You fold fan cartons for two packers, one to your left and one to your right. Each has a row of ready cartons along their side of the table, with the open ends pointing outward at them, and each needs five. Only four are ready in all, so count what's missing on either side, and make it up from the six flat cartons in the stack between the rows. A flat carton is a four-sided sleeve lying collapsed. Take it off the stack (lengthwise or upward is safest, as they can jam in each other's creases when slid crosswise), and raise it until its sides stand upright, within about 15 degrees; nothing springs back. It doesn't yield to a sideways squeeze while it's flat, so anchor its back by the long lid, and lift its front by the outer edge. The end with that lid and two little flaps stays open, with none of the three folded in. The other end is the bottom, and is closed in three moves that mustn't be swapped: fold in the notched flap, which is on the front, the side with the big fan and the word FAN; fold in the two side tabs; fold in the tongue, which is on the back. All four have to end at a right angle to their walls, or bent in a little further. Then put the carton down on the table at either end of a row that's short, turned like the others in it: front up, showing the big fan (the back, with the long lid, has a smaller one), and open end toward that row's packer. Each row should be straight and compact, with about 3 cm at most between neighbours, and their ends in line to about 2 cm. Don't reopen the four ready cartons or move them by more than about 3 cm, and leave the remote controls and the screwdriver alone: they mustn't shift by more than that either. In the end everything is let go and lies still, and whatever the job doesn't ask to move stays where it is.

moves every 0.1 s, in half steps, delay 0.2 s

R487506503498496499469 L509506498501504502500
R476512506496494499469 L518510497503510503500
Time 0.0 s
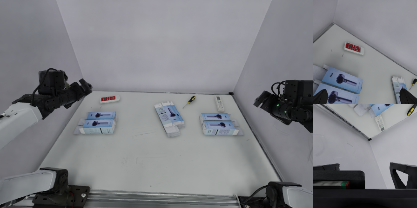C541 R619605372525555580419466548096 L413602392504546589584450522096

R439528512493486496481 L541526493507522506500
R410544518488480492500 L563530491514534510500
R381558523484474489500 L588532489523548515500
R372560528483474487500 L603530489531558517500
R367560531485474486500 L610528491534562518500
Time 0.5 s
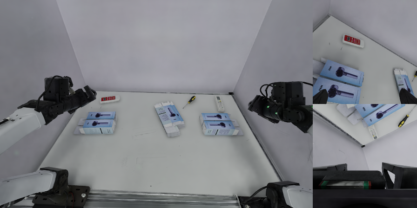C541 R610609374518558579415469542065 L417610390508549587586452519096

R365556537487474486500 L612522492538564519500
R363544543493474488500 L616518493541566518500
R359532550496472491500 L616520495539566517500
R352520554500472494500 L618522494539566515500
R348520555499470496500 L619522492541566516500
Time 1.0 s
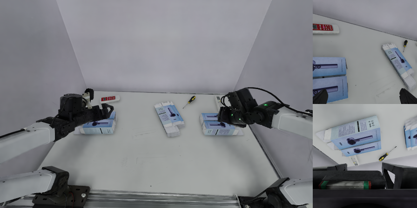C541 R578630377504574568403487521065 L438626385538545581590462479096

R344524554497468495500 L620520488542568514500
R340532551495466495500 L620518488542568512500
R339538548491462493500 L618516487543568510500
R336546543489460495500 L620518486543568510500
R350554537489460495500 L614516484543566508500
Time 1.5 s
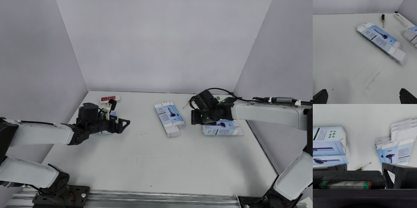C541 R552640383497579561400494503065 L457639381560545566580473446096

R368564527486460492500 L611506488542564506500
R400566518486464492500 L600486499541556501500
R421560515488468492500 L592472507540548497500
R448540506491476493500 L570466509535536493500
R461522506495482496500 L554470507529528494500
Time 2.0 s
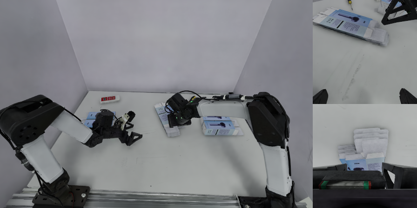C541 R524656391488585550402498480065 L476654375578547542553487416096

R470500502498486499500 L539466511522518494500
R477490502502490501500 L532462513521514493500
R481488501502492501500 L525460515519510493500
R483488501502494501500 L523464513515508492500
R483488501502494501500 L521466512515508492500
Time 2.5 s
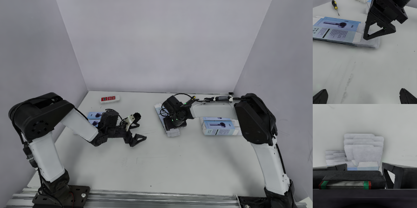C541 R520662392486588546404499473065 L481654375582544536543494410096

R483488501502494501500 L521466514515506492500
R485488500 L520470512512506493500
R492496498 L512480508507504496500
L506492502
R502504501
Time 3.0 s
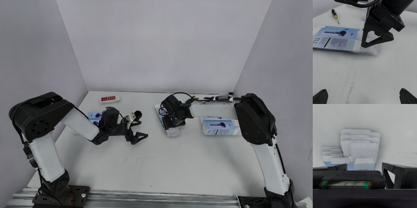C541 R518660392484587547404498471065 L484650376584540536540498408096

R502502501
hold
hold
hold
hold
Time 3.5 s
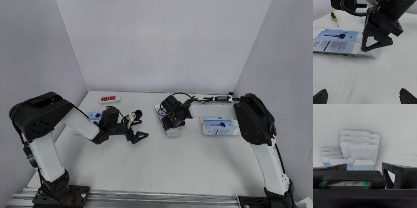C541 R518661392485588546405499470065 L484650376585539536539499408096

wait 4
R501500502
R503504503
R505516504
R508526502
R506536502
R507546498
R505550497
R505548497
R505538497
R507528498
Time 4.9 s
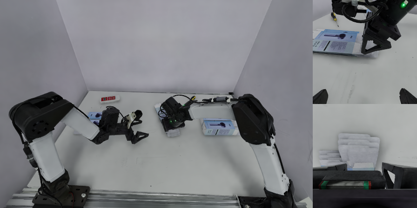C541 R517664392484587546405499470065 L484650376585539536539499408096

R507522498
R507522498
R507522496
R507522496
R507520496499502498494
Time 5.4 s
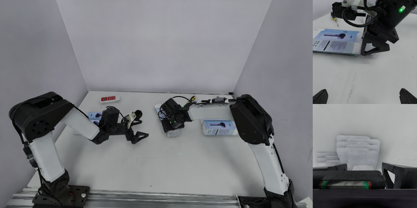C541 R517666392484587547405498470065 L484650376585539536539498408096

R504514499501502498494
R502506501500502500491
R502500501500502500494
R502498501500502500492
hold
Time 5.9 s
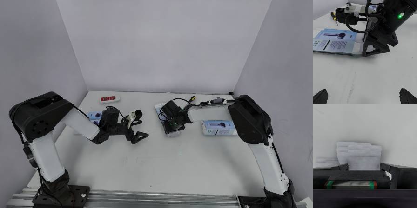C541 R518669391484587546405499470056 L484650376585539536539498408096

R502498501500502500494
R502498501500502500495
R502498501500502500495
R502498501500502500495
R502498501500502500505
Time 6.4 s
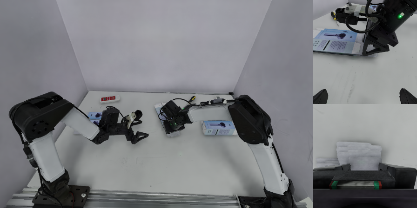C541 R518669391484587546405499470051 L484650376585539536539498408096

hold
R502488501
R502478501
R504468495
R505456489
R512456466503500488500
R520456443508500477500
R528458423513476475500
R526462408515452475500
R526464408514432485500
R516462421514420496500
R500470425512414503500
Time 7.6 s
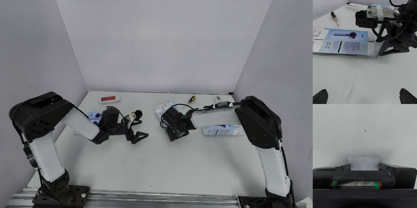C541 R524668378491589545409511461051 L484650376585539536539498408096

R482476422508408508500
R473482420499404518500
R470486415488402528500
R471482419472410534500
R473476426460416539500
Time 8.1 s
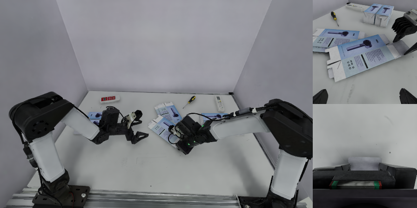C541 R530670361475590536436512424051 L484650376585539536539498408096

R474470443450434538500
R479470442440446535500
R475468456435460532500
R480474461432472529500
R489480464428480526500
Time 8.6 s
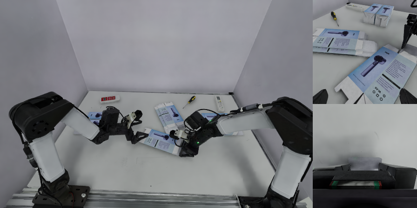C541 R529668353452588501466483407051 L484650376585539536539498408096

R493480465428486526500
R495476467428488526500 L502500499499502502500
R495472467430490526500 L502500499498506506500
R495466467435490523500 L509498496494516515500
R497466468440492521500 L518490495490526522500
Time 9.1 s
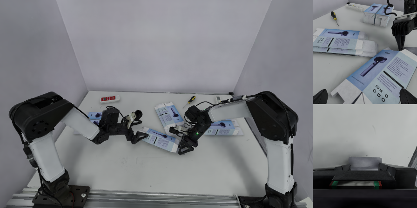C541 R528668354444578472474451416051 L484650376585539536539498408096

R497472466450494517500 L527480491488538528500
R499476466459494513500 L528484481484544535500
R500478465481496509500 L521504469478550542500
R498478468499496502500 L516520459472552546500
R497478468530498496500 L512538451468554549500
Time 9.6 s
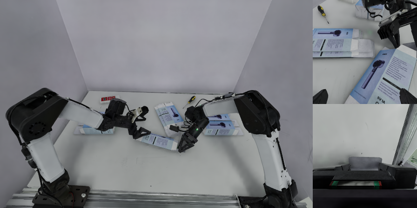C541 R527666354439563452481429432051 L488647378583550524529499404096

R498478468557498489500 L508552442463554552500
R492482475582498483500 L503554438463554552500
R483486493596498483500 L500546440463554552500
R479496517597500488500 L497540443466550547500
R481504530593504489500 L490536445467546545500
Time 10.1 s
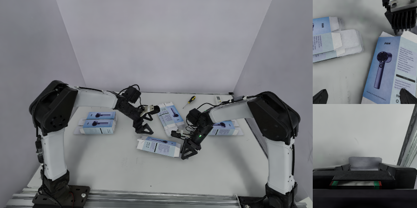C541 R530666346444573461479442421051 L495648378569572498504493400096

R484508535574504494500 L482530447473536538500
R486506536559504498500 L478522454477528529500
R484492535539504503500 L476514460482518520500
R486484527526504505500 L481508470486512513500
R487482515515502506500 L488506478490508507500
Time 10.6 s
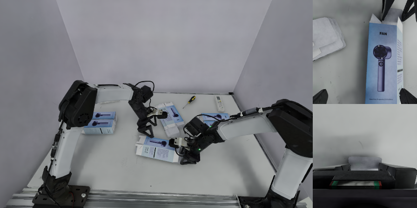C541 R529671344454589499478487403051 L498653374549583473484479404096

R488482505509500507500 L492506483492506506500
R487480501507498506500 L496506486493504504500
R485480500504498507500 L499504489495504503500
R486480498504496507500 L500502492
R490484499503498505500 L501500496
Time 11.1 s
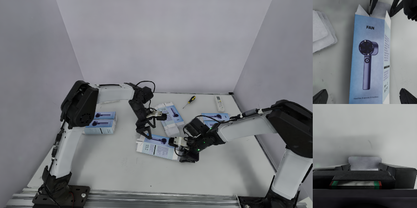C541 R529671348455589509476497403051 L495654372543584468481474405096

R494490498
R497498497
R499502496
hold
hold
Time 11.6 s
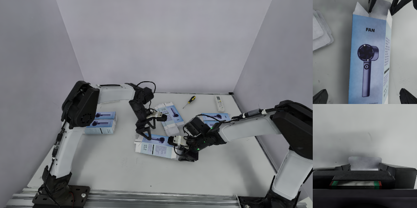C541 R528669348452587510476499403051 L495654371542584467480473406096

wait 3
R501504498 L503504505
R501504498 L506508508498504499500
R501506498 L503524503
R501508498 L501536496
R501510498 L493540479
R501510498 L490544470
R501512498 L487536457
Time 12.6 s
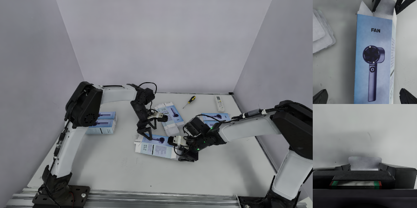C541 R527669348452587510476498403051 L496656372542584466478473406096

R501514498 L492518454
R501514498 L496488453505500495500
R501512498 L500462456508498492500
R501512498 L499446458509496490500
R501512498 L495448457507496491500
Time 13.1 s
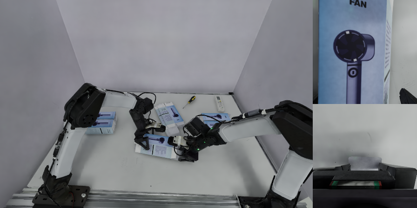C541 R527669348452587510476499403051 L493665363538584462477468408096

R502512499 L491462458504496495500
R504512501 L491474458
R506510502 L491482466
R505504504 L492484475
R503502503 L496486486
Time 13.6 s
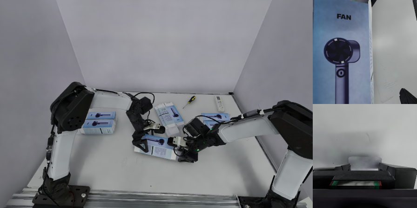C541 R527670348452587509477498403051 L492659356540584464476472407096

R503500503 L496486491
R503500503500500500539 L498484499
R503500503500500500539 L500480506
R502494501500500500527 L503452513
R500488500 L505424520
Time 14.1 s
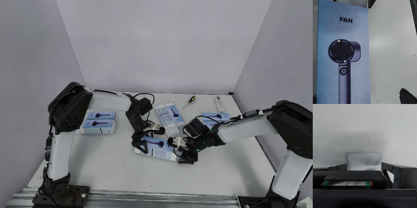C541 R527671348452587509477497403076 L492659355540584464476472407096

R491462504495502480500 L473412530509488484460
R479436507492504460500 L433418533515480469460
R447434518492504460500 L401422535519474462460
R432456514493504465500 L405416544526472453460
R444500501488504470500 L443414546528478452460
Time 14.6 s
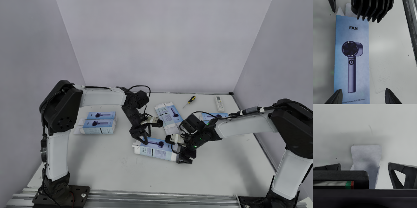C541 R526667349457590508476498403090 L491650358545583467478475406057

R448520500487506473500 L468422539525484455466
R446518506493506481500 L486436529521488462484
R441512510497504489500 L492444523517490469500
R457508507500502494500 L494458515513492477500
R472510503 L495466511509492482500
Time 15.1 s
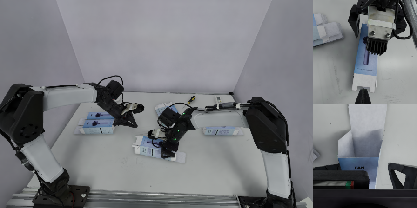C541 R507664354468595506476498403090 L476634366568572488491492401000

R490502499 L496478505506494487500
R494492500 L495486503503494490500
R493486502502502499487 L498486501502494492500
R491484502502502499487 L498484499502494492500
R494486500502500499478 L502478501502494494500
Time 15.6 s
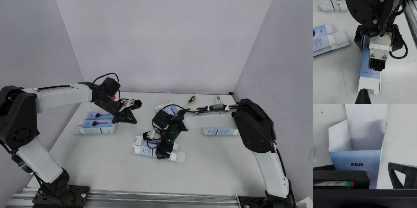C541 R504668354471595505475497403087 L476630368573567492492497400000

R492486500502500499485 L506474500502496494500
R494490498500500500481 L515472498502496494500
R498496499500500500489 L523468498502496494500
R502492501501500498493 L534466497504496495500
R502482501501500498495 L542468497504496495500
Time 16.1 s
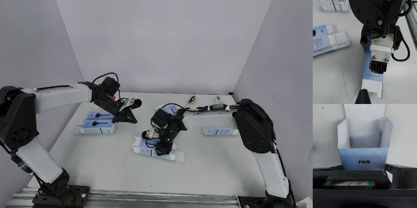C541 R503666354470595506475498403059 L477629368574567493494496400000

R515462506502494509495 L550474499505496495500
R524444511502490521495 L553480504507494496500
R554432523505482535505 L560486508507492496500
R573416537509476550500 L564492510507492498500
R571410549512472560500 L568494511507490498500
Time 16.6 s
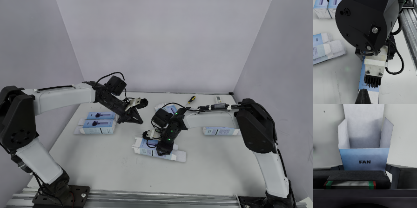C541 R505665353471596504476497403059 L485626364575566490491495401000

R557416547516470561500 L571492512507490496500
R527436530515470552500 L560490515509490496500
R509452513513472541500 L547488519510490494500
R494464500510476530500 L528486525509490496500
R489468495508482523500 L516486525508490494500
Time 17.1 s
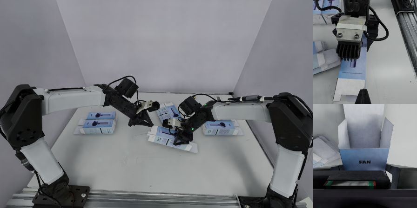C541 R522655362450586504483495402059 L496627361574567489490494401000

R488468497507486519500 L512484524508492494500
R492470498508490517500 L509486519507492496500
R494470498508492515500 L509488519507492496500
R496472501508492515500 L509488519507494496500
R496474501507494512500 L508488517507494496500
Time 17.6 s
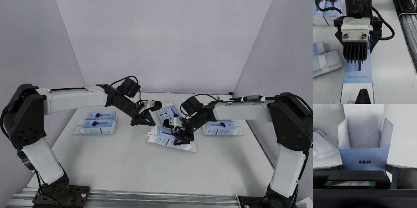C541 R521654361445584501490494401059 L498627362574566490492495400000

R497482503504496509500 L506490510507496498500
R499494502 L505492505
R501504498 L502494501
R502508499 L501496498
R502506499 L499496498
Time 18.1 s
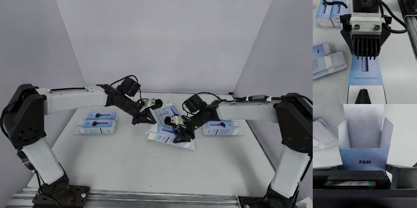C541 R520650362439579502494498400059 L499626364575566495495498400000

R502506501 L499496498
R502504501 L499496498
R502504501 L499496498
R502504501 L499496498
R502504501 L499496498
R502504501 L499496498
R502504501 L499496498
R502504501 L493492494
R501504498 L486490490501498498500
R501504498 L480516490
R501504498 L475548493
R501504498 L479582494495498505500
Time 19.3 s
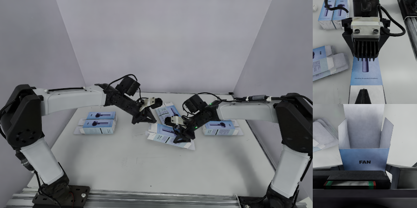C541 R520650362439579502494497400059 L499623364576565497495500400000

R501504498 L488596497494500507500
R501504498 L501582502
R501504498 L513576504
L514566502495500505500
R501504498 L511556499495498505500
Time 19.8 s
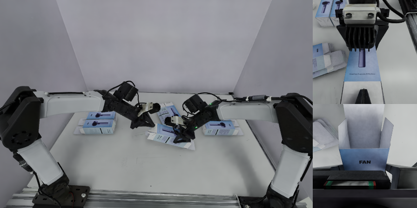C541 R520650362439579502494497400059 L497629362577564497495501400000

R501504498 L503548497495498505500
L497544495492498506500
L493546496492498508500
L491548495492498508500
L491548493492498508500
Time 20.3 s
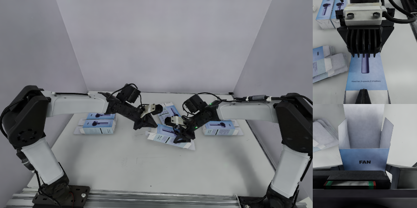C541 R520650361439579502494497400059 L500632364578563498495503400000

L491548493492498508500
L479538494491498502500
L469516498493498494500
L448488500494500476500
L433460508498500456500
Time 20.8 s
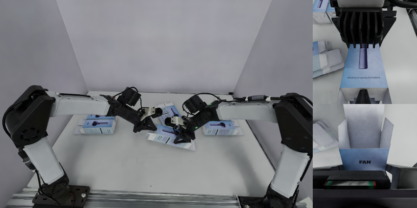C541 R520651361440580501494497400059 L499636363576564497495501400000

L431442508501502444540
L443434503507504438540
L474438495509510446540
L491446489508510457540
L512452493509510469540
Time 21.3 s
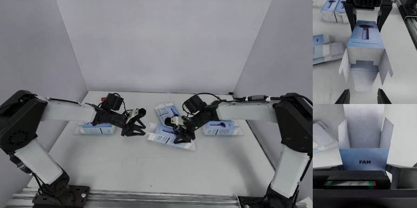C541 R520651361440580501494497400059 L485639363587550498500495400040

L522464496506508479536
L538478498506506485517
L553494496503504490509
L558504502502504494500
L551502516
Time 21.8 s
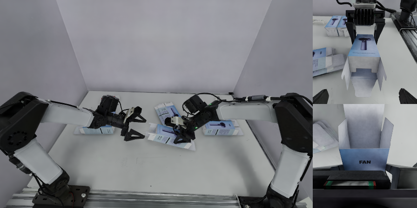C541 R520651361440580501494497400059 L486635363592538497498498400094

L537490539505498495490
L531476554508496492490
L531472554510498493468
L526476549508498494474
L529482537508500494484
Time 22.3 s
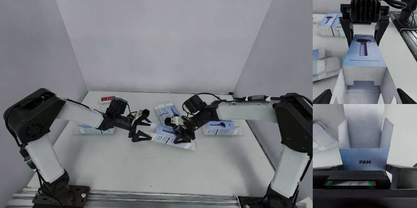C541 R520651361440580501494497400059 L495640364592538494495495400081

L531482530508500494500
L527482522505500495500
L524480519505498495500
L520476516508500494500
L517476515508500494500
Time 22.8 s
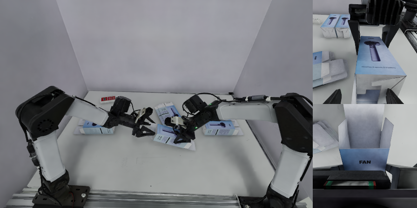C541 R520651362440580502493497400059 L498641368593538494496495400060

L497470510508500494500
L482464505507500496500
L473460484507500496500
L465460461505500495500
L474472443505500497500
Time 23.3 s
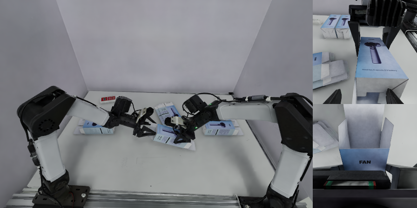C541 R520651362440580502493497400059 L498640368593537494496496400060

L489484437
L513492452
L530496461
L530494483505498495500
L524492496505496495500
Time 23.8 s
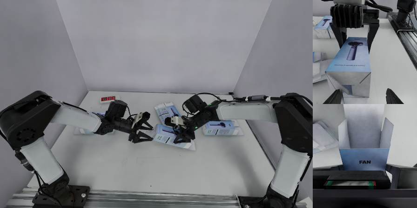C541 R520651362440580502493497400059 L496639357593537494495497400060

L513496506503496497500
L507498506
L487490511
L469482514
L441476525
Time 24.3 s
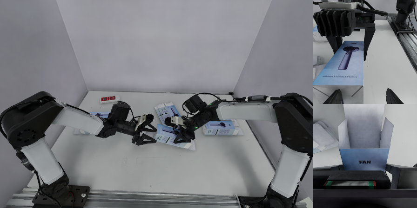C541 R520651362440580502493497400059 L499639356593536495495498400060

L416470533
L408488530502504499460
L412512519501508498460
L433548502500510500460
L450574494498512499478
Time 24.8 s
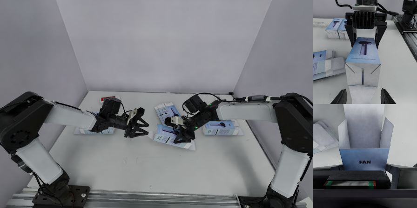C541 R520651362440580502493497400059 L490636363593536500500499400046

L479578488498512499486
L500562492503510497500
L526524495508508492500
L546498498511506491500
L555470497510506493500
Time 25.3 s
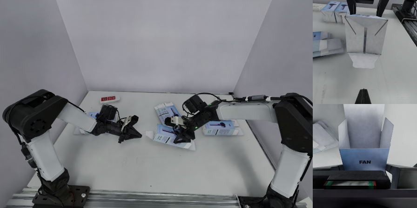C541 R520651362440580502493497400059 L481650364592539496499494400000

L556450501508502494500
L551432512505498495500
L548416520508496494500
L548422520508496494500
L548440513505496497500
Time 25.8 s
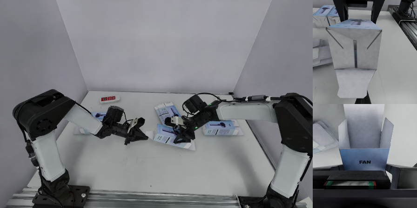C541 R520651362440580502493497400059 L490649361593537493494496400000

L543464510
L537476510
L524482511
L515486514
L511488513
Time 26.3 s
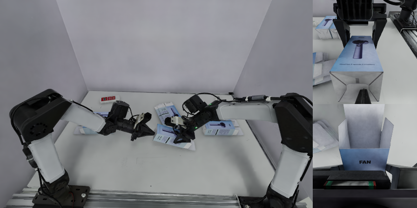C541 R520651362440580502493497400059 L497642361593536495495498400000

L509486513
L509484513
L509484511
L508486508
L505494505
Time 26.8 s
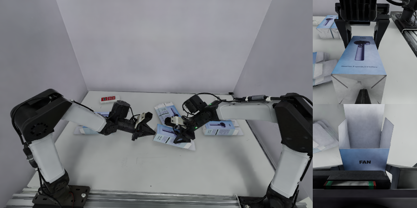C541 R520651362440580502493497400059 L498641362593536496496498400000

hold
hold
hold
hold
hold
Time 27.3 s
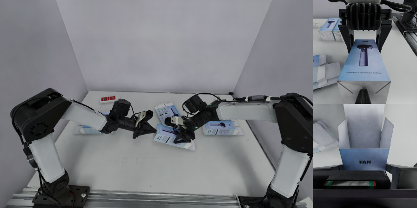C541 R520651362440580502493497400059 L499640363593536496496499400000

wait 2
R513500499501500498500 L490496499500496500500
R523502498499500496500 L481492501500490500500
R558502493499498487500 L462494508500478500500
R588500491501498482500 L444496515500470500500
R625500491501496475500 L441508525502464501540
R646504491500494469500 L443516546504458499540
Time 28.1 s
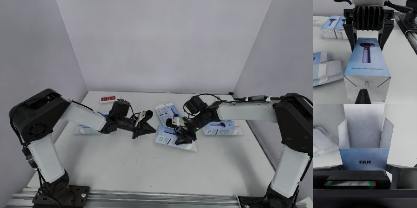C541 R524652361442581500493496400059 L497641363593537499500497400000

R659512495500492463500 L451526557504456499540
R664522494499490458500 L453534557504454499540
R666526493497488458500 L458534555504458499540
R667526491497488458500 L459536551504460499536
R667522491497488468500 L463524542504468499516
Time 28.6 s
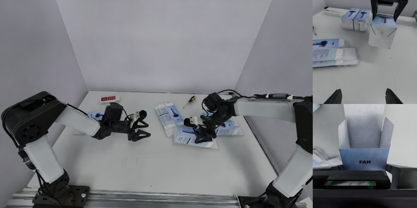C541 R546652362452588501492497400059 L490644368590539517520497402059

R665520488496488476500 L469514535505474497509
R657520490496488484500 L475504524505482497500
R641522492497486489500 L479502515505486497500
R602530499496486491500 L479502509502490499500
R569540507494484492500 L480504505502492499500
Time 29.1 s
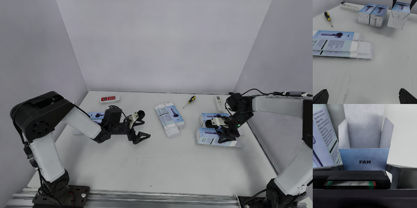C541 R576656365464593502491499400059 L487649375586540531535498406094

R534546505490486493500 L481504503502494499500
R517540507491488493500 L481504501502494499500
R511524513497492495500 L485502502
R510516517502494494500 L491496504
R510514515500496494500 L497494503
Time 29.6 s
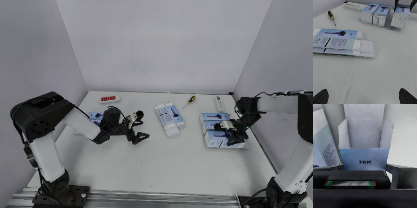C541 R589662366466594498495496400058 L485650375585540534538498408094

R511514513498498493500 L499494502
R510510509497498495500
R510506509497498495500
R510504509500498494500
R510504507497498495500
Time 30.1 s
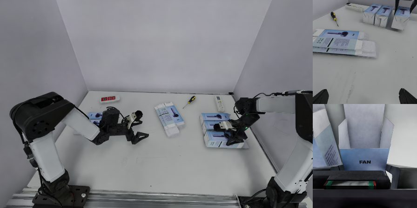C541 R589664367466594498496497400058 L485650376585539536539499408094

R509504505
R508504500
R505502495
R504500493
R502500492
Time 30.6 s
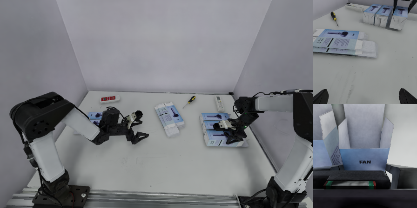C541 R590664369467594499497498400058 L485650376585539536539499408094

R500500494
R499500496
hold
hold
hold
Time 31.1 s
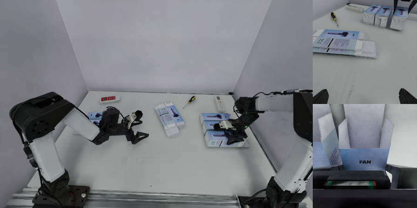C541 R590664369468595498497497400058 L485650376585539536539499408094

hold
hold
R498498499502500501514
R500498500502500501507
R500492500502500501506
R498488499504500501500
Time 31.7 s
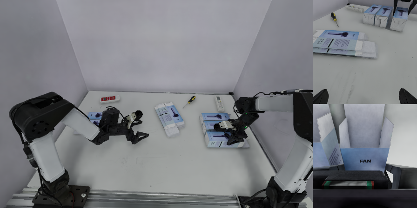C541 R590664368468595497497496400065 L485650376585539536539499408094

R500476500508500500505
R499466502510500501500
R499452502516500502500
R498442499518500503500
R499434498520500503500
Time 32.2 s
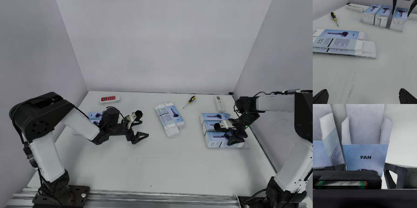C541 R590663369468595499497498400071 L485650376585539536539499408094

R497430495519500505500
R498428493513500506500
R496426493507498506500
R452436509504522509494
R408442526504546514494
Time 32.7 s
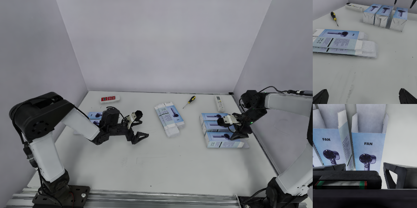C541 R591652369468594509497509400071 L485650376585539536540499408094

R366464535503568518500
R343478549505580518500
R346490567507592519500
R351498579507600519500
R351506587507604519500
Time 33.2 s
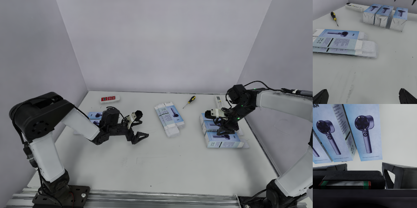C541 R571645371466593515474506404065 L485650376585539536540499408094

R347506592509606519500
R352516591513606520500
R357530589515606521500
R378546580515600521500
R395554572515594521500
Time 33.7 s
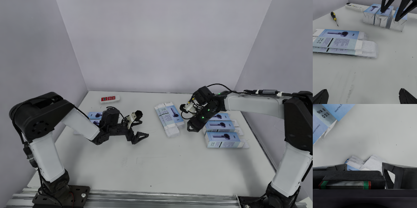C541 R542651381474592529431503428065 L485650376585539536540499408094

R425536560517576519500
R444514551518560517500
R465490542519540514500
R475476537520526512500
R480476528516516509500
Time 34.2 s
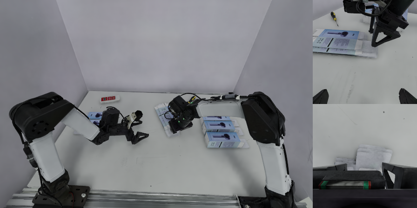C541 R526664388486591538407501463065 L485650376585539536540499408094

R481482522514510508500
R480482521514506508500
R480484519515506506500
R483484518513504506500
R486488513509502505500
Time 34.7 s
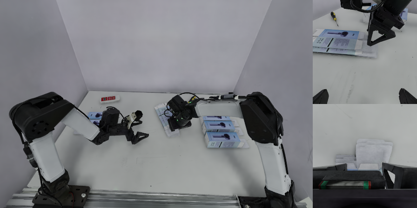C541 R526662390487590542405500470065 L485650376585539536540499408094

R493492509
R498496506
hold
hold
hold
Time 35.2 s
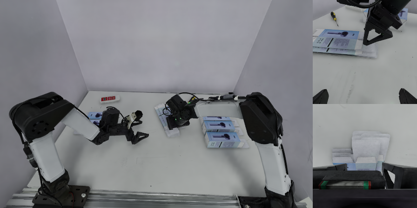C541 R523661392485587547404499472065 L485650376585539536540499408094

hold
R501506498
R501510498
R499522498
R499536498
R499546498
R502552494
R505550491
R508546488
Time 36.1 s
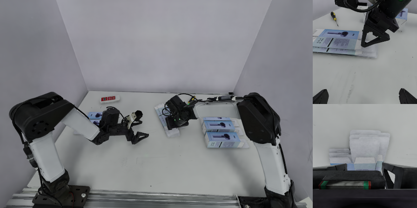C541 R522663394484586548404498472065 L485650376585539536540499408094

R508536488
R508528486
R510524486495498496500
R511524484495498495500
R511524484495498495500
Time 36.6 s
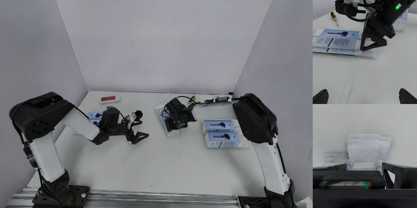C541 R522666394484586548404498471065 L485650376585539536540499408094

R511526484495498495500
R510522486495498496494
R505514491497500497494
R499506496498500499491
R499502498500500500494
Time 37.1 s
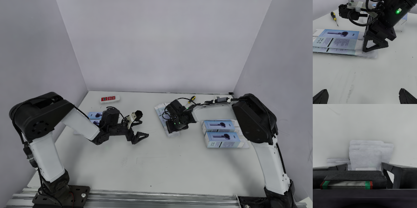C541 R523669393485587547404499472061 L485650376585539536540499408094

R498500499500500500492
R498498499500500500495
R500498500500500500493
hold
hold
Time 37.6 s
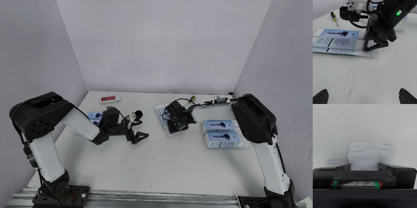C541 R523669392485587547404499471049 L485650376585539536540499408094

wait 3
R500496500
R500490500
R502490499499498502520
R506490500499496504520
R506492500499496504512
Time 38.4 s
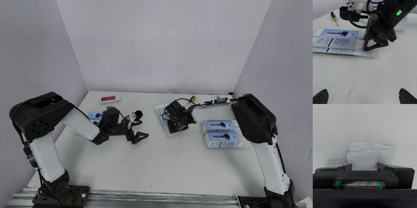C541 R523669392485587547404499471050 L485650376585539536540499408094

R504494499498496506500
R501494498498496506500
R501498498499496504500
R501496498499496504500
R501496498499496504500
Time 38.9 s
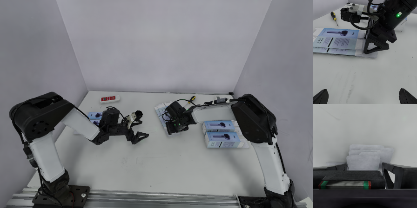C541 R523670392485587546404499471065 L485650376585539536540499408094

R501494498499496504500
R501494498499496504500
R501494498497496503500
R501494498
R501494498
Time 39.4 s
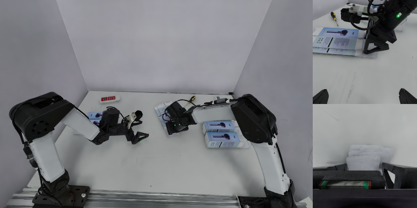C541 R523670392485587547404499471065 L485650376585539536540499408094

R502494499499496502493
R502494499499498502493
R502494499500498500491
R506494500499500498495
R506496500501502498493
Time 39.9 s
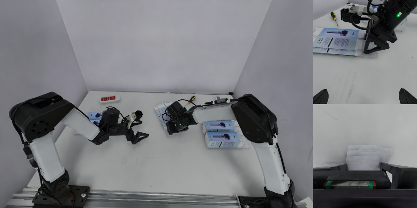C541 R522670392481587546405496469058 L485650376585539536540499408094

R504496499501502498495
R504498499501502498493
R502496499501502498494
R502498499501502498495
R502498501501502498495
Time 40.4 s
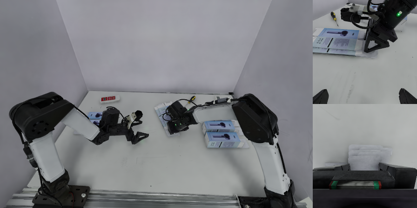C541 R523670392482587545405496469051 L485650376585539536540499408094

R502498501500502500505
hold
hold
R499488502
R499478502
R501468496
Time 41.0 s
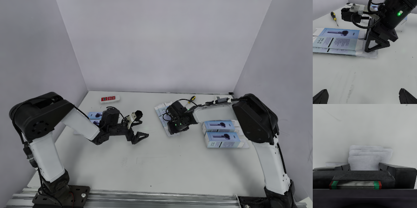C541 R523670391482588545405497469051 L485650376585539536540499408094

R500458494
R505458476508500492500
R510466457514502481500
R517484432515478477500
R517498416513454477500
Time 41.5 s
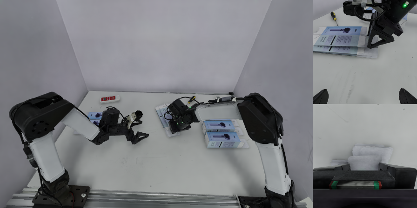C541 R526666389485588545405500469051 L485650376585539536540499408094

R519502416513434485500
R505492431513424497500
R481488434512416508500
R459492430511410513500
R448498425500408521500
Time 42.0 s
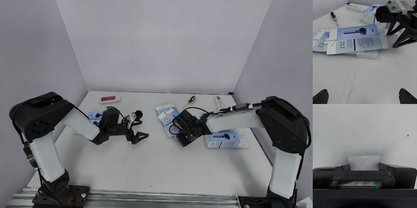C541 R535667370487589543418514445051 L485650376585539536540499408094

R442502417488406528500
R443498422472412534500
R446496427458418538500
R458490443448436537500
R465488453438450535500
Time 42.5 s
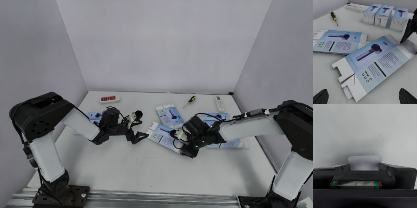C541 R532668355464590523452503412051 L485650376585539536539499408094

R465486467435464534500
R470492473431476531500
R480496474428482528500
R482496474426488527500
R483494479428490528500 L502500499499504504500
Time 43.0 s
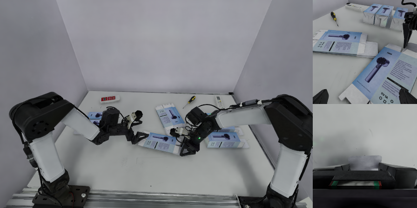C541 R529665352449585487472469409051 L485650376585539536539499408094

R485492479430492526500 L504500499496508505500
R487486480435494525500 L510498494492516514500
R488482482439496524500 L516492494490526522500
R489484480450496523500 L520492489485534531500
R489490480459498520500 L517500482480542540500
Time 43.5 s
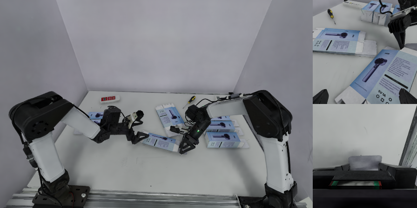C541 R529665352443571459477438425051 L486650376585542532536498407094

R488492478481498515500 L512520470474546547500
R487492480501500511500 L507536458469548552500
R485494481532500503500 L502558449463550556500
R484490483559500498500 L497574443460550560500
R477488494583498492500 L495572436460552560500
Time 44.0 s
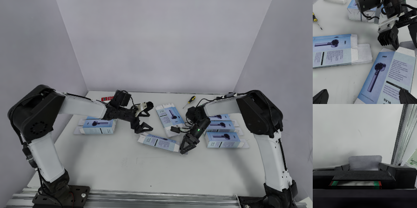C541 R530665350441564450480429432051 L493642380580558513516500401094

R468494512598498492500 L494564434462554556500
R472514527596502492500 L488556439463550552500
R476528535590506492500 L483550441465544550500
R477532539570506495500 L474544445471534544500
R476524541556506499500 L471536448476526535500
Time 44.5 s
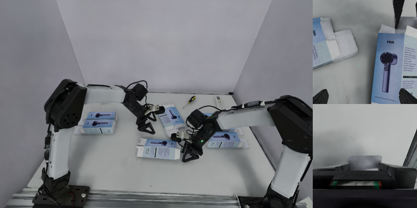C541 R530665342451585483480469407051 L499649377561578484490487401094

R474508542538506504500 L467528453480518526500
R474498534524506509500 L472522465484512518500
R474490526514504510500 L478520473488508513500
R475490516509502511500 L483518479490506512500
R476492510506500510500 L486518482491504510500
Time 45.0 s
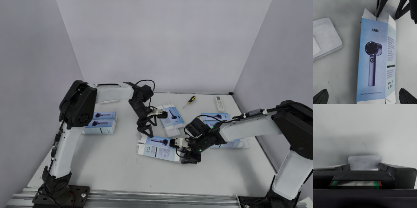C541 R531670346457590506477496403051 L497652373547583471481477404094

R477492508505498512500 L490516485492504508500
R480494505504498509500 L493510490495502505500
R485496502502498509500 L497502495
R490498497
R495502495
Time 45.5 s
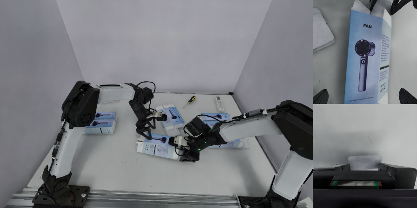C541 R529669348454588511476499403051 L495654371543584467480473406094

R497502495 L502498501
R497502495 L504496501
R500504494 L502496501
R501504496 L502498501
R501504498
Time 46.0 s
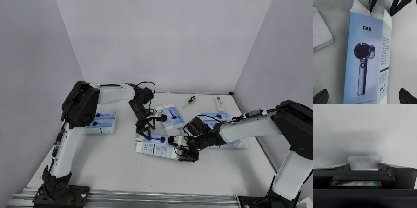C541 R527669348452587511477499403051 L495654371543584466480472406094

R502504499
R502504499
R502504499
R502504499
R502504499
R502504499
R502504499 L505502504500504500500
R502506499 L513508506500508500500
R502508499 L512522503500506500500
R502510499 L505542495499506502500
R502510499 L496556478497504503500
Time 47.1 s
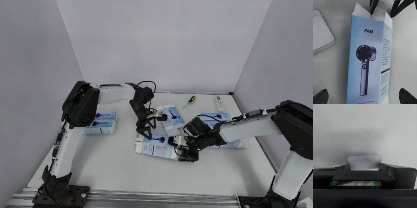C541 R527669348451587510477498403051 L496654371543584467479473406094

R502510499 L492564471
R502508501 L488554461
R500510500 L490534460
R499508502 L492504460
R499506502 L494476461505500495500
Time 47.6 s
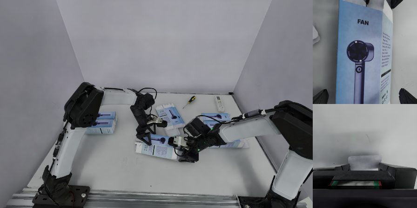C541 R528670347452587509477498403051 L495662366540584463478470407094

L496462463508500494500
R499502504 L493462459505498495500
R499502504 L490476456
R500502506 L487486457
R500500506 L490494470
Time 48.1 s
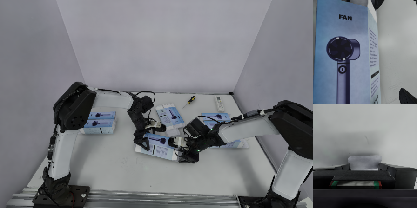C541 R528670347452587508477497403051 L494658358542584465476473407094

R498500506 L493498481
R500498506 L496500491
R501500504 L496502493
R501498504501502498539 L498498499
R501498504501502498539 L500492508
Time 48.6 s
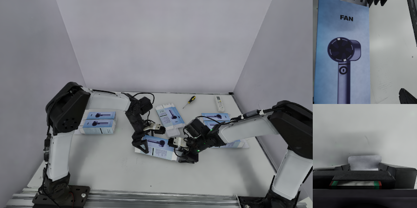C541 R528671347452587509477497403051 L493657354542584465477473407094

R501494502501502498526 L504464516
R501488502 L504436522
R491462504495504480500 L474422534508492486460
R480434505490506462500 L437424539514484471460
R449434513490506460500 L407428543517476461460
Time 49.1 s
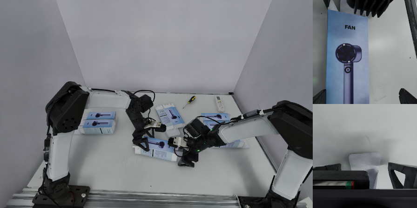C541 R528671348453588510477498403089 L494652356542584466477474406088

R440460506487506463500 L409424549521474454460
R452508495484506467500 L448424552524480453460
R457528492483508470500 L474430542523486456467
R455524498487506480500 L491440533517490461485
R449516504493504488500 L496448528514492466500
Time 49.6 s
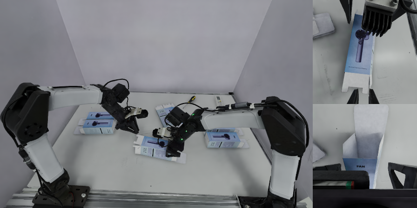C541 R512661353464593509476500403089 L477638363562577485490488401009

R464512502494504492500 L500460523509494474500
R480512498496504493500 L501470519505494481500
R496506493496502493500 L503482513502496486500
R500498492497502495500 L502490509499498489500
R500492492497502497488 L502490509498498491500
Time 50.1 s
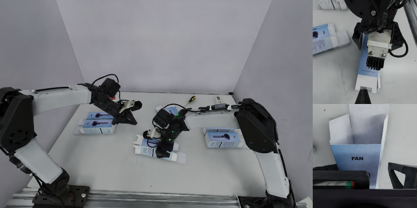C541 R503666355469595507474499403089 L476630366573569494493498400000

R500492494497502497488 L502488507498498493500
R500492492497500497478 L506482508498498493500
R500492494499500498485 L509476507498498493500
R500494492499500498481 L519472507500498494500
R504498495499500496489 L528468506500500494500
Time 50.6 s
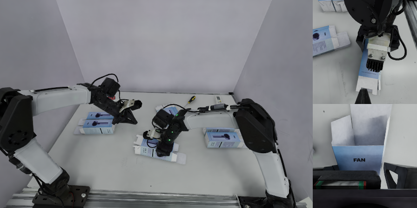C541 R503667355470595507474498404068 L477629367574567494494498400000

R504490499499502498492 L538466504502500494500
R506482502499502498495 L545470502502500494500
R514462508502496509495 L551480502
R525444515504488522495 L554486507
R551430527507480535505 L563490513505496497500
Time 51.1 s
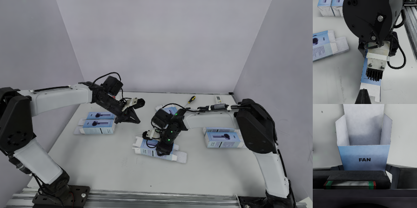C541 R503666354471596506474498404059 L480626365574566493493497400000

R568414540511474551500 L568492517505494497500
R563410551513472558500 L572498518505494497500
R549416547516468561500 L574498517505494497500
R523436529515468550500 L563496520505494495500
R509454511511470541500 L551492525505492495500
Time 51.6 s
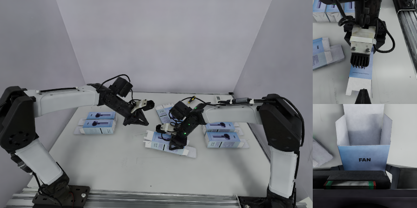C541 R516659358461592504478495403059 L490626362574567491492496400000

R494462500510474530500 L534492528505492495500
R488466497509480525500 L523490529505494495500
R487468494509486521500 L520490526505496495500
R488470497508490517500 L518492524505496495500
R490470497506492516500 L516492523505496495500
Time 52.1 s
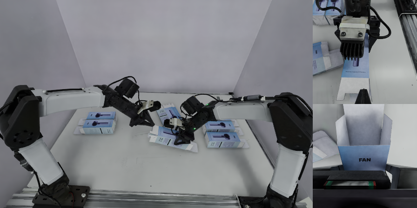C541 R521655362446584502488495401059 L497626361574567492494496400000

R492470500506492514500 L516494523505498495500
R494472500506494514500 L513494520505498497500
R496482501506496510500 L509496513
R499494502 L504496507
hold
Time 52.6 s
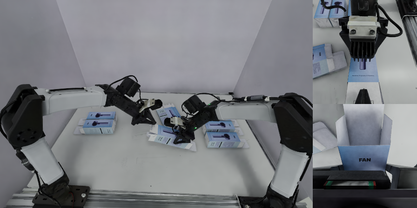C541 R520651361440580502493497400059 L498626363575566494495497400000

R502506501
R502508501
R502508499
R502508499
R502508499
R502506501
R500506500
R500506500
R500506500 L496500493
R500506500 L494496490502498501500
R500504500 L488518490
R500506500 L484540491
R500504500 L482550489
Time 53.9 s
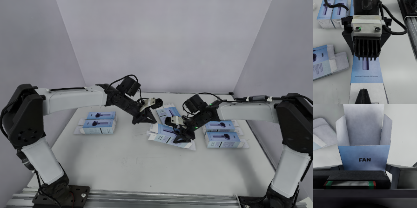C541 R520650361439579502494498400059 L499625364575566496496499400000

R502504501 L484550491
R500504500 L491528493
L495516496
L493512494
L491512493
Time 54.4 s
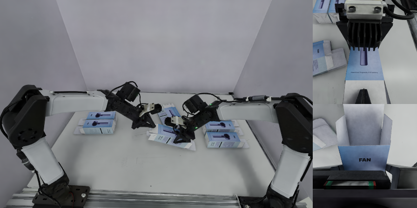C541 R520650361439579502494498400059 L498632363575566496496498400000

L488514492
L488516490
L490512491
L493502494
L498494499
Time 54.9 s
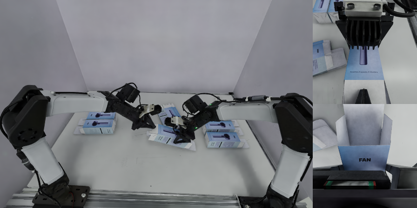C541 R520651361439579502494497400059 L498633363575566496496499400000

L500490500
L500492500
hold
hold
hold
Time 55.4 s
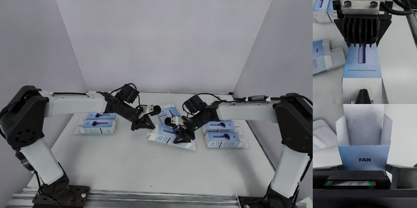C541 R520651362439579502493498400059 L497633362575566496496499400000

hold
L502514501
L504524501
L510530501
L518534501
L520530502
L521532500
L515528498
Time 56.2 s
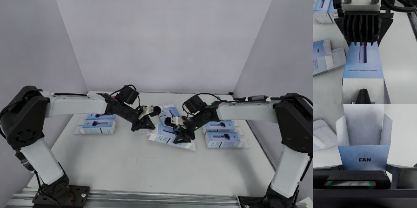C541 R520651362439579502493497400059 L498634363576565497496501400000

L511522499
L506520500495498503500
L504520499495500505500
L505520497495500505500
L505522497495500505500
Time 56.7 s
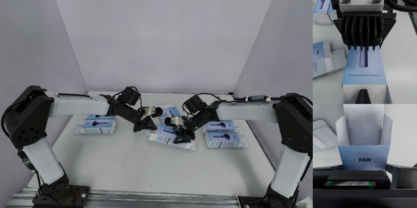C541 R520651361439580502493497400059 L499635363576564498496502400000

L492510498495500496500
L479494500496500491500
L454478502497500472500
L432458504498500456500
L429444507501502444540
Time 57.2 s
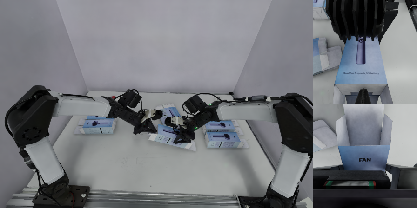C541 R520651361439580502493497400059 L498640362575566496496499400000

L443434505505504439540
L474440497507508446540
L490450491506510458540
L512456493507510469540
L521462498508508479536
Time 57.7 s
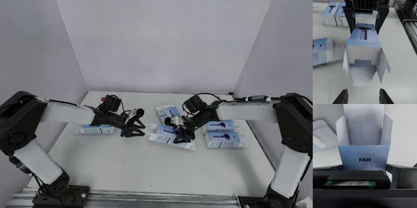C541 R520651362439580502493497400059 L485638363589546497499496400050

L537480500506504485517
L551498498503504490509
L555508503500504494500
L550508516
L537494539504496495490
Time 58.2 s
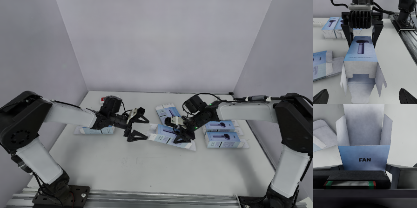C541 R520651362439580502493497400059 L491636361593538495495498400094

L532478555508496494490
L530472556510498493468
L527476551508498494474
L527484537507500496484
L529486529507500496500
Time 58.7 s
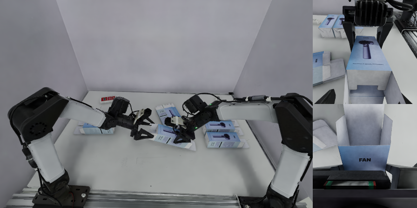C541 R520651362439580502493497400059 L497640365592538494495496400068

L527484522507500496500
L522482519508498494500
L518478516506498493500
L515476514506498493500
L495474509505500495500
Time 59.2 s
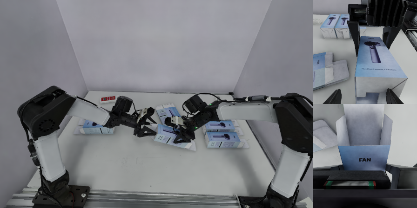C541 R520651362440580502493497400059 L499641368592538494496496400060

L481470503505500495500
L470468481505500495500
L464466459505502497500
L474472443
L492480440
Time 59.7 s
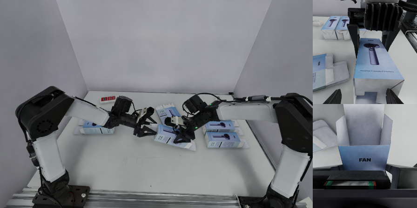C541 R520651362440580502493497400059 L498640366593537495496497400060

L512496449
L526504458
L528498483
L523496498504494495500
L513496506503494497500
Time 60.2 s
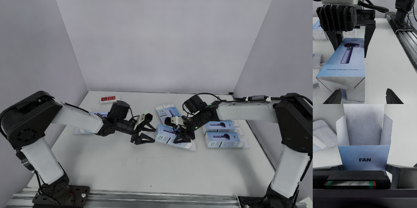C541 R520651362439580502493497400059 L498639356592537493493497400060

L506500508
L485490510
L468484516
L439478524
L414472534
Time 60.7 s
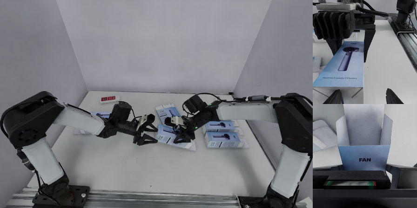C541 R520651362439580502493497400059 L500639356593537495495498400060

L406488532502502499460
L411512523501508498460
L432552504498510499460
L449576496498512499478
L477580487498512499486
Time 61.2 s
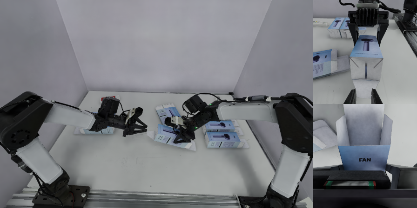C541 R520651362439580502493497400059 L486637365593536500500500400018

L499562489503510497500
L526524497508508492500
L544502500511506491500
L554472499508504492500
L555450503506502493500
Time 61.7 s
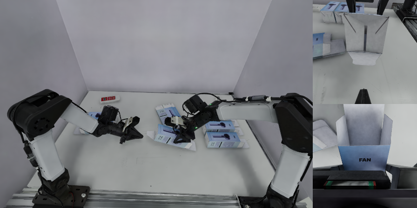C541 R520651362439580502493497400059 L482651364592539496498495400000

L551432512505498495500
L550416520508496494500
L549424518507496496500
L548440513
L540464511
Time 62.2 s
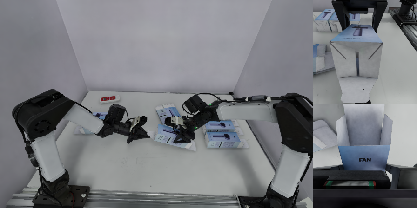C541 R520651362439580502493497400059 L493646361593536494494498400000

L535478510
L523484513
L515488514
L510488515
L509486513
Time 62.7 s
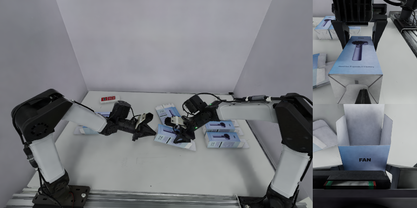C541 R520651362439580502493497400059 L499642361593536495495499400000

L509486513
L509486513
L507488510
L503494505
hold
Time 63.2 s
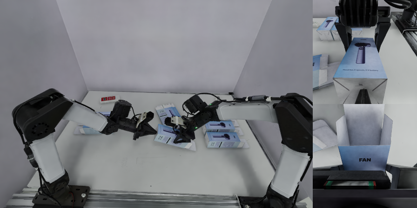C541 R520651362439580502493497400059 L500641363593536496496500400000

hold
hold
hold
hold
hold
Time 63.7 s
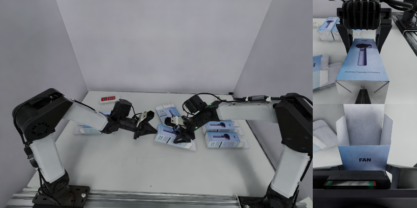C541 R520651362439580502493497400059 L500641363593536496496499400000

R509502490499500498500 L489494501500494500500
R516502480499500496500 L481490503500488500500
R541504451499498487500 L462494510500478500500
R565506423499498481500 L444496513500470500500
R596504400499496473500 L439510526500464500540
R617504387501496467500 L441518546502458499540
R644514409499496460500 L449526554504456499540
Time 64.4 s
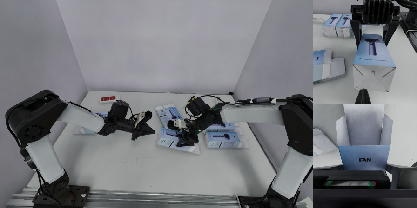C541 R525651356442581501493496400059 L496641363592538503504497400005

R665528430498496456500 L453532555504456499540
R681536463496496453500 L458532553504460499540
R694544482495496453500 L459536551504462499535
R695542486494494463500 L464526540504468499517
R692538481494490471500 L470516531505476497509
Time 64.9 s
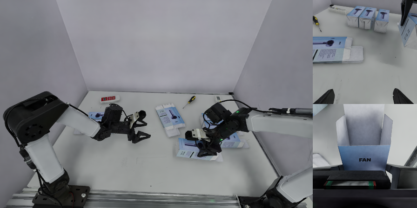C541 R548651344455589502494499400059 L489647371589540523527497404082

R679536477493488479500 L478504521505484497500
R660534476492484485500 L482502514505488497500
R616542480491482489500 L484504506504492499500
R579550485488480492500 L484504504502494499500
R538552484485482496500 L485506500
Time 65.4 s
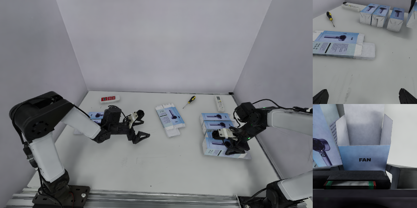C541 R582655350465594506489502401059 L487649375586540533537498407094

R517546484487484496500 L485506500
R507532490492490498500 L487504501
R507526491494494498500 L491500502
R506524487492498498500 L497498503
R505522481490498497500
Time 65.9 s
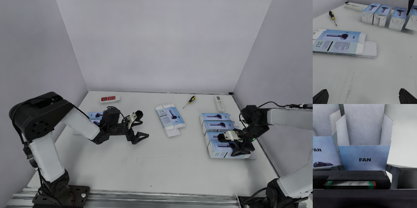C541 R588661351467594501496500400059 L485650375585540534538498408094

R506518477490500497500
R505516474488500497500
R506516472488500499500
R506516471486500498500
R506516471488500499500
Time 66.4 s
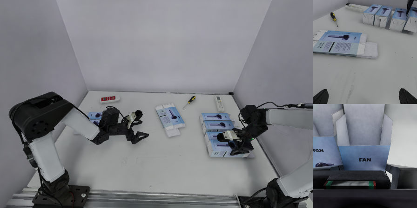C541 R588662353467594503497502400058 L485650376585539535539498408094

R506510479490500497500
R504506485492500498500
R503500490
R504500495
R503498497
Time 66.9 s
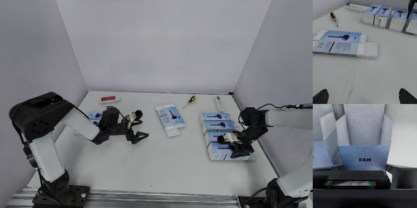C541 R589664350467594499497498400058 L485650376585539535539498408094

hold
R503498503
R503498505
R501498504
R500498506
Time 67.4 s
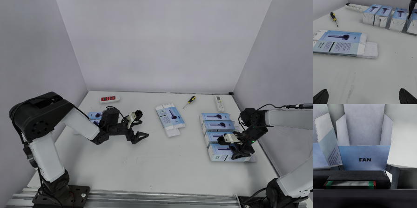C541 R589665349467594497497496400058 L485650376585539535539498408094

R500498506
R498498506
R498498506
R498496506504500501514
R498496506504500501507
R498490506504500501507
R498486506506500502500
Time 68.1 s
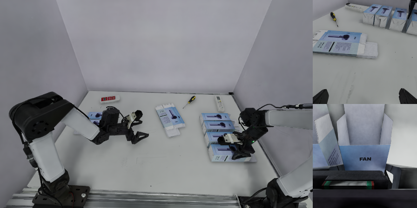C541 R589665348468595497497496400065 L485650376585539535539498408094

R498474506510500503500
R499466502512500503500
R499452502515500504505
R498446501515500504505
R496438499517498507500
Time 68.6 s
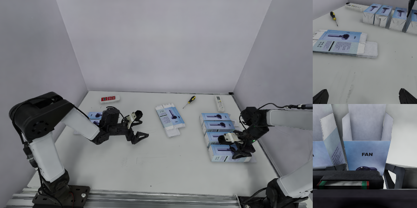C541 R589662349467595500497499400069 L485650376585539535539498408094

R494432498519498507500
R495426496512498508500
R493422494508498508500
R448436516501522511492
R405452536498546516492
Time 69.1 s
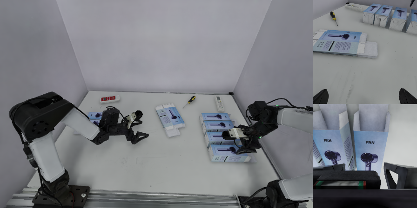C541 R590651351467594511497510401072 L485650376585539535539498408094

R360476554497568518495
R345490577499582518500
R347500602501596519500
R349504618505604520500
R347500623509606519500
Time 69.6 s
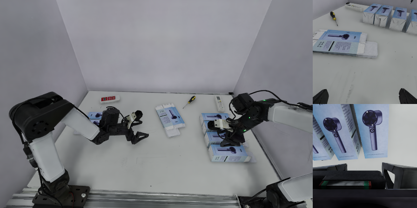C541 R573645354465593514481508402065 L485650376585539535539498408094

R343496624513606520500
R348512619514606523500
R354532615514606523500
R377550598512598522500
R392556588513592520500
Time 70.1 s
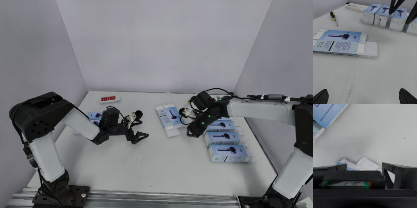C541 R542650372473592528435504424065 L485650376585539535539498408094

R422536570514572518500
R443516557516558517500
R466494538515538514500
R479484530515524513500
R484482520514516510500
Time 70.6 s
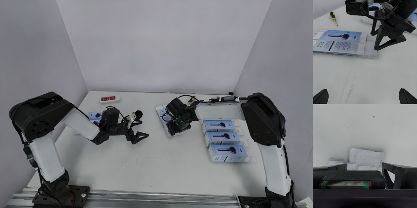C541 R524664385485591539408501461065 L485650376585539535539498408094

R484484518512510508500
R483484516512508508500
R483484516512506508500
R484486514510504507500
R487488509507502504500
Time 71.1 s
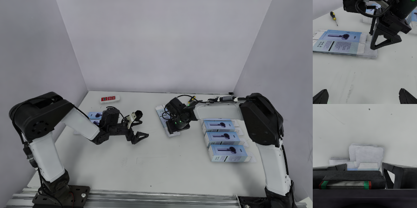C541 R523663386486590542405500468065 L485650376585539535539498408094

R495494505
R499496502
hold
hold
hold
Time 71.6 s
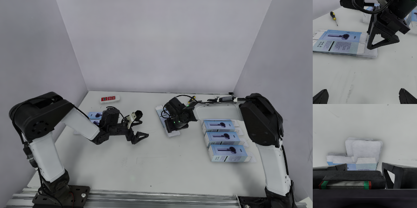C541 R521661388484587546405499470065 L485650376585539535539498408094

R498504499
R496508501
R493524502
R493540502
R496550501
R499552498
R502546494
R505542491
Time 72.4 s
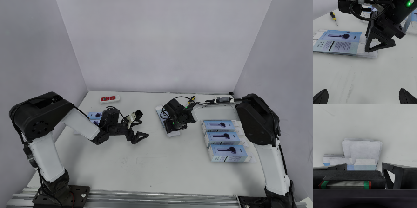C541 R520664389484587547405499470065 L485650376585539535539498408094

R508540488
R511538484495500495500
R513534485495500495500
R513532485495500495500
R515532483493500494500
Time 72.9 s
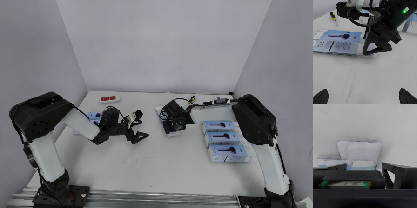C541 R518666391482586548405497470065 L485650376585539535539498408094

R515530483493500494500
R513528485493500494494
R509520490495500496494
R504510495499500498491
R501502498500500500494
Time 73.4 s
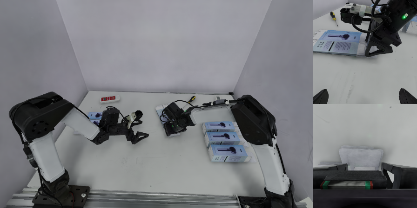C541 R520670389484587547405499470061 L485650376585539535539498408094

R500498500500500500493
hold
R498498499499500502493
R498498499499500502494
R498498499499500502495
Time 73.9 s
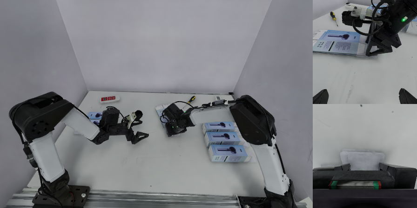C541 R520671389485587546405500470051 L485650376585539535539498408094

R498498499499500502495
R498498499499500502505
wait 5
R498488499
R498478499
R500466494
R501456488
R510456463503498488500
R518456443508498477500
R525462426512476472500
R532468422516454473500
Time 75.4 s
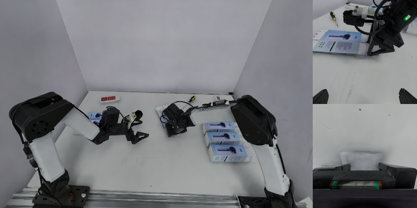C541 R520670386486588546405500470051 L485650376585539535539498408094

R540470430516436482500
R531464442517426492500
R506462448514418502500
R492470446513414506500
R485478442502412515500
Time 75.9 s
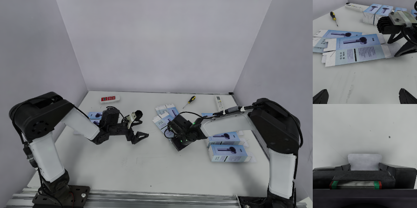C541 R528670367485589542418513444051 L485650376585539535539498408094

R483484435490410522500
R481480441473414528500
R482476445464422533500
R483472456452436532500
R487470457442448529500
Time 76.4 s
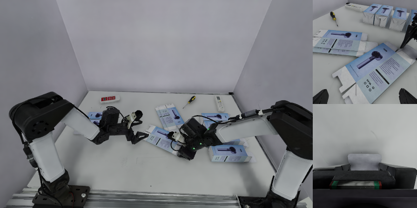C541 R529670354464590525449504414051 L485650376585539535539498408094

R483470470438464528500
R490478476435476523500
R499486473432484520500
R502484478430488520500
R502480480430490520500 L501500498499504502500
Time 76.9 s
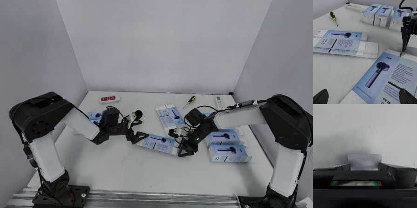C541 R527667351446583486473467409051 L485650376585539535539498408094

R503478480432492520500 L503500497498506506500
R503472480436494520500 L510498494494516515500
R505466481443494519500 L513498489489524524500
R505468481452496516500 L517496484485534533500
R503474480461496512500 L515498475480542540500
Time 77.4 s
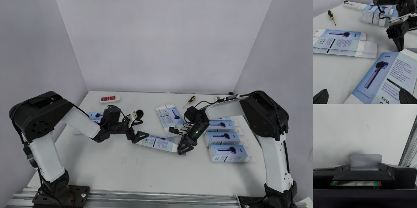C541 R527667352440569458479437425051 L486650377585542532536498407094

R504476478483498508500 L512510464477546545500
R501476482503498503500 L507526454473548551500
R501476482534498497500 L501550444468550555500
R503476482559500490500 L499566435463552558500
R497480487583500484500 L497566429461554558500
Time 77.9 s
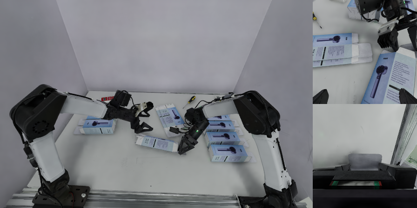C541 R528667351439562451482428433051 L493643380580558513516499401094

R488486505599500482500 L498556425463554556500
R486500527600502484500 L494546426465552550500
R489510539594506485500 L487540428468548549500
R491516545575508490500 L479536434474538542500
R493512546560510492500 L474530439478530535500
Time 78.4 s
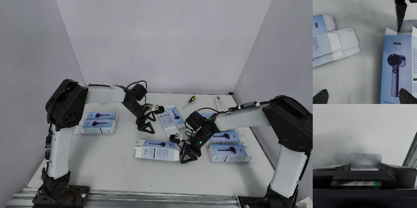C541 R528666342447582477481462409051 L498649379563577486494487401094

R491498547540508499500 L472522444482520526500
R493486542529508502500 L476512454486514519500
R493480533518506503500 L482508462490510514500
R496482522512504503500 L488508468493508510500
R496482515508502502500 L492508471493508509500
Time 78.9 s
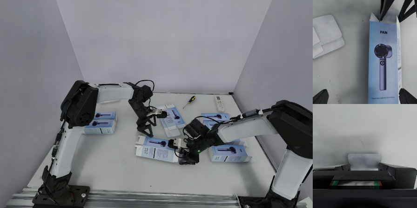C541 R528671345453588504478493403051 L497653375548583471483476404094

R496482513507502504500 L494508476496506507500
R495482511505500504500 L494506484496504505500
R495486509 L496506493
R498492506 L496504499
R499496504
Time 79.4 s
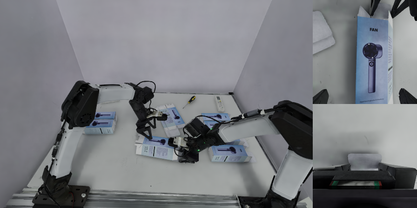C541 R528670347453588508477497403051 L496653371543584467480473406094

R497498503
R498498501
R498498501
R498498501
hold
R498498501
R498498501
R498498501
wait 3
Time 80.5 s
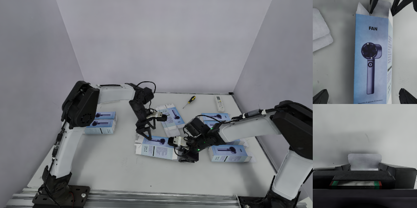C541 R528669347452587509477497403051 L495654371543584466480473406094

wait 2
L505504495
R501504498 L508510492
R501506498 L507524490
R501508498 L506540487
R501508498 L500550477
R501510498 L496554470
R501512498 L496540462
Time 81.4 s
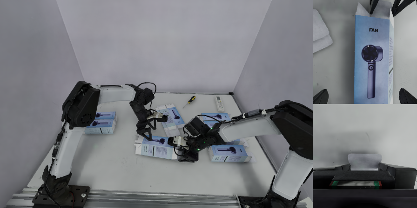C541 R527669347452587509477498403051 L496655370543584467479473406094

R501512498 L497522458
R501512498 L500494456505496495500
R501512498 L499468458508496494500
R501512498 L503448461511496491500
R501514496 L501446461508496492500
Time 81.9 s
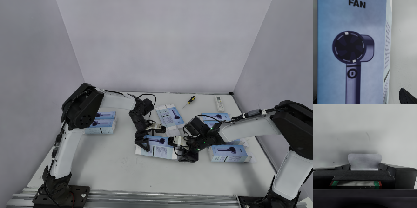C541 R527669347452587509477498403051 L493666362539584462480467408094

R503512497 L497460460506496493500
R503512497 L495474459
R505508497 L495484467
R505506495 L498486479
R505506497 L499486487
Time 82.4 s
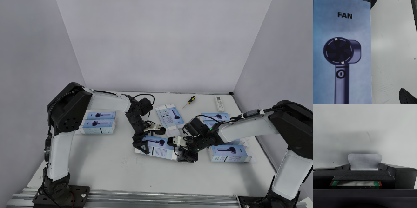C541 R527670348451587509478498402051 L493659354542584465480471406094

R505504497 L499488489
R505504497501502498539 L501484498
R505502497501502498540 L502480507
R504496499501502498527 L503452513
R503488503 L505424520
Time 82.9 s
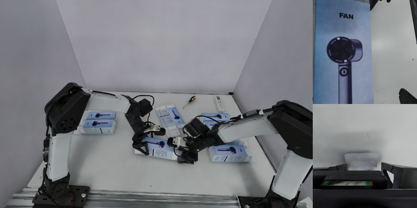C541 R527670348451587509478498402063 L493658353542584466481471406094

R495462505497502481500 L475412528511492482460
R486434506492500460500 L435414534519486470460
R454432514493500459500 L405418536521480460460
R435456509491500464500 L410414541526478451460
R446504493486502467500 L447414541529484450460
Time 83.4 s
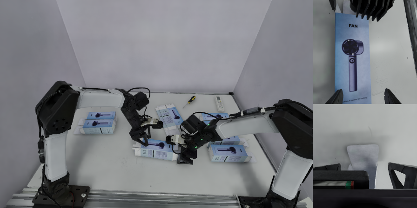C541 R526668349456590508477498403090 L491650356545584469483475405056

R453526491485504471500 L470420533526490453467
R451522499491504481500 L491430526521494460485
R445514505497504489500 L496438522518496466500
R459510505498502493500 L499454512514496473500
R473510501498502493500 L500464508510498478500
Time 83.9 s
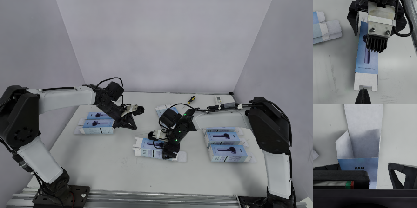C541 R510664352468595505479498402090 L476635363566574489493491401000

R490504497498502493500 L501474502507498483500
R497496497 L501480502506500487500
R497490497501500496487 L502480501505500489500
R497488497501500496487 L504478499503500488500
R497488497501500498478 L508472500503498490500
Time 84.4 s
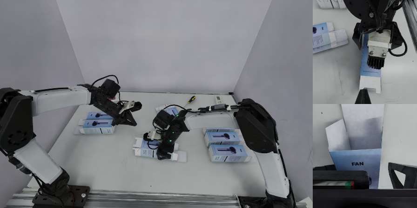C541 R504667353470595504478497403087 L476631365573568493494496400000

R497492497501500498485 L510466501505498491500
R501498498501500498481 L519462499505498491500
R502500499501500498489 L529456500505500489500
R502492501501500498493 L539456501507500490500
R504484501501500498495 L548458501507500491500
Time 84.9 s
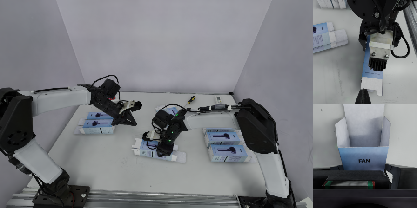C541 R503666353470595504478498402059 L477630365573568493495495400000

R514462508502496509495 L553468502507498491500
R523444515502492521495 L558474508508496494500
R550432529504486537505 L563484511508496494500
R567416542509480550500 L568488515508496494500
R566412554513476558500 L572488516508494494500
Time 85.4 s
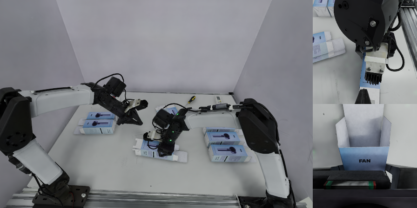C541 R505665352471596504478497402059 L483626363574567491493495400000

R549418553514472560500 L574486517508494494500
R522436533513472551500 L564482518508494492500
R508454515511474543500 L551480518508494492500
R493464502510478532500 L532480519508492492500
R488466497510482524500 L522480519508494492500
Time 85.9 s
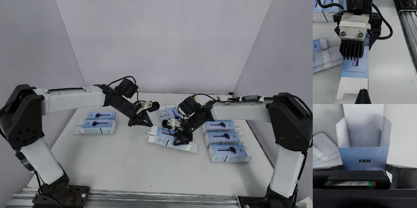C541 R521655361451587504483495402059 L495628361573568490492494400000

R486466498509486519500 L518480517508496492500
R488468497508488517500 L516480517508496492500
R490468499508490517500 L515480514508496492500
R490468499508492517500 L515480514508498492500
R492472500506494514500 L513482512508498494500
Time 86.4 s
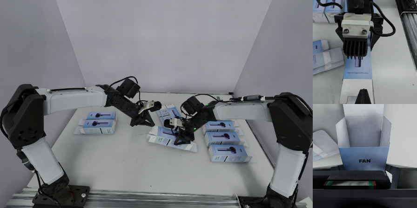C541 R521654362445584501490495401059 L497628362573567492494494400000

R496482501504496509500 L510484509505500495500
R499494502 L505490505
R502506501
R504508499
R502508499
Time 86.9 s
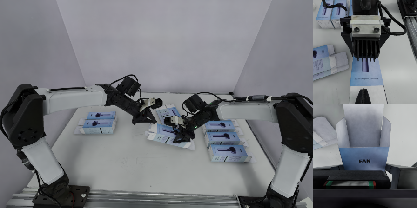C541 R520650362439579502494498400059 L499625364576565495495498400000

R502506501
R502506501
R502506501 L499504498
R502506501
R502506501
R502504501
R502506501
R502504501 L493500494500498500500
R502504501 L487498488502496501500
R500504500 L480522488
R502504501 L474544489
R500504500 L481558493
R500504500 L492560500
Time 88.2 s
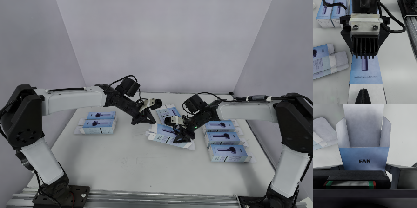C541 R520650362439579501494497400059 L498627363575566495495498400000

R500504500 L507546504
L517542505
L518538503
L515532500
L507522496
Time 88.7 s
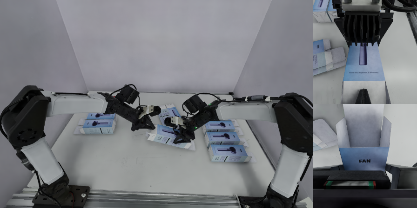C541 R520651361439580501494497400059 L497634363576565496496499400000

L501518496
L497518495
L495520495
L496520493
L494520492
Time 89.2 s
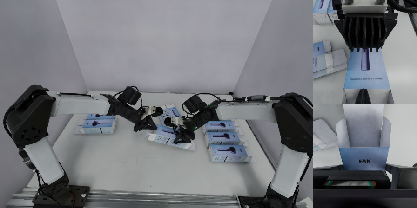C541 R520651361440580501494496400059 L500636364576564497496501400000

L483512493497498497500
R498496501 L472498496496498491500
R498496501 L450480501497498474500
L434454506500500456500
L431438510504500443540
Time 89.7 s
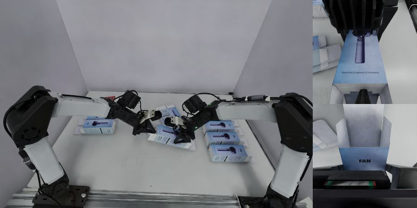C541 R520651361440580501494497400059 L497641361575566496496497400000

L443432505505504437540
L472440496507508446540
L490446493508510457540
L512452495509510469540
L521462498508508479536
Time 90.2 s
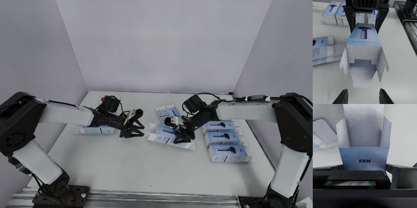C541 R520651361440580501494497400059 L484639362588547498501495400042

L539478501506506485517
L552494498503504490509
L557504504502504494500
L551502518
L536488541506496493490
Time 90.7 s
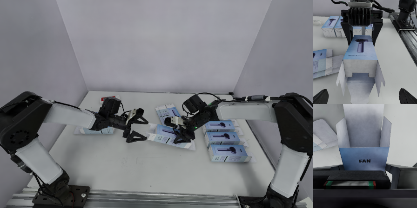C541 R520651361440580501494497400059 L488636362593537496497498400094

L532474557508496492490
L529470558510498493468
L527474553510498494474
L529480539508500494484
L529484531507500496500
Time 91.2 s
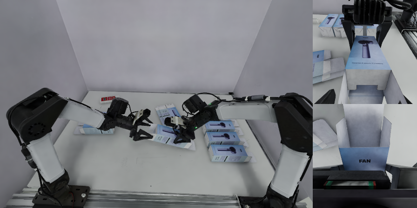C541 R520651361440580501494497400059 L495640364593538495496495400076

L525484523507500496500
L521480520507498496500
L518476517508498494500
L516476517508498494500
L497470512508500494500
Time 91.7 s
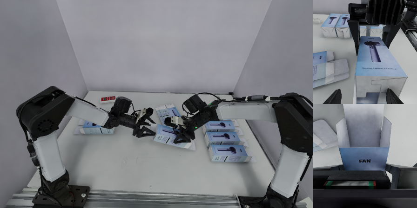C541 R520651362440580501494497400059 L498641368592538495496496400060

L480466505505500495500
L471464484505500495500
L465462461505500495500
L474472443
L492480440
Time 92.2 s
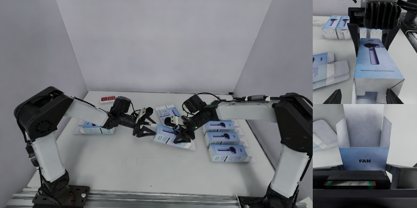C541 R520651362440580501494497400059 L498640367593537496497497400060

L515490454
L531494463
L529492485505498497500
L523492498505496495500
L512494508503496497500
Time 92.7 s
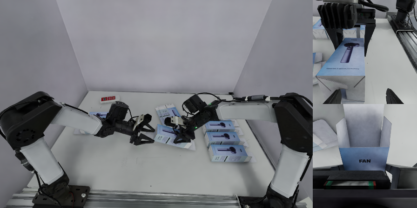C541 R520651362440580501494497400059 L497639356593537494495497400060

L506496508
L486488513
L470478517
L441474527
L416468535
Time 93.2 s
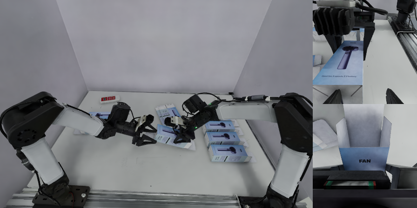C541 R520651362440580501494497400059 L499639355593536495496498400060

L406488532502502499460
L411512521502506501460
L432550504500510500460
L450574494498512499478
L478576490498512499485
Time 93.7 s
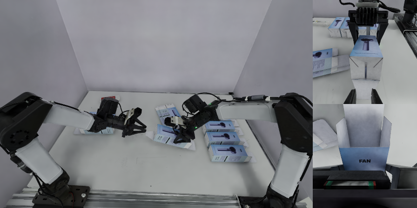C541 R520651362440580501494497400059 L485637364593536501501499400018

L500560492503510497500
L525522499508508492500
L544500500511506491500
L552472498510506493500
L556450501508502494500
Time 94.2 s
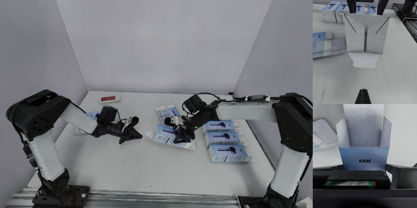C541 R520651362440580501494497400059 L482651363592538497498495400000

L551432512507498496500
L550416522508496494500
L548420522508496494500
L547440517503496497500
L542464512
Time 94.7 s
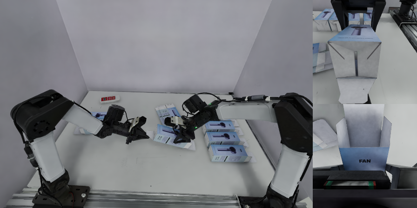C541 R520651362440580501494497400059 L491648361593537494495497400000

L537478510
L525484513
L515488514
L510486517
L508482517
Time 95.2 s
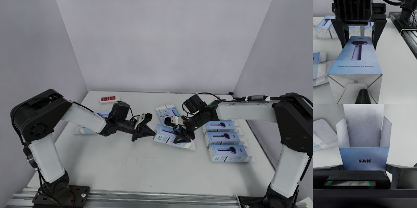C541 R520651362440580501494497400059 L498642361593536495495498400000

L508482515
L508482515
L507486512
L502492507
hold
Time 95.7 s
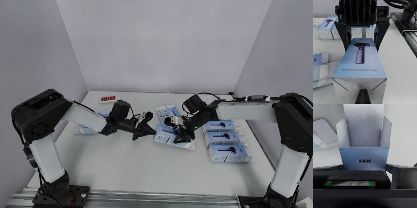C541 R520651362440580501494497400059 L499641362593535496496499400000

hold
hold
hold
hold
hold
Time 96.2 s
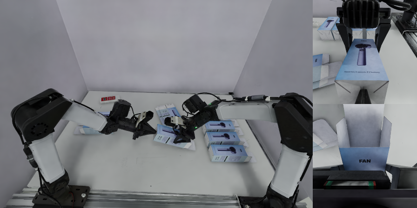C541 R520651362440580501494497400059 L499641363593536496497498400000

R510494494502500494500 L491494502502494501500
R521490491501500490500 L481490503502490501500
R552472477503498474500 L464492511502478501500
R580458468507498458500 L447496512500470500500
R615454453510496449500 L439516526499464502540
R640460446511496445500 L443528542499460502540
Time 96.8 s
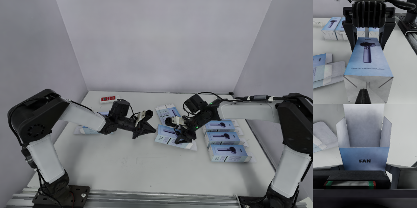C541 R523649360443582501494496400059 L497640363593536500501499400000

R658488432507496454500 L452534553502458501540
R671516423500498463500 L456540552502458501540
R679540417494500469500 L461542551502460501540
R671540423494500478500 L462542547502462501536
R656534425497496482500 L466530538502468499517
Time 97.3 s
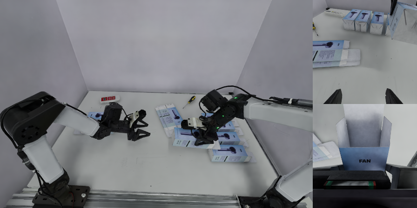C541 R545640350458590507495505400059 L490644370590539520523497403068

R646530425496494486500 L473520530504476499509
R629528426493490488500 L478510519505484497500
R614528426489488489500 L482508512504488499500
R595528427486486490500 L484508506502492499500
R583530428483486493500 L483510501500494500500
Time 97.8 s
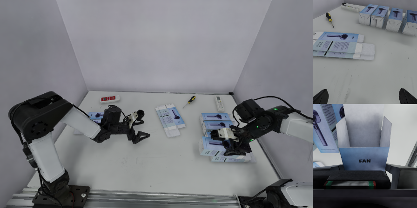C541 R573642340463592512490509401059 L487649375586540533536498407094

R566528433483486495500 L484510500
R553524438483486495500 L484512498
R534522445484486498500 L488510499
R522520452484486498500 L494504500
R512528458484490500500
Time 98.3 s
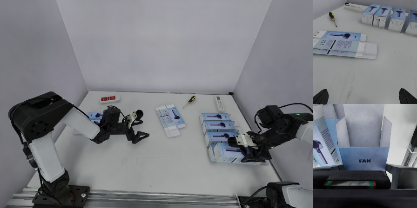C541 R587644335465593513491510401059 L486649376585540534538498408094

R506534464482492499500
R503558468480494498500
R501576475480496498500
R500592484480498497500
R500594492482498497500
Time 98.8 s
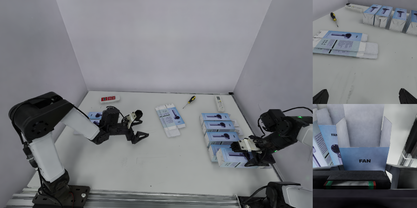C541 R590646331465593510495508400059 L485649376585539535539498408094

R503574497488498497500
R502556499491498495500
R502538499493498496500
R504534495489498495500
R504532485487498494500
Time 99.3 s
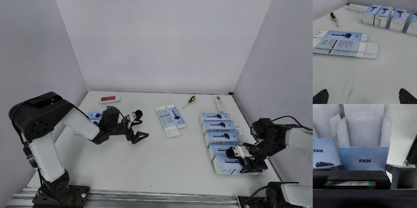C541 R590660330465594503495501400059 L485649376585539535539498408094

R504530478487498494500
R505524476487498494500
R505522476487500494500
R506520477487500494500
R507520475485500494500
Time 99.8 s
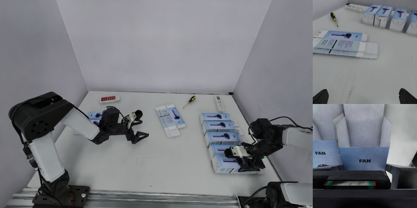C541 R589662333465594504496503400059 L485649376585539535539498408094

R506520472485500494500
R506520472485500494500
R507518475487500494500
R507510483491500495500
R505504489494500498500
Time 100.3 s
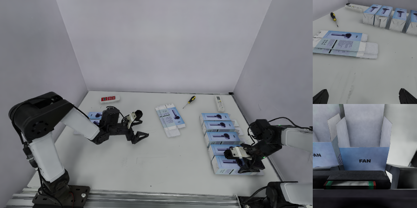C541 R589664331466594502496500400059 L485649376585539535539498408094

R502502494
R502500494
R502500494
R502500494
hold
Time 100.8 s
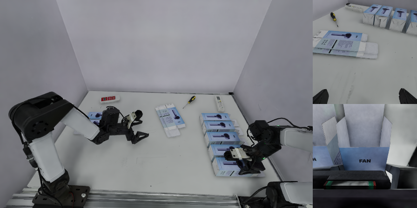C541 R590665330467595500496498400059 L485649376585539535539498408094

hold
hold
hold
hold
hold
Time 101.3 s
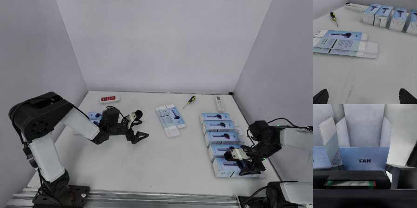C541 R590665330467595498496497400059 L485650376585539535539498408094

R499498502500500500514
R499498502500500500507
R499492502502500501506
R499486502
R499476504508500502500
R498466506512500503500
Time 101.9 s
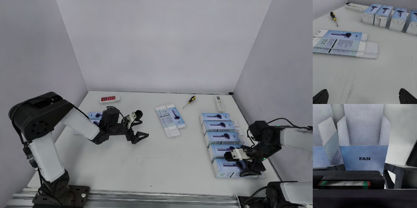C541 R590665329467595498496497400066 L485650376585539535539498408094

R499452510515500504506
R497446512517500507506
R496434513518500509500
R494424515522500510500
R492416512516498509500
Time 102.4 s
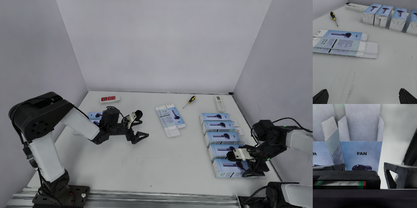C541 R591661328467595502496501400072 L485650376585539535539498408094

R491414510510498507500
R456426538506518510492
R422442563503540513492
R385464592500558515495
R374478623502576515500
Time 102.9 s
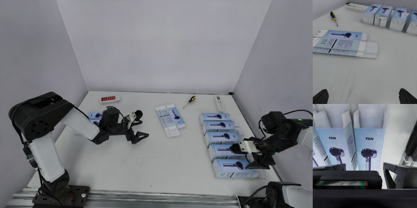C541 R589647331465593511494509401068 L485650376585539535539498408094

R372486651508590515500
R371484665515596514500
R365474672522598517500
R359466677526596520500
R358472672525596522500
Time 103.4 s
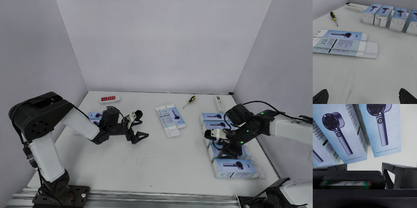C541 R566650345469594513462501407065 L485650376585539535539498408094

R358480666523594523500
R363500657523592523500
R367518648523590523500
R382530631521584522500
R394534618521578522500
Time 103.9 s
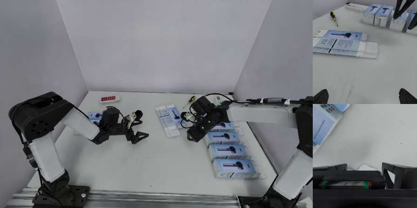C541 R544653368477593528427503432065 L485650376585539535539498408094

R417514595521562520500
R434496579522550519500
R455476558522534517500
R464464546521522514500
R472464534520514512500
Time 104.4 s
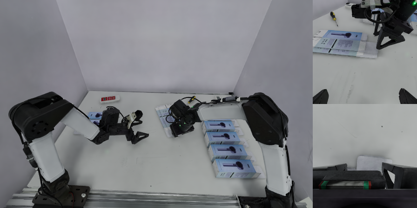C541 R528666384488592538406501465065 L485650376585539535539498408094

R472466532518510509500
R470466531518508509500
R471466529518506509500
R474472526516506509500
R483482518510504507500
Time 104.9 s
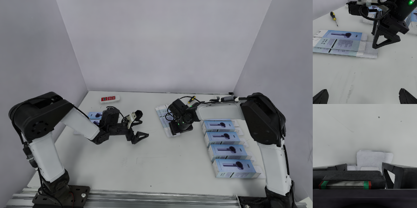C541 R527665386488590541404501471065 L485650376585539535539498408094

R492490512507502504500
R498496508
hold
hold
R503504497
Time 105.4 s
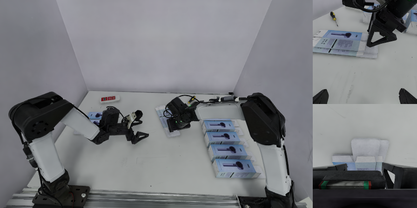C541 R524662389486587547404499473065 L485650376585539535539498408094

R503504497
R503504497
R503504497
R503504497
R503504497
R503504497
R503504497
R501508496
R501512496
R499528496
R499542496
R500552494
R502554494
R499542496
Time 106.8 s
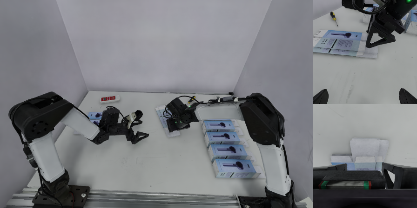C541 R524663390485586548404498473065 L485650376585539535539498408094

R497532497
R496520499
R499516498
R499514496
R500512494
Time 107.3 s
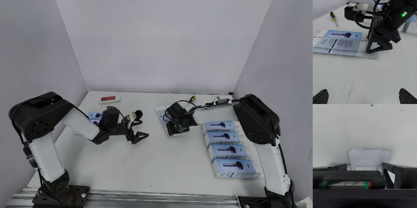C541 R524669390486587548404499473065 L485650376585539535539498408094

R502512494
R502512494
R502512494496500499494
R502510494498500499494
R499506496498500499491
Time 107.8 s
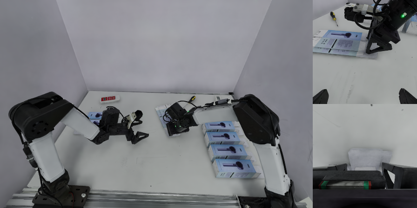C541 R524670390486587548404499473064 L485650376585539535539498408094

R499502498498498499494
R499500498498500499492
hold
R501500498498500499493
R501500498498500499495
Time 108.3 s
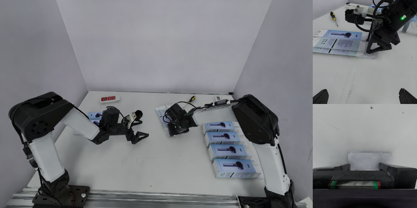C541 R524671389486587548404499473052 L485650376585539535539498408094

R501500498498500499495
hold
R501500498498500499506
hold
R501490498 L495500503498494501500
R501480498 L492500506495486505500
R502470492 L484498514489472509500
R503458488 L478496519482462514500
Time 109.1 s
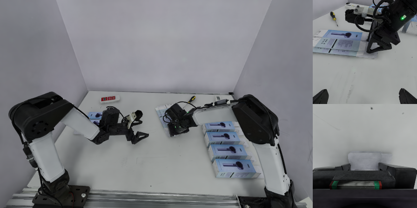C541 R524671389486587547404499473051 L485650376585540536540498408094

R507458467505500491500 L475488522481454517500
R514458444508500479500 L477486525479450517500
R521460408513496477500 L477486531478446519500
R532462386515496475500 L475482537478444519500
R509466386514498485500 L473482538478444519500
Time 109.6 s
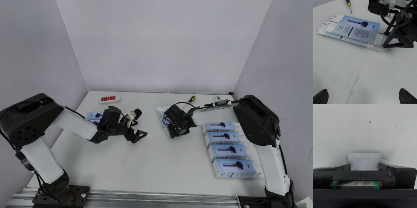C541 R524670383491589545404505471051 L480651378572552546558493419094

R474468399514500494500 L469480535478444519500
R433474421515500500500 L466482532480444519500
R414482430512502501500 L465480528480444519500
R400486441512502503500 L466480526480444519500
R392492447512504503500 L466480526480444519500
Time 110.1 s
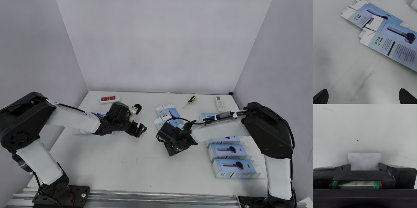C541 R519669359495589546408514463051 L477651383550567556580491440094

R400496443505504512500 L464486525480444521500
R400490443498502520500 L461496522477444525500
R409484447492504535500 L462502518476444526500
R409480454485502548500 L465502515476444526500
R424478466479502559500 L479502502476444526500
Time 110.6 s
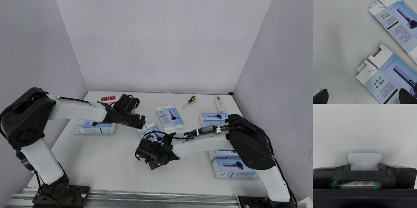C541 R497670345488588546409509459051 L473648389525578558594493468094

R434472477477502568500 L488504490476444526500
R458468488476502572500 L497504481478444527500
R462450496472502577500 L497504474478444527500
R468448503472502579500 L492502471477444529500
R469444506472502579500 L488500470479444530500
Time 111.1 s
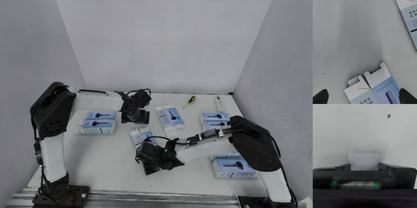C541 R490671338466587536410481460051 L475651391501588548600501497094

R472444505473500575500 L486496469479444531500
R474442505473500573500 L487496465478446533500
R476446504477498568500 L486494463479450531500
R479450502480498563500 L484492460481456532500
R481458501485496552500 L485490456486470527500
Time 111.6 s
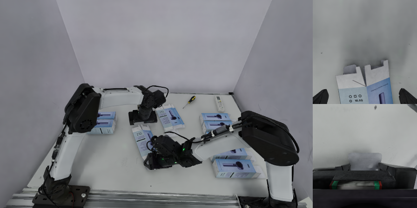C541 R490668339438574524422445470051 L480654390479593532596512527094

R482466499488496542500 L490488456490482522500
R480476498498496520500 L492488456493490517500
R479484500508498502500 L500486465497494512500
R479488502522498473500 L503488474499496510500
R478490504533498449500 L504490478499498510500
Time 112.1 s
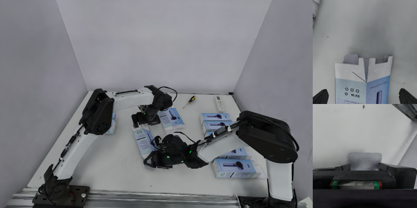C541 R489666339425563518434429476051 L481655386468592521589522540094

R481496503543498427500 L503490480499500510500
R497510503548498412500 L501490482497500510500
R520532510547502407500 L499488483500500508500
R540544513545504407500 L498486485500500508500
R553540519536504423500 L496488484500500508500
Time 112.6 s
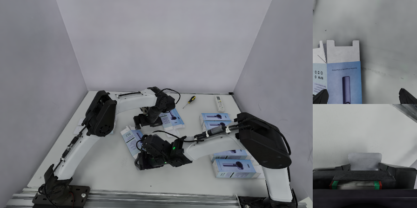C541 R479664337444578528419455464051 L483656384467592521588523541094

R550526520530504438500 L496488484500502508500
R544504523523502461500 L496488486500502508500
R527490522519502478500 L493488488499502510500
R520488518513500489500 L493488490500502508500
R508486515512500495500 L493488490500502508500
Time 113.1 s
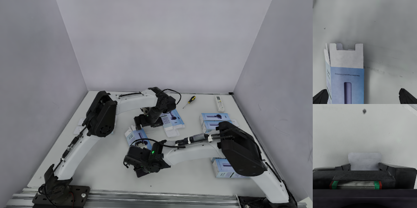C541 R483672337476589540409494460051 L484656383467592521588523541094

R503486513509500496500 L493486490500502508500
R503484513509500498500 L492486492500500508500
R499484512508500500500 L493488496500500506500
R495486509508500502500 L492494500
R494488507 L491498502
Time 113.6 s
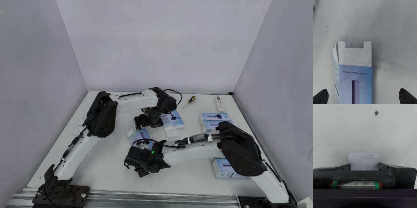C541 R486672338481588543408499460051 L484655382466592520588524540094

R493488504 L495500503
R492490500 L497502503
R492490500 L499502504
R492492500
R492492498
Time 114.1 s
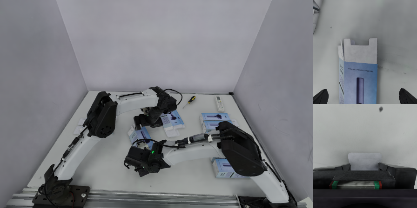C541 R486671339482587545408501460051 L483654381464591520588526540094

R492492500
R492492498
R494492500
R496494499
R496494499
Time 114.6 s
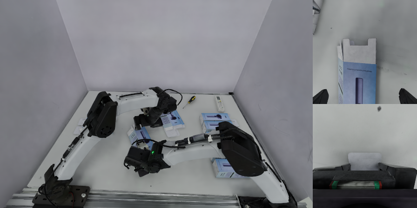C541 R486671339481587545408501460051 L483654382463591520588526540094

R498494499
R498494499
R500496500
R500496500
R500496500
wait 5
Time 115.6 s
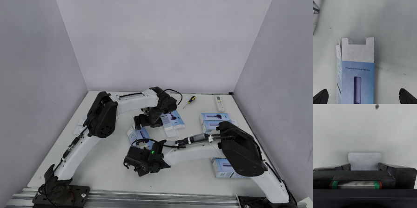C541 R485670339480587546408500460051 L483654382464591521588526541094

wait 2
L500506494
R502504499 L501510490
R502504499 L495524488
R501506498 L491536487
R501506498 L485538486
R502508499 L485528487
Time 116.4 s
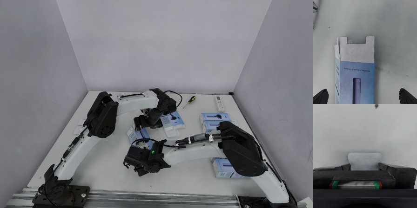C541 R485670339480587546408500460051 L483657381462591520587527540094

R502508499 L480508488506502493500
R502508499 L478484490507502490500
R502508499 L474460491510502486500
R502508499 L469448491510502488500
R502510499 L466446488507502490500
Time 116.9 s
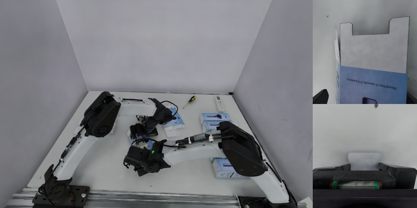C541 R485670339480587546408499460051 L476667376459590517586532539094

R502510499 L461448489507502491500
R504510499 L457458490504502495500
R506510500 L457464490
R508510502 L466470497
R508510500 L473476499
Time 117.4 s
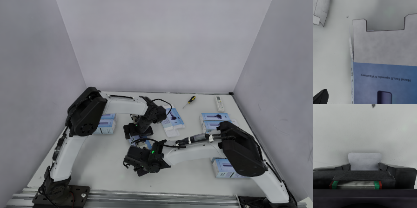C541 R484670339478587545409498460051 L470661373463591520588527539094

R508508500 L482478503
R508508500 L484478504
R508508500499500496540 L494482507504500493500
R508506500499500496540 L501486511508498488500
R507500498499500496526 L510490515513498477495
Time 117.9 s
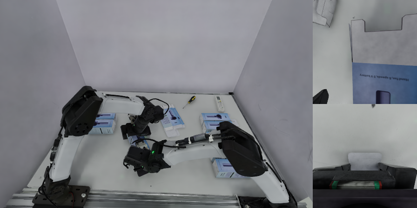C541 R484670339478586545409498460057 L468660372463591520588527539094

R507494496 L519494520515498467495
R516480473 L524494505513498468500
R524466451 L530494490511500470500
R535456427505480505500 L538498467506500472500
R536444415508460515500 L542506447504500472500
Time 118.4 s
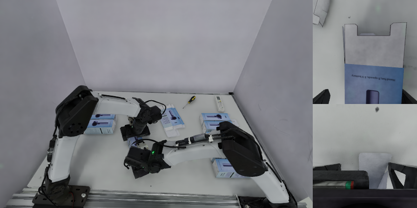C541 R486671337481587545409500460090 L469662372471592525590517541090

R541436428514444525500 L545504442504498472500
R527428447516434533500 L542500447503498474500
R522430481514428539500 L533494465503496476500
R522434502514422539500 L525490478502494480500
R520436524514420539460 L518488486500496484500
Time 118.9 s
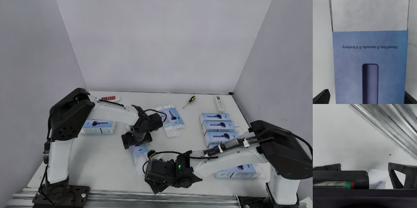C541 R503666323470586541421501439090 L473665364480594527592509539090

R521436543514420537460 L515486490502496486500
R519436543516416538460 L513486491501498490486
R521438535518410538460 L511486491501498490486
R520442526517412536460 L508486492501500490477
R516444517517414534475 L508486492498500491485
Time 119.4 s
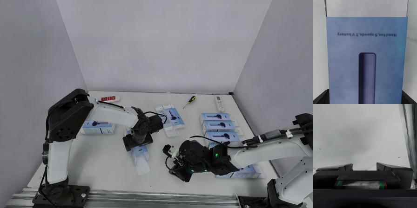C541 R517660330444578528450495414035 L474666363483595528591505541081

R503450505515428529494 L508488494500500492481
R496458493514440525500 L507492496500500494489
R486468482509456519500 L505488497499500498493
R485474481506468516500 L501482498498500499494
R482474489503478513500 L498478499499500502494
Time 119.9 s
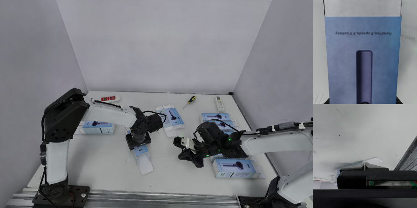C541 R524655336429570511482496402000 L476664362487595528591501541058

R485474500501484511500 L498472501499500502494
R483468510502488509500 L499466502505526497504
R479462515500490508500 L501460504510552494500
R473452523501490511500 L501456504512578493500
R471450529501492511500 L505458505517592492500
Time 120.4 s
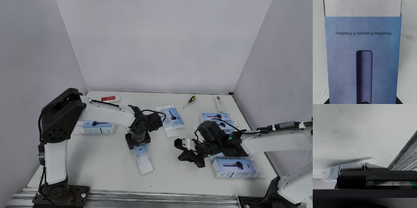C541 R524654335428569505490497401000 L475661361489595529592499538058

R472452534500492508500 L515466513517600492500
R471454536498492508500 L523470515519604491500
R471454538498490506500 L531472523519604491500
R473454538496490505500 L536474527522604489500
R473454538496490505500 L542478526522606489500
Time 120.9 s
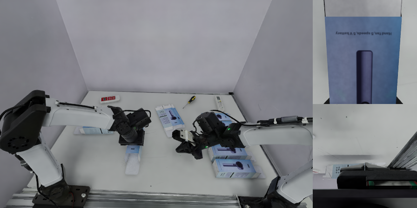C541 R521647341426567507490499401000 L475653359512593535599492487058

R473454538496490505500 L547482524522608488500
R475454537496490505500 L550486522523608486500
R475454537496490505500 L552488521523608484500
R475454537496490505500 L553490517523608484500
R475454539496490505500 L554494515523610484500
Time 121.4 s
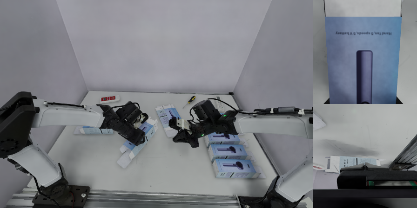C541 R518639350426567507490499401000 L480650361537589528575489435058

R475456539496490505500 L554498515521606483500
R475456539495490505500 L555490519522602481500
R476460533495492505500 L554478521520588479500
R477462529495492505500 L547476517518576480500
R482470520496492505500 L533486509513558485500
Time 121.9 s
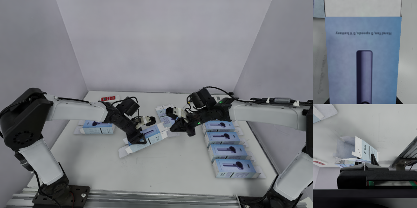C541 R515633358426567507490499401000 L485652362551585510532492406058

R484476514496490507500 L521492506507544490500
R488484507496490507500 L513496506504528493500
R488486505496492507500 L512494510502518494500
R487486503498492508500 L511494511500512494500
R485484502498492508500 L511494513500508494500
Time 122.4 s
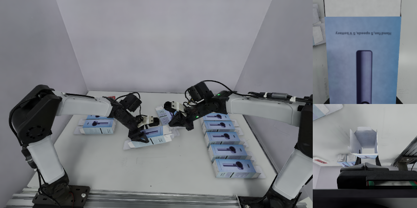C541 R514629362427568506490498401000 L490650362558581498499498400058

R484484504500492508500 L510494515500506494500
R484484504500492508500 L507496512499504496500
R486486504500492508500 L504496507
R491490502498494506500 L504498501
R496494501
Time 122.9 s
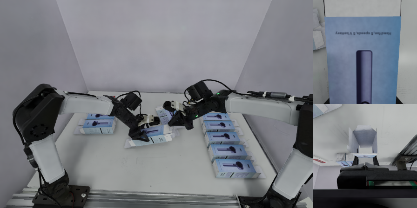C541 R513628362426567504492497400000 L491649364560580496495499400058

hold
hold
hold
hold
hold
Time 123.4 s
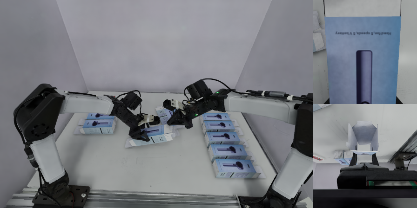C541 R512627362424565502495497400000 L491649364560580495494498400058

R495506505496504499500
R487508509492508500500
R494530507492508500500
R504552501492506500500
R504562499496504501500
R503572497
R489562501
R479548502
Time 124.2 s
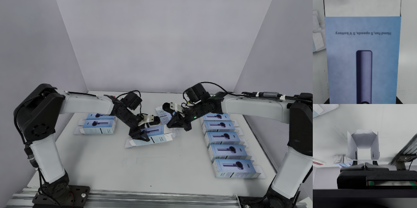C541 R512632363425566501493494400000 L491649364560580495494498400058

R475532501
R479522500
R485516496
R488514492
R492512492
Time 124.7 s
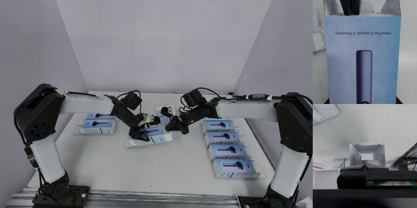C541 R510639364425566501492493401000 L491649364560580495494498400058

R493512490
R494514490
R494512490
R507506490501502504500
R522496494501504511500
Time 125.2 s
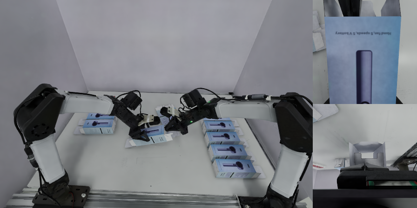C541 R509640364424565501492493401000 L491649364560580495494498400058

R549480497503504526500
R566450502507504543500
R570428511511504557540
R558418516516502563540
R527428514516498554540
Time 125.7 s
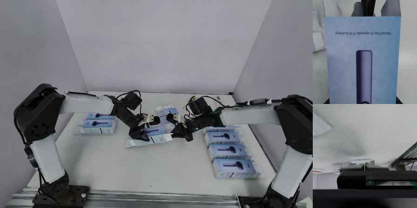C541 R517645360420560501490488401005 L491649364560580495495498400058

R508440508515494542540
R487448509513494529540
R479460509511494520534
R463482506507496512515
R449500504504498507508
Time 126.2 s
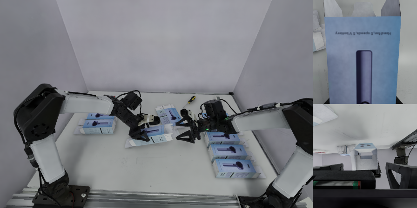C541 R522639363408540505490491401084 L491649364560580495495498400058

R445506497503498505500
R447498498505502505500
R461480499509504507490
R470476496510506507490
R476480491507506504468
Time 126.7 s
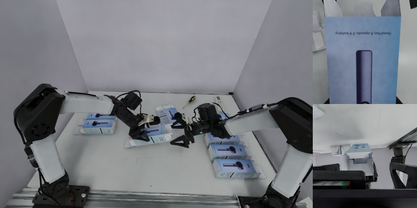C541 R514642359407538501494489401093 L491649364560580495495498400058

R479488486506506502474
R479492488506506502484
R477494494506506502500
R482492505505506504500
R487494511503506503500
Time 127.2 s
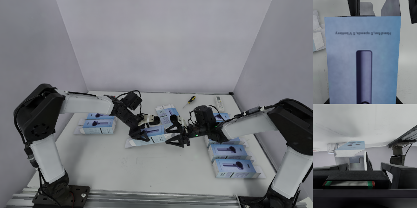C541 R509641356407537502494491401060 L491649364560580495495498400058

R494498513504506501500
R496496513504506501500
R512486516504504501500
R528480520
R537480539
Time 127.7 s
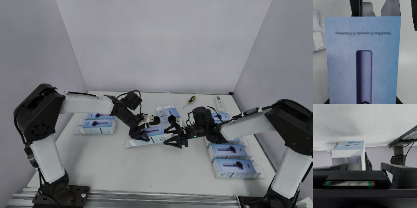C541 R507642355407536503493491401060 L491649364560580495495498400058

R544478552
R530478564
R508478569508496502500
R482486557508494502500
R474504542504494501500
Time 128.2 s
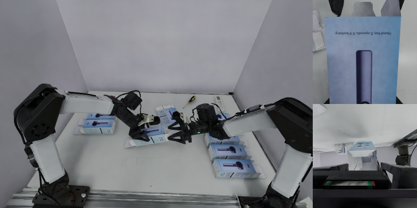C541 R513641363407536506490490401060 L491649364560580495495498400058

R476508526
R481502517
R488492513
R493484510
R510474503
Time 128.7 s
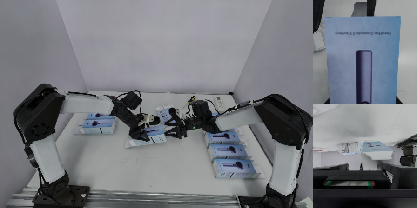C541 R509644369407536505491490401060 L491649364560580496495498400058

R526468497
R555462482
R580458466
R593472464506498502460
R589490465508498502460
R565530466506496502460
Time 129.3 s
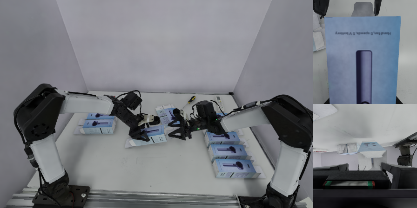C541 R516642366407536505490489401052 L491649364560580496495498400058

R548560470504494501479
R516554486507494504488
R496546499511496505500
R473526507511496505500
R458506509513498506500
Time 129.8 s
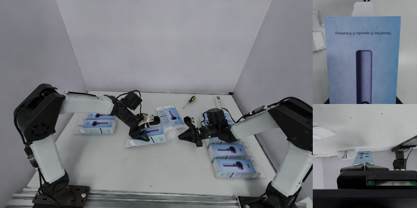C541 R526649360408538504490488401000 L491649364560580496495498400058

R447474512511498505500
R443448519511502505500
R448426529509504505500
R456422529508506502500
R460434524504506501500
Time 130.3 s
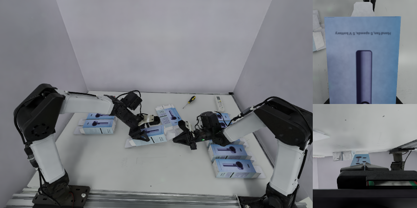C541 R519653359407536502494490401000 L491649364560580496495498400058

R457444519504506501500
R460460516502506501500
R467474516
R479482517502506499500
R489488518501506498500
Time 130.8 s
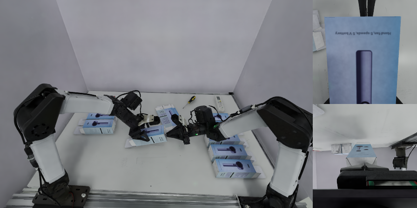C541 R510645361406535503494492401000 L491649364560580496495498400058

R496494515
R496496513
R496494513
R496494513
R497494512
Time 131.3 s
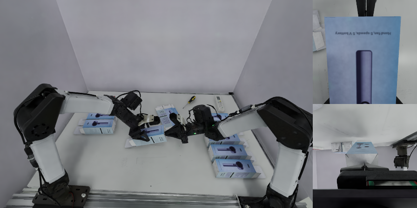C541 R509644362406534504493492401000 L491649364560580496495498400058

R498498506
hold
hold
hold
hold
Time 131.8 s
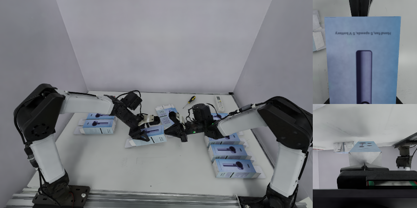C541 R508643363407536505491492401000 L491649364560580496495498400058

hold
R506496500499504498500 L487500501499500502500
R513494499497508495500 L475502499501500504500
R529488500493522488500 L438506497503498511500
R546478498490534483500 L402508495503496519500
R565470499486546477540 L358512494505494528500
R578474503481556472540 L338510498509492534500
R568510525476562466540 L326516499510494538500
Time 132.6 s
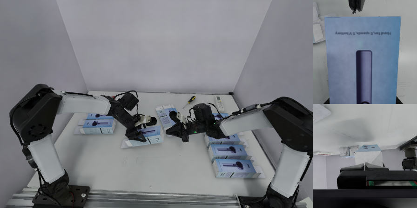C541 R511644364409541511483489402000 L487650364558581496495498400058

R558548539471566463526 L320522497507496541500
R538576550468568460521 L318528497507498543500
R521574560470570460509 L319530493505500543500
R510566567473570461500 L320528489501502534500
R513564566475572462500 L323526486499506525500
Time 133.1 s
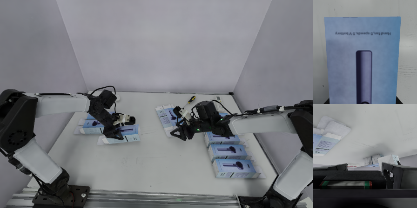C541 R519644370428560535446484417064 L455651368543590506504504400058

R519564566475572462500 L333526487498510516500
R522566562476574460500 L349528485496514513500
R524562555477568462500 L393534491493516509500
R527558545479564465500 L430546497492516506500
R532546528483550470500 L466544501491516504500
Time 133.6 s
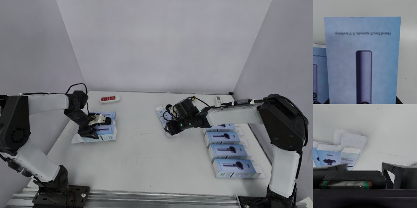C541 R516655383459578546417488446064 L424655371533594511509508401058

R534532518488538476500 L483528508495512503500
R532518503493524481500 L490516514501508502500
R527508499496516486500 L491510516503504503500
R519502497498510491500 L492506514
R515502500500506494500 L491504510
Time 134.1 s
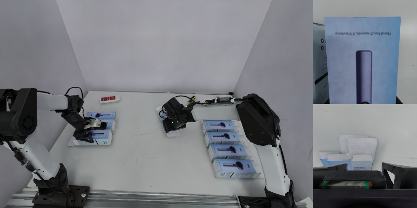C541 R518662389481587546405496468064 L419662371532595504502503400059

R510502501502504494500 L492502506
R510502501502502494500 L491500504
R508502502 L491498502
R506502502 L492498500
L492498500
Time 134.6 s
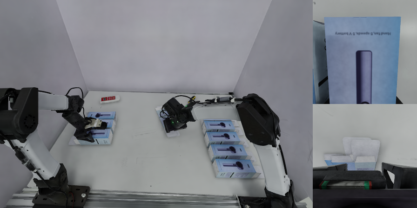C541 R520663389484587546404498471064 L419663372532594505502505400059

L492498500
L492500500
L493500496
L495502495
L497500495
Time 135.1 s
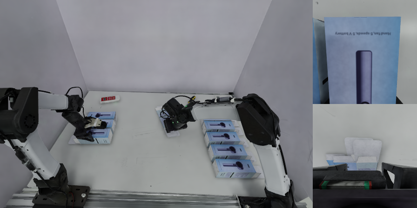C541 R520663389486587547404499472064 L418663373532595506501506400059

L499500496
hold
hold
hold
hold
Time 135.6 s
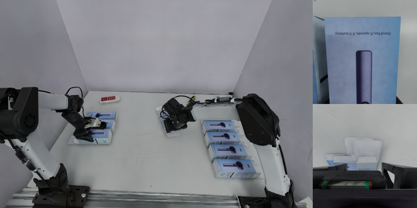C541 R520663389486587546404499472064 L417663373531595505501505400059

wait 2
R496504499 L502498501501500498514
R494508498 L502498501501500498506
R492522498 L502492501502500499507
R490534497502500499500 L502488501
R490538499 L502476501507500498500
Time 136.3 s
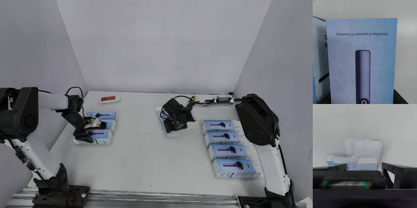C541 R520664389486588546404500472064 L417663373531595505501505400067

R492538500 L501466502511500497500
R498532501 L501454502515500498506
R502528501 L501446502518500497506
R504520499 L504440501520502495500
R504516499 L504434499520502495500
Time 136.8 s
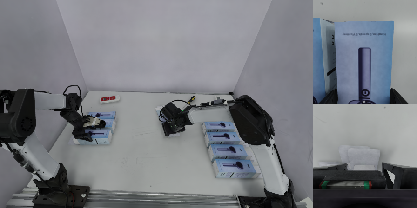C541 R519669389486588546404500471064 L417659373531595509502509400070

R505512497 L506426500514502494500
R505512497 L508422500510502494500
R507512498 L508436500504502493500
R507512496 L508456494
R505510495501502498494 L508476488497502495500
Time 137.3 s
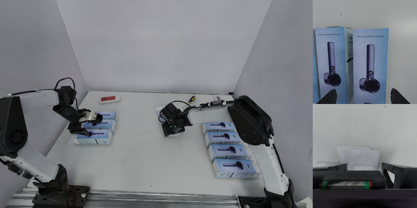C541 R518670389486587547404500471064 L417647374531593518502518402072

R503506497500502500494 L507488490
R500500500500500500491 L508490494
R500500500499500502495 L507490498
R500500500500500500493 L508490500505502495500
L508490502505502495500
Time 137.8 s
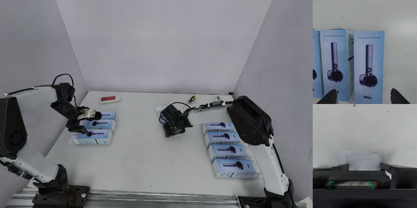C541 R519672389487587547404501471057 L417644373531594516502516401072

R500500500500500500493 L508490502505502495500
R500498500500500500494 L506494502
R500498500500500500495
R500500500500500500495
R500498500500500500505
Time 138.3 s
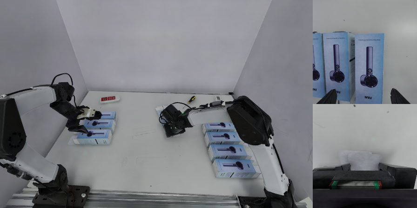C541 R519672389486587547404501471051 L418642373533593517502518402072

hold
hold
hold
hold
hold
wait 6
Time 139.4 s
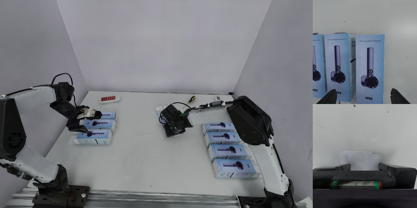C541 R519672389486587547404501471051 L418642373534592518501518402072

R500490500 L508502502499490502523
R500480500 L515500506499482502523
R502468494 L532498511499466502514
R503458488 L544498514497452503500
R510458465503500488500 L551502518497442503500
R516458442506500479500 L547502524497434503500
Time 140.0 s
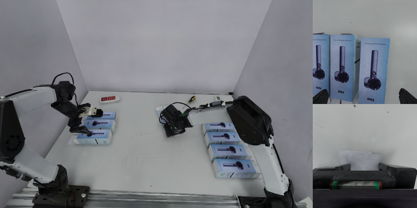C541 R519672388487587547404501471051 L420641374533592522509520402094

R525460411509498476500 L542506526497428503500
R536468387511496476500 L539508530499426504500
R516472384509496484500 L539510532499424504500
R484474394508498492500 L538512534500422506500
R441476413506500500500 L540514536500422506500
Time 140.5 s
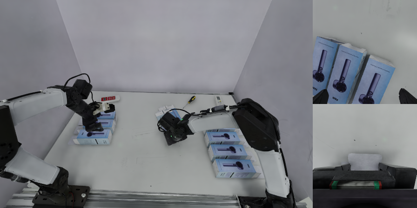C541 R521670373496588548406513467051 L432640378524592530538519409094

R423484420504500501500 L541510540503422505500
R411488432504500501500 L542500549509422505500
R405500438502500501500 L543494554512422503500
R413508434496500507500 L546496550513424506500
R416506431491500516500 L545498548511424505500
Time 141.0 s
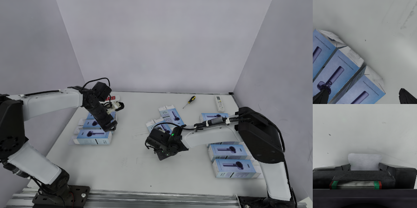C541 R506667354492586550408513462051 L441644380509594532568517429094

R422498437483500531500 L543500541510424507500
R419490442477500544500 L538502534508424508500
R429488457472500556500 L536504527508426508500
R440484469470498564500 L536506520507426510500
R462476479468498568500 L536508514507426510500
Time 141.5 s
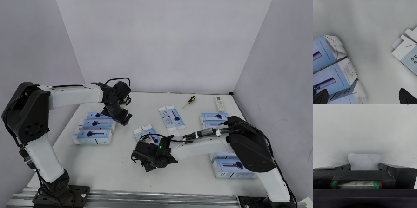C541 R493668343482587547408503460051 L451645388497594535588519457094

R463452492469498574500 L537508510505426512500
R468448497466498576500 L536510504505428512500
R469446500468496576500 L534510497504428514500
R471446500471496573500 L530510488506430516500
R471444500472496571500 L530510481505430518500
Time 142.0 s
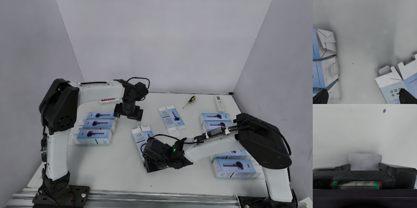C541 R490670339456583534412469464051 L462647392484594531598519494094

R471448498475494566500 L528512475505436518500
R473452499476494562500 L525512470505442518500
R476460497482492551500 L521510462503458518500
R478468496486492542500 L521508462503474518500
R477478494497492520500 L520508464504484516500
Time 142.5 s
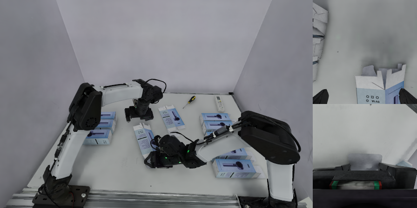C541 R490667340430567524429435474051 L474651391472594522593520532094

R476488495504492501500 L522508467504492516500
R476496495517494469500 L521510470504494514500
R476498497528494445500 L520510474503496513500
R479504494538492423500 L515510477503498513500
R495522495542494408500 L514508481503498513500
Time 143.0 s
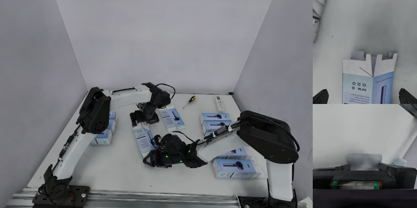C541 R488666340426564521433430476051 L479653386469593520590522539094

R523548500540498401500 L509508482503498513500
R544560506538500401500 L507506483503498513500
R556556507530500415500 L502504484503500511500
R555540511525500432500 L500502485503500511500
R549520512517500455500 L497502489503500511500
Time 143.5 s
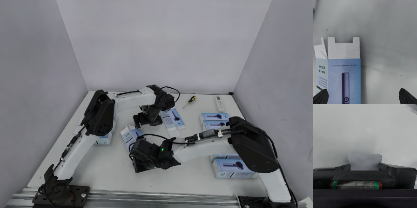C541 R478666337459583537412474461051 L483654383468593520589522540094

R534506512510500472500 L494502490503500511500
R522498510507498483500 L494502490503500513500
R510496509505498489500 L494502490501500513500
R504496507504498493500 L496502493501500511500
R502496507504498493500 L492500498504500509500
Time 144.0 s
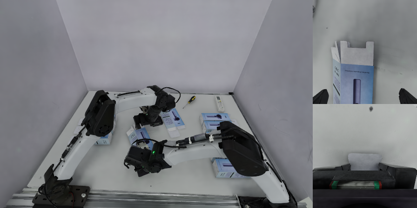C541 R484671338478587544408496461051 L484654382467593519589523541094

R501498504504498495500 L491498504504500507500
R503500503 L492496506
L496498505
hold
hold
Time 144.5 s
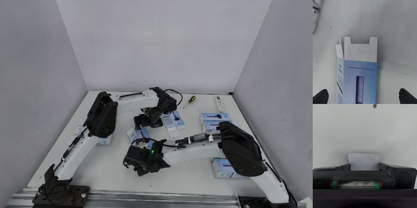C541 R485670339480587545408499460051 L483654381463591520587527541094

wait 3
L505506495499502498500
R500502500 L508510492499504498500
L503524490
R500504500 L499540487
R500504500 L490548485
R500506500 L485540487
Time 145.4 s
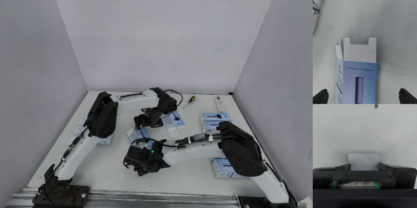C541 R485670339480587545408500460051 L483655382463591521588526541094

R500506500 L480520488504504493500
R500506500 L474498489507504490500
R500506500 L472472490508504486500
R498504499 L467458491508504486500
R498504499 L467452491508504488500
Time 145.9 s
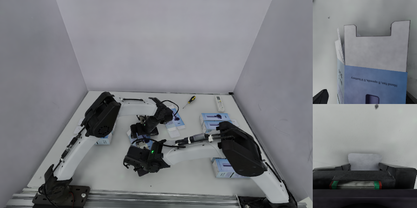C541 R485670339480587545408500460051 L476666376458589517586533539094

R500504500 L460456489505502491500
L458466488504502495500
L455474490
L462482494
L471486498
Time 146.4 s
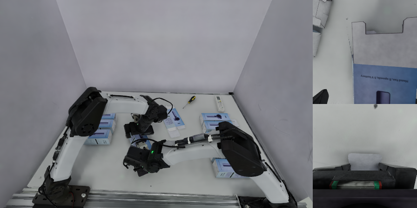C541 R485671339480587545408500460051 L471659373462590521588528539094

L479488502
L482488503
R502500499498500499539 L492492506502500492500
R502500499498500499539 L499494510506500487500
R503494497498500499527 L509500513511500476495
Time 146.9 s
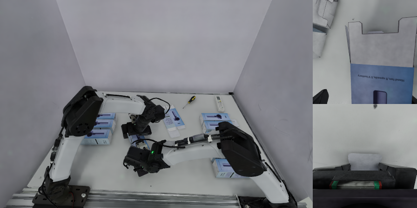C541 R485671339480587545408499460051 L469659372463590521588527538094

R504488495 L518504516514500466495
R512474470 L522504502512502466500
R523462448 L528504489509502467500
R534450424504478507500 L534508466504502470500
R538438409508456515500 L540514445504502470500
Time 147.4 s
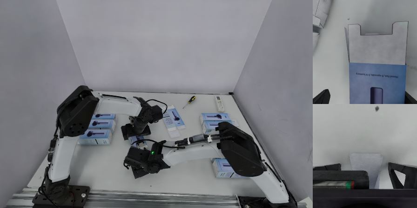C541 R486672338481587545408500460090 L469660373470592525590518540090

R545428421511440522500 L544514440502500471500
R531420440512432530500 L543510443502500471500
R523418477512428539500 L536504462501496473500
R520418502511422541500 L524500474502496478500
R520422524511420543460 L517496484501496482500
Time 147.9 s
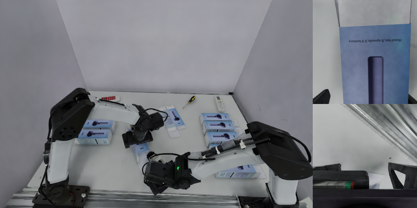C541 R502668323471586542421503439090 L474664364479594527592509538090

R521422543513418543460 L514496487500498485500
R519424543515414542460 L511494489499498487486
R519422535517410542460 L507494490497500489486
R514424525518412540460 L507496490497500489477
R516428517518414538475 L507496490497500489486
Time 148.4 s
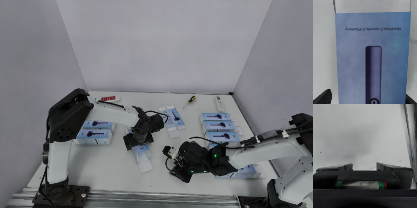C541 R516663329448581529446496416044 L475664363482594528591505540085

R501438502516426533494 L507496491498500491481
R496446493513438529500 L506498493500500494489
R484456483510454524500 L505490497499500496492
R482458483507468519500 L501482498501500498494
R480460488504478516500 L500478500500500500494
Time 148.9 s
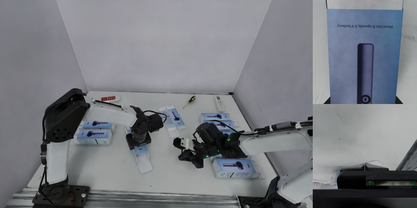C541 R525657337431572512479496402000 L476664362486595528591502541059

R482458499502484515500 L498476501499500502494
R481452509503488513500 L498472501504526499504
R477446516503490513500 L498464501509552496500
R470438525504490516500 L499456504514578494500
R469434529502490515500 L504456507517592492500
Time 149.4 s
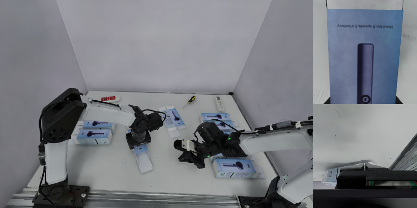C541 R524656335429570505489496401000 L476661361490595528593499537059

R470436533501490513500 L517464513519600491500
R471438536501490511500 L523470515519602491500
R471440536499490510500 L527474522519602491500
R473440536500490508500 L534472526522604489500
R473440536498490508500 L544476527522604488500
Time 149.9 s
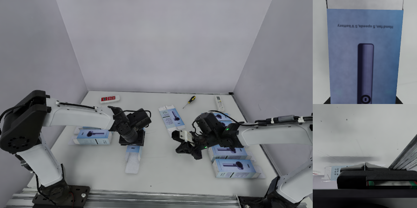C541 R521648342427568507489498401000 L475654359513593535599492486059

R473438538498490508500 L549480524522606488500
R473440536497490510500 L552484523522606488500
R476440535497490510500 L552486521523608486500
R476440535497490510500 L551490518523608484500
R474438534498490508500 L552496515523608484500
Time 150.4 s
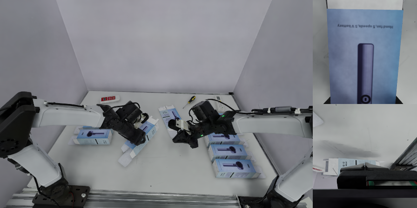C541 R518642350427568507489499401000 L480650361535589529578489439059

R473436536498490508500 L552498515521604483500
R476438535498488508500 L555492518521600483500
R479442531497490510500 L556478522520588479500
R482446526497490510500 L547478517518576480500
R485454517497490510500 L531486509512558487500
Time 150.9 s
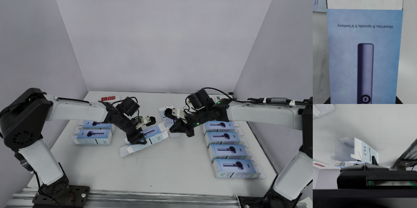C541 R514634359427568507489498401000 L486651362553584508527493404059

R485458510497490510500 L522492504507544490500
R487464503499490510500 L515494506504528493500
R488468499499490510500 L512494510502518494500
R488468499499490510500 L509494513500510494500
R488468499501490511500 L511494513499508496500
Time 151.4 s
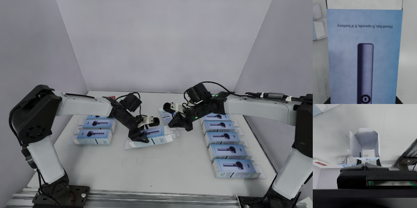C541 R513631362428569506490497401000 L490650362558581498499498400059

R487466501501492511500 L510494515499506496500
R487466501501492513500 L509496513
R487470501501492511500 L505498505
R492480500500494508500
R497490497
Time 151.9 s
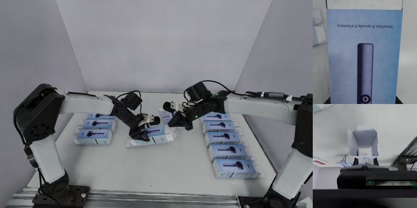C541 R513629362426567504492497400000 L491649364560580496495499400059

R499500498
hold
hold
hold
hold
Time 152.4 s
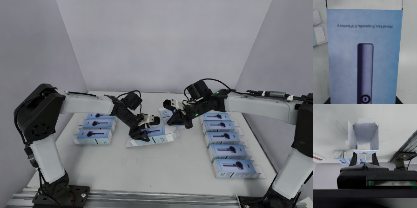C541 R512627362424565502494497400000 L491649364560580495494498400059

hold
R499504502498506499500
R499506502494510498500
R506530502494510498500
R513554499496508499500
R511572499498506499500
R506576500498506499500
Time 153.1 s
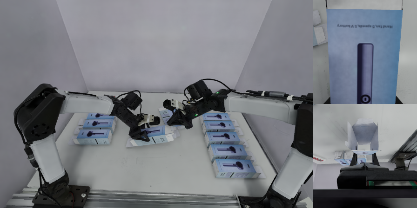C541 R512628362424565502493495400000 L491649364560580495494498400059

R490556507501506502500
R479544509503506503500
R477530508503504503500
R480522505
R485516500
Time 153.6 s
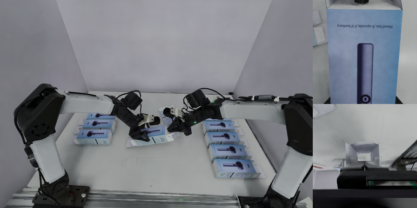C541 R513638362425566502492493401000 L491649364560580495494498400059

R488512497
R490508497
R493508496
R493510496
R493510496
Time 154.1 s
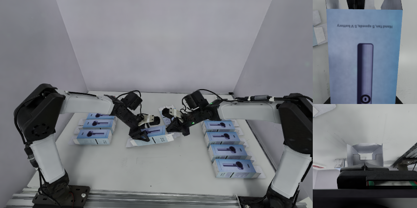C541 R511640363424565502491494401000 L491649364560580495494498400059

R507504496501504504500
R522496494501504511500
R551484496501504525500
R568456496507502543500
R571432507511502557540
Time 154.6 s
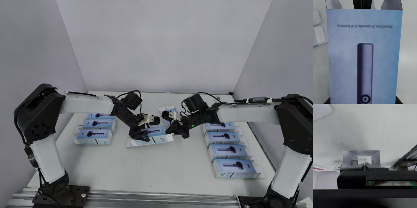C541 R512644361424565502490492401000 L491649364560580495494498400059

R557420510516500563540
R525428507516494554540
R507440504513492543540
R487448503512490530540
R479462502509492521534
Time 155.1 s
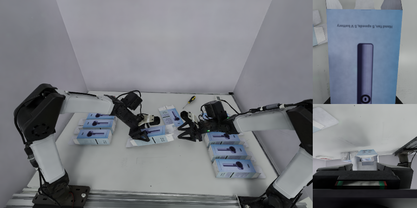C541 R525642362413548508486490401044 L491649364560580495494498400059

R462484502505494512515
R448504500502496507507
R444508493501496504500
R447498496505500505500
R462480496509504507490
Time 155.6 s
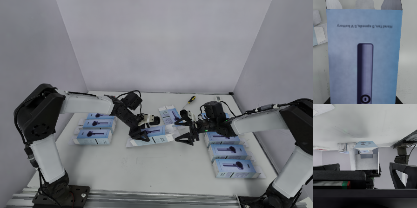C541 R520641361408538506491492401095 L491649364560580495494498400059

R469474491509504507490
R475480485507504506469
R478488481505504504475
R478492483505502504485
R476494491
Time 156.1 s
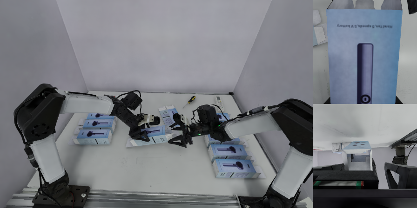C541 R512641358407537505491492401068 L491649364560580495494498400059

R481492501503504503500
R488496507
R492496508
R493494509
R511486511
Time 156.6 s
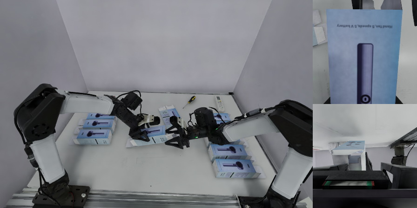C541 R509642355407537506491493401061 L491649364560580495494498400059

R527480516
R536478535
R543476547
R529478558
R507476562505494504500
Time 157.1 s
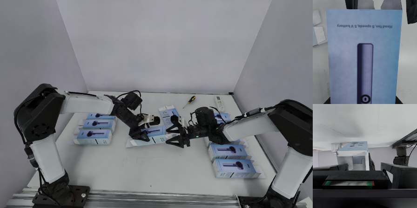C541 R510642357407537507489492401061 L491649364560580495494498400059

R483484553505492504500
R474502541504492501500
R477506525502494501500
R482502514502494501500
R488492507504494501500
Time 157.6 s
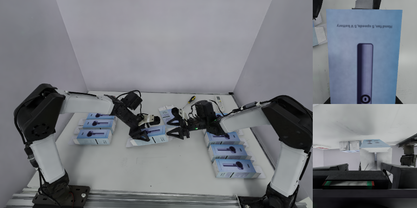C541 R512641368407536509488493401061 L491649364560580496495498400059

R492486506503496503500
R511478499503496503500
R527472491
R555466476
R580462460504494501500
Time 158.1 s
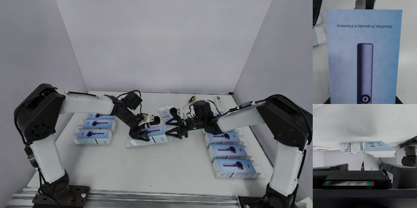C541 R510643369407536508488492401061 L491649364560580496495498400059

R591474457506496502460
R587492458505494504460
R565532460503492503460
R547562467503492503478
R517554482507492504487
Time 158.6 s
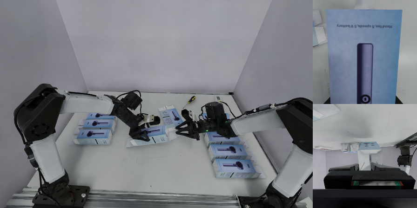C541 R522641364407536509487493401021 L491649364560580496495498400059

R496548493509494505500
R472524503510494507500
R457504507512494508500
R448474506509496507500
R444448513509498505500
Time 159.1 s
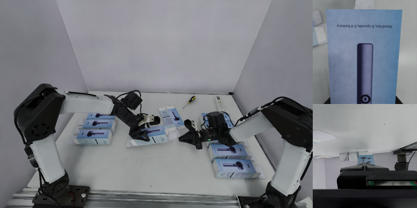C541 R527654361408538507488490401000 L491649364560580496495498400059

R447424525509502505500
R454420524507504504500
R458432517
R459444513
R463462513
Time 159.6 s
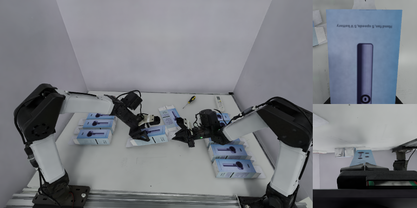C541 R516649361407536505492493401000 L491649364560580496495498400059

R468474512
R480482511
R489488511
R493492510
R495494509
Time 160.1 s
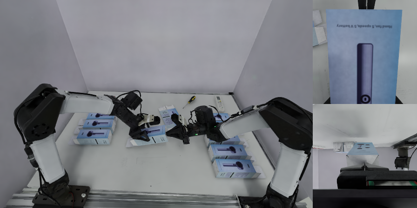C541 R511644361406535506491495401000 L491649364560580496495498400059

R495494509
R496494507
R496494507
R499498504
hold
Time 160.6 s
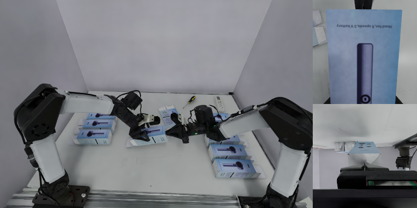C541 R510643362406535507490495401000 L491649364560580496495498400059

hold
hold
hold
hold
R506496500499504498500 L491502489499500502500
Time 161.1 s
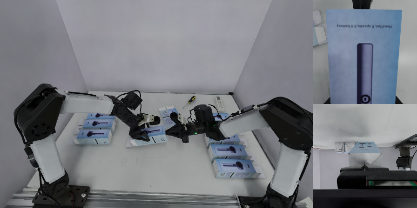C541 R510643363407535507490494401000 L491649364560580496495498400058

R513496499497510495500 L481502480501498504500
R529488500491522489500 L454504450503496511500
R547478496488534484500 L428506422505494518500
R567472498484548477540 L392502410509492525500
R579478501479556471540 L375502407512490530500
R570512524474564466540 L344514434511488536500
R562550538469568462526 L323528457509486542500
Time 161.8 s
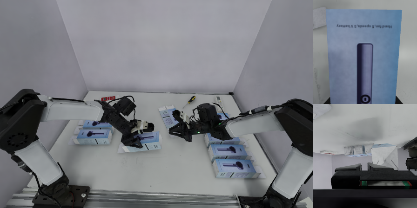C541 R514641364411542517477490403010 L483650355556583497496499400058

R544578550466570459521 L312534481507488543500
R529576560469570462509 L302540496506490545500
R518568567473570463500 L302540496502498536500
R518566567475572464500 L306538489499506527500
R521564566475572464500 L319538485495512519500
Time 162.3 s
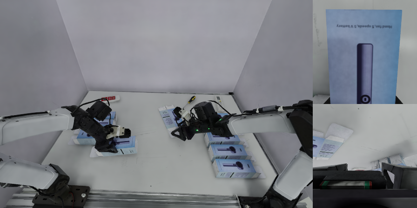C541 R521647372435564540438485423064 L451650350540591510507508401058

R524564563475574464500 L342536477492520512500
R529562554477568464500 L393542481492526506500
R533558547477564464500 L430550489491528502500
R536546529481550470500 L472546494492526498500
R534534518486540475500 L493536502497520497500
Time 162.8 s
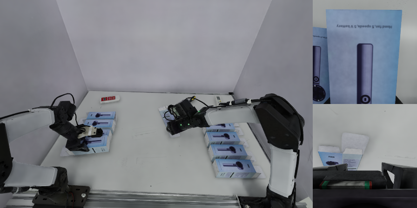C541 R520658385466581548412490454064 L418656354529595512513509401058

R533520501492526483500 L500526506501512498500
R526510497495516488500 L503522503502508499500
R518504497498508491500 L503518497
R513500499500506494500 L503516490
R510500501502504494500 L504514485496504499500
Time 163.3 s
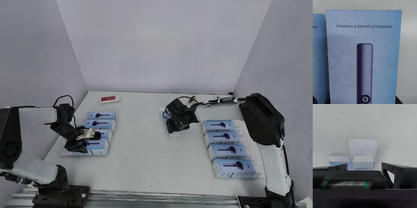C541 R523664389483587546404496471064 L416661356531595508504507400058

R508500502504504495500 L503514480494504498500
R508500500 L504514478492504498500
R504500501 L504514478492502498500
R504502499 L503512480492502498500
L502506486
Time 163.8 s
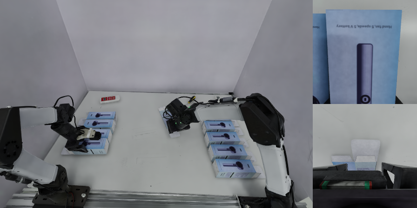C541 R524663388486587547404499473064 L416662356531595510503509400058

L502502492
L502500494
L499500496
L499500496
hold
R499506496 L501500498500500500514
R497510495 L500498500500500500506
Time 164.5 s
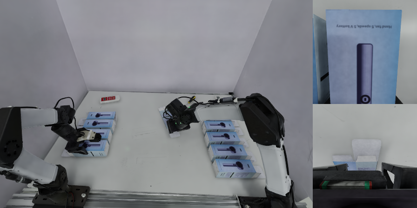C541 R524663389487587548403500474064 L416663355531595508502507400058

R496526493 L500494500502500501507
R496540493 L498488499
R497548495 L500476500506500500500
R496548499 L499466502511500499500
R495534503 L499454504515500498505
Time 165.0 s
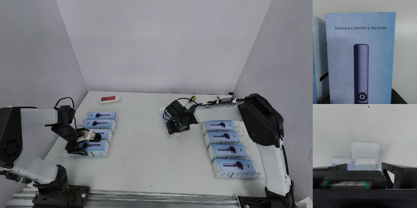C541 R524665388487587547404500474064 L416663355532595507502507400067

R495524505 L498448506517500499505
R495514505 L498438506518500497500
R495510505 L500428508519500497500
R495508503 L501418513517500499500
R497508503 L500410515513500499500
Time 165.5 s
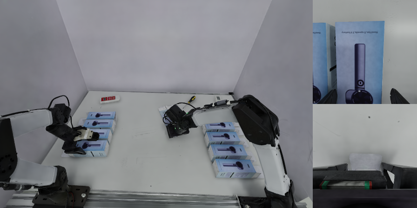C541 R524671387487588546404500474064 L416656353533593514503514401071

R498508501 L501424513508500500500
R498508501 L500442508
R498508499499500502495 L499464504
R498506499499500502495 L498474506
R498504499500500500491 L499476510
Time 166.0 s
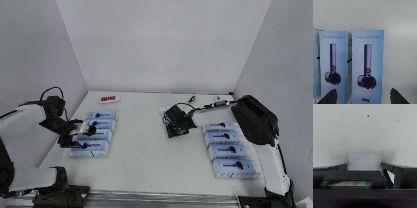C541 R524672388487587547404500474063 L416645354534592518503518402071

R500506500500500500494 L498476514508500500500
R501506498498500499492 L497476518508500500500
R502506499 L498478516508500500500
R504506499498500499493 L499488510
R504506499498500499495 L499496502
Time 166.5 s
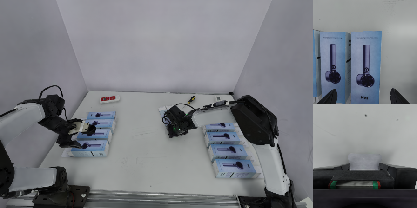C541 R523672388486587548404499474052 L416643354534592518503518402071

R504506499498500499495
R504506499
R504496499498500499506
R504484499
R503474497
R503462497
R503464497
R504464499
R502464499
R502464499
R502464499
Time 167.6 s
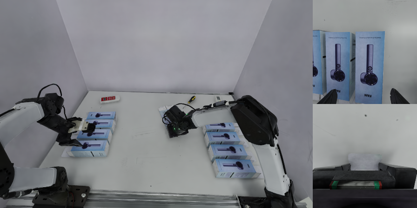C541 R523672388486587548404499474051 L416642355534592520503520402071

R502464499
R500464500
R498466501
R492470508505500505500
R487476511505500505500
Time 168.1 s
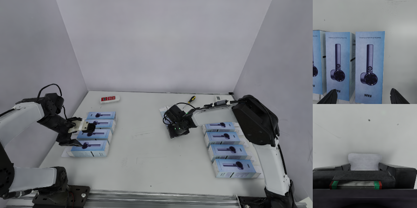C541 R525671386489589545404501474051 L416642355534592520503520402071

R487486509505500505500
R492494506
R497502503
R498502501
R498502501
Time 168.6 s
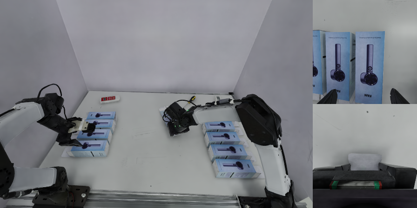C541 R524667387487588546404500474051 L416642355534592520503520402071

R498502501
hold
hold
R501504498
R503506497
R503506497
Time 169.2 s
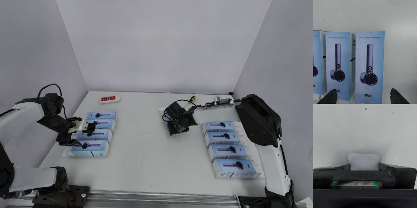C541 R523667388486587547404499474051 L416642355534592520503520402071

R503506497
R503506497
R503504497
R502500494 L508500508499492502524
R498492493 L517498515499482502524
R485490479498498499500 L534496528501464502515
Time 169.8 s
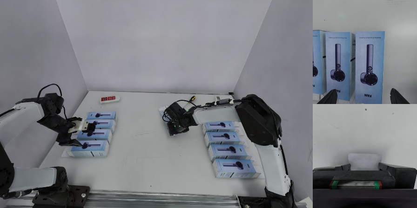C541 R523667388486587547403499474051 L416642355534592520503520402076

R473490463498496499500 L543492541503450505500
R453492437499494498500 L544492552505436505500
R439494414501492498500 L540494557503426505500
R431498400501492496500 L539496563505420505500
R432500396502494494500 L537496568505418505500
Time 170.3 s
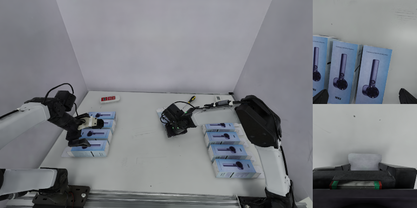C541 R518667383484587547404497472051 L425641358530592523519518404094

R435502399502496494500 L540494573509416505500
R436502401502498492500 L539492577513416504500
R433504404502498492500 L541492576515416504500
R428506407504498493500 L541492576515416504500
R433516413501500498500 L543492576515416504500
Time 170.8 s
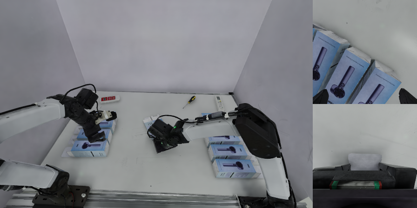C541 R504667363479587544407496464051 L434643364517594528550516415094

R445528414496500499500 L544494574518418503500
R459526430493502504500 L543496570518418503500
R463520446490502512500 L542496566517420505500
R470512465487502525500 L543496562517420505500
R474510474482500536500 L541498555515422506500
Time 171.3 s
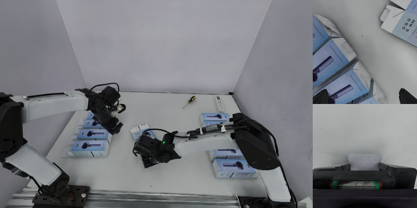C541 R489665343472586542409490460051 L445645376500595532582519445094

R486506482477500545500 L537502548512422508500
R483484493476500556500 L536502543512424510500
R476462504475500566500 L536504535511424511500
R474454511477500568500 L538506527511426513500
R475456509477500566500 L539508515509426513500
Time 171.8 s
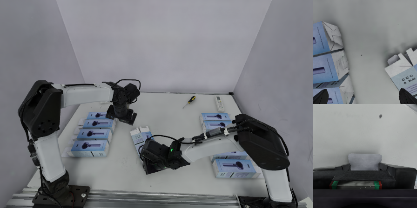C541 R489670337459585533412473462051 L455646386487594531596520480094

R473458507477498566500 L540508507509426513500
R474462505479498561500 L538510492508428515500
R474466505482498557500 L536510483508430517500
R474472505487498546500 L533510470508450517500
R474478503491496539500 L529510462508468517500
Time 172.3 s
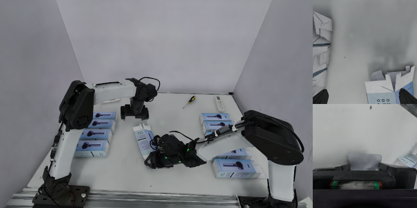C541 R490666339432570522427437472051 L469649392475594523595520523094

R475488501500496516500 L524508459506482516500
R477502502507496496500 L526504466506490514500
R479514500518496464500 L526506474507494512500
R477516502530498438500 L522508475507496512500
R480526497540496416500 L519508476507496512500
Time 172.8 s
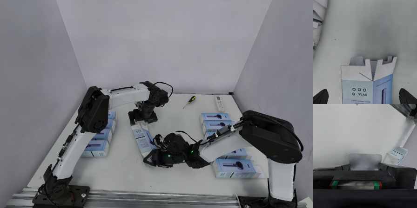C541 R488663339423561520436427476051 L478652387469593518590523538094

R498550491545498398500 L518506480507498510500
R528582495541500391500 L515504483507498510500
R551596504539502390500 L510504486506498510500
R564588510533504405500 L505502489506498510500
R563568513528502423500 L501502490506500510500
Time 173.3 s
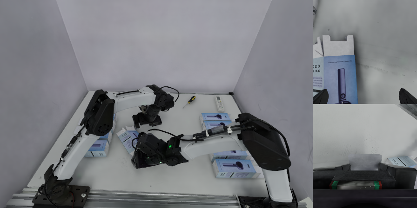C541 R477658337443576532419455463051 L482654383468593518589523539094

R555548511519500445500 L498500491506500510500
R541532509515500463500 L498500493506500510500
R529524508509498474500 L496500493506500510500
R519520505508498479500 L495500495506500510500
R511520505507498483500 L495500495506502510500
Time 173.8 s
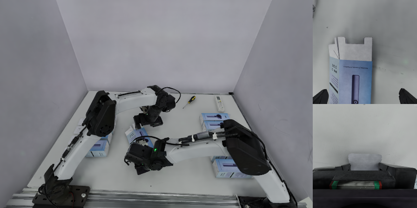C541 R483668338473587542408491461051 L484654383467593518588523540094

R511520505508498486500 L495500496506502510500
R510520503506498487500 L494498500506502508500
R508514500505498491500 L493498504505500505500
R504506499502498494500 L494496507
L495498505
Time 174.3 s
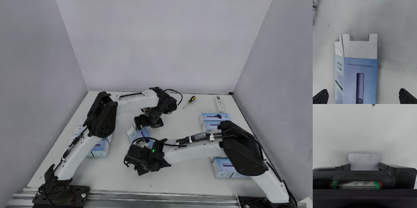C541 R484669339478587544408497461051 L484655381465592519588525540094

R496496501 L497498503
R496498499
hold
hold
hold
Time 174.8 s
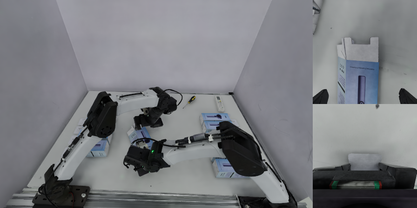C541 R485670339481587545408500460051 L483654382463591521588526540094

L505506495500502500500
L506510493500504500500
R498502499 L502526492
R498504499 L496540491
R498504499 L487548488
R498504499 L484542489
R498506499 L482520491505502491500
R498506499 L477498492508502488500
R498506499 L475472493510502486500
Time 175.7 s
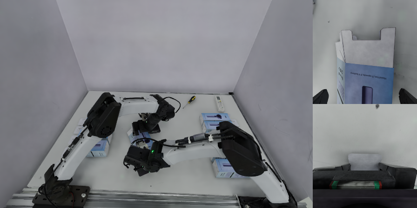C541 R485670339481587545408500460051 L480663379459589517586532539094

R500504500 L473458492510504486500
L469456493508504488500
R502504499 L460458489505504491500
R504504499 L457466490504502493500
R506504500 L457474492
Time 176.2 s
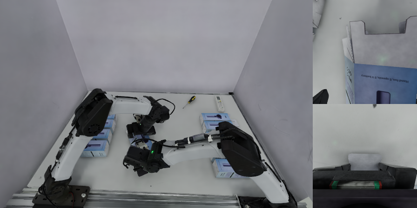C541 R484671339479587545408499460051 L474662375461590519587529539094

R506504500 L468480497
R506504500 L477486500
R506504500 L484488504
R508504500 L486490504
R506504500501500498539 L495492509504502493500
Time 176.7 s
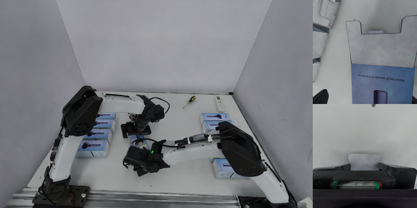C541 R484670339479587545409499460051 L468658372463591520588527539094

R506502500501500498539 L503496511506500487500
R505494497500500500526 L512500516511500476495
R501484496 L522504519516500465495
R511470474 L524504503514500464500
R517456453 L532502490509502467500
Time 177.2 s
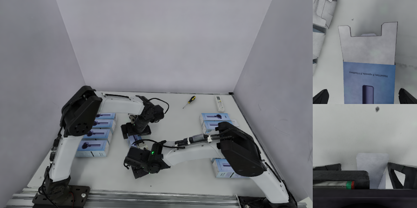C541 R485672338480587545409500460089 L468660373465591522589524540092

R531446428504480507500 L540508468507502469500
R537438413509458513500 L546514448504502470500
R544430423512442522500 L546516440502500471500
R535422443514432531500 L546510446502500471500
R526418480514428539500 L539504465503496474500
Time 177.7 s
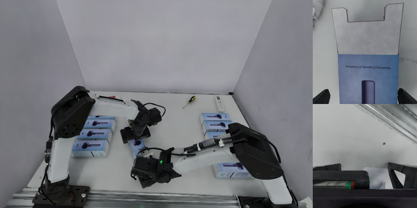C541 R495671328479588543413503451089 L470663368475593526591513540090

R522416504515424544500 L527500477502496478500
R517418528515420544460 L521496485501496482500
R521420545517420544460 L518494488500498484500
R518420547519416543460 L513494491500500485486
R520422539520412541460 L511494491499500487486
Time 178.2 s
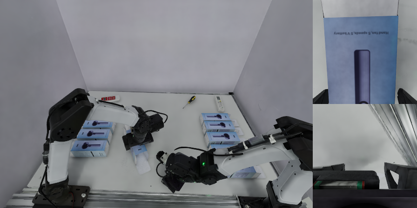C541 R511665323457584534435497424074 L474664363481594528591507540090

R517424530520414539460 L511494491499500487477
R514428523520416539475 L511494491499500487485
R505440505518430532494 L511494491499502489481
R497448495515440527500 L510498494500502492489
R487454486512456522500 L507492498499502496493
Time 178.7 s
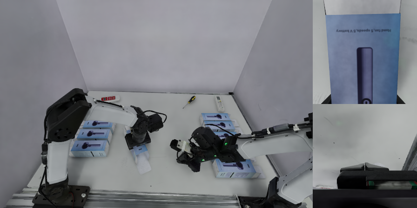C541 R522658335436575517468494406000 L474664363483595528591504541063

R483460485509468519500 L502484499500500500494
R483460495506480516500 L500480500499500502494
R482458503504488514500 L500476500499500502494
R482454514505490512500 L501466504505526497504
R478448519505492512500 L501458504510552494500
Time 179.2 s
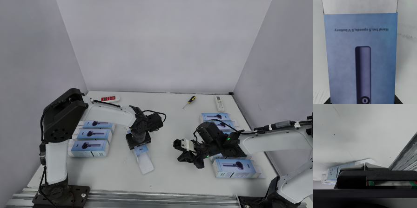C541 R524656334428569504490496401000 L476663362488595528591500541058

R473438530506492514500 L501452504514578494500
R470436533504492514500 L502458507517592492500
R471436536505492512500 L513466512517598492500
R471440538504492509500 L520470516519602493500
R473442538502492509500 L527472522519602491500
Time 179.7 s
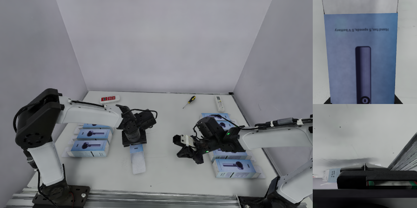C541 R523652337427569505490496401000 L475656360500594533599494516058

R474444541500492508500 L532472526521604491500
R474442541500492508500 L541476526522606489500
R474440541500492506500 L545480523522606488500
R475440539500492506500 L548486520522606488500
R475440539500492506500 L549488518523608486500
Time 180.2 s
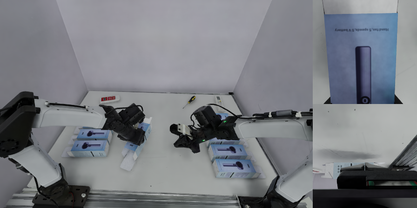C541 R519644347426568506490497401000 L478651361528590532588489454058

R477442537500492506500 L551488516523608484500
R477442537500492506500 L551494516523608484500
R477442537500492506500 L552498515521604485500
R477440539500492508500 L553492517521600483500
R478444535500492508500 L553480519520588481500
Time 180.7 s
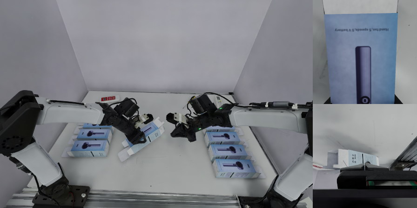C541 R516637355427568506490498401000 L483651362548586517547491412058

R481448532498492508500 L543478516517576482500
R484456520498490506500 L529486508512558487500
R486460513500490506500 L519492505507544490500
R490468506500492508500 L513496506502528492500
R492472500500492508500 L510496509500518494500
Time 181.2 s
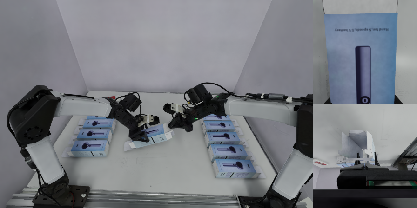C541 R513631362427568506490497401000 L490649363558582502507497400058

R491472502502492509500 L509496511499510496500
R489472503502494509500 L509494513499508496500
R489470503503494511500 L508494515499506496500
R488470505503494511500 L507496512
R488472505504494509500 L503498505
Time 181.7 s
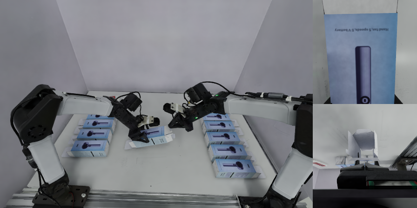C541 R513631362427569504491496400000 L491649363559581497496499400058

R490476506504496507500
R493488502
hold
hold
hold
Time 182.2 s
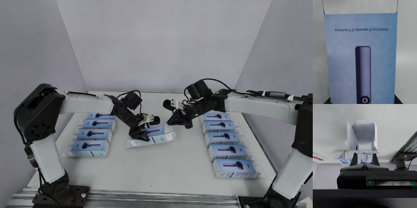C541 R512627362424565503494497400000 L491649364560580495494498400058

R502504501
hold
R502504501
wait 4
R499510504494502500500
R497514510490502499500
R504538507490502499500
R510554503491502502500
R507556498
R500558494
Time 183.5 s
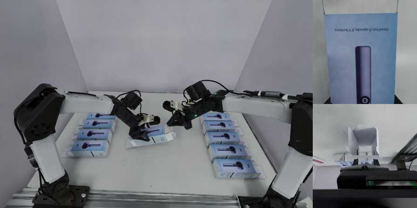C541 R512631363425566502493495400000 L491649364560580495494498400058

R484540500
R472530503
R471516500
R475510499
R481504493
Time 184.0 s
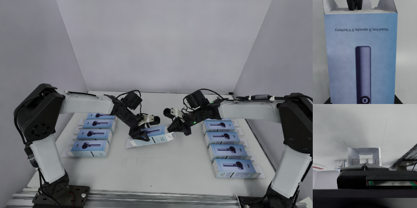C541 R513640364425566501493494400000 L491649364560580495494498400058

R484500491
R488500490
R490502491
R490502491
R490502491
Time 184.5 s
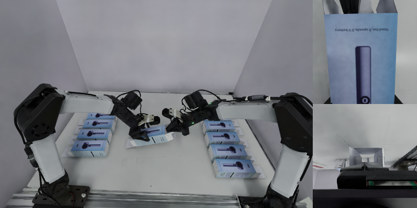C541 R511641365424564502492495400000 L491649364560580495494498400058

R505494491496500505500
R520486495499500510500
R549476497501502527500
R568458494503502542500
R573440506508504554540
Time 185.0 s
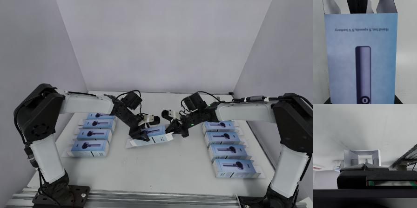C541 R511644362423564500493492401000 L491649364560580495494498400058

R558424514514502560540
R529428514516496552540
R511440511515494542540
R490450507513494529540
R479462507511496520534
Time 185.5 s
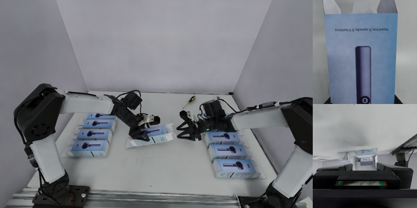C541 R524642363411545503490488401052 L491649364560580495494498400058

R464484502507498512516
R451502503502498507508
R446512493
R450508494
R464490496508506502490
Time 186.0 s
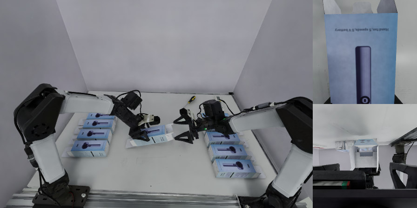C541 R519640362407536502495491401095 L491649364560580495494498400058

R473480492509508505490
R480484490508508502468
R483490485506508502474
R481490486506506502484
R477490494506506502500
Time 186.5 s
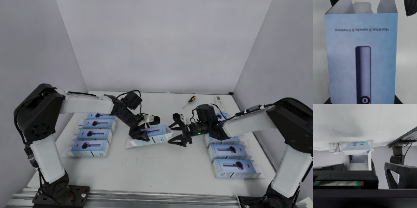C541 R512642358407536501495490401068 L491649364560580495494498400058

R482486505507506504500
R489488511505506504500
R494492515506506502500
R496494513504506501500
R512490518504506499500
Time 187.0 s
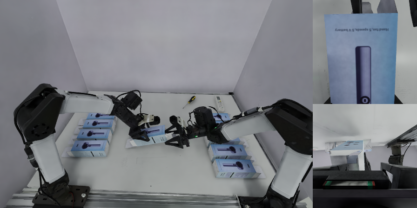C541 R509642355406535501495491401060 L491649364560580495494498400058

R527482522504504501500
R536482541504504501500
R543480556
R529480566
R507482571506498502500
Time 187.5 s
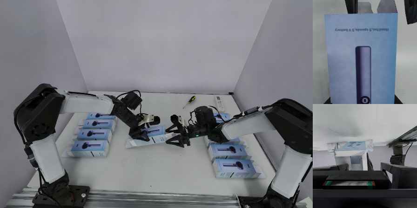C541 R511642358407535503493490401060 L491649364560580495494498400058

R482494557506496500500
R474508542
R478508527
R483502518
R490496514
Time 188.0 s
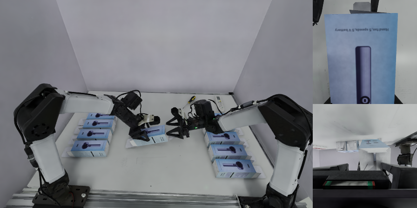C541 R511642368406535504493491401060 L491649364560580495494498400058

R493492510
R509482505
R527474499
R556468485
R581462471
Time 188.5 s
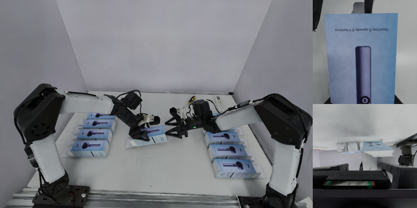C541 R510643369406535503493490401060 L491649364560580495494498400058

R593474464506498502460
R591492465507498504460
R567532467506496502460
R549560472504496501479
R516552488509494505488
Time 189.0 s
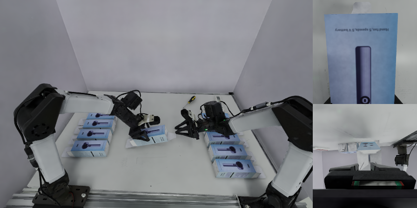C541 R523643364407536505491490401016 L491649364560580495494498400058

R496546499511496505500
R476528506511496505500
R459508507511498505500
R449474511509498505500
R445450518510502503500
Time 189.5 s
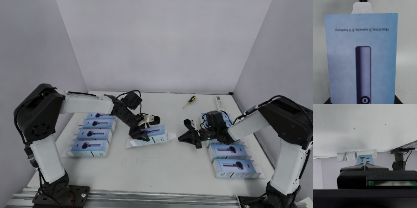C541 R526654361407537503492488401000 L491649364560580495494498400058

R451430528510504503500
R456424529506508502500
R461436522504508499500
R459444520502506499500
R462462516502506499500
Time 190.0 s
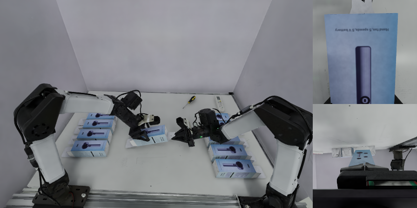C541 R516649361406535501496491400000 L491649364560580495494498400058

R468474516502506499500
R481482515502506499500
R489488516501506498500
R495490517501506498500
R496492515501506498500
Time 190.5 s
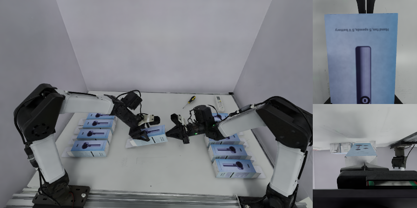C541 R510645361406534501496492400000 L491649364560580495494498400058

R496492513
R496492513
R497492512
R498496508
hold
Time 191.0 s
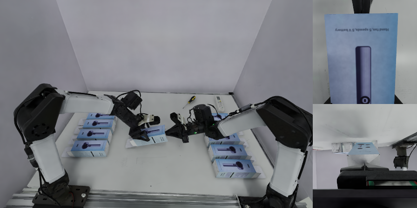C541 R510644363406535503494492400000 L491649364560580495494498400058

hold
hold
hold
hold
R509494498 L490496497501498504500
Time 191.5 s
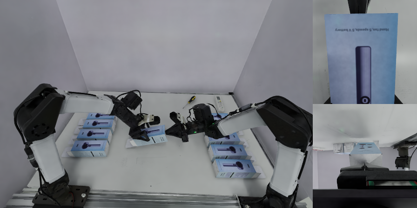C541 R510644364407535504493492401000 L491649364560580495494498400058

R519490499 L481490495504496509500
R547480496 L452476485512494524500
R572468495 L425460477519490536500
R588450491503498503540 L391450465526486549500
R589438486503496503540 L367454455529484558500
R569452478501492502540 L346484449519486551500
R549474472498490499540 L330516440509488542500
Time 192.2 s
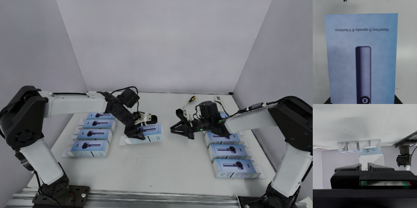C541 R518639365407535507490493401025 L484641362551586505498507400058

R533500472494490498540 L323540436499492533500
R522512475494492498534 L326540441497496524500
R516510480496494499515 L335532443499498518500
R516506482499494502508 L345530438498502516500
R515504483 L355530430494506513500
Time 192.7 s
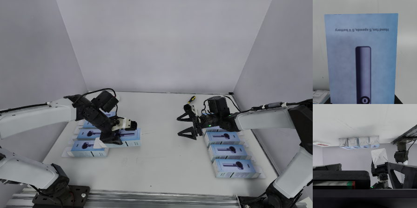C541 R524633364407535506491493401091 L458639352539591515503515401058

R515504483 L363532426490510512500
R511500489 L378534424489512511500
R507494491 L391536422485514510500
R503494497 L411534423483516508500
L425534425484518506500
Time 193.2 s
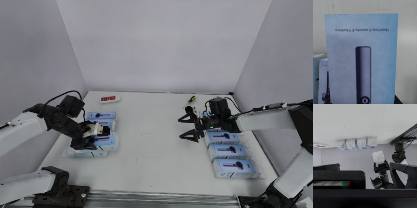C541 R525635363406535504493492401095 L432640346535591522508520402058

L445530431484518504500
L458528434485518502500
L474524443485518500500
L485522448485516500500
L498530454484514498500
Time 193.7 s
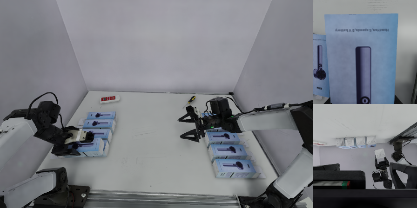C541 R526634362406534503494493400095 L418641341532592521506520402058

L503538459482510497500
L506562464480506498500
L504580470480502498500
L502594478481502501500
L500596485483500501500
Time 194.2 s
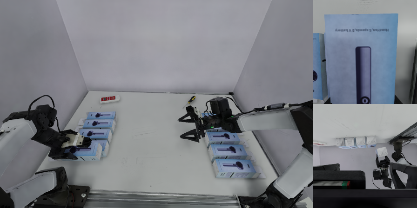C541 R526634362406534503494493400095 L417645338533593517501517402058

L499576489489500503500
L496560491491500504500
L496542493492498506500
L497538489488498505500
L497532482488498505500
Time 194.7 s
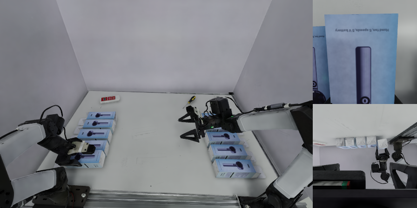C541 R526634362406534503494493400095 L417658338534593511500512401058

L496532476486498504500
L495526474486498504500
L495522472488498505500
L496520470486498504500
L496520470486498504500
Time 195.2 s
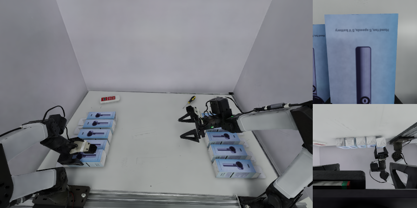C541 R526634362406534503494493400095 L417660340534593511500512401058

L497522468486498504500
L495518472488500505500
L497510481491500504500
L499504487493500502500
L500502492
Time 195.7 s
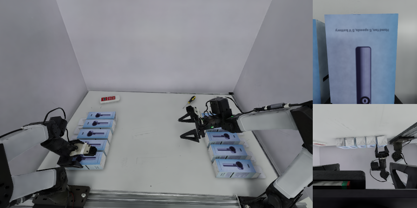C541 R526634362406534503494493400095 L417662338533594509501509400058

L502500494
L502500494
L501500496
hold
hold
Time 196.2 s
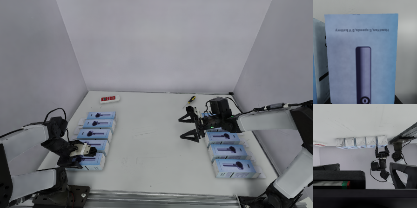C541 R526634362406534503494493400095 L417662337531595508501508400058

hold
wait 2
L500498500501500498514
L500498500501500498507
L502492501502500499507
L502486501
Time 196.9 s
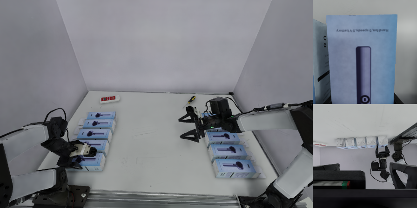C541 R526634362406534503494493400095 L417662337532595507501507400060

L501476502507500498500
L501466504511500497500
L500454508516500496506
L501444513518502495506
L502430515522502494500
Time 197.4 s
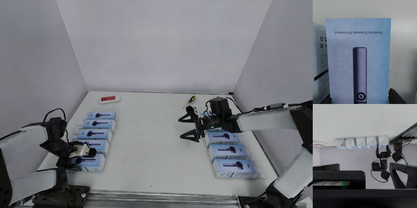C541 R526634362406534503494493400095 L417661335532595506501507400067

L504420516525502492500
L503402513521502493500
L504386509512504493500
L504384507507504496500
L506392502502504494500
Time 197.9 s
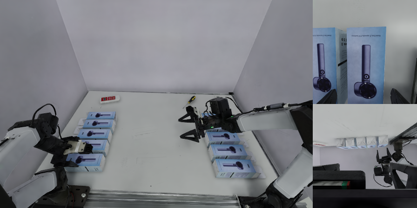C541 R526634362406534503494493400095 L416649336533593518502519402072

L507422496
L506442493
L505464497
L504474501
L502480507507500498500
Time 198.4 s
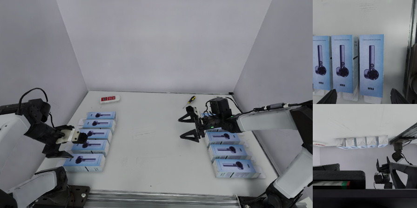C541 R526634362406534503494493400095 L417634336534592518501519402072

L501480511509500498500
L501480513509500498500
L501480513509500498500
L501482513509500498500
L500488508506500500500
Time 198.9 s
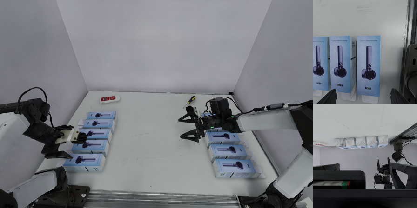C541 R526634362406534503494493400095 L417633335535592517501517402072

L501494504
hold
hold
hold
hold
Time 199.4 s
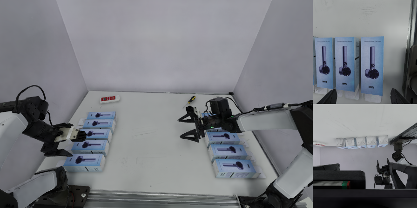C541 R526634362406534503494493400095 L417632337535592519501520402072

hold
hold
hold
hold
hold
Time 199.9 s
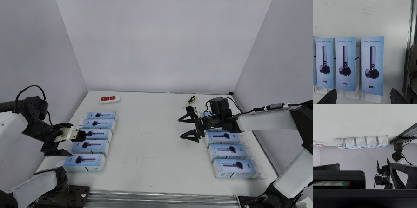C541 R526634362406534503494493400095 L417631337535592519501520402072

hold
hold
hold
hold
hold
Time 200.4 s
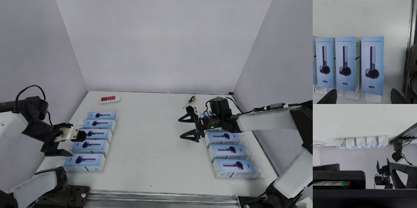C541 R526634362406534503494493400095 L417631337535592519501520402072

hold
hold
hold
hold
hold
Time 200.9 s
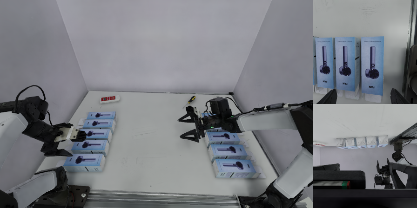C541 R526634362406534503494493400095 L417631337535592519501520402072

done
